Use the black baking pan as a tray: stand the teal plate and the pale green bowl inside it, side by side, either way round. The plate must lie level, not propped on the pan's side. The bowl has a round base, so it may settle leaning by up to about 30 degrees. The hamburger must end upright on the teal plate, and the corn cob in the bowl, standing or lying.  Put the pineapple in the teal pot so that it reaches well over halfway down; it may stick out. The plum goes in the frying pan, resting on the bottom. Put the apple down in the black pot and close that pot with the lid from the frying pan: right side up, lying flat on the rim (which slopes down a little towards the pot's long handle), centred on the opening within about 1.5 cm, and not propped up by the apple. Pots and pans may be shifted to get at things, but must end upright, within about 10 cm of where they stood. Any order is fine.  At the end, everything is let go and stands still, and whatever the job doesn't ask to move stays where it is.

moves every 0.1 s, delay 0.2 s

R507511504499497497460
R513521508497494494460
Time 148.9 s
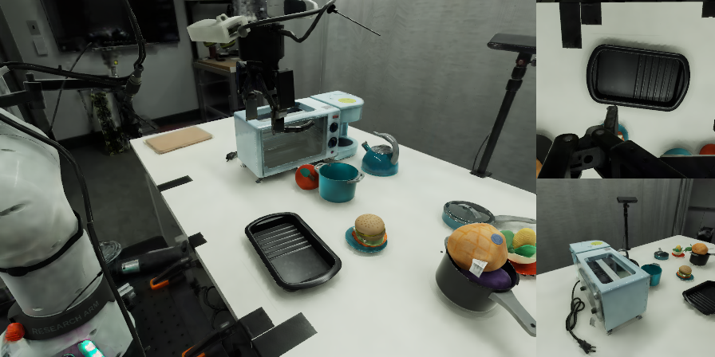C529 R497549383496600497446500584083e398462321

R524538513495490490460
R531550517492486488460
R538560521490484486460
R542566523489482485462
R544569525488483485470
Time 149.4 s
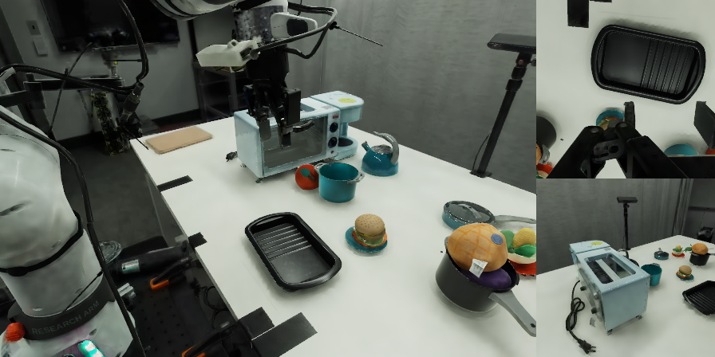C529 R504561388510599492437512577047e404461326

R545570525487484485479
R546570526487484485487
R547570527487484486500
R548566529488486487500
R549563530488487488500
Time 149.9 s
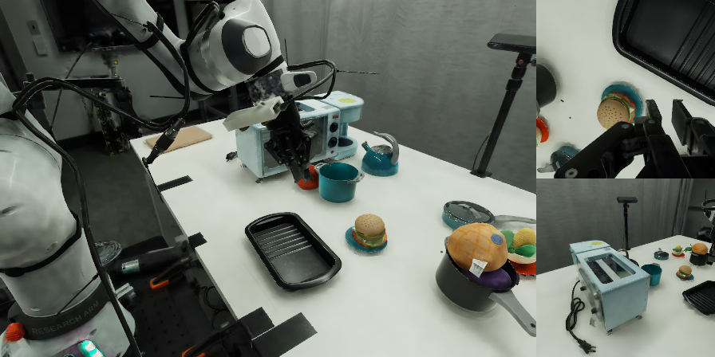C529 R518586396534592479426539555016e424461341

R545554529490490490500
R540547527492492491500
R529530520495495494500
R521515514497498495500
R515502508498500496500
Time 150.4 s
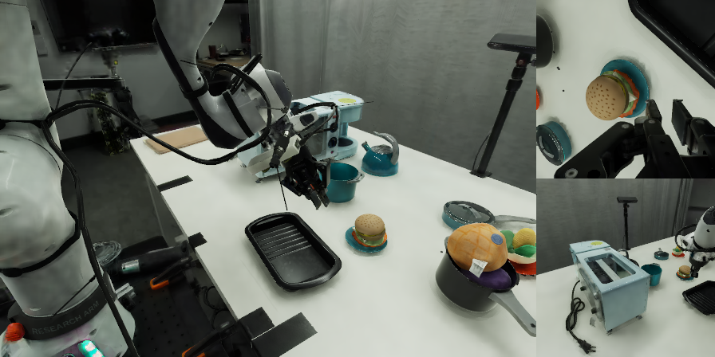C529 R530606403547584474425554538016e445467353

R512496504499501496500
R509494502499501497500
R508495501499501497500
R506497501
R504499501
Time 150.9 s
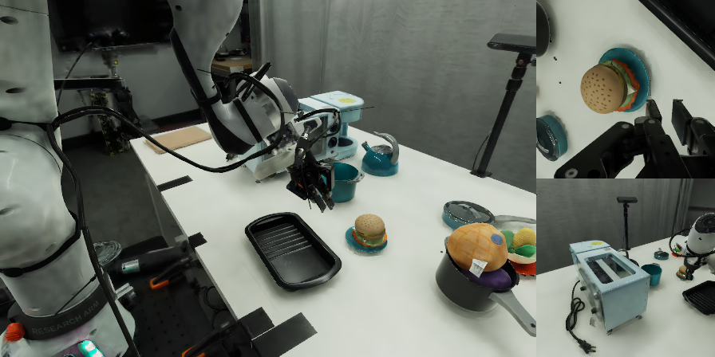C529 R532607405549583474425556537016e450470356

R502500500
hold
hold
hold
hold
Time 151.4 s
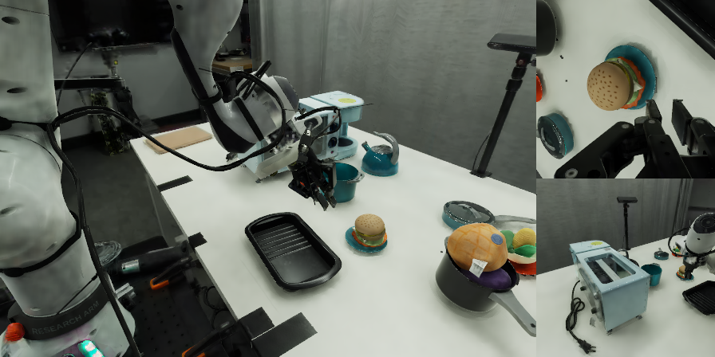C529 R534607405550582473426557537016e451471357

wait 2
R505510497
R511520494
R517530491
R519534492
R515530496
R513526499
R511521500
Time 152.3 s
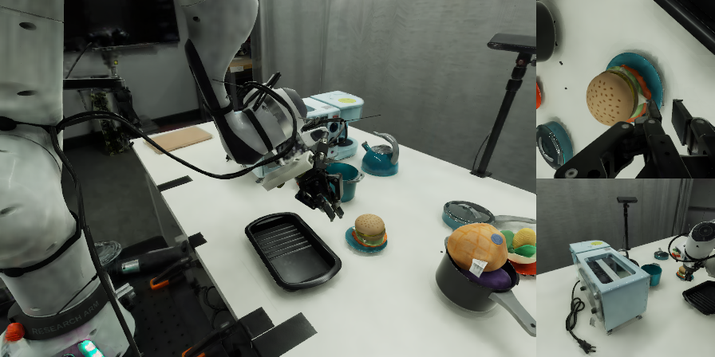C529 R539615401551581471427558536016e456474358

R510517500503499501500
R507513501503499501500
R506511501503499501500
R504510502503499502500
R504510501503500502500
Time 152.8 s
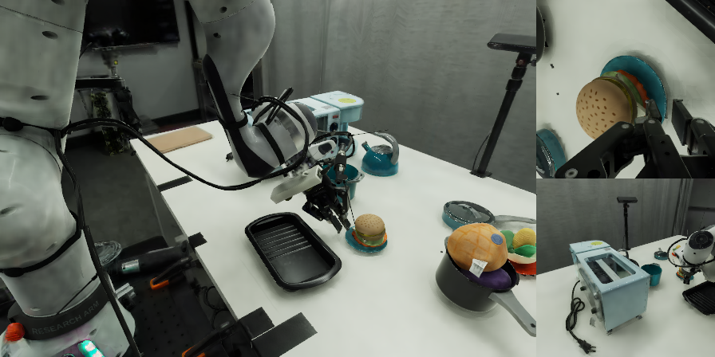C529 R542621400551581471427559536016e461478361

R504510501503500502500
R504510501503500501500
R504510501503499501500
R503508501503499501500
R501506502503499502500
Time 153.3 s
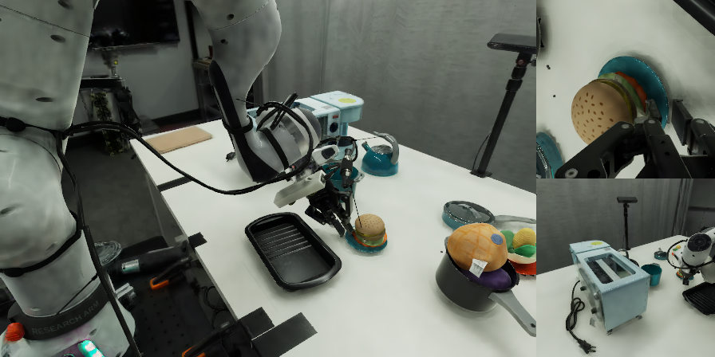C529 R544624399551581471427559536016e463480361

R500504502503500502500
R500502503503500502500
R499502502503500502500
R499502502503500502500
R499502501
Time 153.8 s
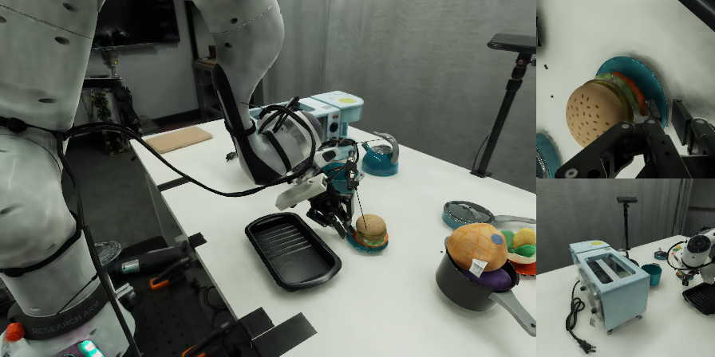C529 R544625399551581471427559536016e464481362

hold
R498501500
R498501500
R497501500
R497501499
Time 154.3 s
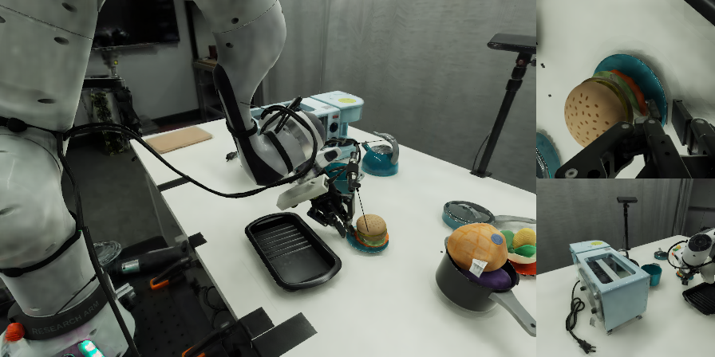C529 R545625400550582473427557537016e464481361

R497501499
R497501499499500501484
R497501499499499501484
R498501499499499501487
R499500499499499500495
R499500499500500500495
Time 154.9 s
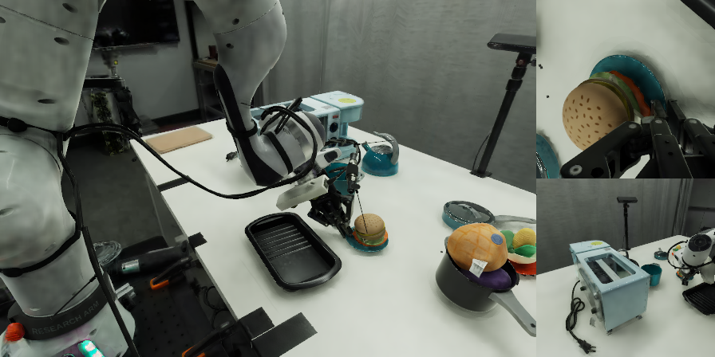C529 R544625400550582473426557537006e464481361

R499499499500500500495
R499499500
R499500499
R499500499
R499500500
R499487499
R499475499
R498462499
R499450499
R493443495500503498496
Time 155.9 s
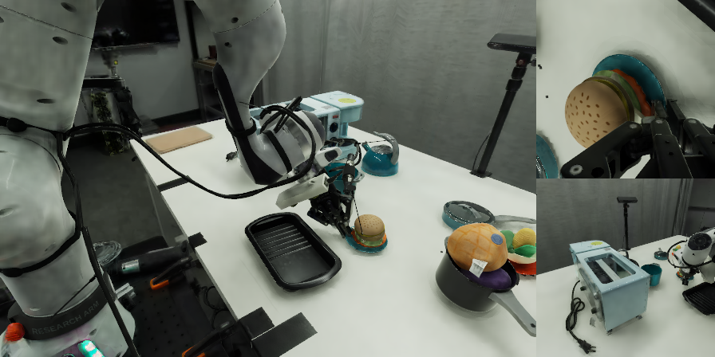C529 R544623400548583473425555537005e462479360

R486441491499506498496
R466446482498513497496
R449450475497519497496
R433465469497523497496
R425477466498526497496
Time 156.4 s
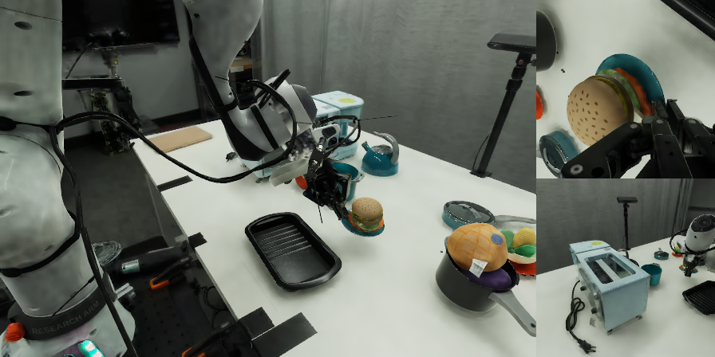C529 R537608398544584469429554545005e452471355

R429495468498526496496
R437508470498526496496
R453516476498523495496
R466519482499520495496
R482512490499513495496
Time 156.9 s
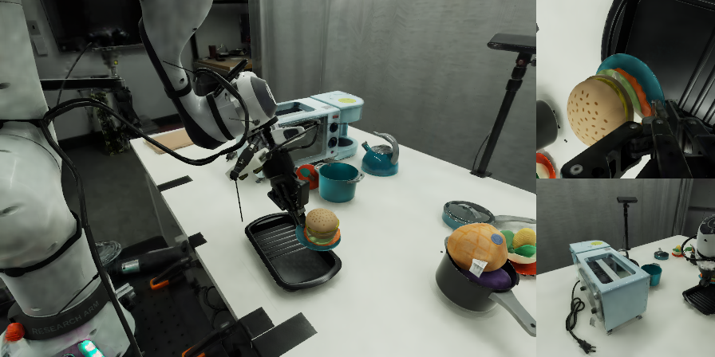C529 R511610387532584456445554563005e442466353

R493505495499508496496
R501498499498505496496
R504495501499504496496
R504494502499503496496
R505494502498503496496
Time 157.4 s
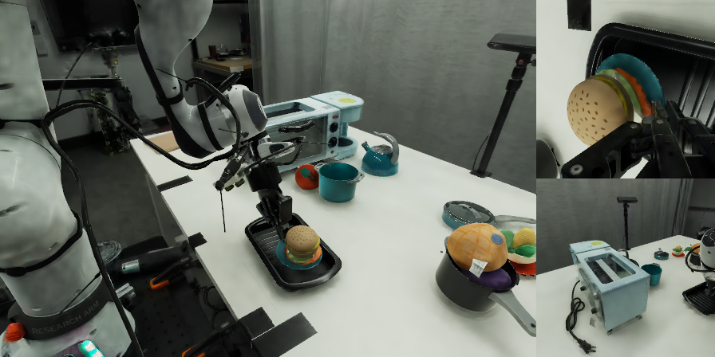C529 R505614384528584454451554568005e442466354

R505494502498502497496
R505495503499501497496
R504497502
R503499500
R502500499
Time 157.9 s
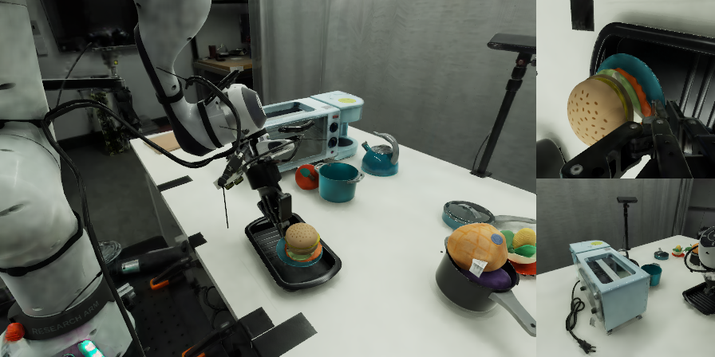C529 R506613385530582452454557569005e442466355

R502500499
hold
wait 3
R500510501497500501496
R499519501494501502496
R499524502494502502496
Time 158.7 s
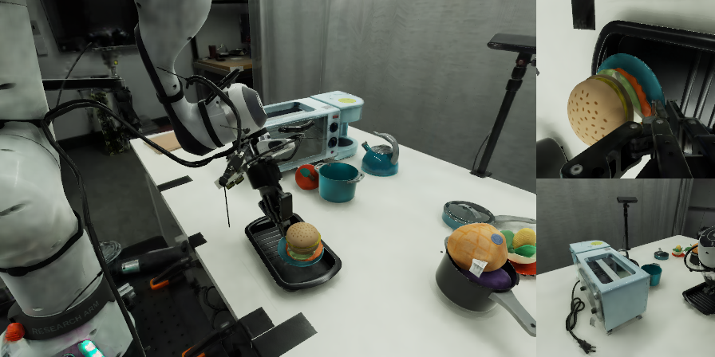C529 R506613385530582451455557568005e443467356

R500527504494502502496
R501524503496502501496
R502520503497501501496
R502516502
R502513501
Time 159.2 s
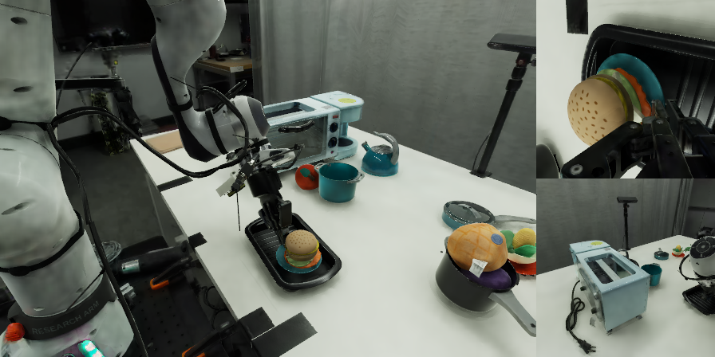C529 R506620385528579446454561565005e449471360

R501509501
R500506501
R500503501
R500502501
R500501501500501500514
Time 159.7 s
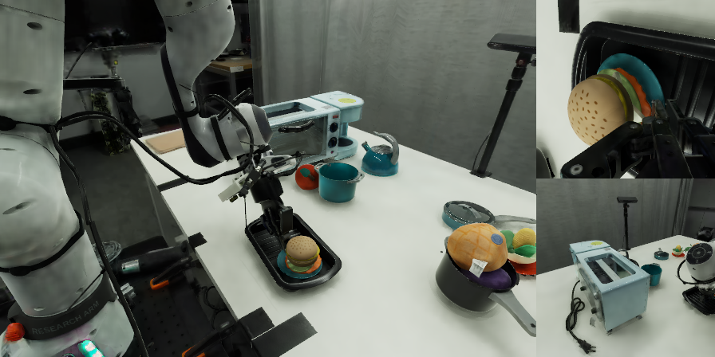C529 R506623385528579445454561564005e452473362

R500501501500501500512
R500501500500500500511
hold
hold
hold
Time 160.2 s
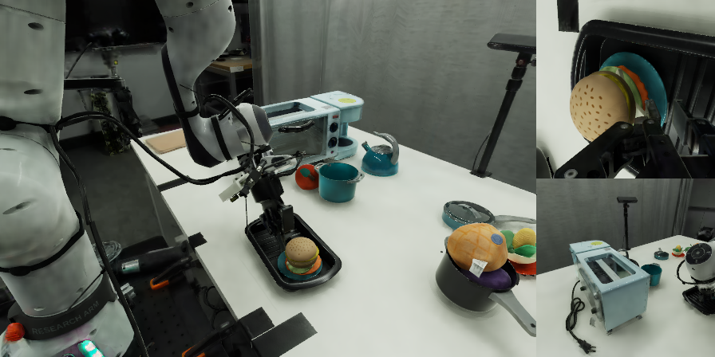C529 R506623385528579445454561565017e452473363

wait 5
R497494504
R495488508
R494477512
R492467514
R493451514501501501540
R496438513502500502540
R514430503505501503540
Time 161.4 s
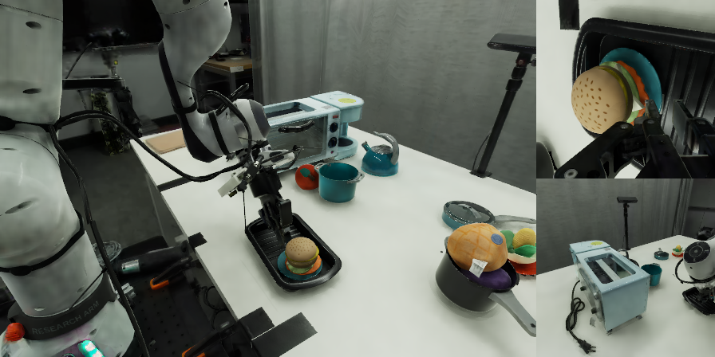C529 R505618389528578445456562565019e448471361

R531427494508501504540
R547430484511502506536
R557434478513502507528
R565445476515502507520
R569455479516502507512
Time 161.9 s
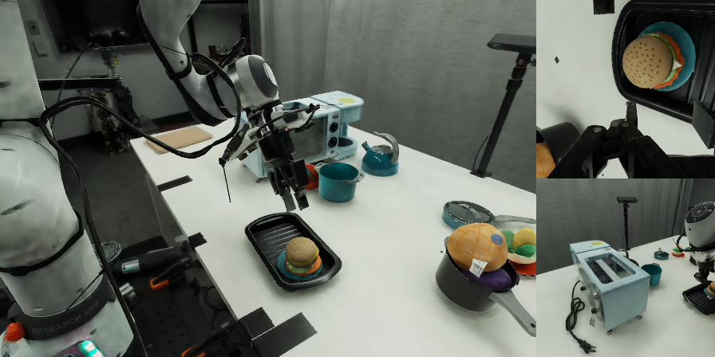C529 R518594389524583451457555572060e439465352

R574470481516502507500
R577481483516501507500
R582493484516501507500
R586501485516501507500
R589506486516501507500
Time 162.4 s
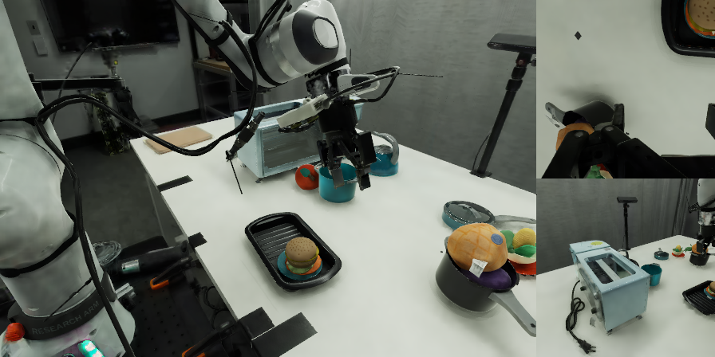C529 R545580379516592465458539582073e443465346

R592508487515501507500
R590509489515501506500
R587510489514501506500
R580511490513501506500
R575511491512501506500
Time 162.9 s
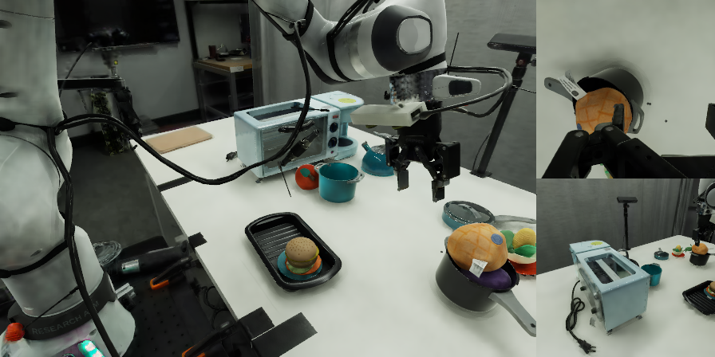C529 R575582371509598480461521590073e461475346

R569511492512500505500
R565511494512500505500
R559510495511500504500
R555509496511499504500
R549507498510499503500
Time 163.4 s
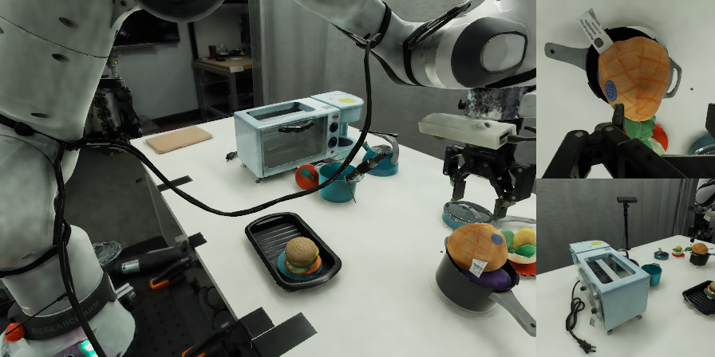C529 R597587365502600490464510593073e479491346

R545506498510499502500
R534502500508498501500
R524499502507498500500
R516496504506498500500
R510493504506497500500
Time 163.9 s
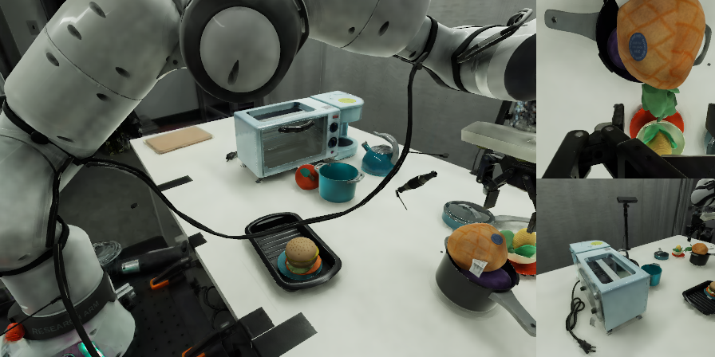C529 R608591363498600495465504594073e490507345

R508492503506497499500
R506493502506497499500
R504494500504498500500
R502497500
hold
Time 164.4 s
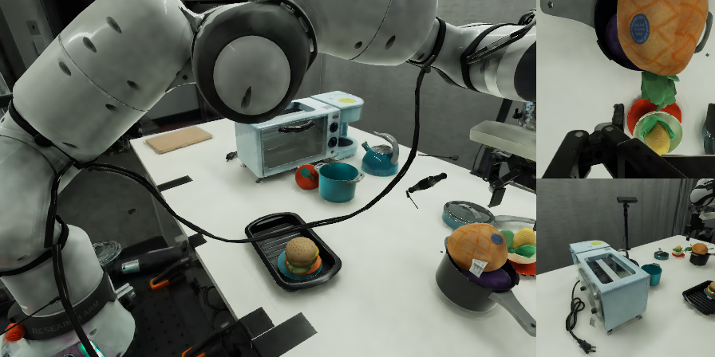C529 R611590364498600499464500593073e492511344

R501502502
R500502501
hold
hold
hold
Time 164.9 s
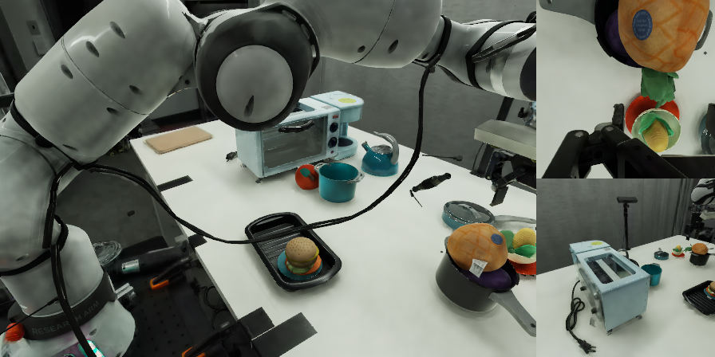C529 R611590364498600500463499593073e493513344

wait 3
R499511500
R498522501
R498535501
R500543502500499499500
R501542502
R501536501
R501528501
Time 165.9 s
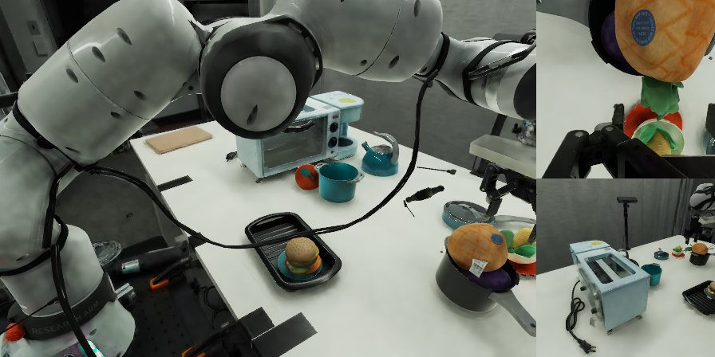C529 R611600364497600500463498593073e493515344

R501521501
R501518501
R501517500
R501513500
R501509500
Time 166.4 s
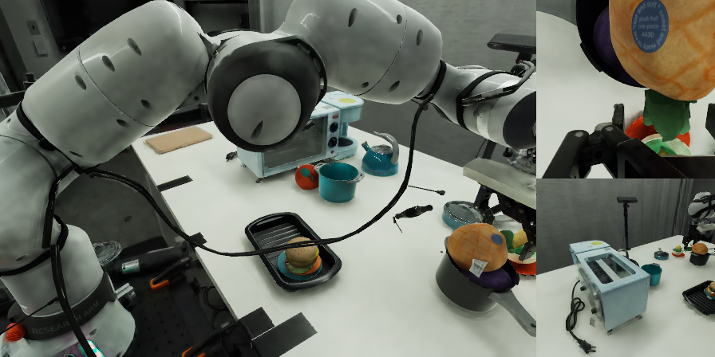C529 R610608365497600501463498593073e494518344

R501506500
R501503500
R500502500499499498460
R499501499499499499460
R498499499499500500460
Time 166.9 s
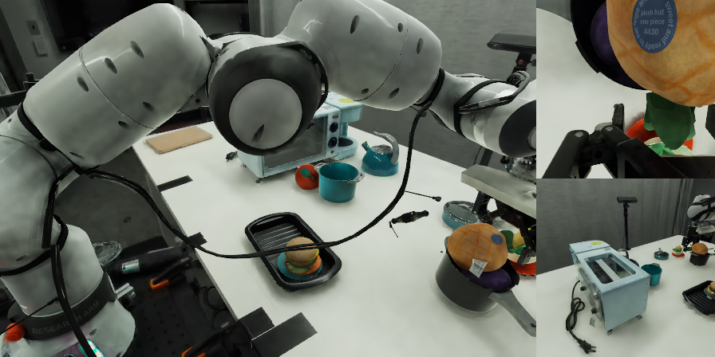C529 R611611365498600501462498593070e495519344

R497497498499500500460
R498496498499500500460
R498496499500500500460
R498497499500500500460
R499499500500500500460
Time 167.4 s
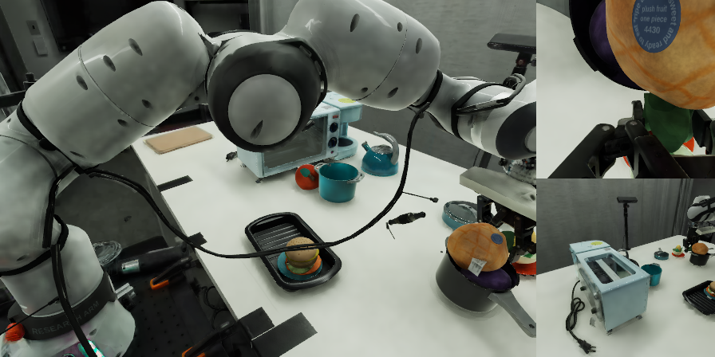C529 R611611365499600500462499592041e494518344

R500500500500500500460
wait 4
R501487500
R501473500
R500454502
R497440504501499501490
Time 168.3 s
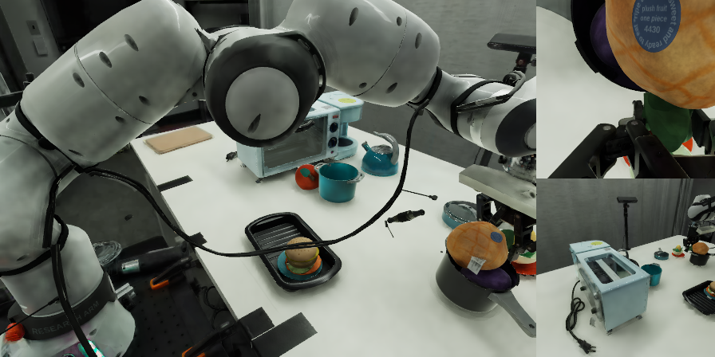C529 R611609365499600500462500592040e493515344

R488438516504497500490
R482442529507494498490
R471453545511491497490
R463462555513488495490
R457469563515486493490
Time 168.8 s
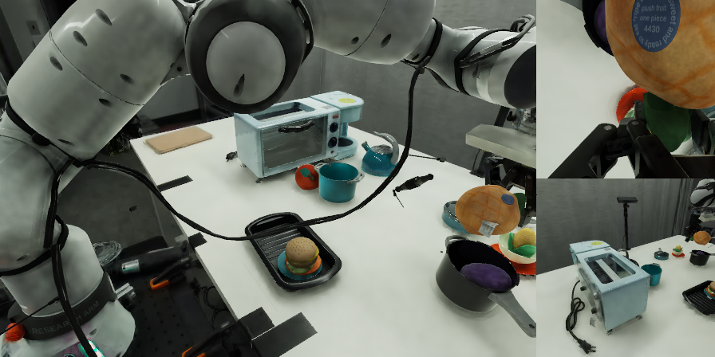C529 R610587371504600505458497590039e488504344

R451473566516485491490
R448480568516485490490
R446484568516485489490
R446491569515486488490
R447495568515486487490
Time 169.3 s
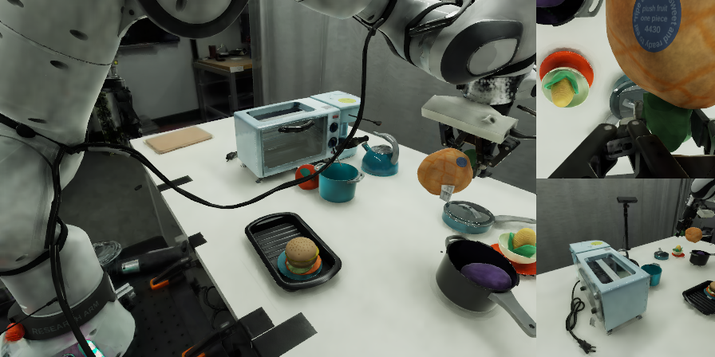C529 R597577399513595527440486579039e477487345

R449497568514487486490
R451497568514487485490
R454498568513487484490
R456498568513487484490
R459501568513488483490
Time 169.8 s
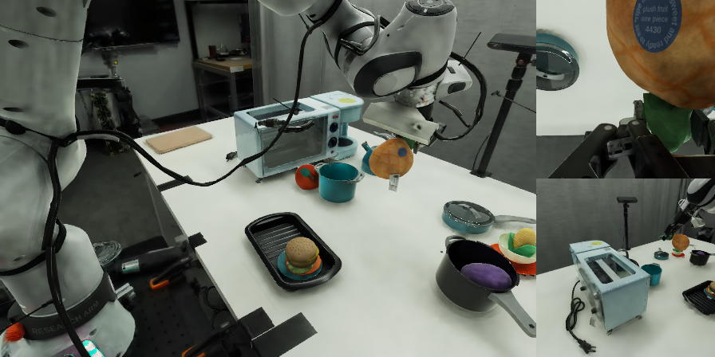C529 R578577429524585548425485564039e469479345

R462504569513489483490
R467508568513490483490
R472512568513491483490
R482512559513493486490
R490510551512494488490
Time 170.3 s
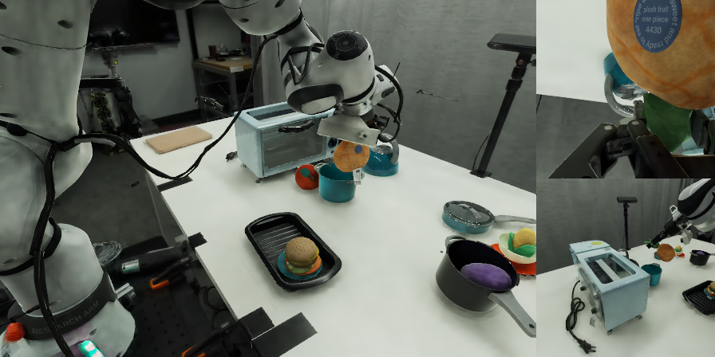C529 R559580455533571563413497549039e471482346

R503504533510497493490
R511498519508499496490
R517492510507500498490
R519487507506501499490
R519486507505501499490
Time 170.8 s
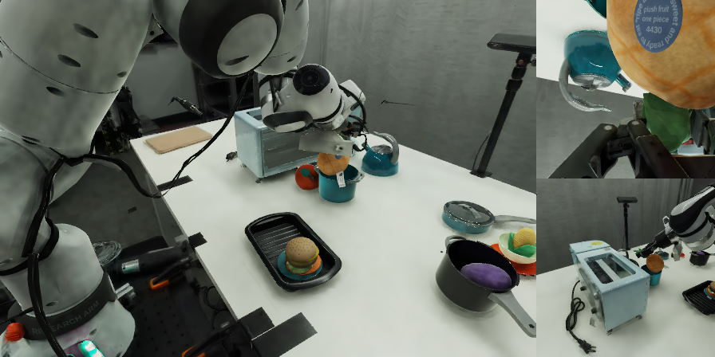C529 R551586465535563569410502544039e481492345

R517487508505501500490
R513491507504500500490
R508496505503500501490
R504500503
R500502502
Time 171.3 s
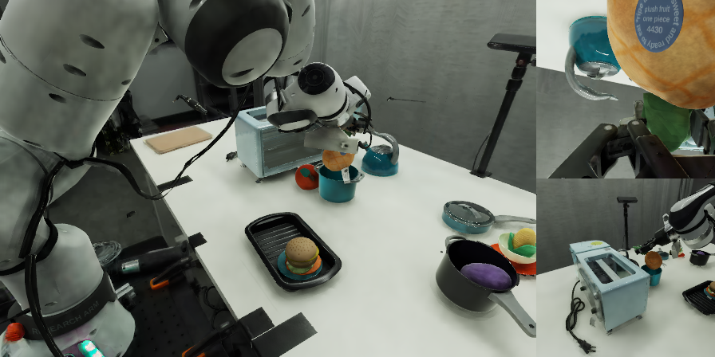C529 R556582467537560571411501546039e483494343

R498501502
R497500501
R498499500
R499499499
hold
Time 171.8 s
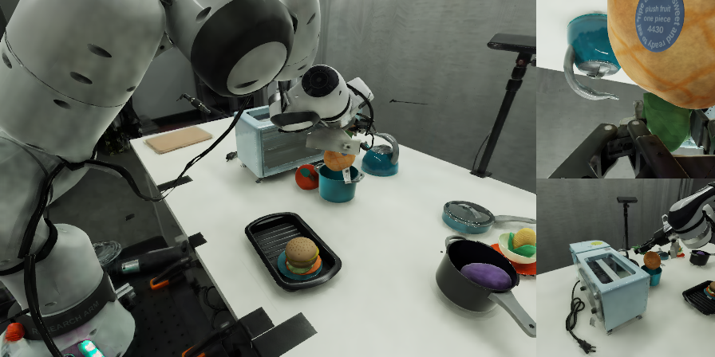C529 R556582468536560572411499545038e484496343

R499499498
R499499498
R499499498
R499499498
R500512499500499500490
R500524499500499501490
R501537500501499502490
R501547501502499503490
R502544502502499503490
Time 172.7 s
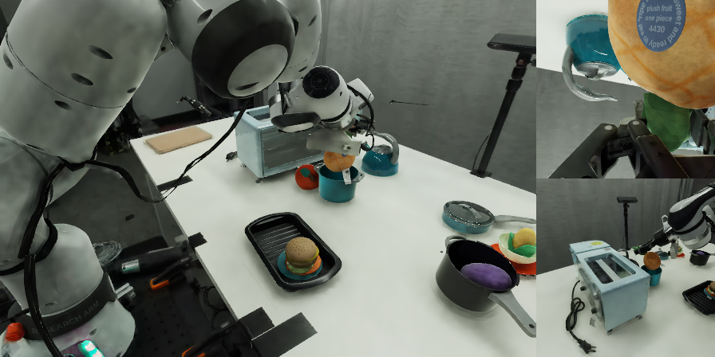C529 R556585467535560572410500544038e486498342

R505537503503500502490
R507528503503501501490
R507523504502502500490
R506516504
R505511503501502499490
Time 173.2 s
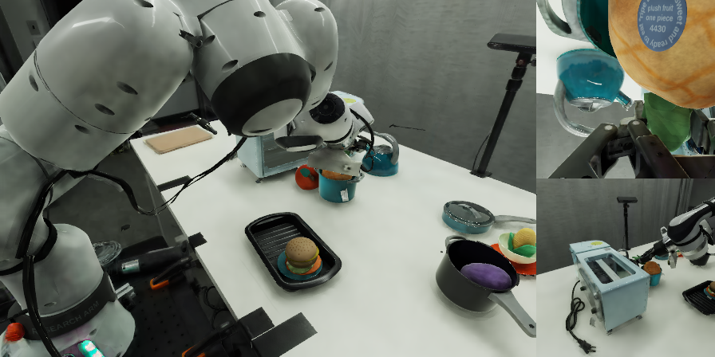C529 R555598467530561573409495541038e490507341

R505507503501502498490
R505505503501502498490
R504505503501503498538
R504505503501503498538
R503505503501502499538
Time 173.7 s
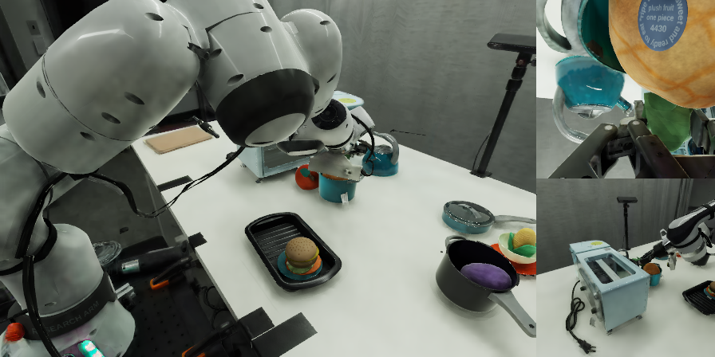C529 R556600467531561573409495542038e492509341

R501504504501501499530
R501502503501501500522
R501500502500500500514
R501498501500500500506
R500497500
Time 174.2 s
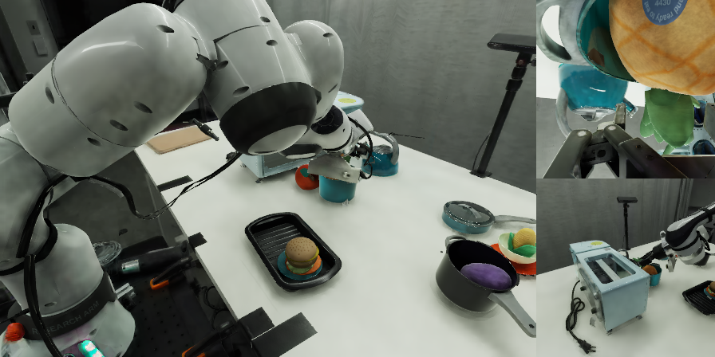C529 R556601468533560573410496543076e492512341

R499498499
R498499499
R498499499
R498499499
R498499499
R499500498
R496487493
R494474488
R490453481
R486438473
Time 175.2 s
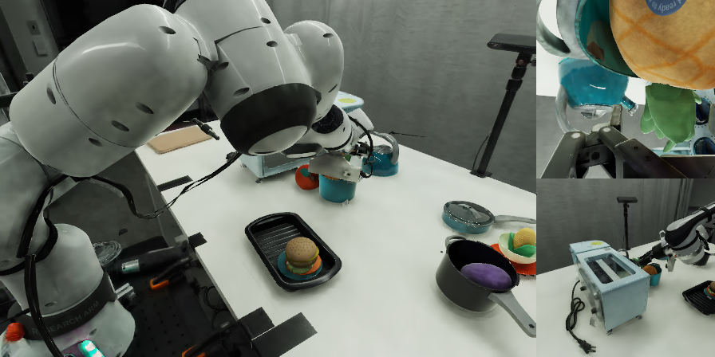C529 R557599468533559574410497543076e491509341

R497446463494499500460
R508460456488498499460
R528489448481496496460
R544510444476496494460
R557521444474495492460
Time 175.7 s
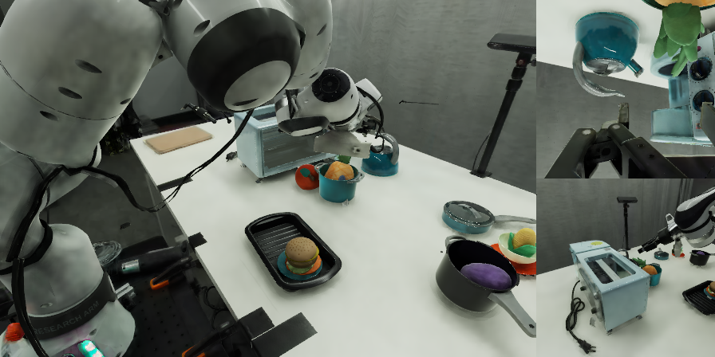C529 R561581460534561572408505540056e484496338

R565522449474493490460
R567522454474492490463
R568524456474491490471
R568526457474490491480
R569528457475490492488
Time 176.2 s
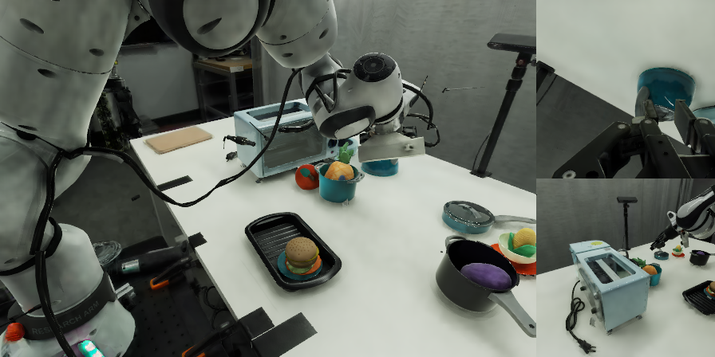C529 R584590438539577551408529526013e480491346

R571532458475490493500
R574537459475489494500
R572539461476489495500
R571538464477489495500
R563535470480491496500
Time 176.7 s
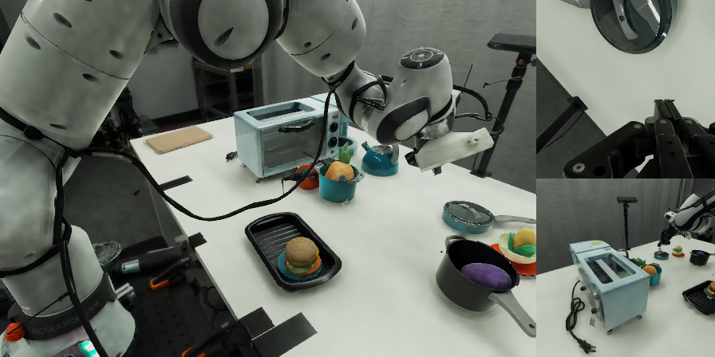C529 R608597420542586529410543503000e484500353

R555531475482492497500
R539524486488494498500
R525517494493497498500
R514513499496498499500
R508510499
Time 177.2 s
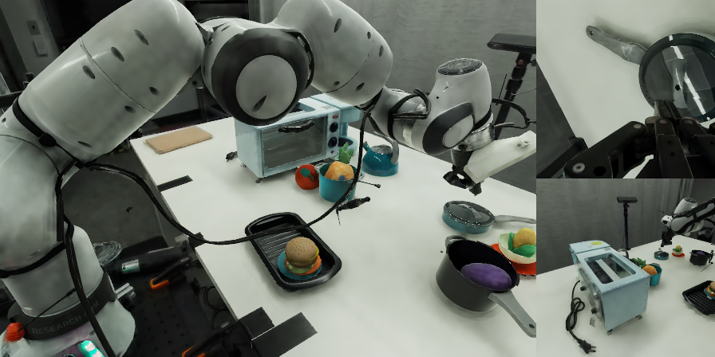C529 R624604411544588517412546486000e491516357

R505509498
R504509496
R503509496
R502507497
R501504499
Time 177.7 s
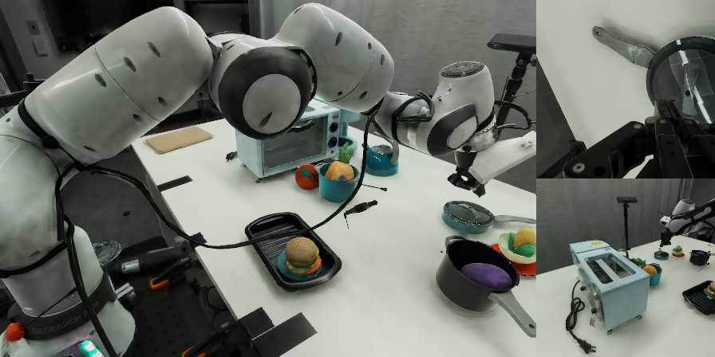C529 R626606411544589515413546484000e492521358

hold
hold
R499498500
hold
hold
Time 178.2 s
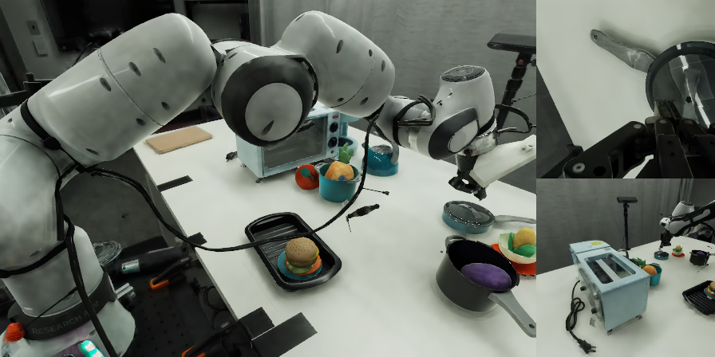C529 R627607411544589515413546484000e492523358

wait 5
R502509500
R505519501
R507524501
R509525502
R509522503
R508517503
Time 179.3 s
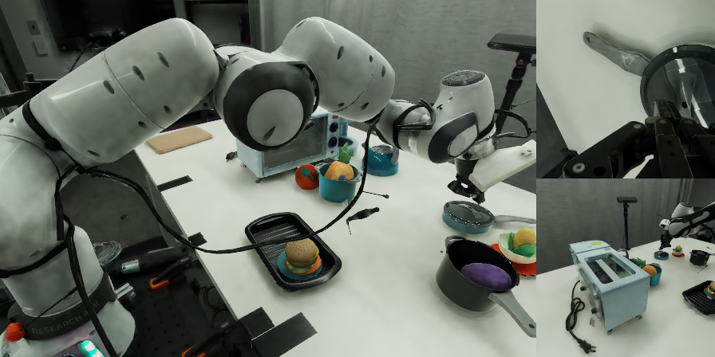C529 R627612411542589514412544484000e493525358

R508514504
R507512504
R506510503
R505508503
R497506499499500503500
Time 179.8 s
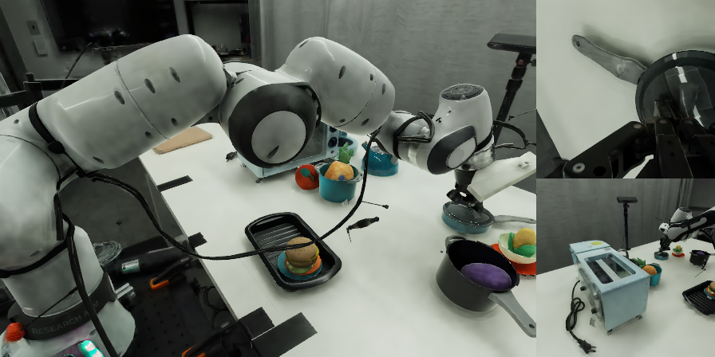C529 R627617411543589514412545484000e494530358

R488506497498500507500
R479505494496500511500
R473505492496500513500
R468505491495500515500
R465505490495500516500
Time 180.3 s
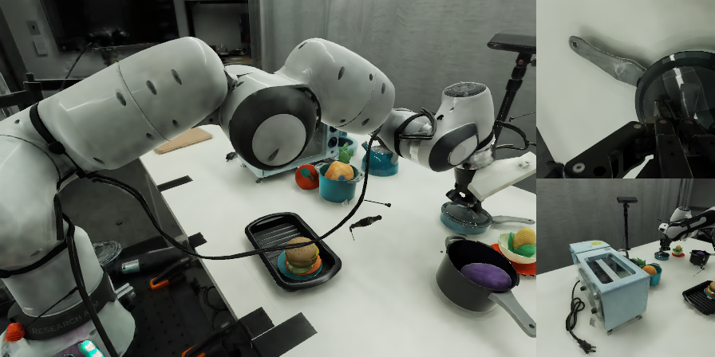C529 R625617410537592512409539483000e494531359

R463505490496500516500
R462504491496500516500
R471491495498500512500
R480477498499500509500
R479467499500500508534
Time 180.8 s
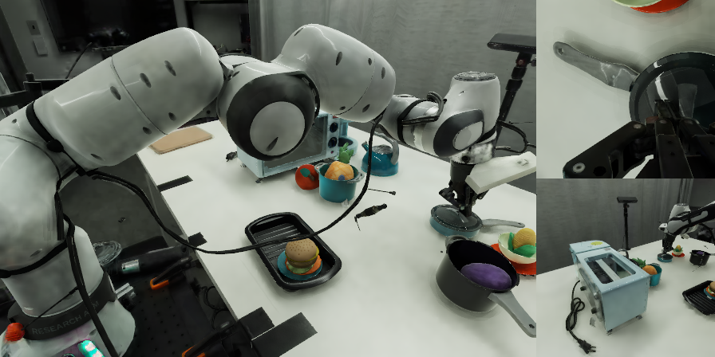C529 R616617406521598505404522481000e493527359

R475460499500500509534
R478468500500500507531
R482480501501500505523
R486492502502500503515
R488499502502500503507
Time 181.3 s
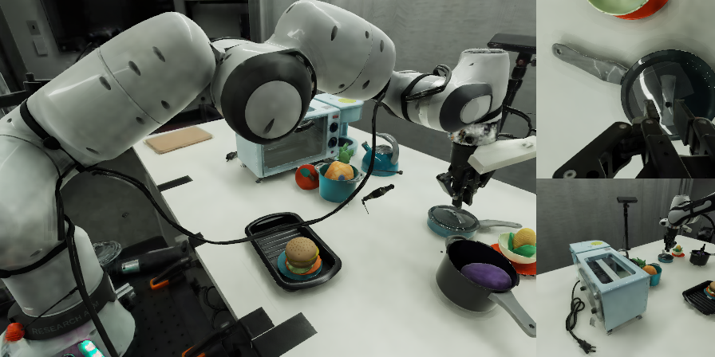C529 R612607405515599502403515480028e492522358

R489500503502500503500
R490498503503500502500
R492497502
R494497501
R497498500
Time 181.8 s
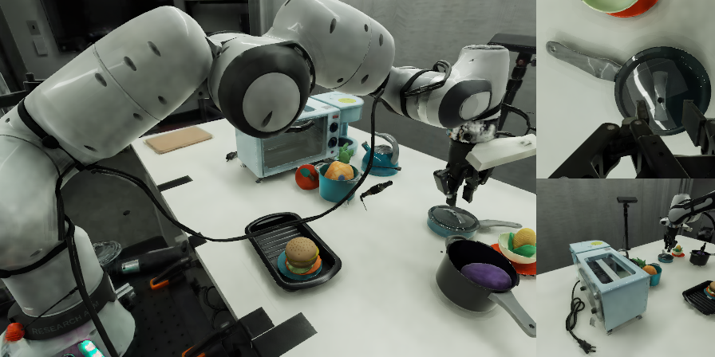C529 R609607405513599502403513481035e491519358

hold
R501502500
R502502500
R502502501
R502501501
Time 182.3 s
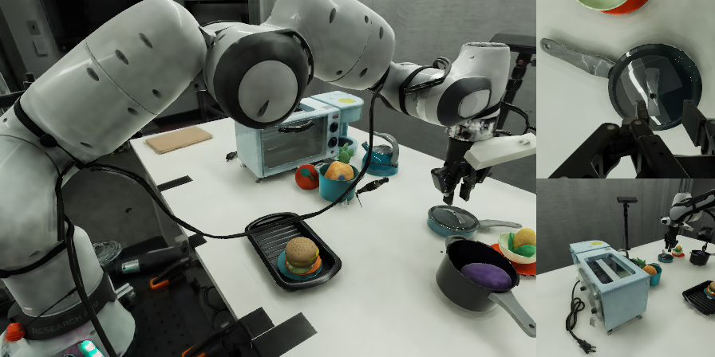C529 R608606405512599504403513480035e491516357

R502500501
R502500501
R502500500
R502500500
R502500500
R505509501
R508516502
R509520502
R510523503
R510522503
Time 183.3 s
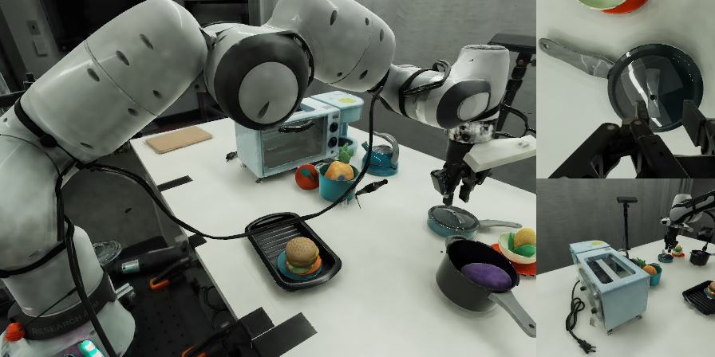C529 R608608405512599504403512480035e491518357

R510519503
R509513504
R509511504
R508510504
R507509504
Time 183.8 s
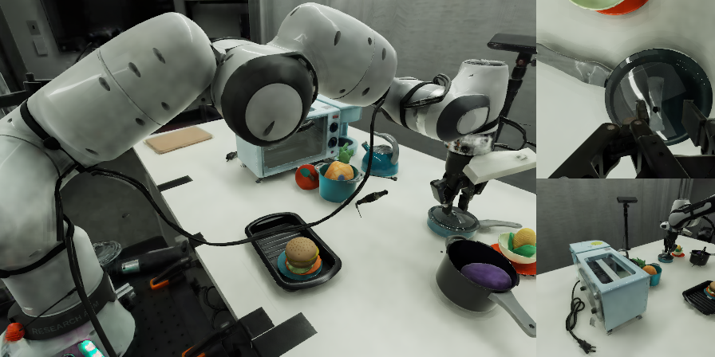C529 R609614405511599504403512480035e492523358

R507511504
R507512504
R507511505
R506509505
R506507505
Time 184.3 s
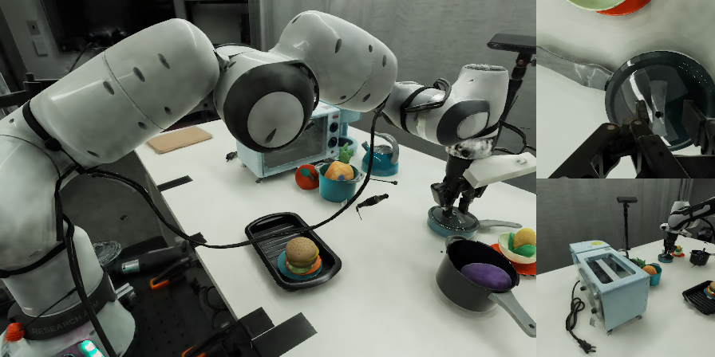C529 R610616405511599504403512481035e493525358

R506505504
R506504504
R505504504
R504504503
R503503502
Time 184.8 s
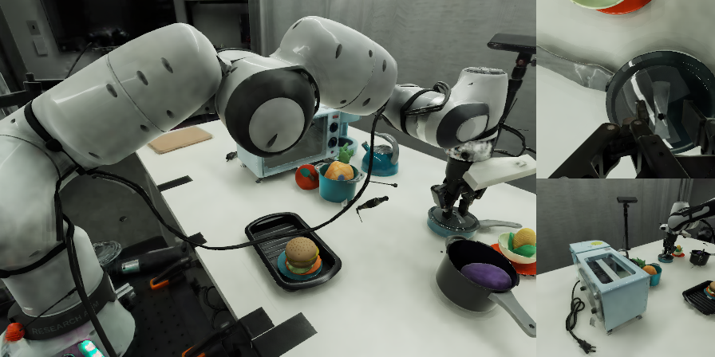C529 R610617405512599505403513480035e493526358

R502503500
R500503499
R499503497
R498503497
R498503497
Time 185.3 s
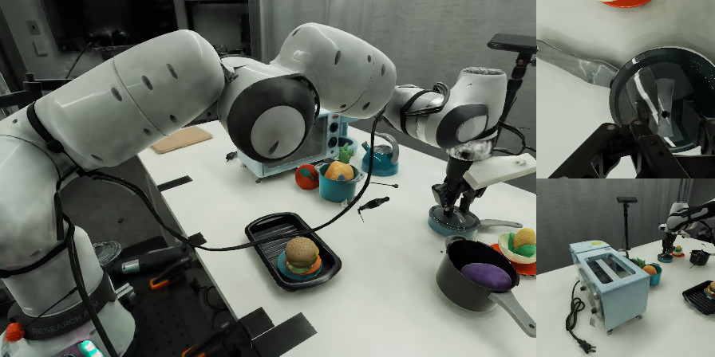C529 R612617407513599505403514480035e493529359

R498503497
R498503497
R498503497
R498503497
R498503497499501501466
R498503497499501501466
R499503497499501501468
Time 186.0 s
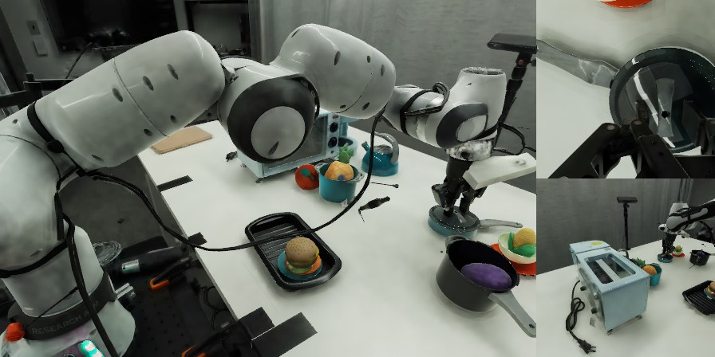C529 R612617407513599504403514480032e493529359

R500503499500501500477
R499503500500500500485
R499503500500500500485
R499503500500500500485
R499503500
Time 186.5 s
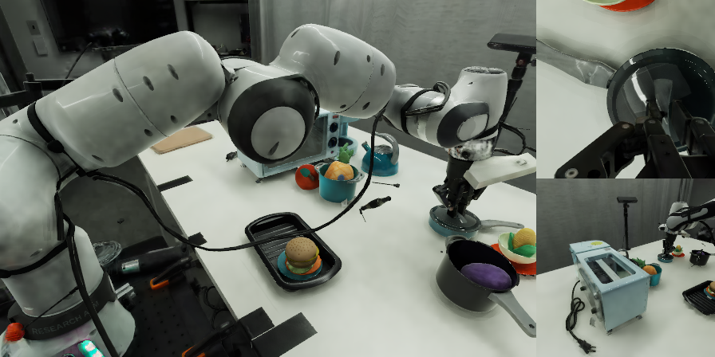C529 R611617406512599504403513480016e493529359

R499503500
R499503500
R499503500
R499491500
R499479500
R497466499
R496454499
R488452497500497500490
R479455494500495500490
R468468490500493501490
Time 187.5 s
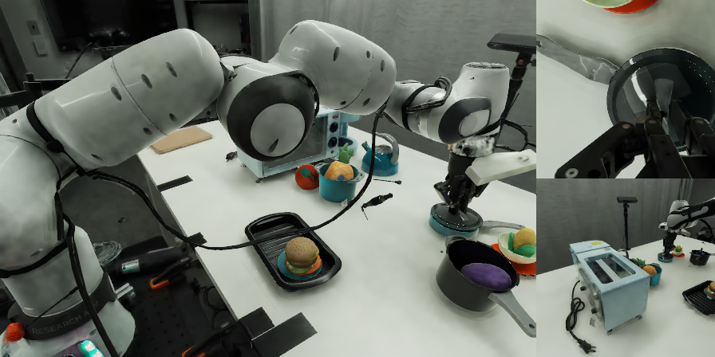C529 R612612406513599504403513480015e493525358

R460479487500491501490
R453488485501490500490
R446492485502488500490
R439493483502487500490
R433493482501486500490
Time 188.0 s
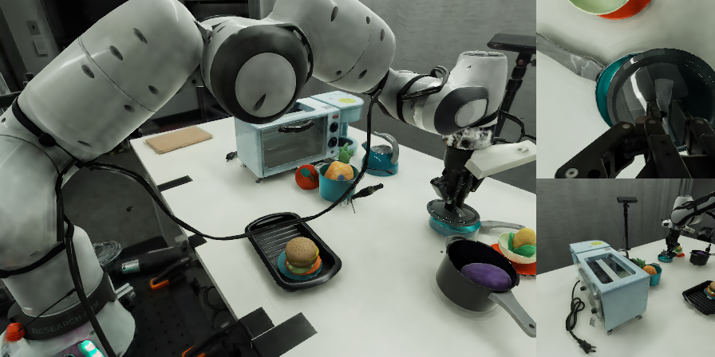C529 R604611401511599504405512471015e489511355

R428492481501485499490
R425492480501484498490
R428491481501484498490
R433490482501485498490
R449486488501490498490
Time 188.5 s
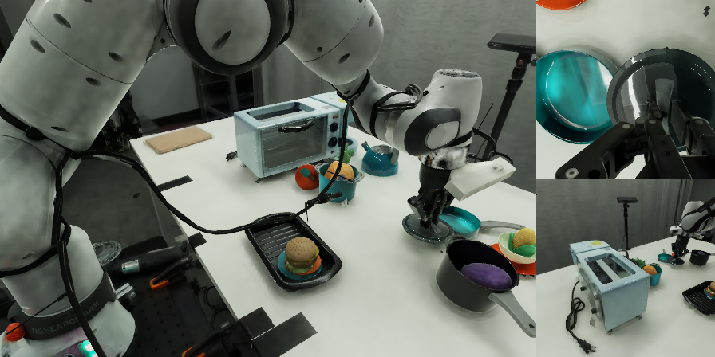C529 R585617394509599506411511456015e483497349

R465483494501493497490
R478480499501496497490
R485480502501497497490
R489481504501497497490
R490482504501497497490
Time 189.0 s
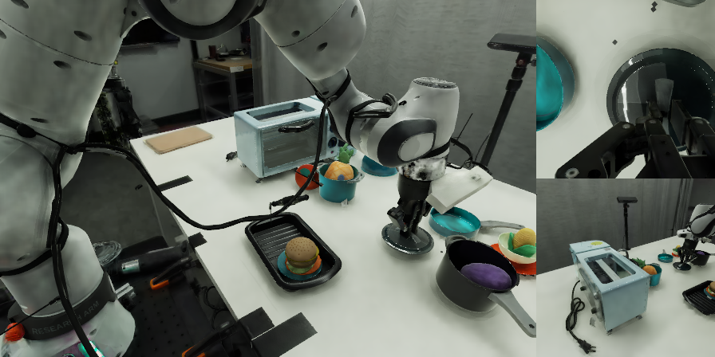C529 R575618390508599507414510450015e478489346

R490484502501498498490
R491489499
R493494498
R496499498
R499502500
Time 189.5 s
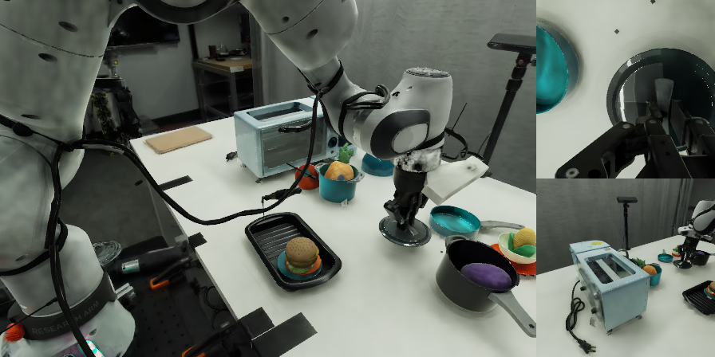C529 R573613391511599508415513449015e476486345

R501503501
R503503501
R504502502
R504502502
R504502502
R504502502
R504502502
R504502502
R503511500500500501490
R502520499499500503490
R502523499499500504490
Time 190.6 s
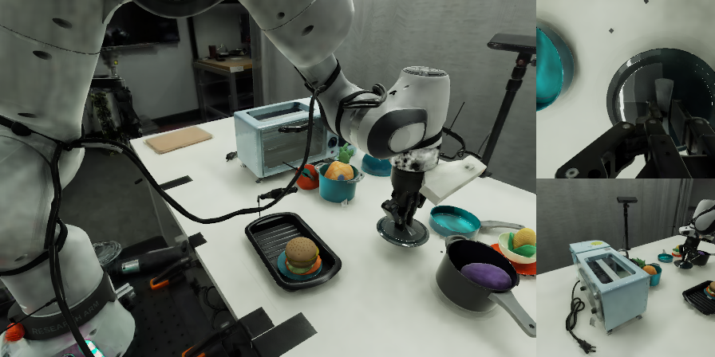C529 R572613391510599508415513448015e476486344

R502523498499500503490
R502518498
R502514497
R503511498
R503509498
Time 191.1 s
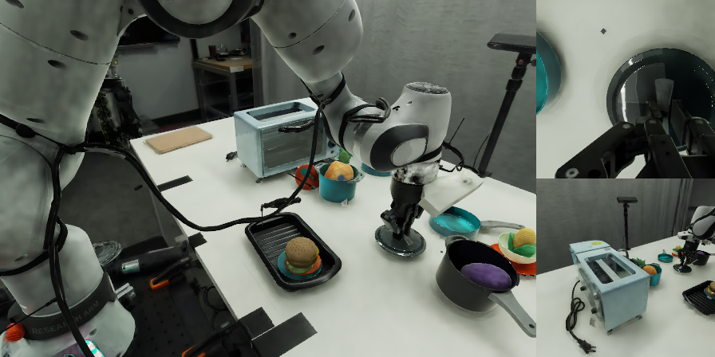C529 R572621391507599508415510448015e479489345

R503506498
R502504498
R502502498
R502501498
R502501498499500500522
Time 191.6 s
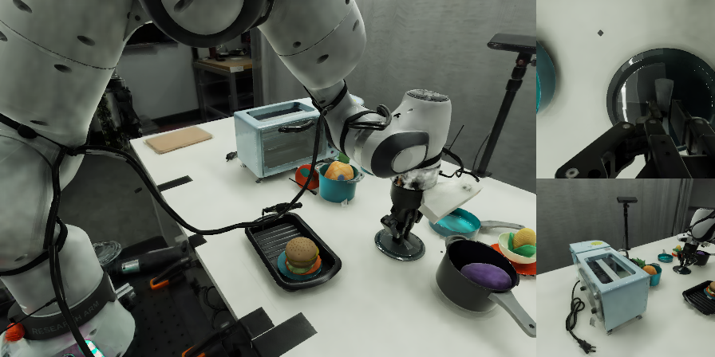C529 R572623391507599508415510448015e480491345

R502501498499500500522
R501501498499500501522
R500501499499500501514
R499500500499500501506
hold
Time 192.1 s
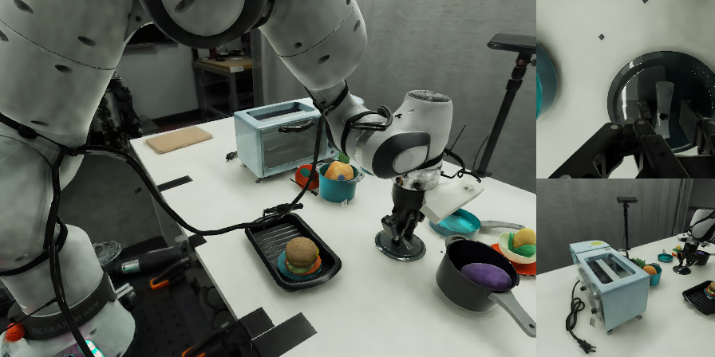C529 R573623390507599508415510448037e480491345

R498499501
R498499500
hold
hold
hold
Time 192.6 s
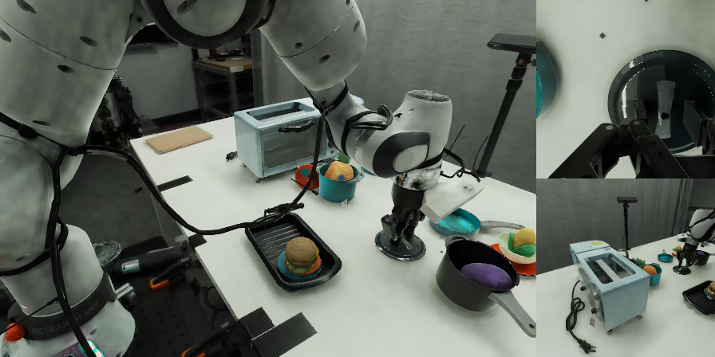C529 R573623390507600507415509448037e480491345

hold
R499486500
R499472500
R502455496500499500538
R502442491500498500538
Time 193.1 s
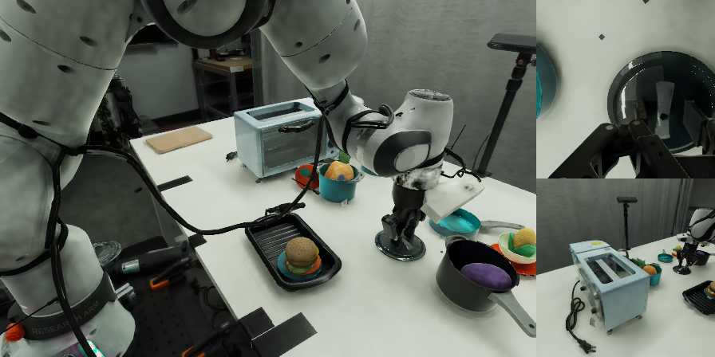C529 R573622390506600506415509448037e479490345

R509437475499494501536
R515437460498490502528
R525453444498486503520
R531469435498485504511
R534486434499484504500
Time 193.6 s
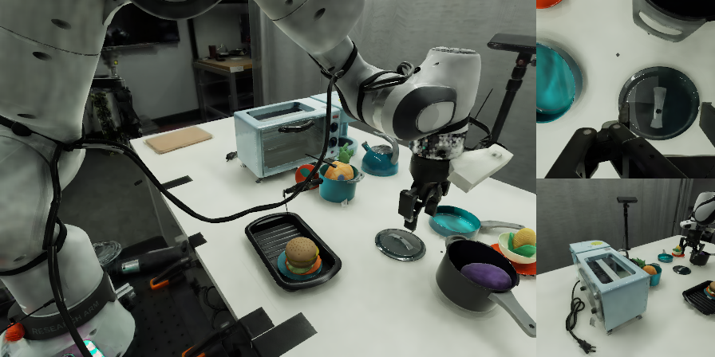C529 R579601380505600502419505441072e476486342

R537498436499484504500
R535505448499486503500
R533507457499488502500
R524507476499492501500
R516505490500495501500
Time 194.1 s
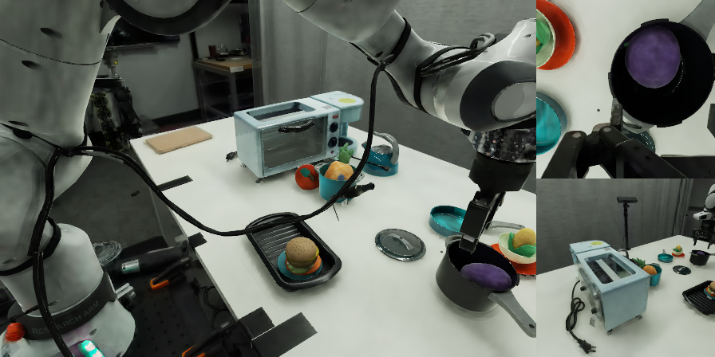C529 R591597355501600499430500428075e479489335

R509503499500496500500
R505501501
R503500502
R502500502
R502500501
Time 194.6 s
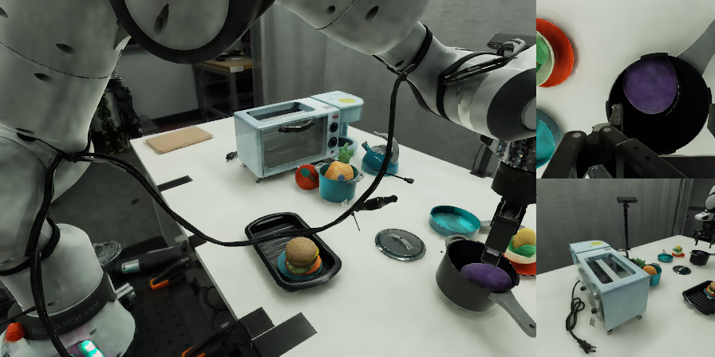C529 R594598352500600498433499426075e483493333

hold
hold
hold
hold
hold
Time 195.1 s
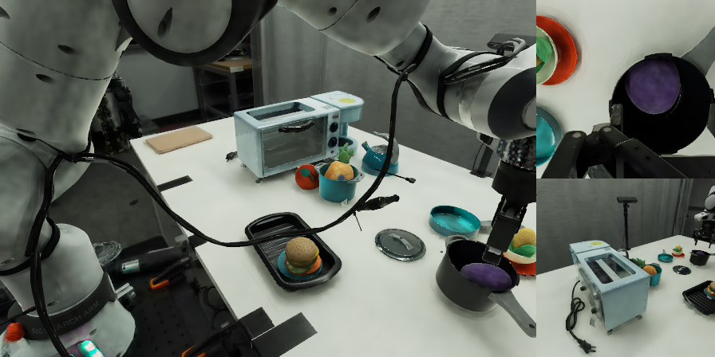C529 R594598352500600498434499425075e483493333

hold
hold
hold
hold
hold
hold
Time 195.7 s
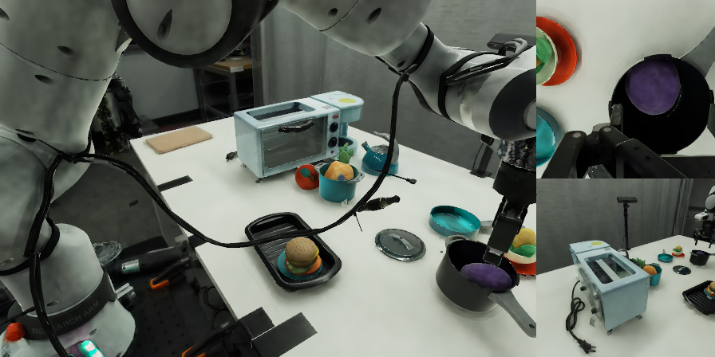C529 R595598352500600499434499425075e483494333

R499514500
R499527500
R499537501
R501542501
R502537501
R502529500
R502522500
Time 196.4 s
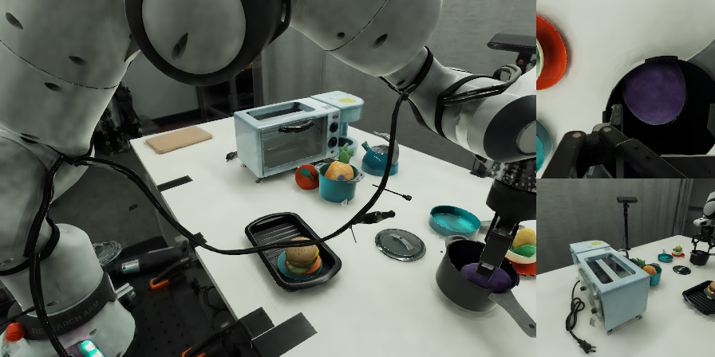C529 R594609352498600499434498425075e486497333

R503519499
R503512499
R503508499
R503504499499502498500
R503501498499502498500
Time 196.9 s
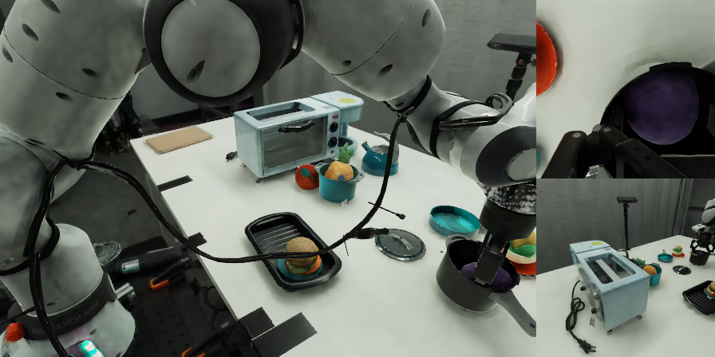C529 R593616353498600499435498424075e488501333

R503501498499502497460
R502501499499502498460
R500502500499501499460
R498502501499501500460
R497502501500501500460
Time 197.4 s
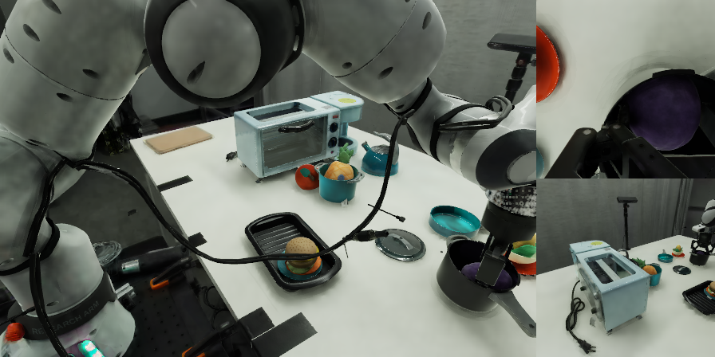C529 R595616352500600499434499425055e488501333

R497501501500501500460
R497501501500501500460
R497500500500500500460
R497499500
R497499500
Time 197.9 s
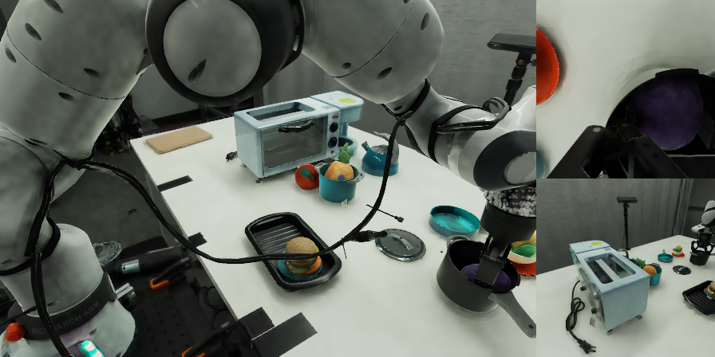C529 R595616352501600499433499425053e488501333

R497499500
R497499500
R498486500
R498473500
R499455500
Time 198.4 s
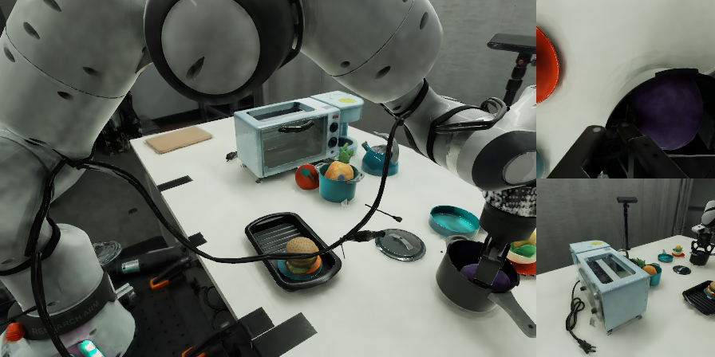C529 R594616352501600499434500425052e487499333

R498439500
R498428501
R497424503
R502433517503498500490
R507444530503497499490
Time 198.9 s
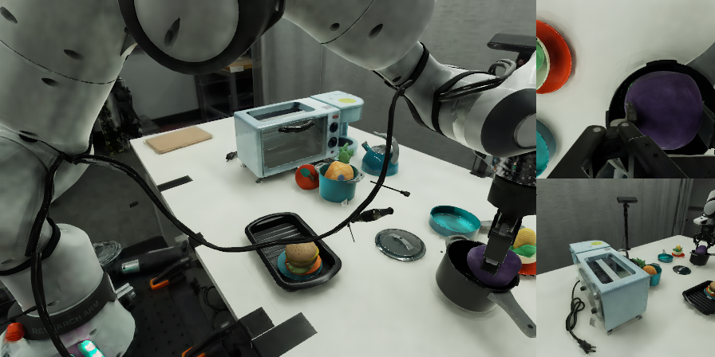C529 R594598352502600497434499425052e483494334

R515465551504494497490
R521481568504492496490
R525496578504491495490
R530505581504490494490
R535518577504490492490
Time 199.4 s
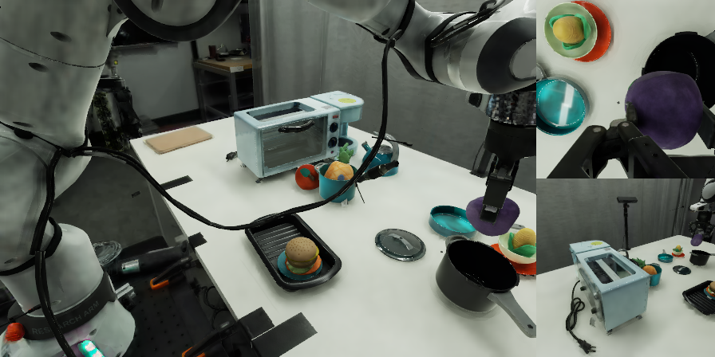C529 R596584370507600499440504420052e480490339

R539529571503490490490
R538538561503491490490
R536544553503492491490
R532541542503494492490
R530536533502495493490
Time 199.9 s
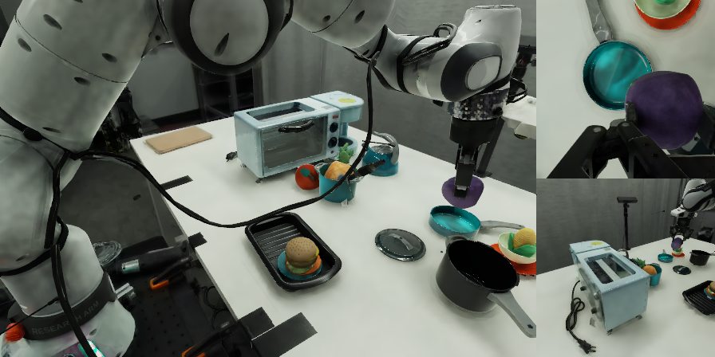C529 R602595397516599504452511413052e485499348

R526521519502497495490
R523508509501499496490
R520498502
R518494499
R516495499
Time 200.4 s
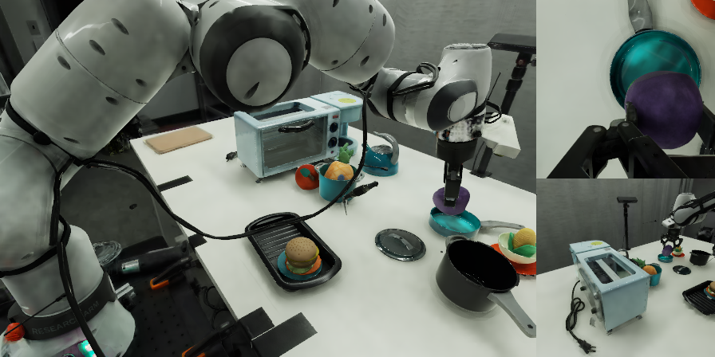C529 R605605406520598506457514411052e489508352

R515496499
R513497499
R511496500
R508495500
R504495501
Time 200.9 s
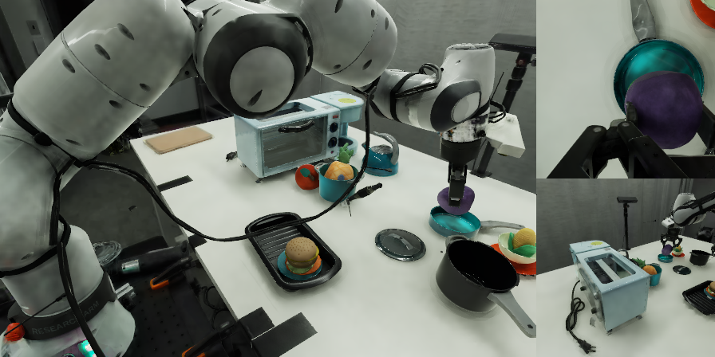C529 R608605405522597506457515411052e490510352

R501496501
R499497502
R498499501
R498500500
R498501500
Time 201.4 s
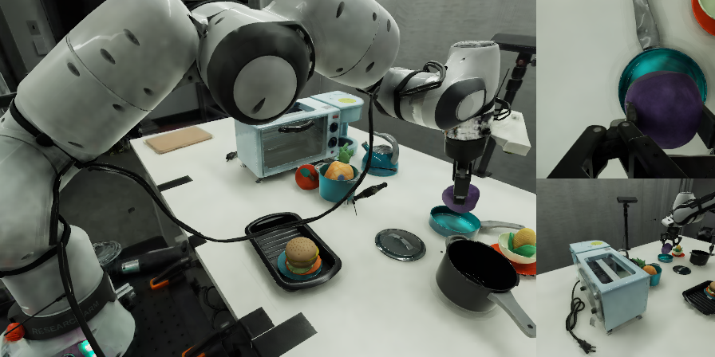C529 R609604406522597506457516411052e490512353

hold
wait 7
R499511499
R499522498
R499526498
R502527498
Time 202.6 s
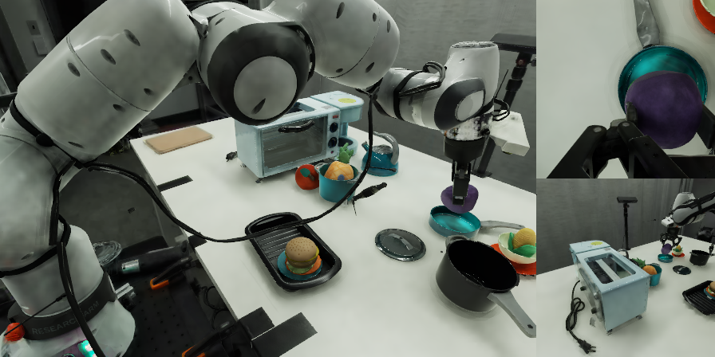C529 R608606406521598506457515411052e491512353

R504523499
R505520499
R506512498
R507505498
R507501498
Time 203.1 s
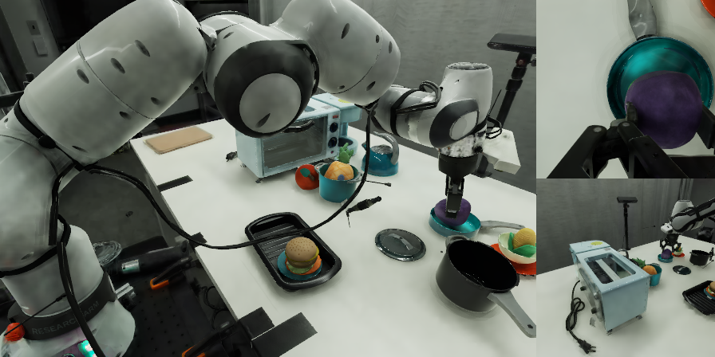C529 R607615406520598506457514411052e492516353

R507499498
R507499498501501498529
R507499498501501498529
R506499499501501498529
R504500500500501499522
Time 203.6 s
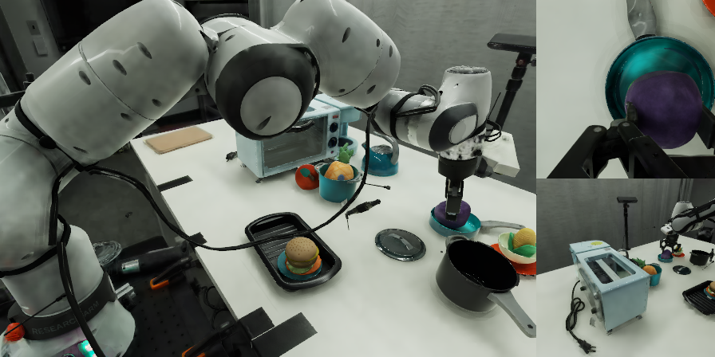C529 R608615405521598506457515411058e492516353

R502500501500501500514
R501501501500501500506
hold
hold
hold
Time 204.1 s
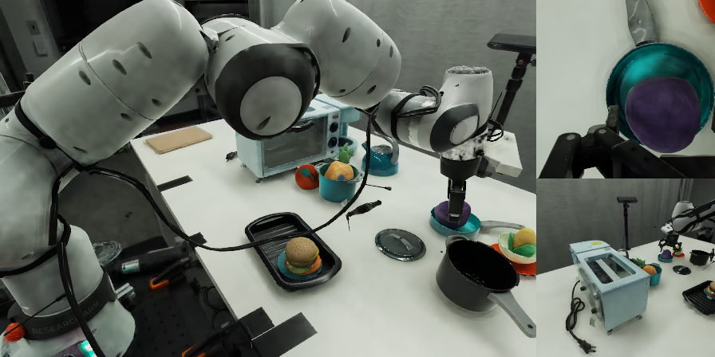C529 R609615405522597507457515411081e492516353

hold
hold
hold
hold
R497486499
R495473498
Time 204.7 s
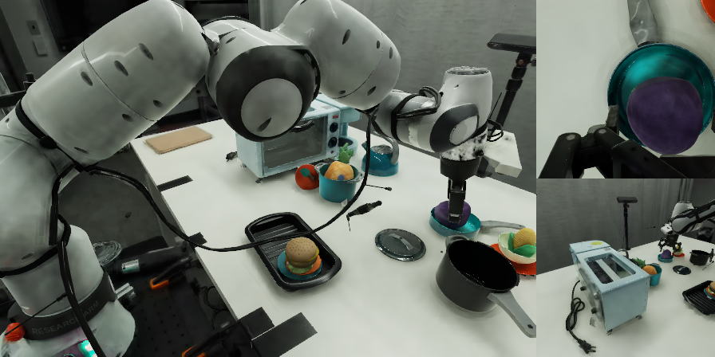C529 R609615405522597506457516411081e492516353

R491456498
R485442498
R471436505500499505500
R457436512501499507500
R441442523501498510500
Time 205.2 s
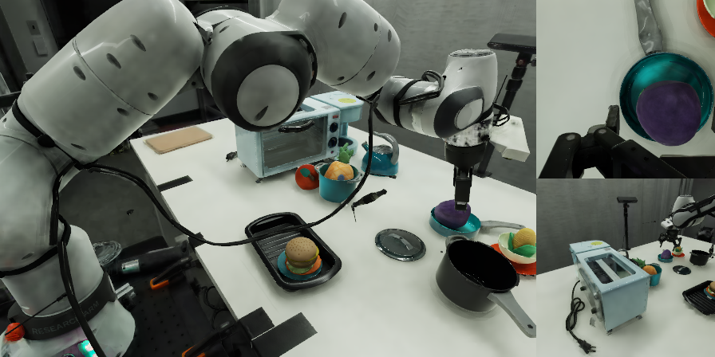C529 R611602406524597507457517411081e490511353

R430448529501498511500
R421461535501497512500
R416472538500497512500
R413485539500497512500
R412493539500498512500
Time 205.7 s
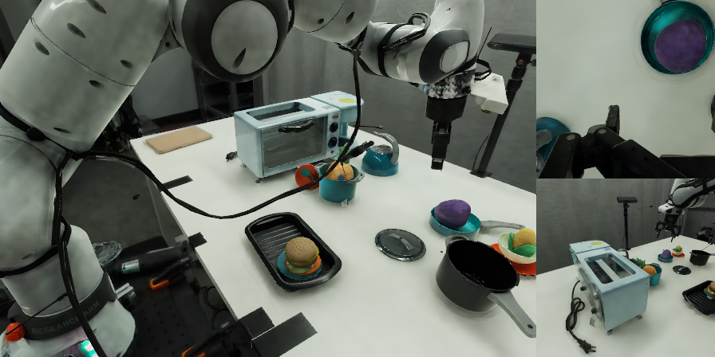C529 R593584421514598511457516411081e483498354

R412497538500498512500
R413498537499498511500
R414501537499498511500
R415504536500498511500
R418513535500497511500
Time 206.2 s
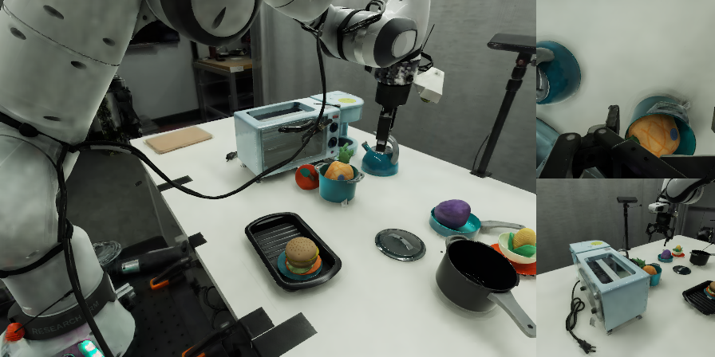C529 R565583441501599514457513410081e475490358

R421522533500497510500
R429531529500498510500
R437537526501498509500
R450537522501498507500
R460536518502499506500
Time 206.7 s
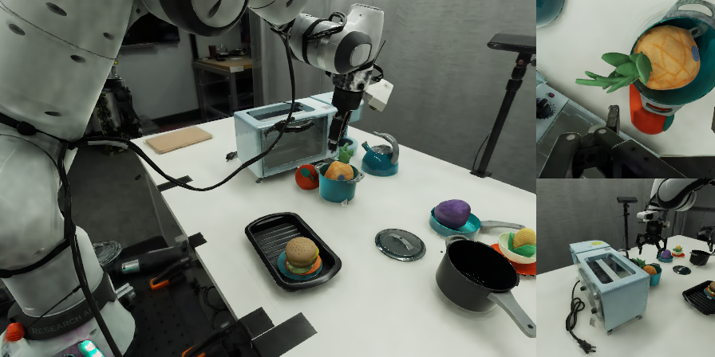C529 R539591456488598514459508409081e472489362

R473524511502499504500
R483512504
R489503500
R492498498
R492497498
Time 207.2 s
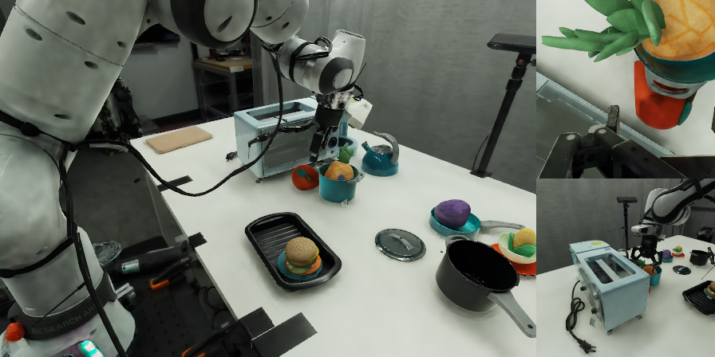C529 R531601461483597515459507409081e473491365

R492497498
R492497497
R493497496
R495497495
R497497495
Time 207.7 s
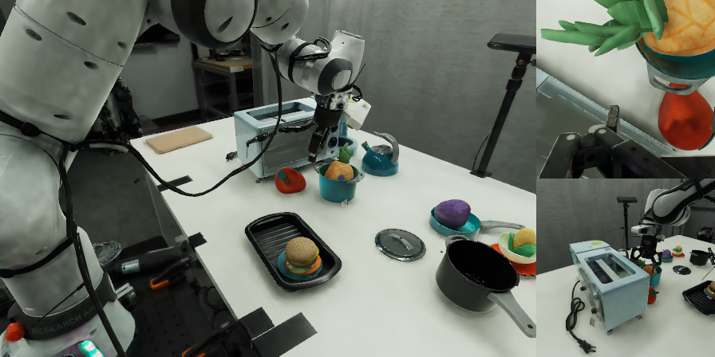C529 R530601462482597516459507409081e473491365

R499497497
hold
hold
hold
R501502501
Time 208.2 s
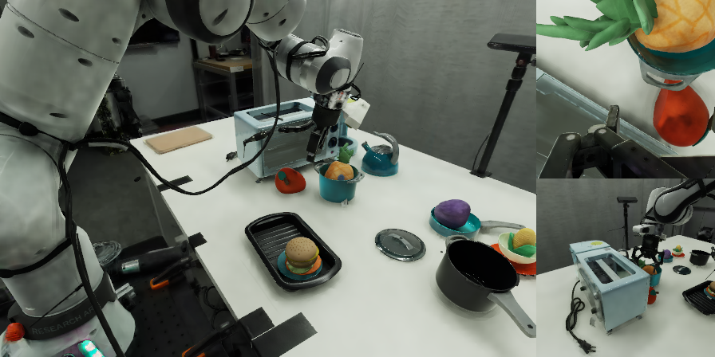C529 R529600461483597515459507409081e472490364

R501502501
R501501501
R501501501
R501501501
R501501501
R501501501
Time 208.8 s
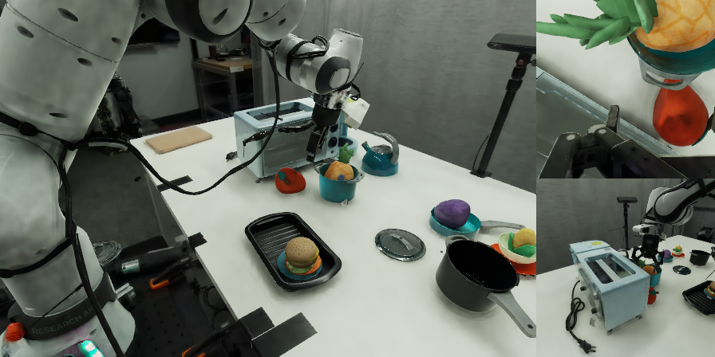C529 R529600461482597515460507409081e472489363

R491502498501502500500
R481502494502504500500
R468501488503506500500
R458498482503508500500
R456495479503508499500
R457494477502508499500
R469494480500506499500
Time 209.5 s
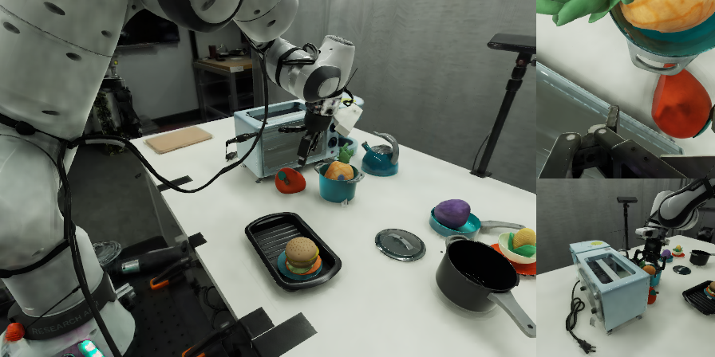C529 R520602460482596523454512412081e469485361

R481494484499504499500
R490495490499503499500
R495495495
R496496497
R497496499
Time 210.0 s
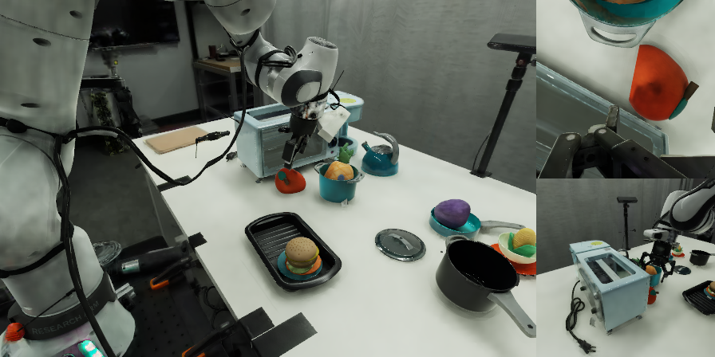C529 R513601455484596524451514414081e463479358

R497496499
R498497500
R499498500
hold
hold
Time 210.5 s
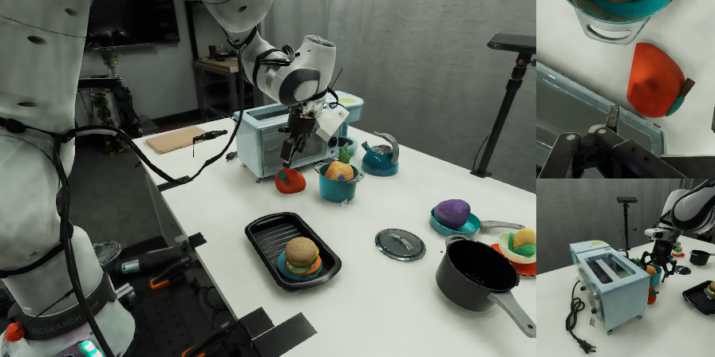C529 R512600455484596524450513415081e462478357

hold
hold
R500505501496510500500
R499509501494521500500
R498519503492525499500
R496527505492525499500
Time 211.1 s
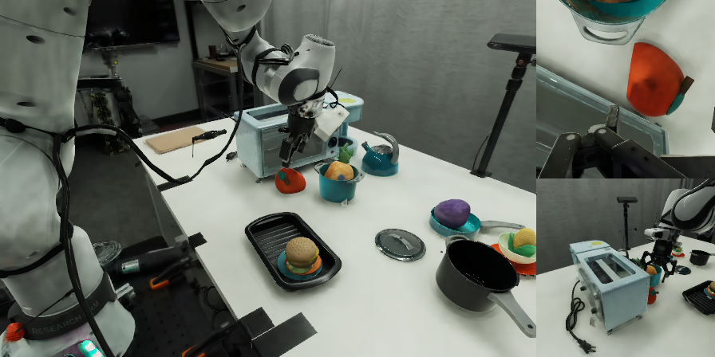C529 R512601455485596524442511420081e462478358

R496532506494516498500
R498536508496509498500
R501535507498503499500
R503533507
R504530507
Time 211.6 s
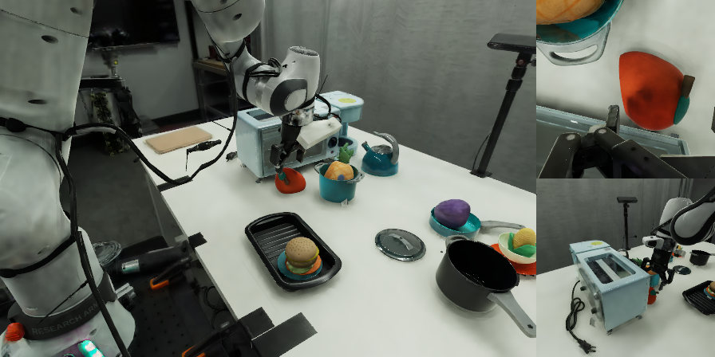C529 R509609457491598520426507433081e462479362

R505527508
R505520509
R505514509
R506510508
R507508508
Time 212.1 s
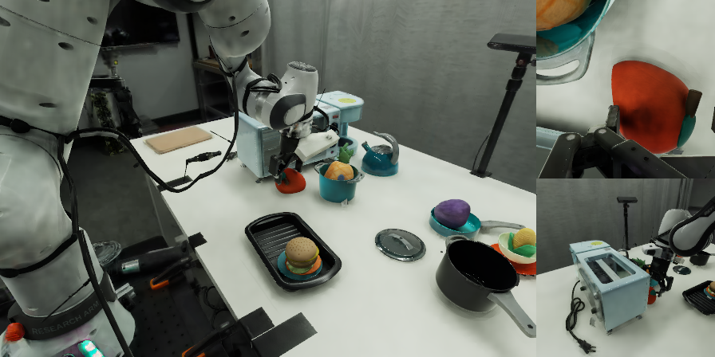C529 R509616457490597520425506434081e464482365

R507508507499499499460
R507508507499499499460
R505508507499499499460
R502507505499500500460
R499506502499500501460
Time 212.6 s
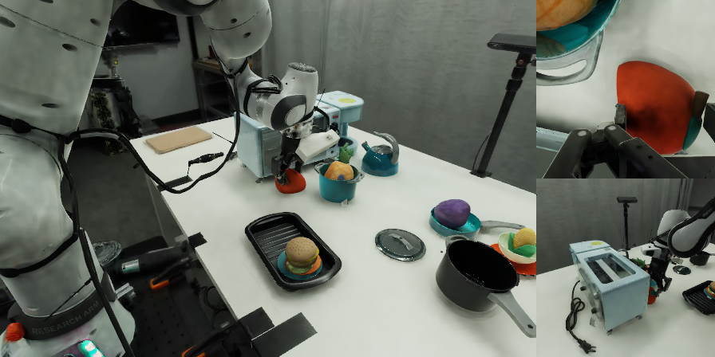C529 R511617458492598520426508433061e465483365

R499505501500500501460
R499506501500500501460
R499506501
R499506501
R499506501
R499506501
R499493496
R499481491
R501464481
R501448472
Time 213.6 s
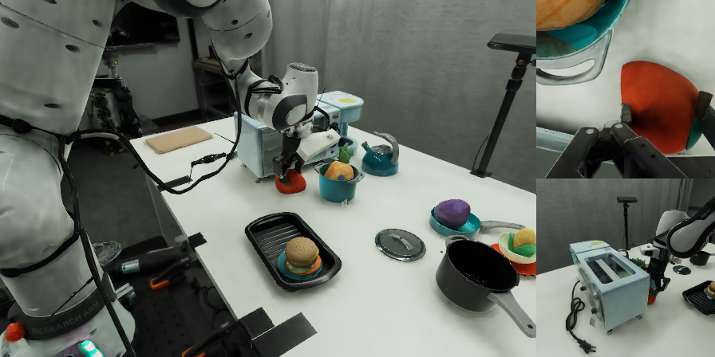C529 R511616459492598520426507433060e464482365

R501434464500499501460
R499426458499497501460
R499420455498495500460
R501416456498493500464
R511430446498491500471
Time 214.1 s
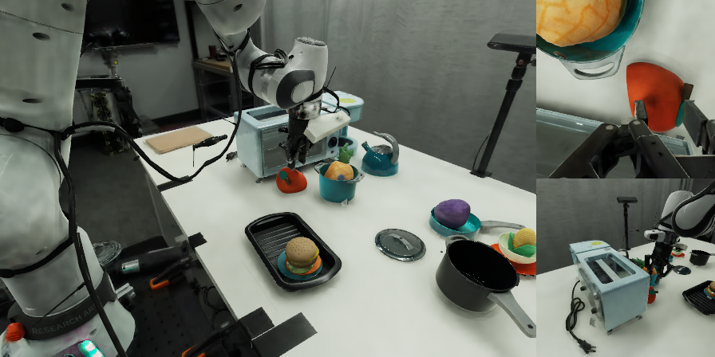C529 R517597452493598520425508434030e458475358

R522446438498491500479
R533468430498491500488
R540484427499491501500
R543494428500490502500
R543497430500490502500
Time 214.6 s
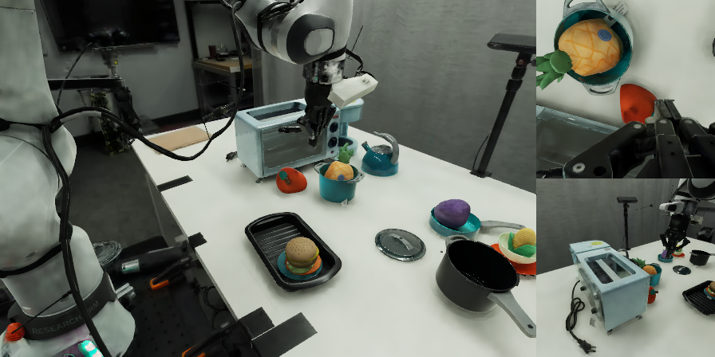C529 R529578431495599515430507428000e449468350

R544496433500490502500
R546497435500490502500
R547497436500490501500
R549498436500490501500
R550498436500489501500
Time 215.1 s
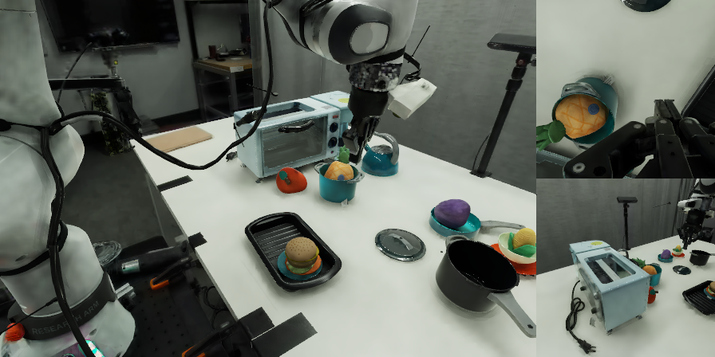C529 R549578403495599513436506423000e454469344

R550498436500489502500
R551498437500489502500
R552498437500490502500
R553500438500490502500
R553501438501489502500
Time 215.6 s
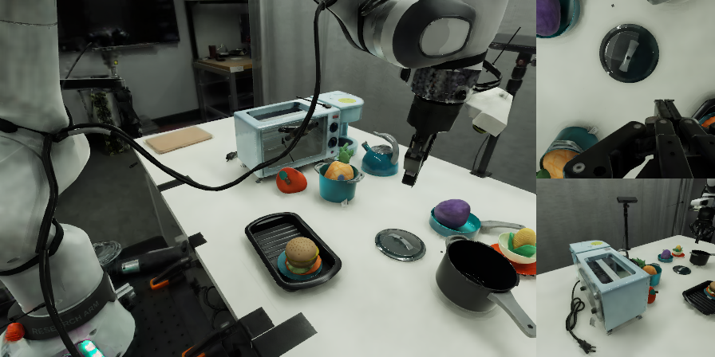C529 R570578377495599509443504418000e465475339

R548512446501489502500
R543523453502490502500
R532531467502491502500
R524534477502492502500
R514522489502493501500
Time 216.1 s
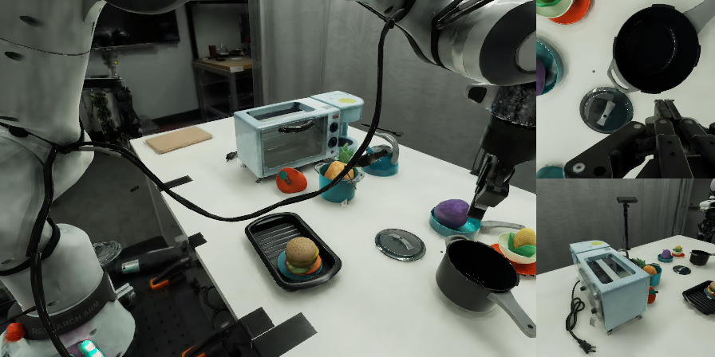C529 R587585355494600506450502413000e477486334

R508508496502495501500
R505497500503496500500
R503491501503496500500
R500490501503496500500
R499492502503496500500
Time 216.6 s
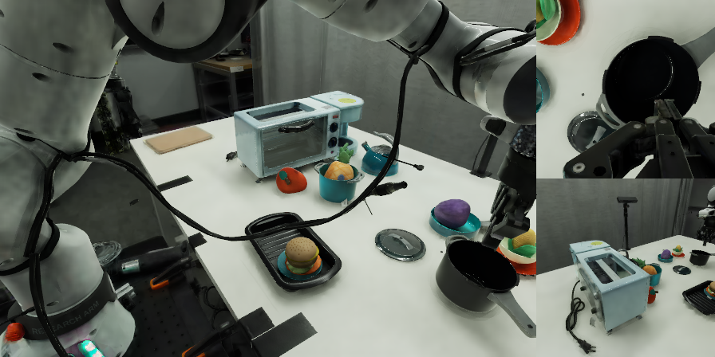C529 R591592352493600505452501412000e482493333

R497494502503497501500
R496495502502498501500
R496497501
R497498501
R497498501
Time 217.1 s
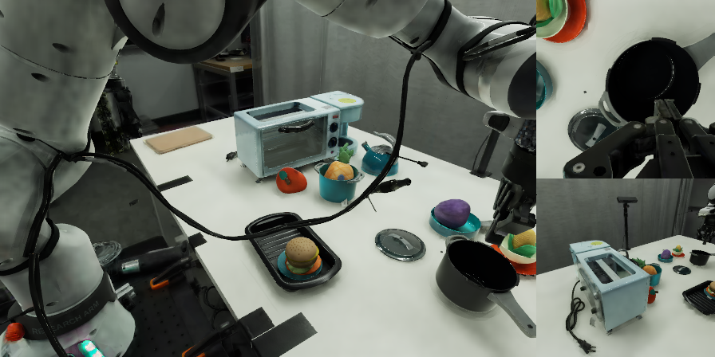C529 R592591352493600506456502410000e482493332

R497498501
R498499501
R498499500
R498499500
R498499500
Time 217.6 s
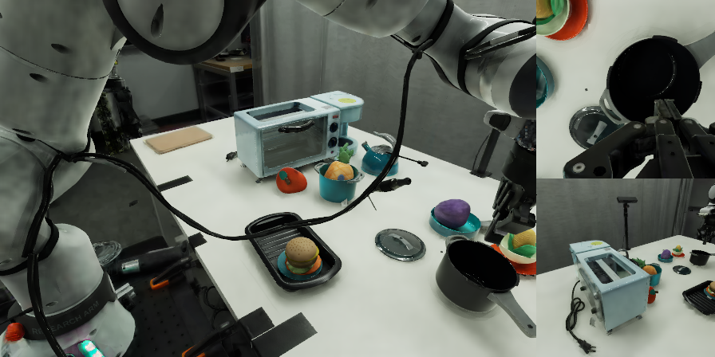C529 R591590352493599507455503411000e482492332

R498499500
R498500500
R498501500
R498501500
R498501500
hold
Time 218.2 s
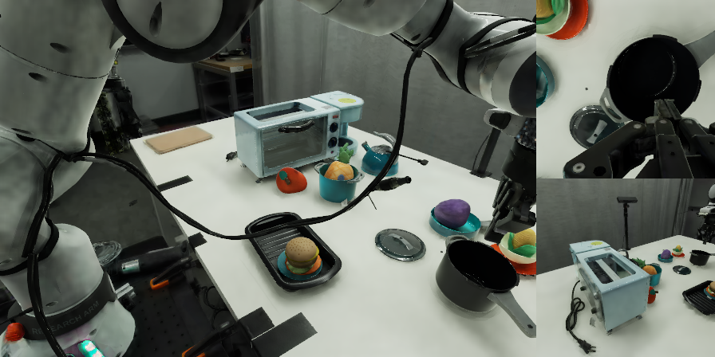C529 R591590352493599507456503410000e482492332

hold
hold
hold
hold
hold
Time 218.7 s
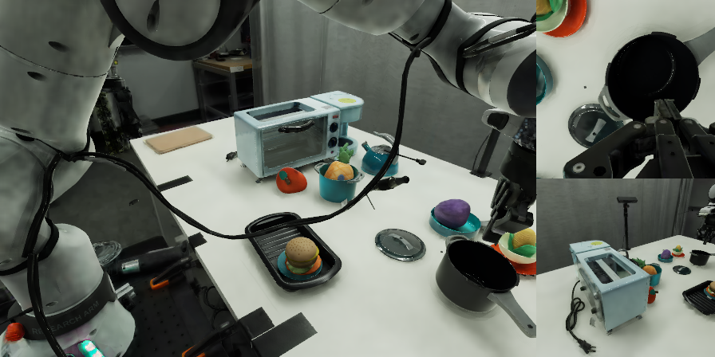C529 R590590352492599507456503410000e482491332

R494502511501502500540
R486503522501503500540
R473504539501504501540
R463505553500505501540
R454505563500506502540
R449505567500507502540
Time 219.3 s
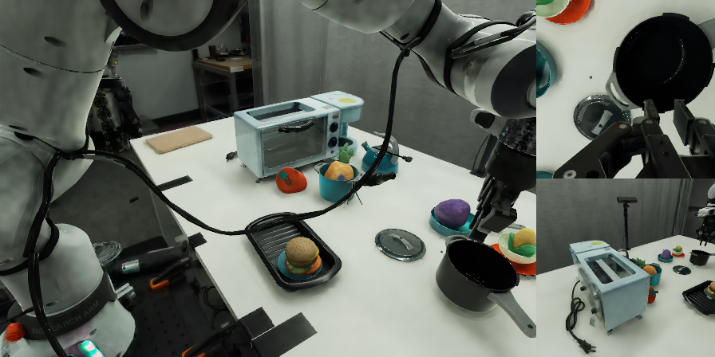C529 R585592361491599509454504411028e479489334

R447505567500508502540
R447505565500508501540
R448505564500508501532
R448505564500508501523
R449504565500508501515
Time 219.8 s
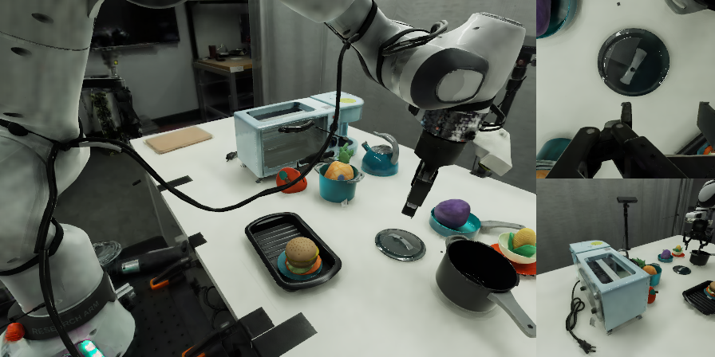C529 R565594388487599512447503415068e472481341

R450504565500508501507
R451504566500508501500
R452505566500508501500
R453505567500508501500
R454505568500508502500
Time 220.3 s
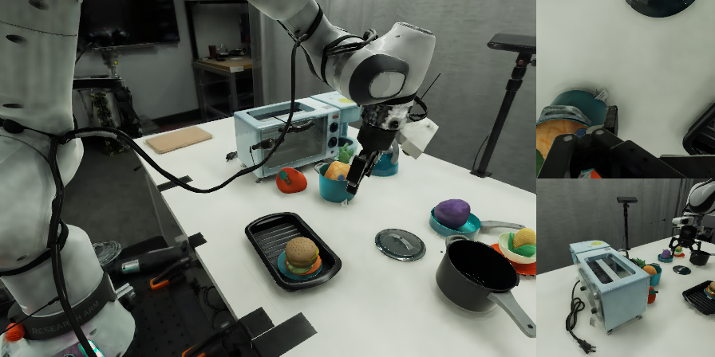C529 R544597414485598513441502420084e465477348

R454505569501508502500
R455504569501508502500
R458505567501507501500
R460506566501507501500
R467506559501506501500
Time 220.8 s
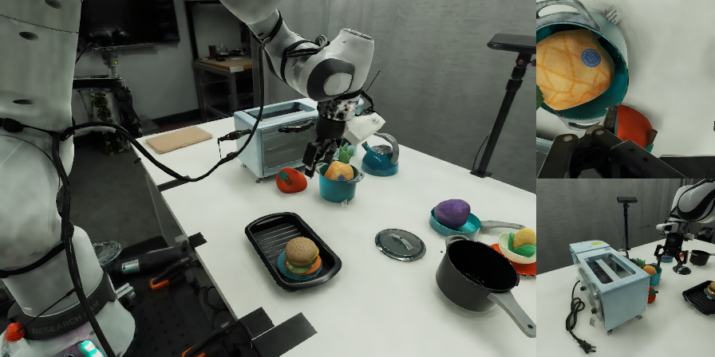C529 R524599439482597515435500424084e462477356

R474507552501506502500
R488507535501505501500
R499506523501503501500
R507504515
R509503513
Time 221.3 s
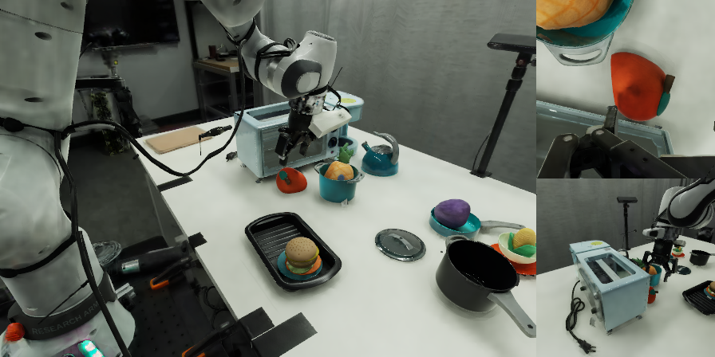C529 R511600453482597515431499427084e460477361

R510502513
R510502513
R508502511
R505502508
R502502505
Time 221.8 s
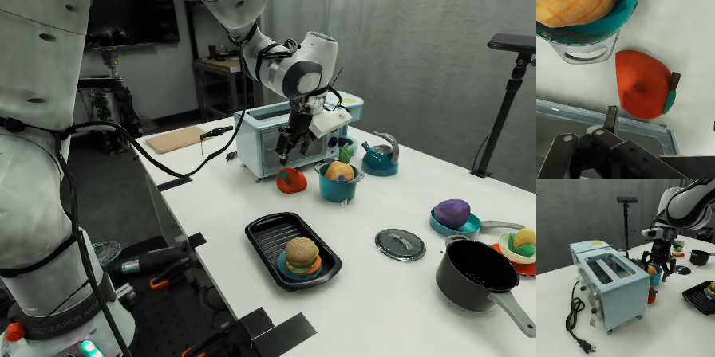C529 R513600455482597517430499428084e461478362

R500500502
hold
R499499498
R499499498
R499499497
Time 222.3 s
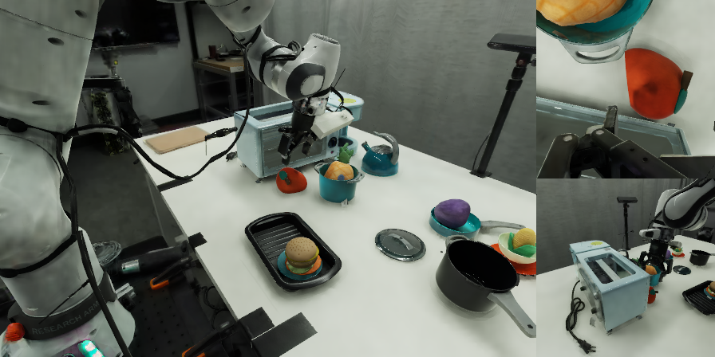C529 R514601457481597518430499429084e462480362

R499499497
R499499498
R499499498
R499499498
R499499498
R497509500
R495520501
R493531504
R493541506
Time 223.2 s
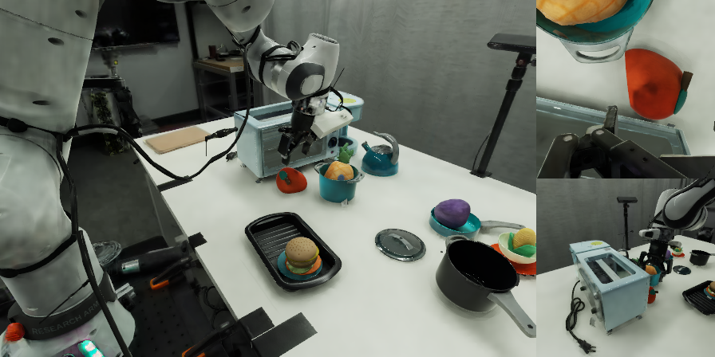C529 R514602457482597517430499428084e463481363

R495540507
R497537507
R499529506
R501523505
R502520505
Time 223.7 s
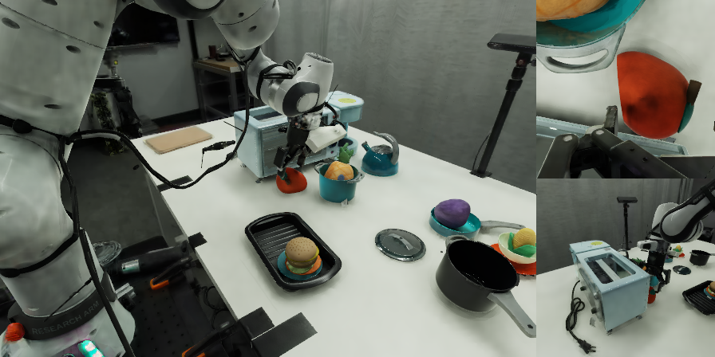C529 R510614458480597515431497428084e466485366

R502519505
R502515504
R503511504
R504508503
R505506503
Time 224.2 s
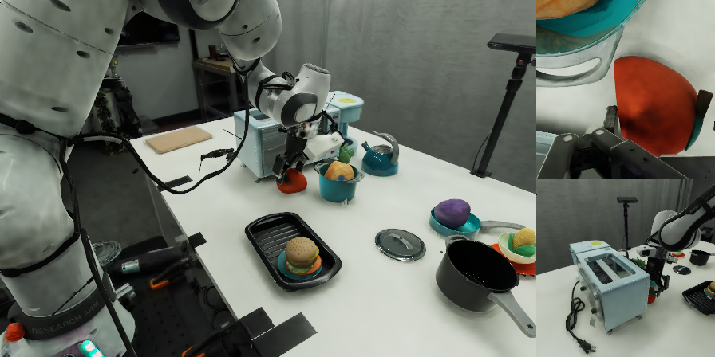C529 R509618459480597515431497428084e468487368

R505505503502501498460
R504505503502501498460
R503505502501501499460
R501504501500501500460
R500504500500500500460
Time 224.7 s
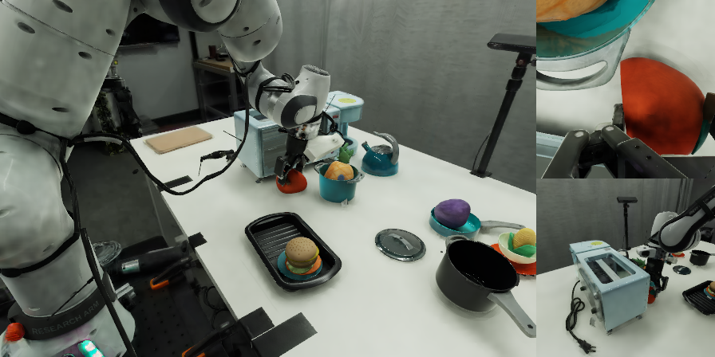C529 R510619460482597517430499428064e468488368

R500503500500500500460
R500503500500500500460
R500503500
R500502500
R500502501
R500502501
R500502501
R500502501
R500502501
R500502501
R500502501
R500502501
R500502501
R500502501
R500502501
R500502501
R500502501
R500502501
R500502501
R502490498
R504479495
R506464488
R507450481
R506434471
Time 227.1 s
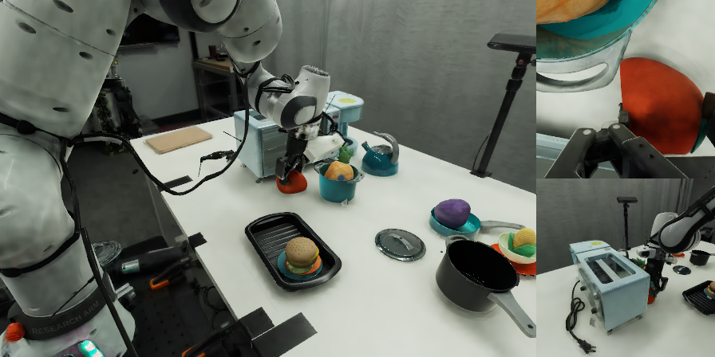C529 R511618460482597517430500429064e467486367

R502423464
R500413461500496501490
R500408459500494501490
R509419449499492501490
R518433439499492500490
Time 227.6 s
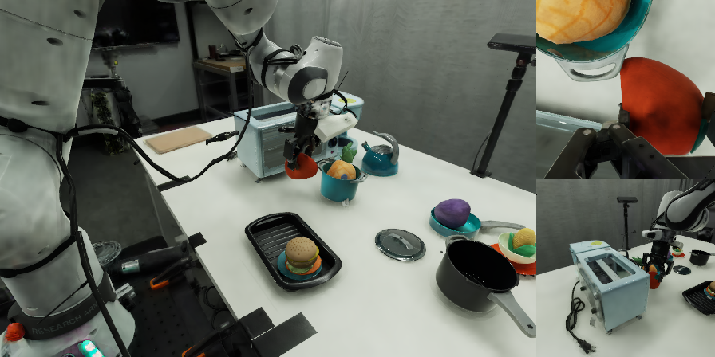C529 R518597452484597517429501429064e461478360

R528456430499491501490
R535474425500491501490
R539485424500491502490
R540488426500491502490
R541487429500491502490
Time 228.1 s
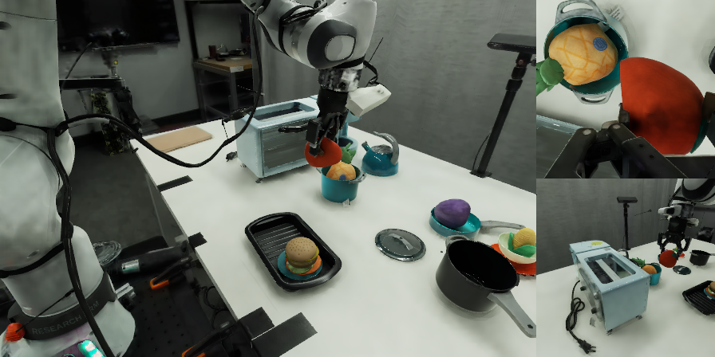C529 R534583428486598514434501425064e456472351

R543487432500490502490
R545488433500490502490
R547489434500490502490
R548490434501490502490
R549490434501490502490
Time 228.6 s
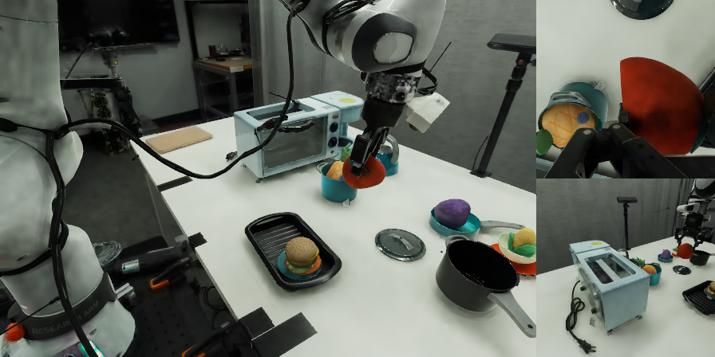C529 R553582399486598511439501420064e462474344

R550490434501490502490
R550489435501490502490
R551490435501490502490
R552492436501490502490
R547503443501491502490
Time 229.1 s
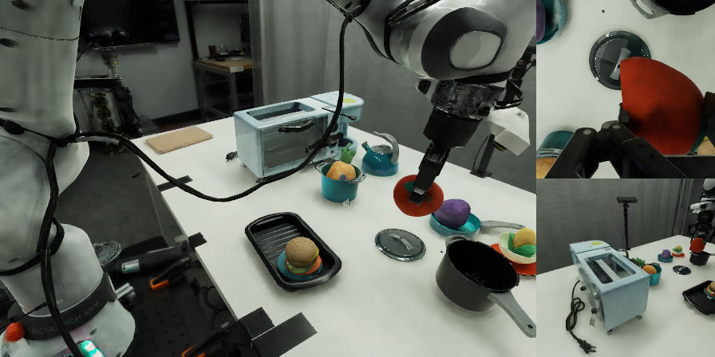C529 R573583372487599508446500416064e472481339

R542514451502491502490
R531523465502492503490
R523526475502492503490
R513514487502494502490
R507500495502495502490
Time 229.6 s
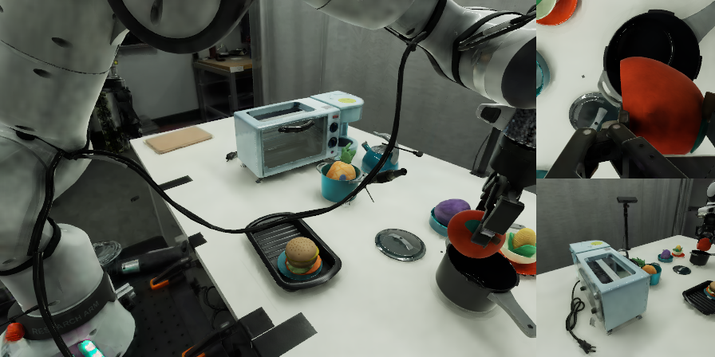C529 R588593353486599506451499413064e482493334

R503488499503496501490
R501481500503496501490
R499481500502496501490
R497482500502497502490
R496485500502497502490
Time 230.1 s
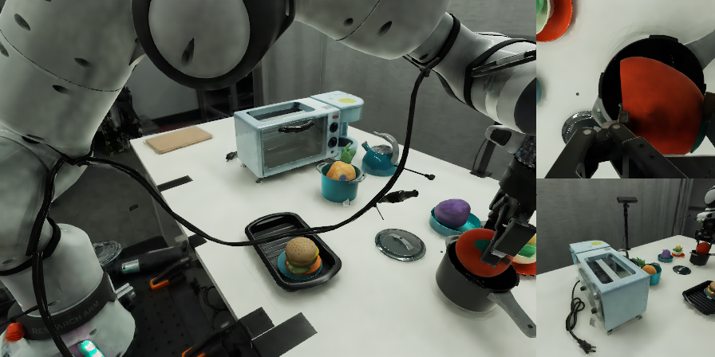C529 R591596352486599506453499412064e486498333

R496490500502498501490
R496495500
R496498500
R496499500
R497499501
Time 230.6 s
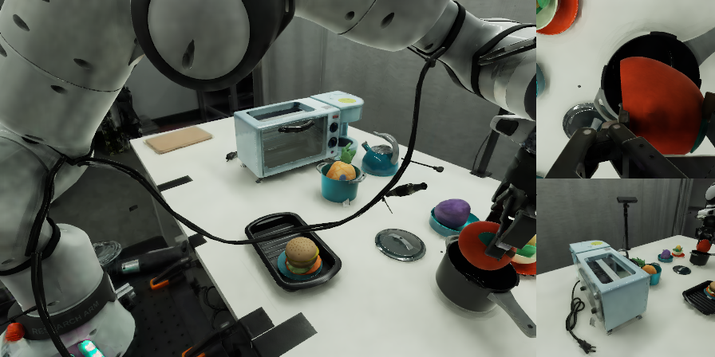C529 R590593352485599507456499410064e486498333

R497499501
R497499501
R497500501
R497500501
R498501501
hold
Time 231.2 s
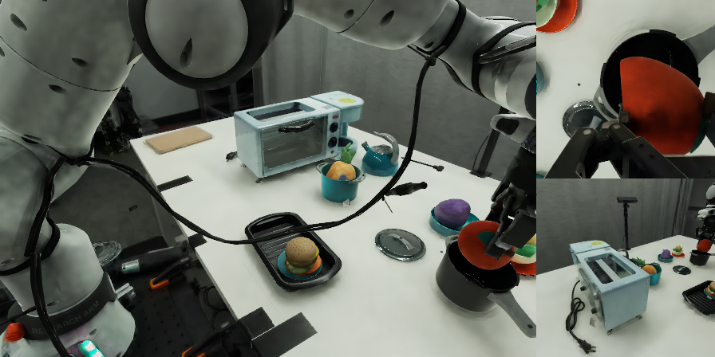C529 R590593352484599507456499410064e486498333

hold
hold
R502500499
R502500499
R502500499
R502501500
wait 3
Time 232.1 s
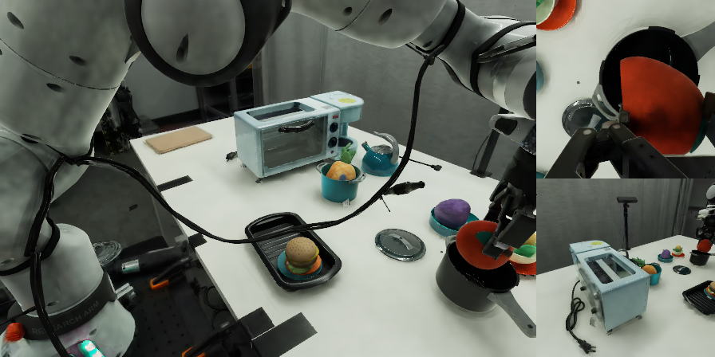C529 R589593352484598507456500410064e486497333

hold
hold
R500511500
R500523500499500499490
R501532501
R502538502499500498490
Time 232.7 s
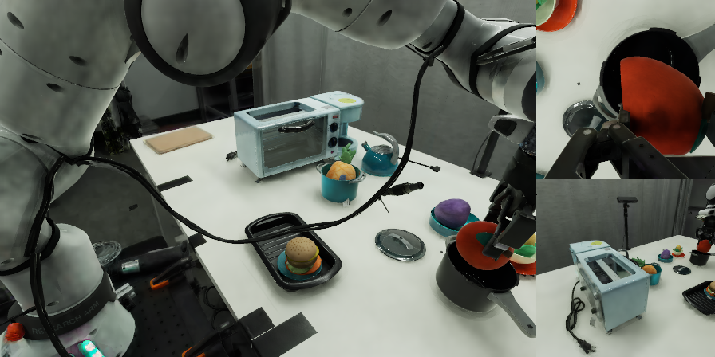C529 R589594352485599507456500410064e486497333

R504538503
R506536505
R507530504
R507526503
R507524502
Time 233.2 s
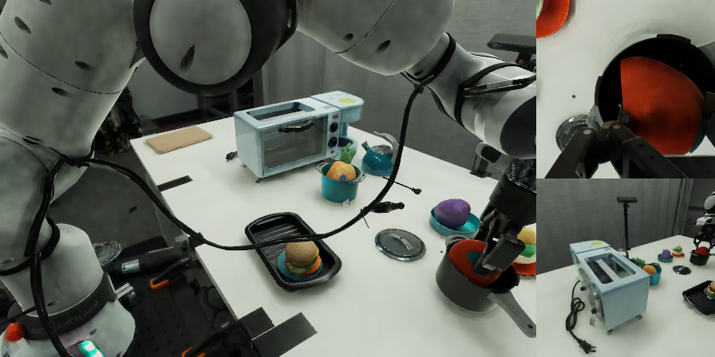C529 R589606353486599508455501411064e487499333

R507523501
R506523500
R506523500
R506518500e508516498
R506513500e507513498
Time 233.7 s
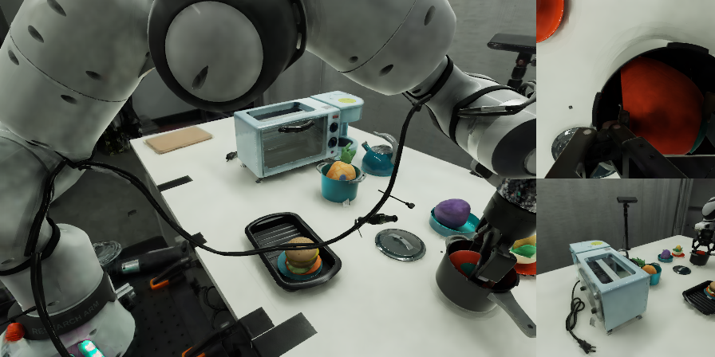C529 R589613354487599509455502411064e489502333

R506508500
R507505500
R507505499498501500514
R507505499499501500513
R506504500500501500513
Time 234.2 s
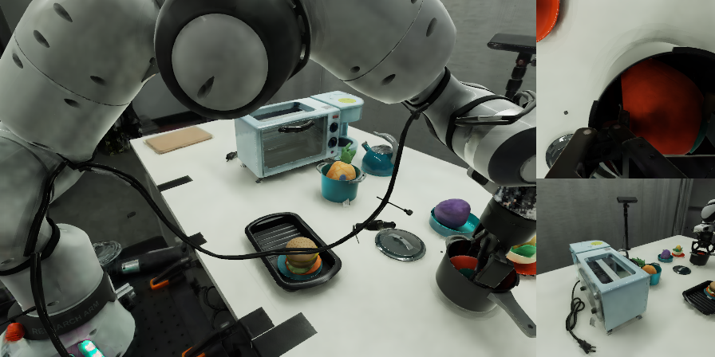C529 R589615354487599507456500410064e490504332

R504503500500501500507
R502501500
hold
hold
R498500501
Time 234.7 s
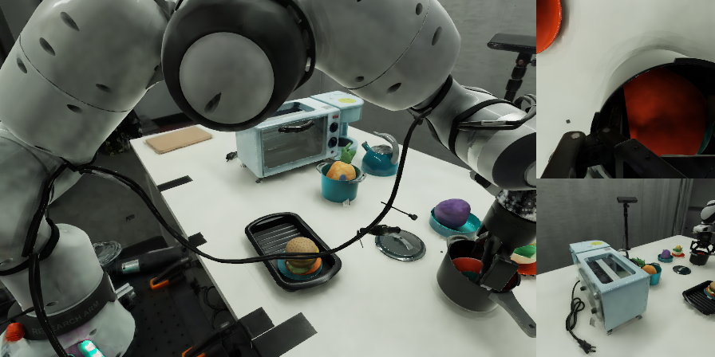C529 R591616354488599507455501411076e490506332

R497499500
R497499500
R497499500
R498485500
R499471500
R500453500
R499439501
R491434515498506499460
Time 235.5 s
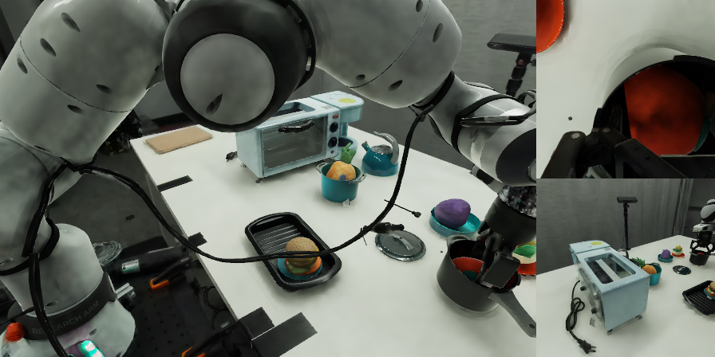C529 R592612354486599507455500411076e490504332

R482435530497512498460
R469452550496517497461
R457468565495521497470
R451496570494524496479
R451517568494526494487
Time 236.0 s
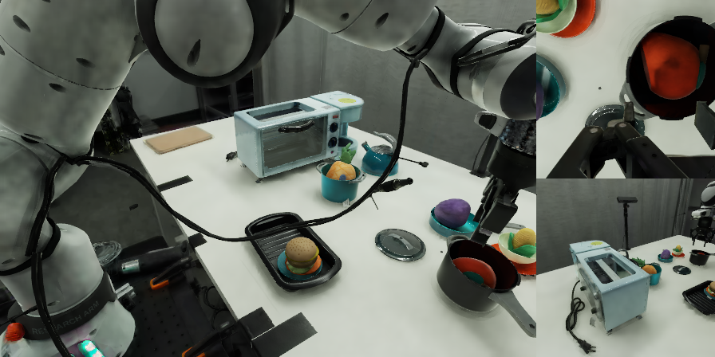C529 R589592366490599505443498418048e484495337

R458540551495526493500
R466555533495525493500
R475555515495521493500
R482548506496518494500
R491529500498512495500
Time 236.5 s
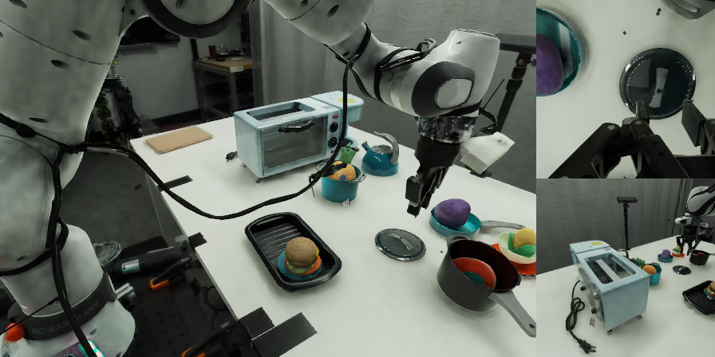C529 R575605391495600501420497439035e479489346

R497514496499507496500
R501502494499503496500
R502498493499502496500
R501497494499501497500
R500497495499501497500
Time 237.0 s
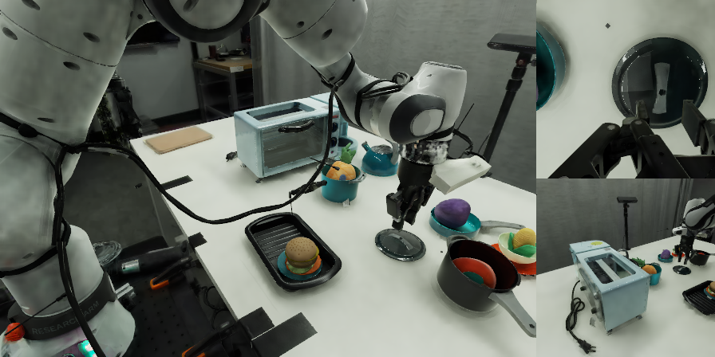C529 R573614392497600499415497447035e479491349

R498497495
R497497497
R496497497
R497497498
R498498499
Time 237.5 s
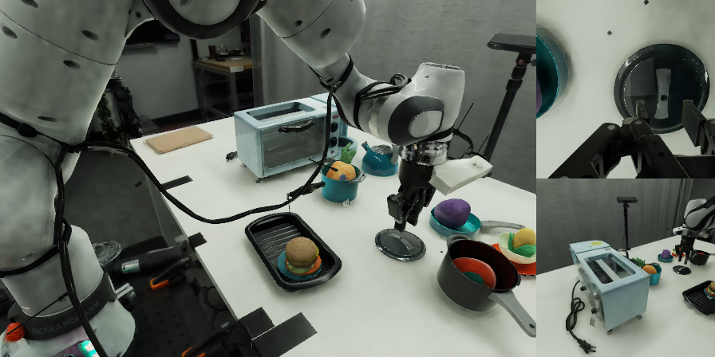C529 R573613391500600499414499448035e478490350

hold
hold
hold
hold
hold
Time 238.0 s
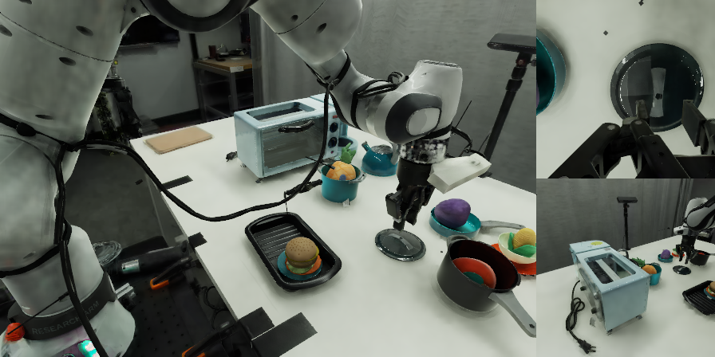C529 R573613391500600498415499448035e478490350

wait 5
R501512501500497500500
R502523501500494500500
R502528501501493500500
R501530501501493500500
R502525501501494500500
R502519500501495500500
R503514500501496500500
R503512500501496500500
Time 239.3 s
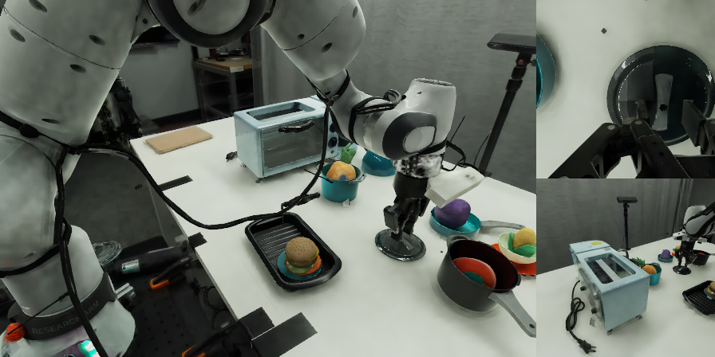C529 R572622391500600498417499445035e480493350

R503509500501496500500
R503507499500497500500
R503504499500497501500
R504503499
R504502500501497500466
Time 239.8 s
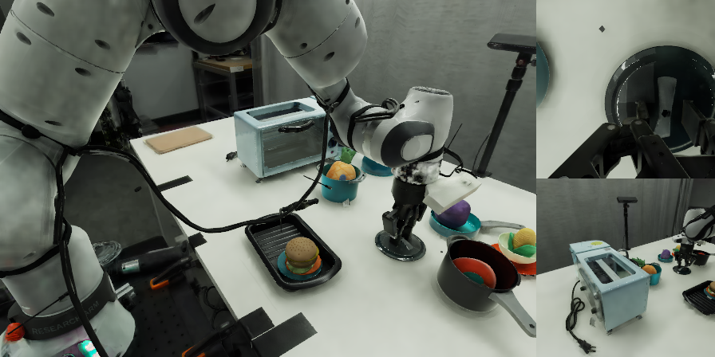C529 R572624391500600498417499444035e481494350

R504502500501497500466
R503503500501498501469
R502504500500499501478
R501505500500499501485
R500504500500500501485
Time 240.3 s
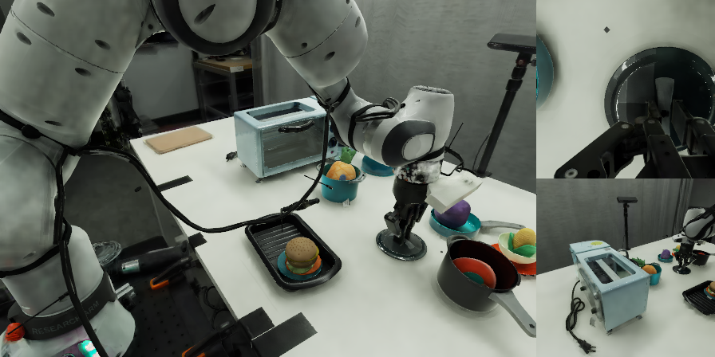C529 R573624391501600498418500442016e481494350

R500504500500500501485
R499504500
R499504500
R499504500
R499504500
R499492500
R499480500
R499467499
R499455499
R498444496501502501490
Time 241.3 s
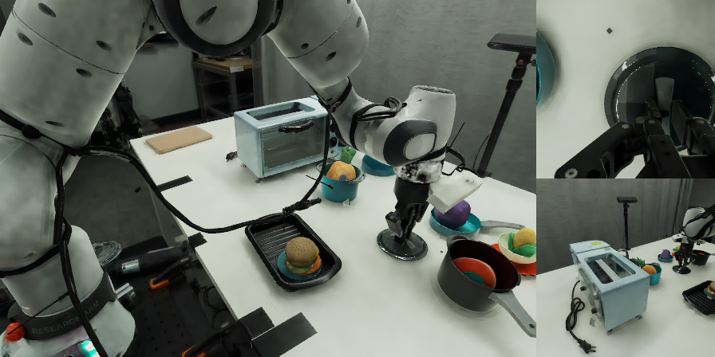C529 R574623391501600498419499442016e481494350

R497438494502503502490
R499430487504506503490
R502425481505509503490
R508427468506512504490
R513431458506514504490
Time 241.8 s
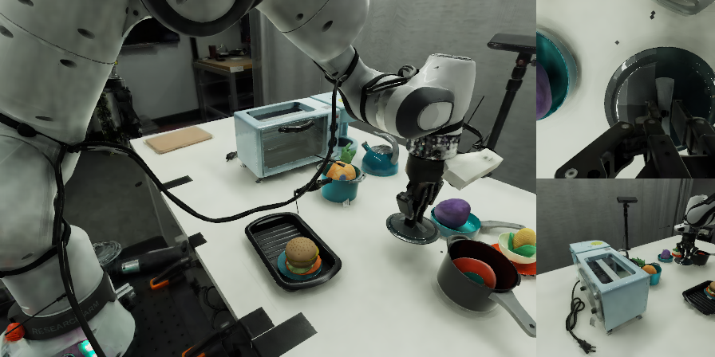C529 R577605387499600499416499446016e478489347

R520451448506514505490
R525469441506514505490
R527491443506513505490
R528507448506512505490
R526516461506510505490
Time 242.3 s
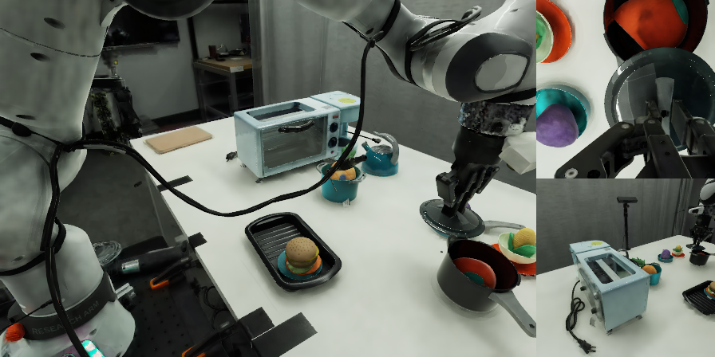C529 R586589365495600505408497461016e478488339

R523518472505509504490
R516510488504506503490
R510500499503503501490
R505491506
R502486508
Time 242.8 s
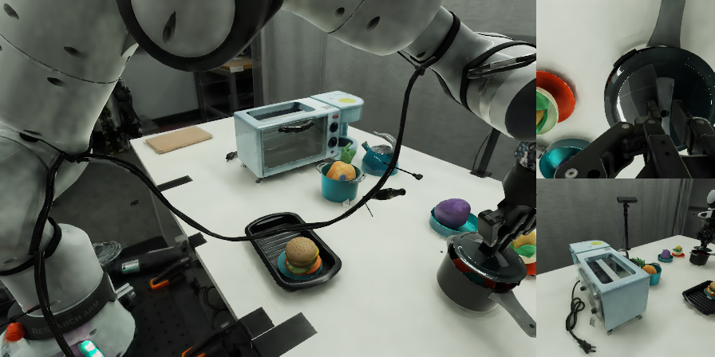C529 R594598351491599510405494471016e485496334

R500485508
R499487508
R498489506
R497493503
R497495501
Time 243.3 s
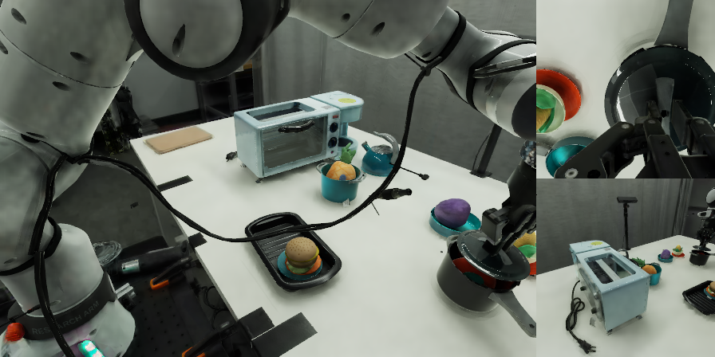C529 R595596353491599512404495471016e486497334

R497497500
R497498499
R497499499
R497500499
R497501499
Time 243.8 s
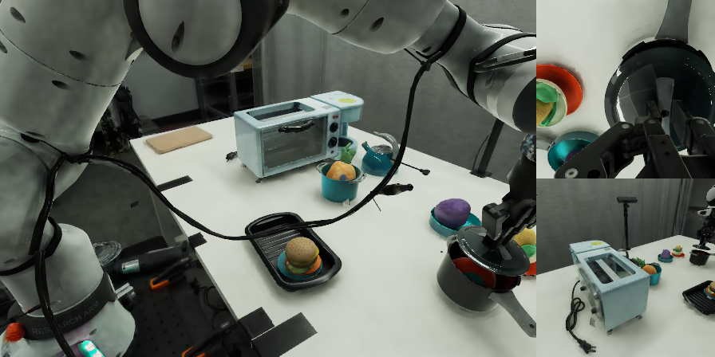C529 R595594354491599512405495471016e485497334

R497501499
R497501499
R498500499
hold
hold
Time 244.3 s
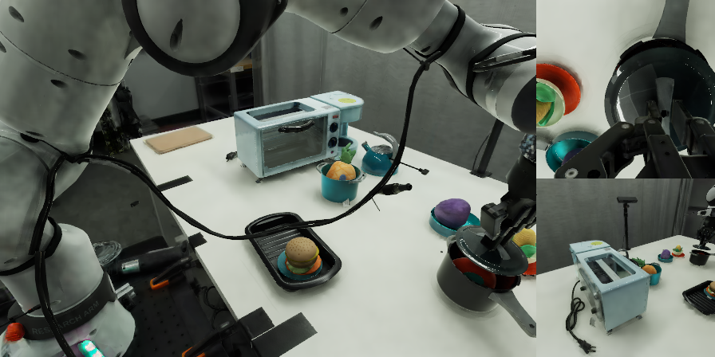C529 R594595354491599512405494471016e485496334

hold
R502501499
R502501500
R502501500
R502501500
R502510501502501499490
R501519501504501498490
R500522500504501498490
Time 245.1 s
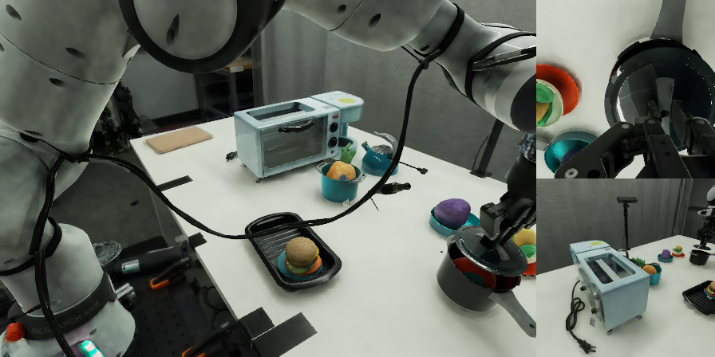C529 R594595354491599512404495471016e485496334

R499521500503499499490
R500518501503498499490
R502515503502497499490
R503511504502497499490
R504508504502497499490
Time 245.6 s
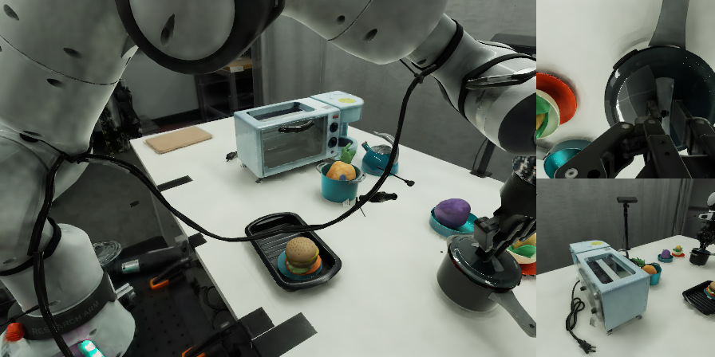C529 R593601353492599514404496474016e485496333

R505506504502497499490
R505505503502497499490
R505505503502497499490
R504505503502497499490
R504505503502497499490
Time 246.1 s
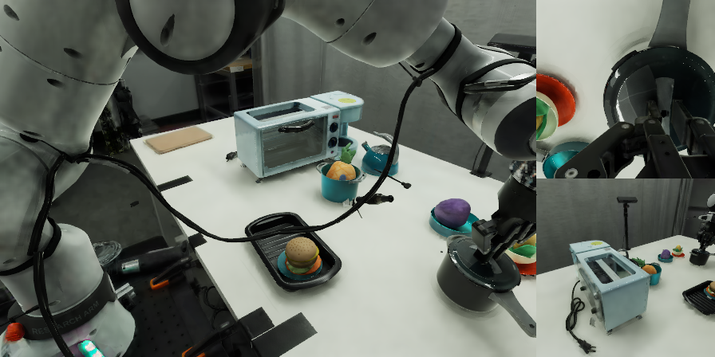C529 R593602353493599515404497474016e485496333

R504504502
R503502501
R503502501
R503502501
R503502501
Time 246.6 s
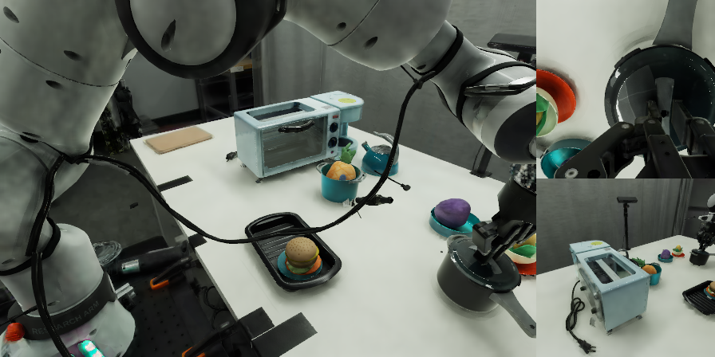C529 R593602353493598516404498471016e485496332

R502502501
R501502501
hold
hold
R500501500499501501521
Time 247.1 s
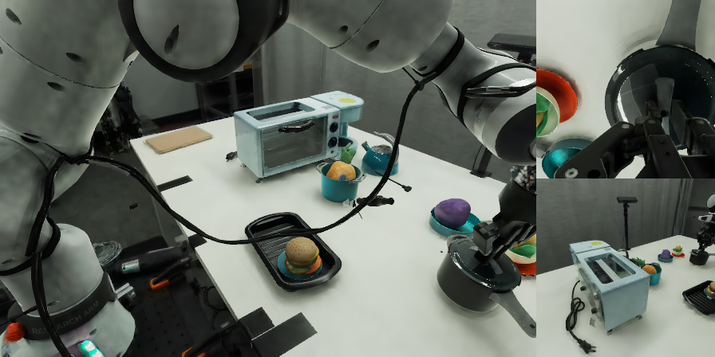C529 R594603354493598516404498471016e486497332

R500501500499501501521
R500501500499501501521
R499499500499500501513
R498499500
R497498500
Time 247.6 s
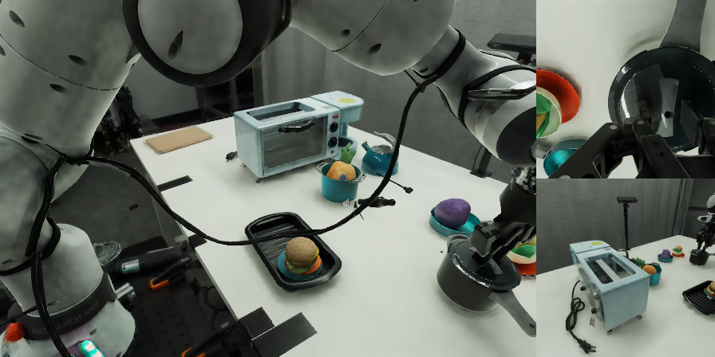C529 R594603354494598517404499471037e486498332

R497498499
R497498499
R498498499
R499498498
R499498497
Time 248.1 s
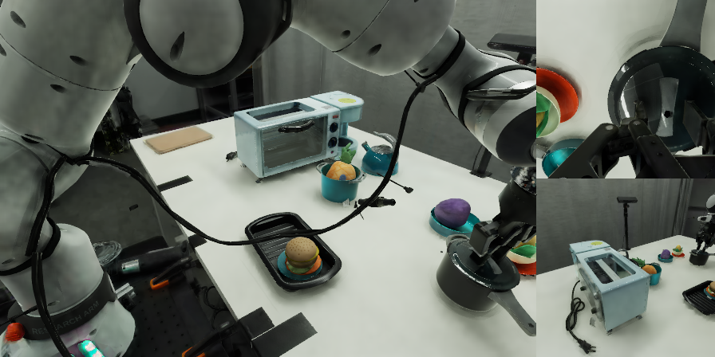C529 R594603354493598517404498471037e486498332

R500498497
R500483497
R500469498
R508458503500509498540
R515453508500516497540
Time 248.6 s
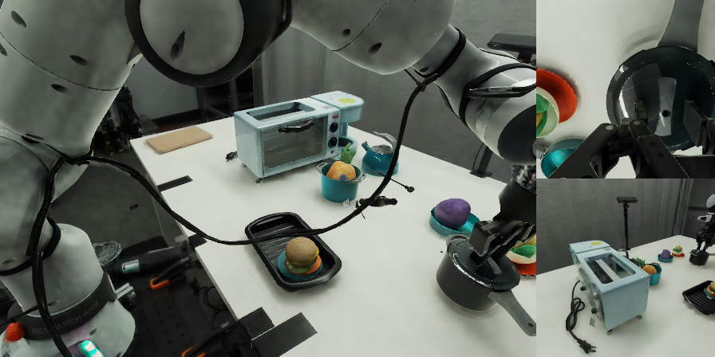C529 R594601354492598516404497471037e486497333

R524464514501526496540
R530477519503532496536
R534493521505536495528
R538503521506538494520
R539514519507539494512
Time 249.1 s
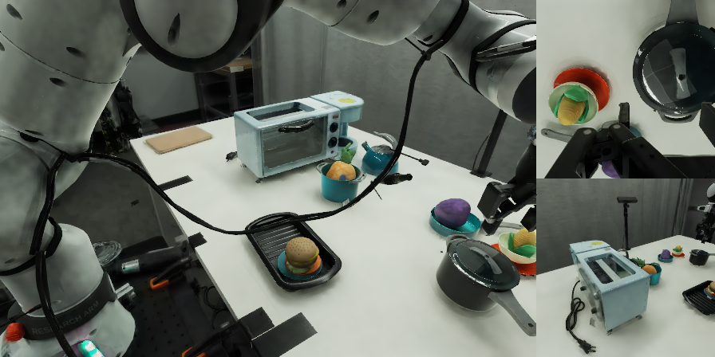C529 R602588359501598518400501502072e485496335

R539521517508539494500
R536528515510539495500
R534532513511539495500
R531534511512538495500
R528535509512537495500
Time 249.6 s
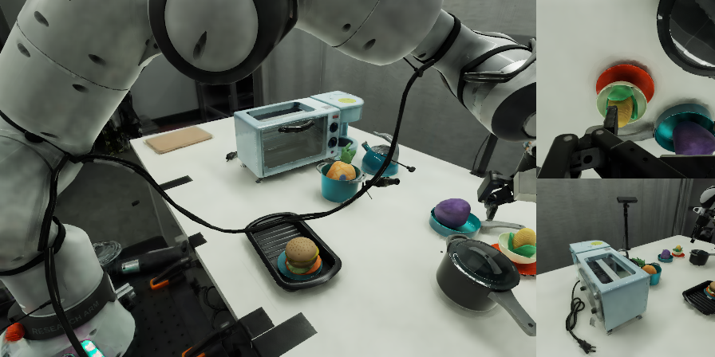C529 R614595366516596522413503549084e488501339

R520525505509526496500
R512514501506516497500
R507504498503508498500
R505497496502505498500
R505496496501503498500
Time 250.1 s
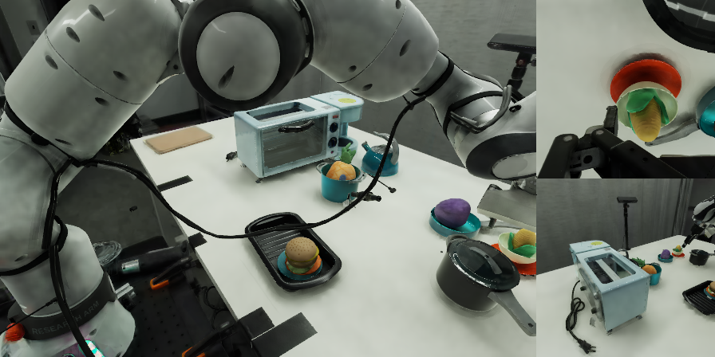C529 R620605369525593525431499573084e491507342

R504497497501503498500
R503498497
R501499498
hold
R498501500
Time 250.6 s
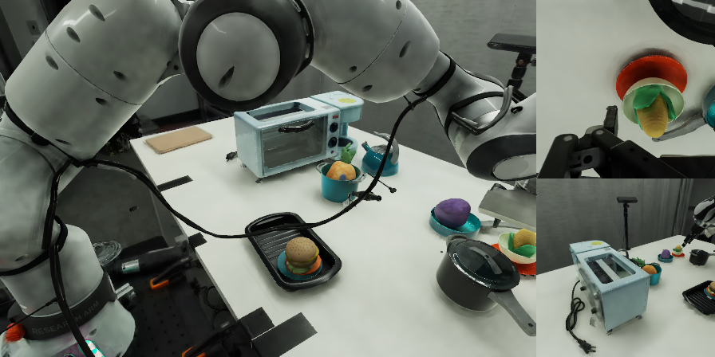C529 R622604368528593525434499575084e491507342

R498501500
R498501500
R497501500
R498501500
R498501500
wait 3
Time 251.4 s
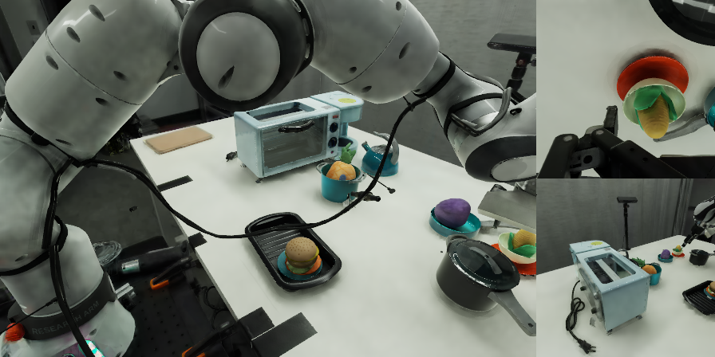C529 R622605368528593525434499575084e491508342

hold
R501511501
R502524502499500501500
R504537503
R508546504498500501500
R510537503
R515532504
R518527505
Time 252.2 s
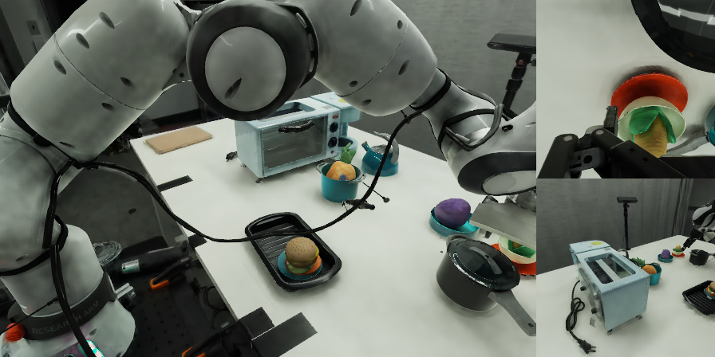C529 R620615369525594524434499575084e492511343

R517519504
R518515505499500499500
R520511506
R521508507
R520507508
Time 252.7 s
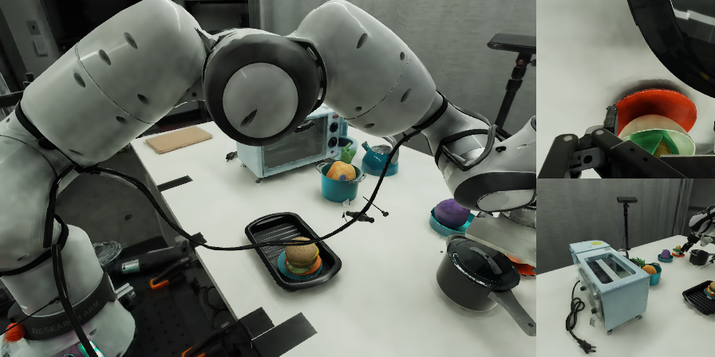C529 R622621371526594524434499575084e494518344

R518507507
R517507506
R516507504
R515507504
R514507503
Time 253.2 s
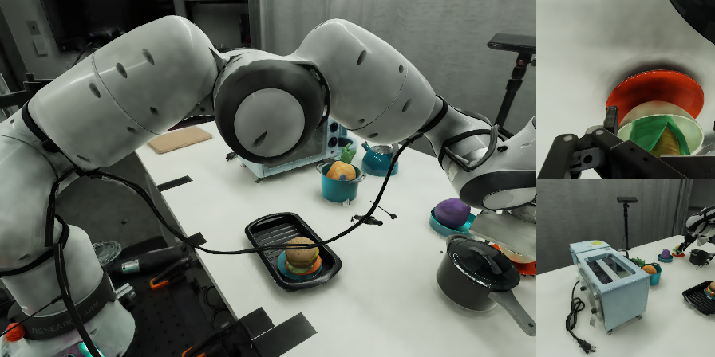C529 R627621374527593524434499575084e496524345

R514507503
R511507501
R509507499
R507507497
R505506496
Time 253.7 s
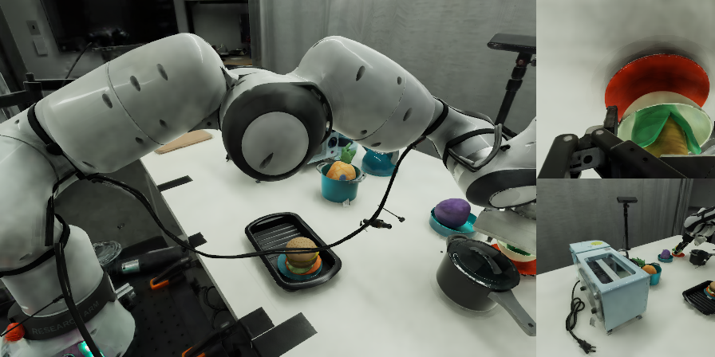C529 R629622376527593524434499575084e497530346

R504505496
R504505496
R506502497
R508497498
R508492499
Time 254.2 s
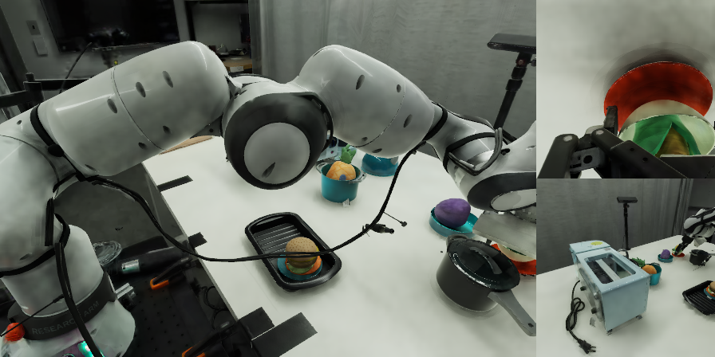C529 R629625376524594523434499575084e497533346

R507490500
R504492500
R501495499
hold
R498501500
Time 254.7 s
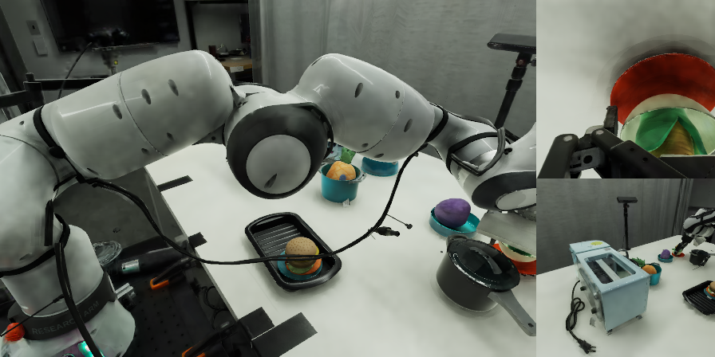C529 R631623376526594523434500575084e497535346

R498501500
R498501501
R498501501
R498501501
R498501501
R498500501
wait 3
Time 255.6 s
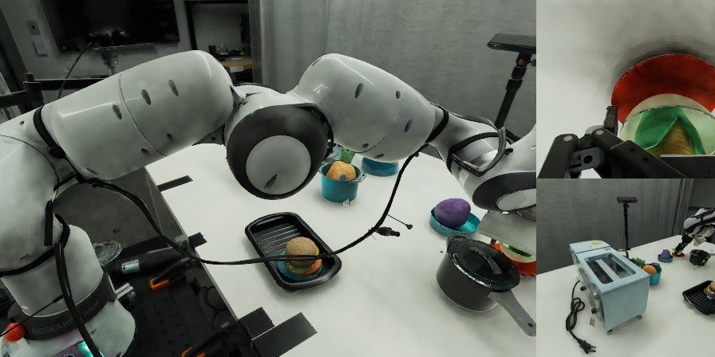C529 R631623376526594523434500575084e497535346

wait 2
R500498499500500500460
R500498500500500500460
R500498500500500500460
R500500500500500500460
R500500500500500500460
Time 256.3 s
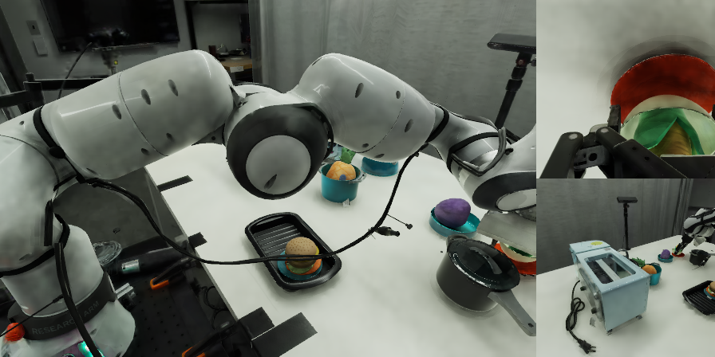C529 R631623376526594523434500575079e497535346

R500499500500500500460
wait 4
R500487500
R500474500
R496461501500498500490
R491454501500497501490
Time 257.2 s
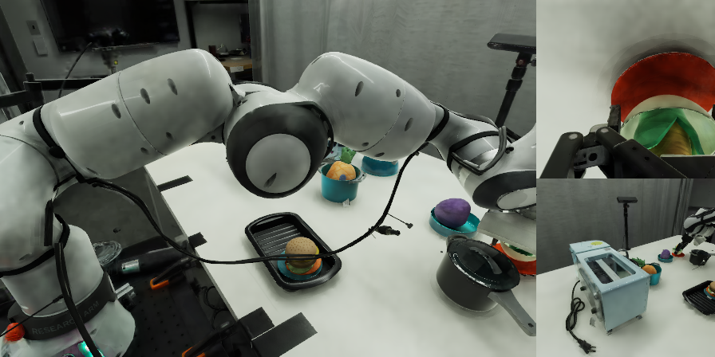C529 R631621376527594523434500575079e497532346

R477455503500493502490
R466459504499490503490
R453465506499486503490
R444469507499483503490
R436472507500481502490
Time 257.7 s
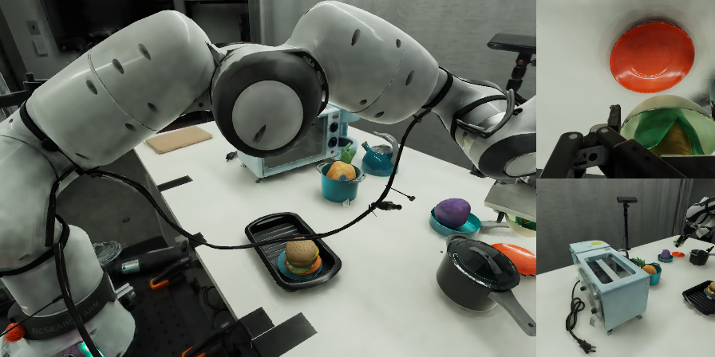C529 R627604378526593525429501571079e493517345

R432473507500480501490
R426477508500479500490
R422480508501478500490
R417486509501477499490
R414490509501477499490
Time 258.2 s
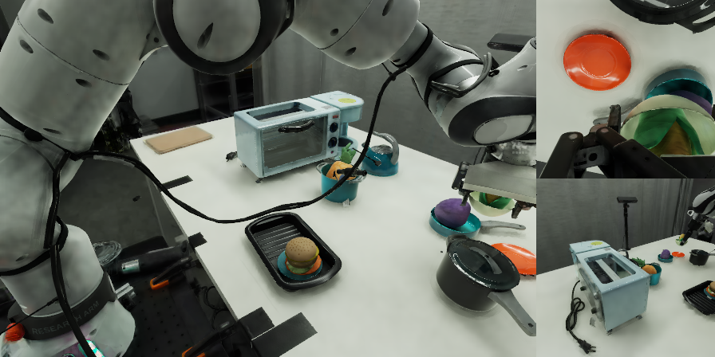C529 R605595383516594529413499550079e483495343

R411494509501476499490
R409495509501476499490
R410495510502475498490
R411494510502475497490
R413493509502475497490
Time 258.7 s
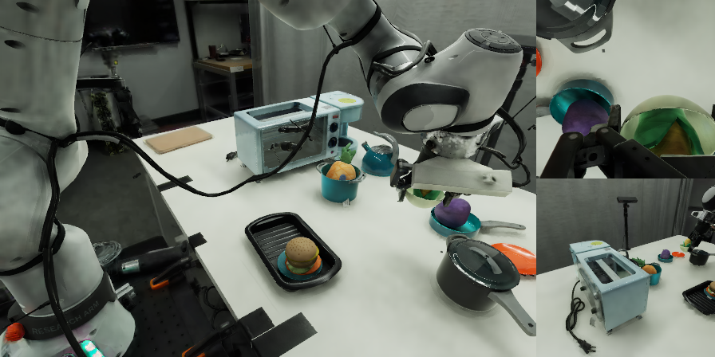C529 R571594389503594533402497519079e467477340

R414493509502475497490
R417497510502475497490
R418501511502475497490
R422511512502475497490
R426519512503474497490
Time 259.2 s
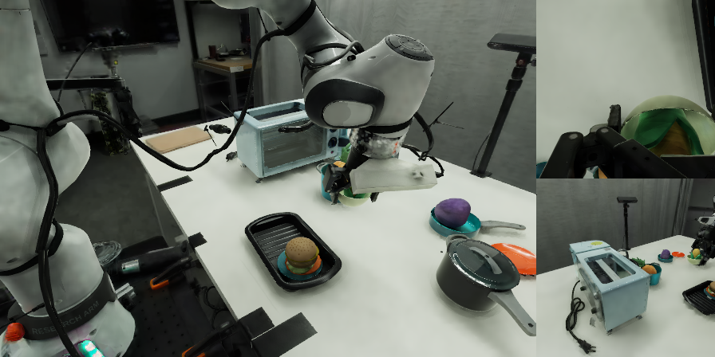C529 R535596394491594532401496484079e450467341

R435528513503475497490
R442534514503476497490
R456531514503480497490
R467527515504484497490
R487516514504490497490
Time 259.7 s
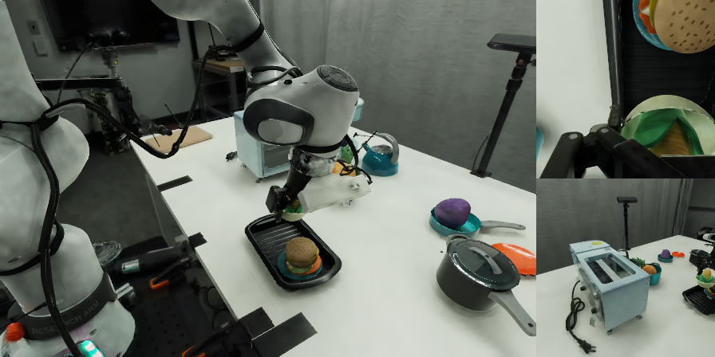C529 R504609396480594527412496452078e442464343

R502507513504495497490
R512501513504499498490
R516499513505501498490
R517498514505501499490
R516498513505501499490
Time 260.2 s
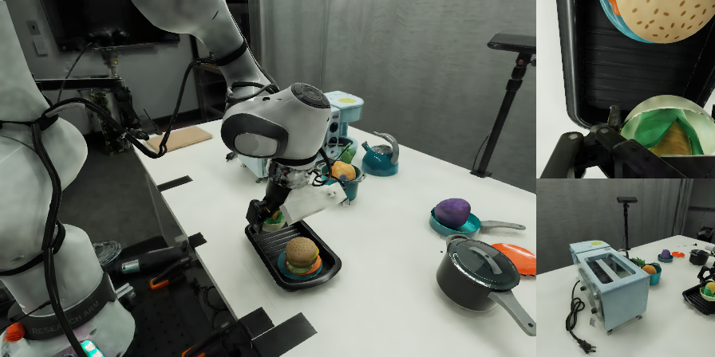C529 R496613396479595525417496444078e441464344

R515499512504501499490
R512500510
R508501507
R504501504
hold
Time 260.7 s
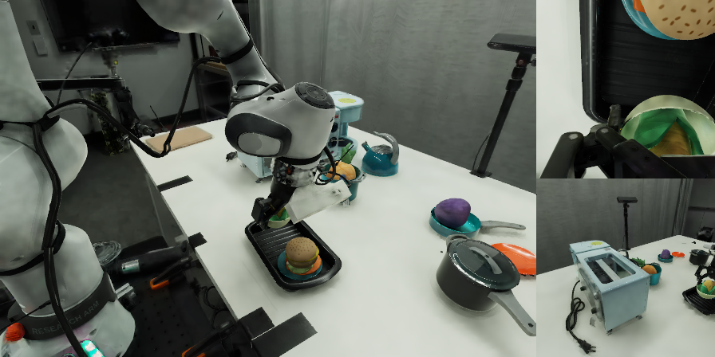C529 R500612399481594529417500445078e443464344

hold
R499499499
R499498499
R499498499
R499498498
R499498498
R499498498
R499498498
R499498499
R499507499
R498516499
R498521499
R497525500
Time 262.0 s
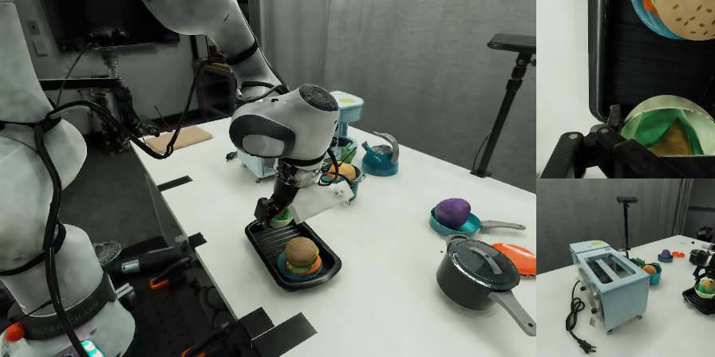C529 R501613399481594529417500445078e445465345

R497524500
R498522501
R499519502
R500517502
R500513503
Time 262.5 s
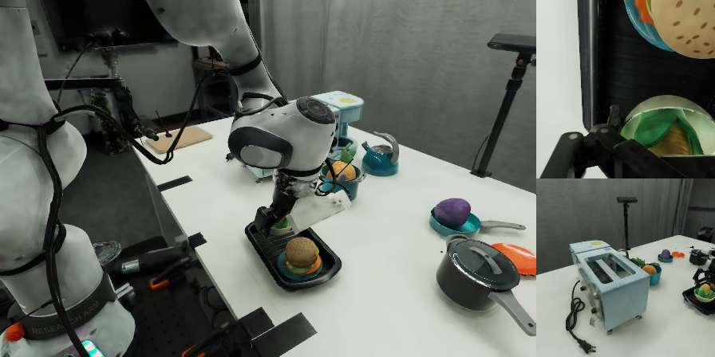C529 R500619398481594529416500445078e450467345

R501510503
R501507504
R502506504
R502505504501500501514
R502505504500500501506
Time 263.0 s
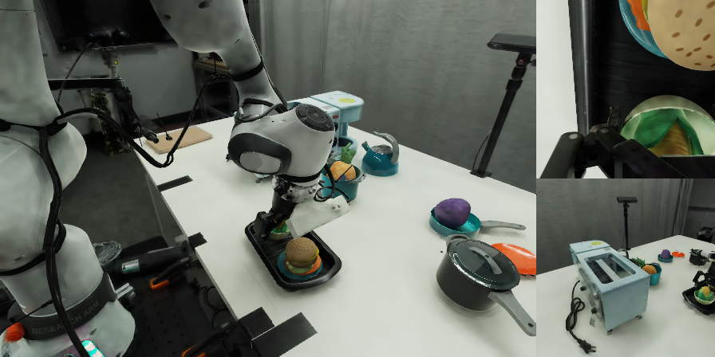C529 R500621398481594528417500445078e452468345

R501504503500500501506
R501503502
hold
hold
hold
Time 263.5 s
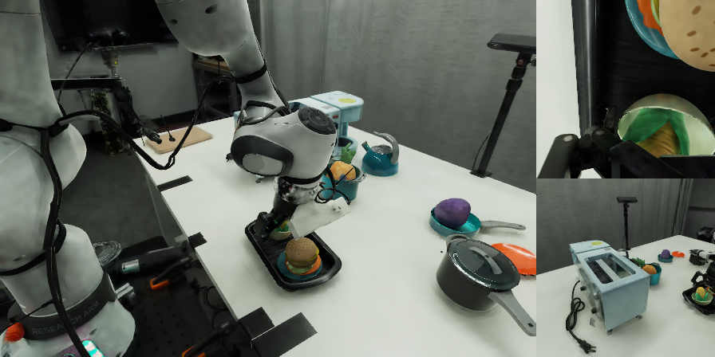C529 R500623399480594529417500445084e454469345

hold
hold
hold
hold
R502498494
R505498490
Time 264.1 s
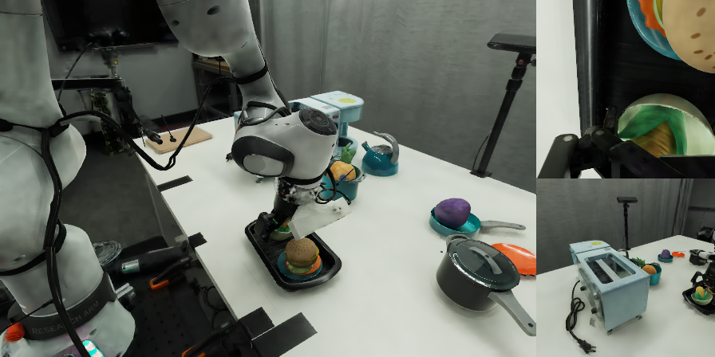C529 R500623399480594529417500445084e454469345

R507495487
R508492486
R506478488
R503464491
R501447493
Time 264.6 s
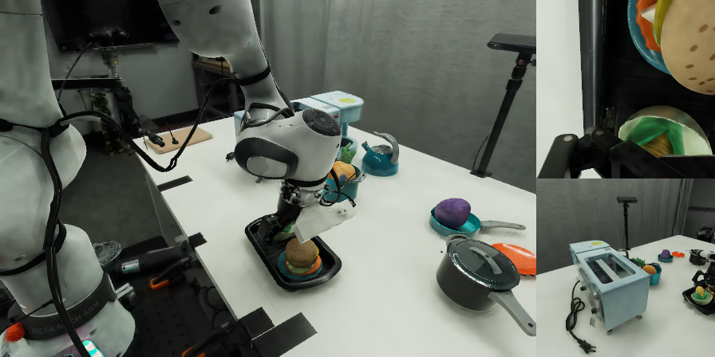C529 R503623396481594528416500445084e452468345

R499436493
R497429493
R495427492
R493433492
R493441492
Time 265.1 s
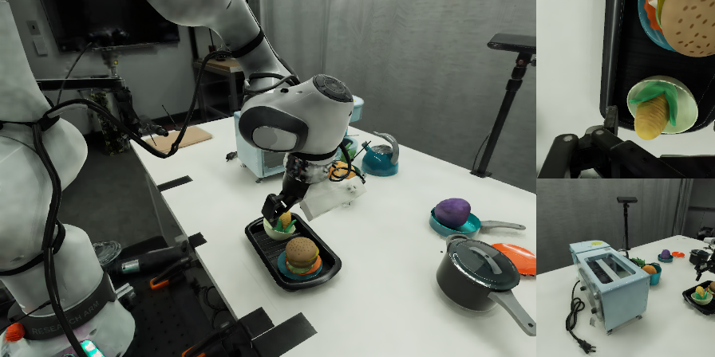C529 R506604396481594529417500444084e439463343

R492461492
R493478493
R493491493
R493497493
R493499493
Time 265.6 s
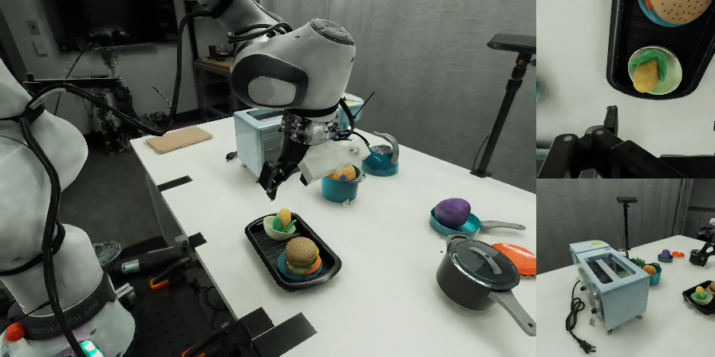C529 R506589395482594529417502444084e426460342

R494498494
R495498495
R496498497
R497498499
R497498500
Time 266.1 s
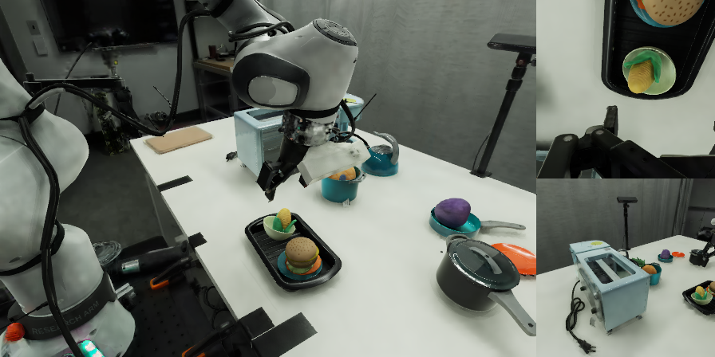C529 R505589394480594529417499445084e425460342

R498499500
hold
hold
hold
hold
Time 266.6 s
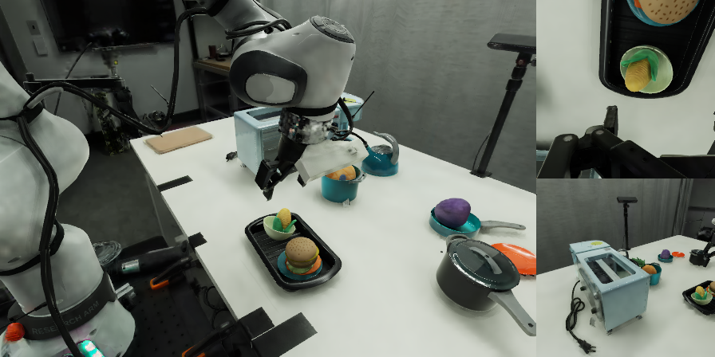C529 R504589394480594528417499445084e424460342

hold
hold
hold
hold
hold
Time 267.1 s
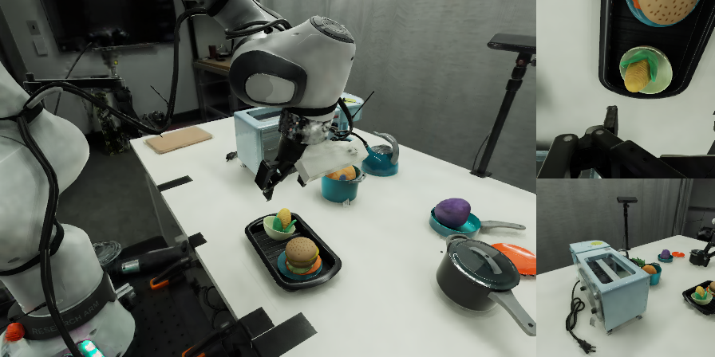C529 R504589393480594528417499445084e424460342

hold
hold
hold
hold
hold
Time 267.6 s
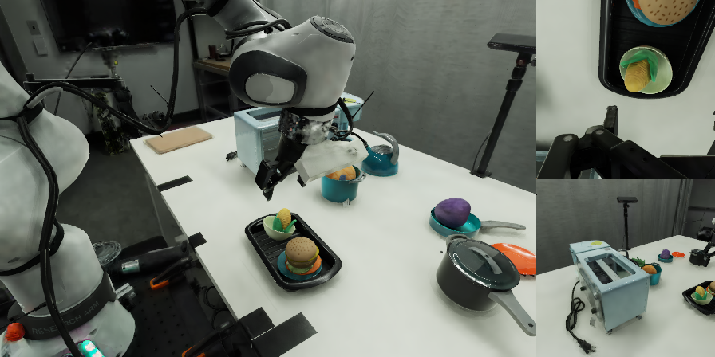C529 R504589393480594528417499445084e424460342

hold
hold
hold
hold
hold
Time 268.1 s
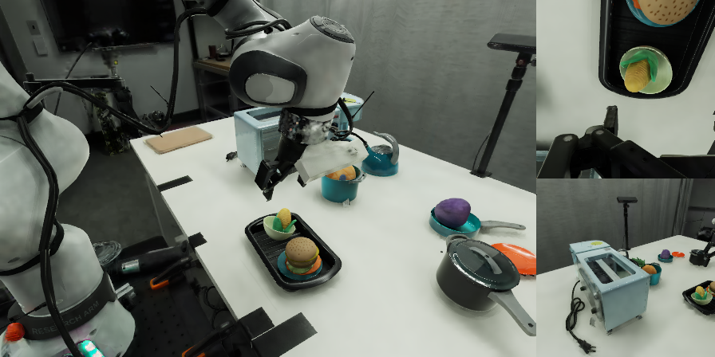C529 R504589393480594528417499445084e424460342

done
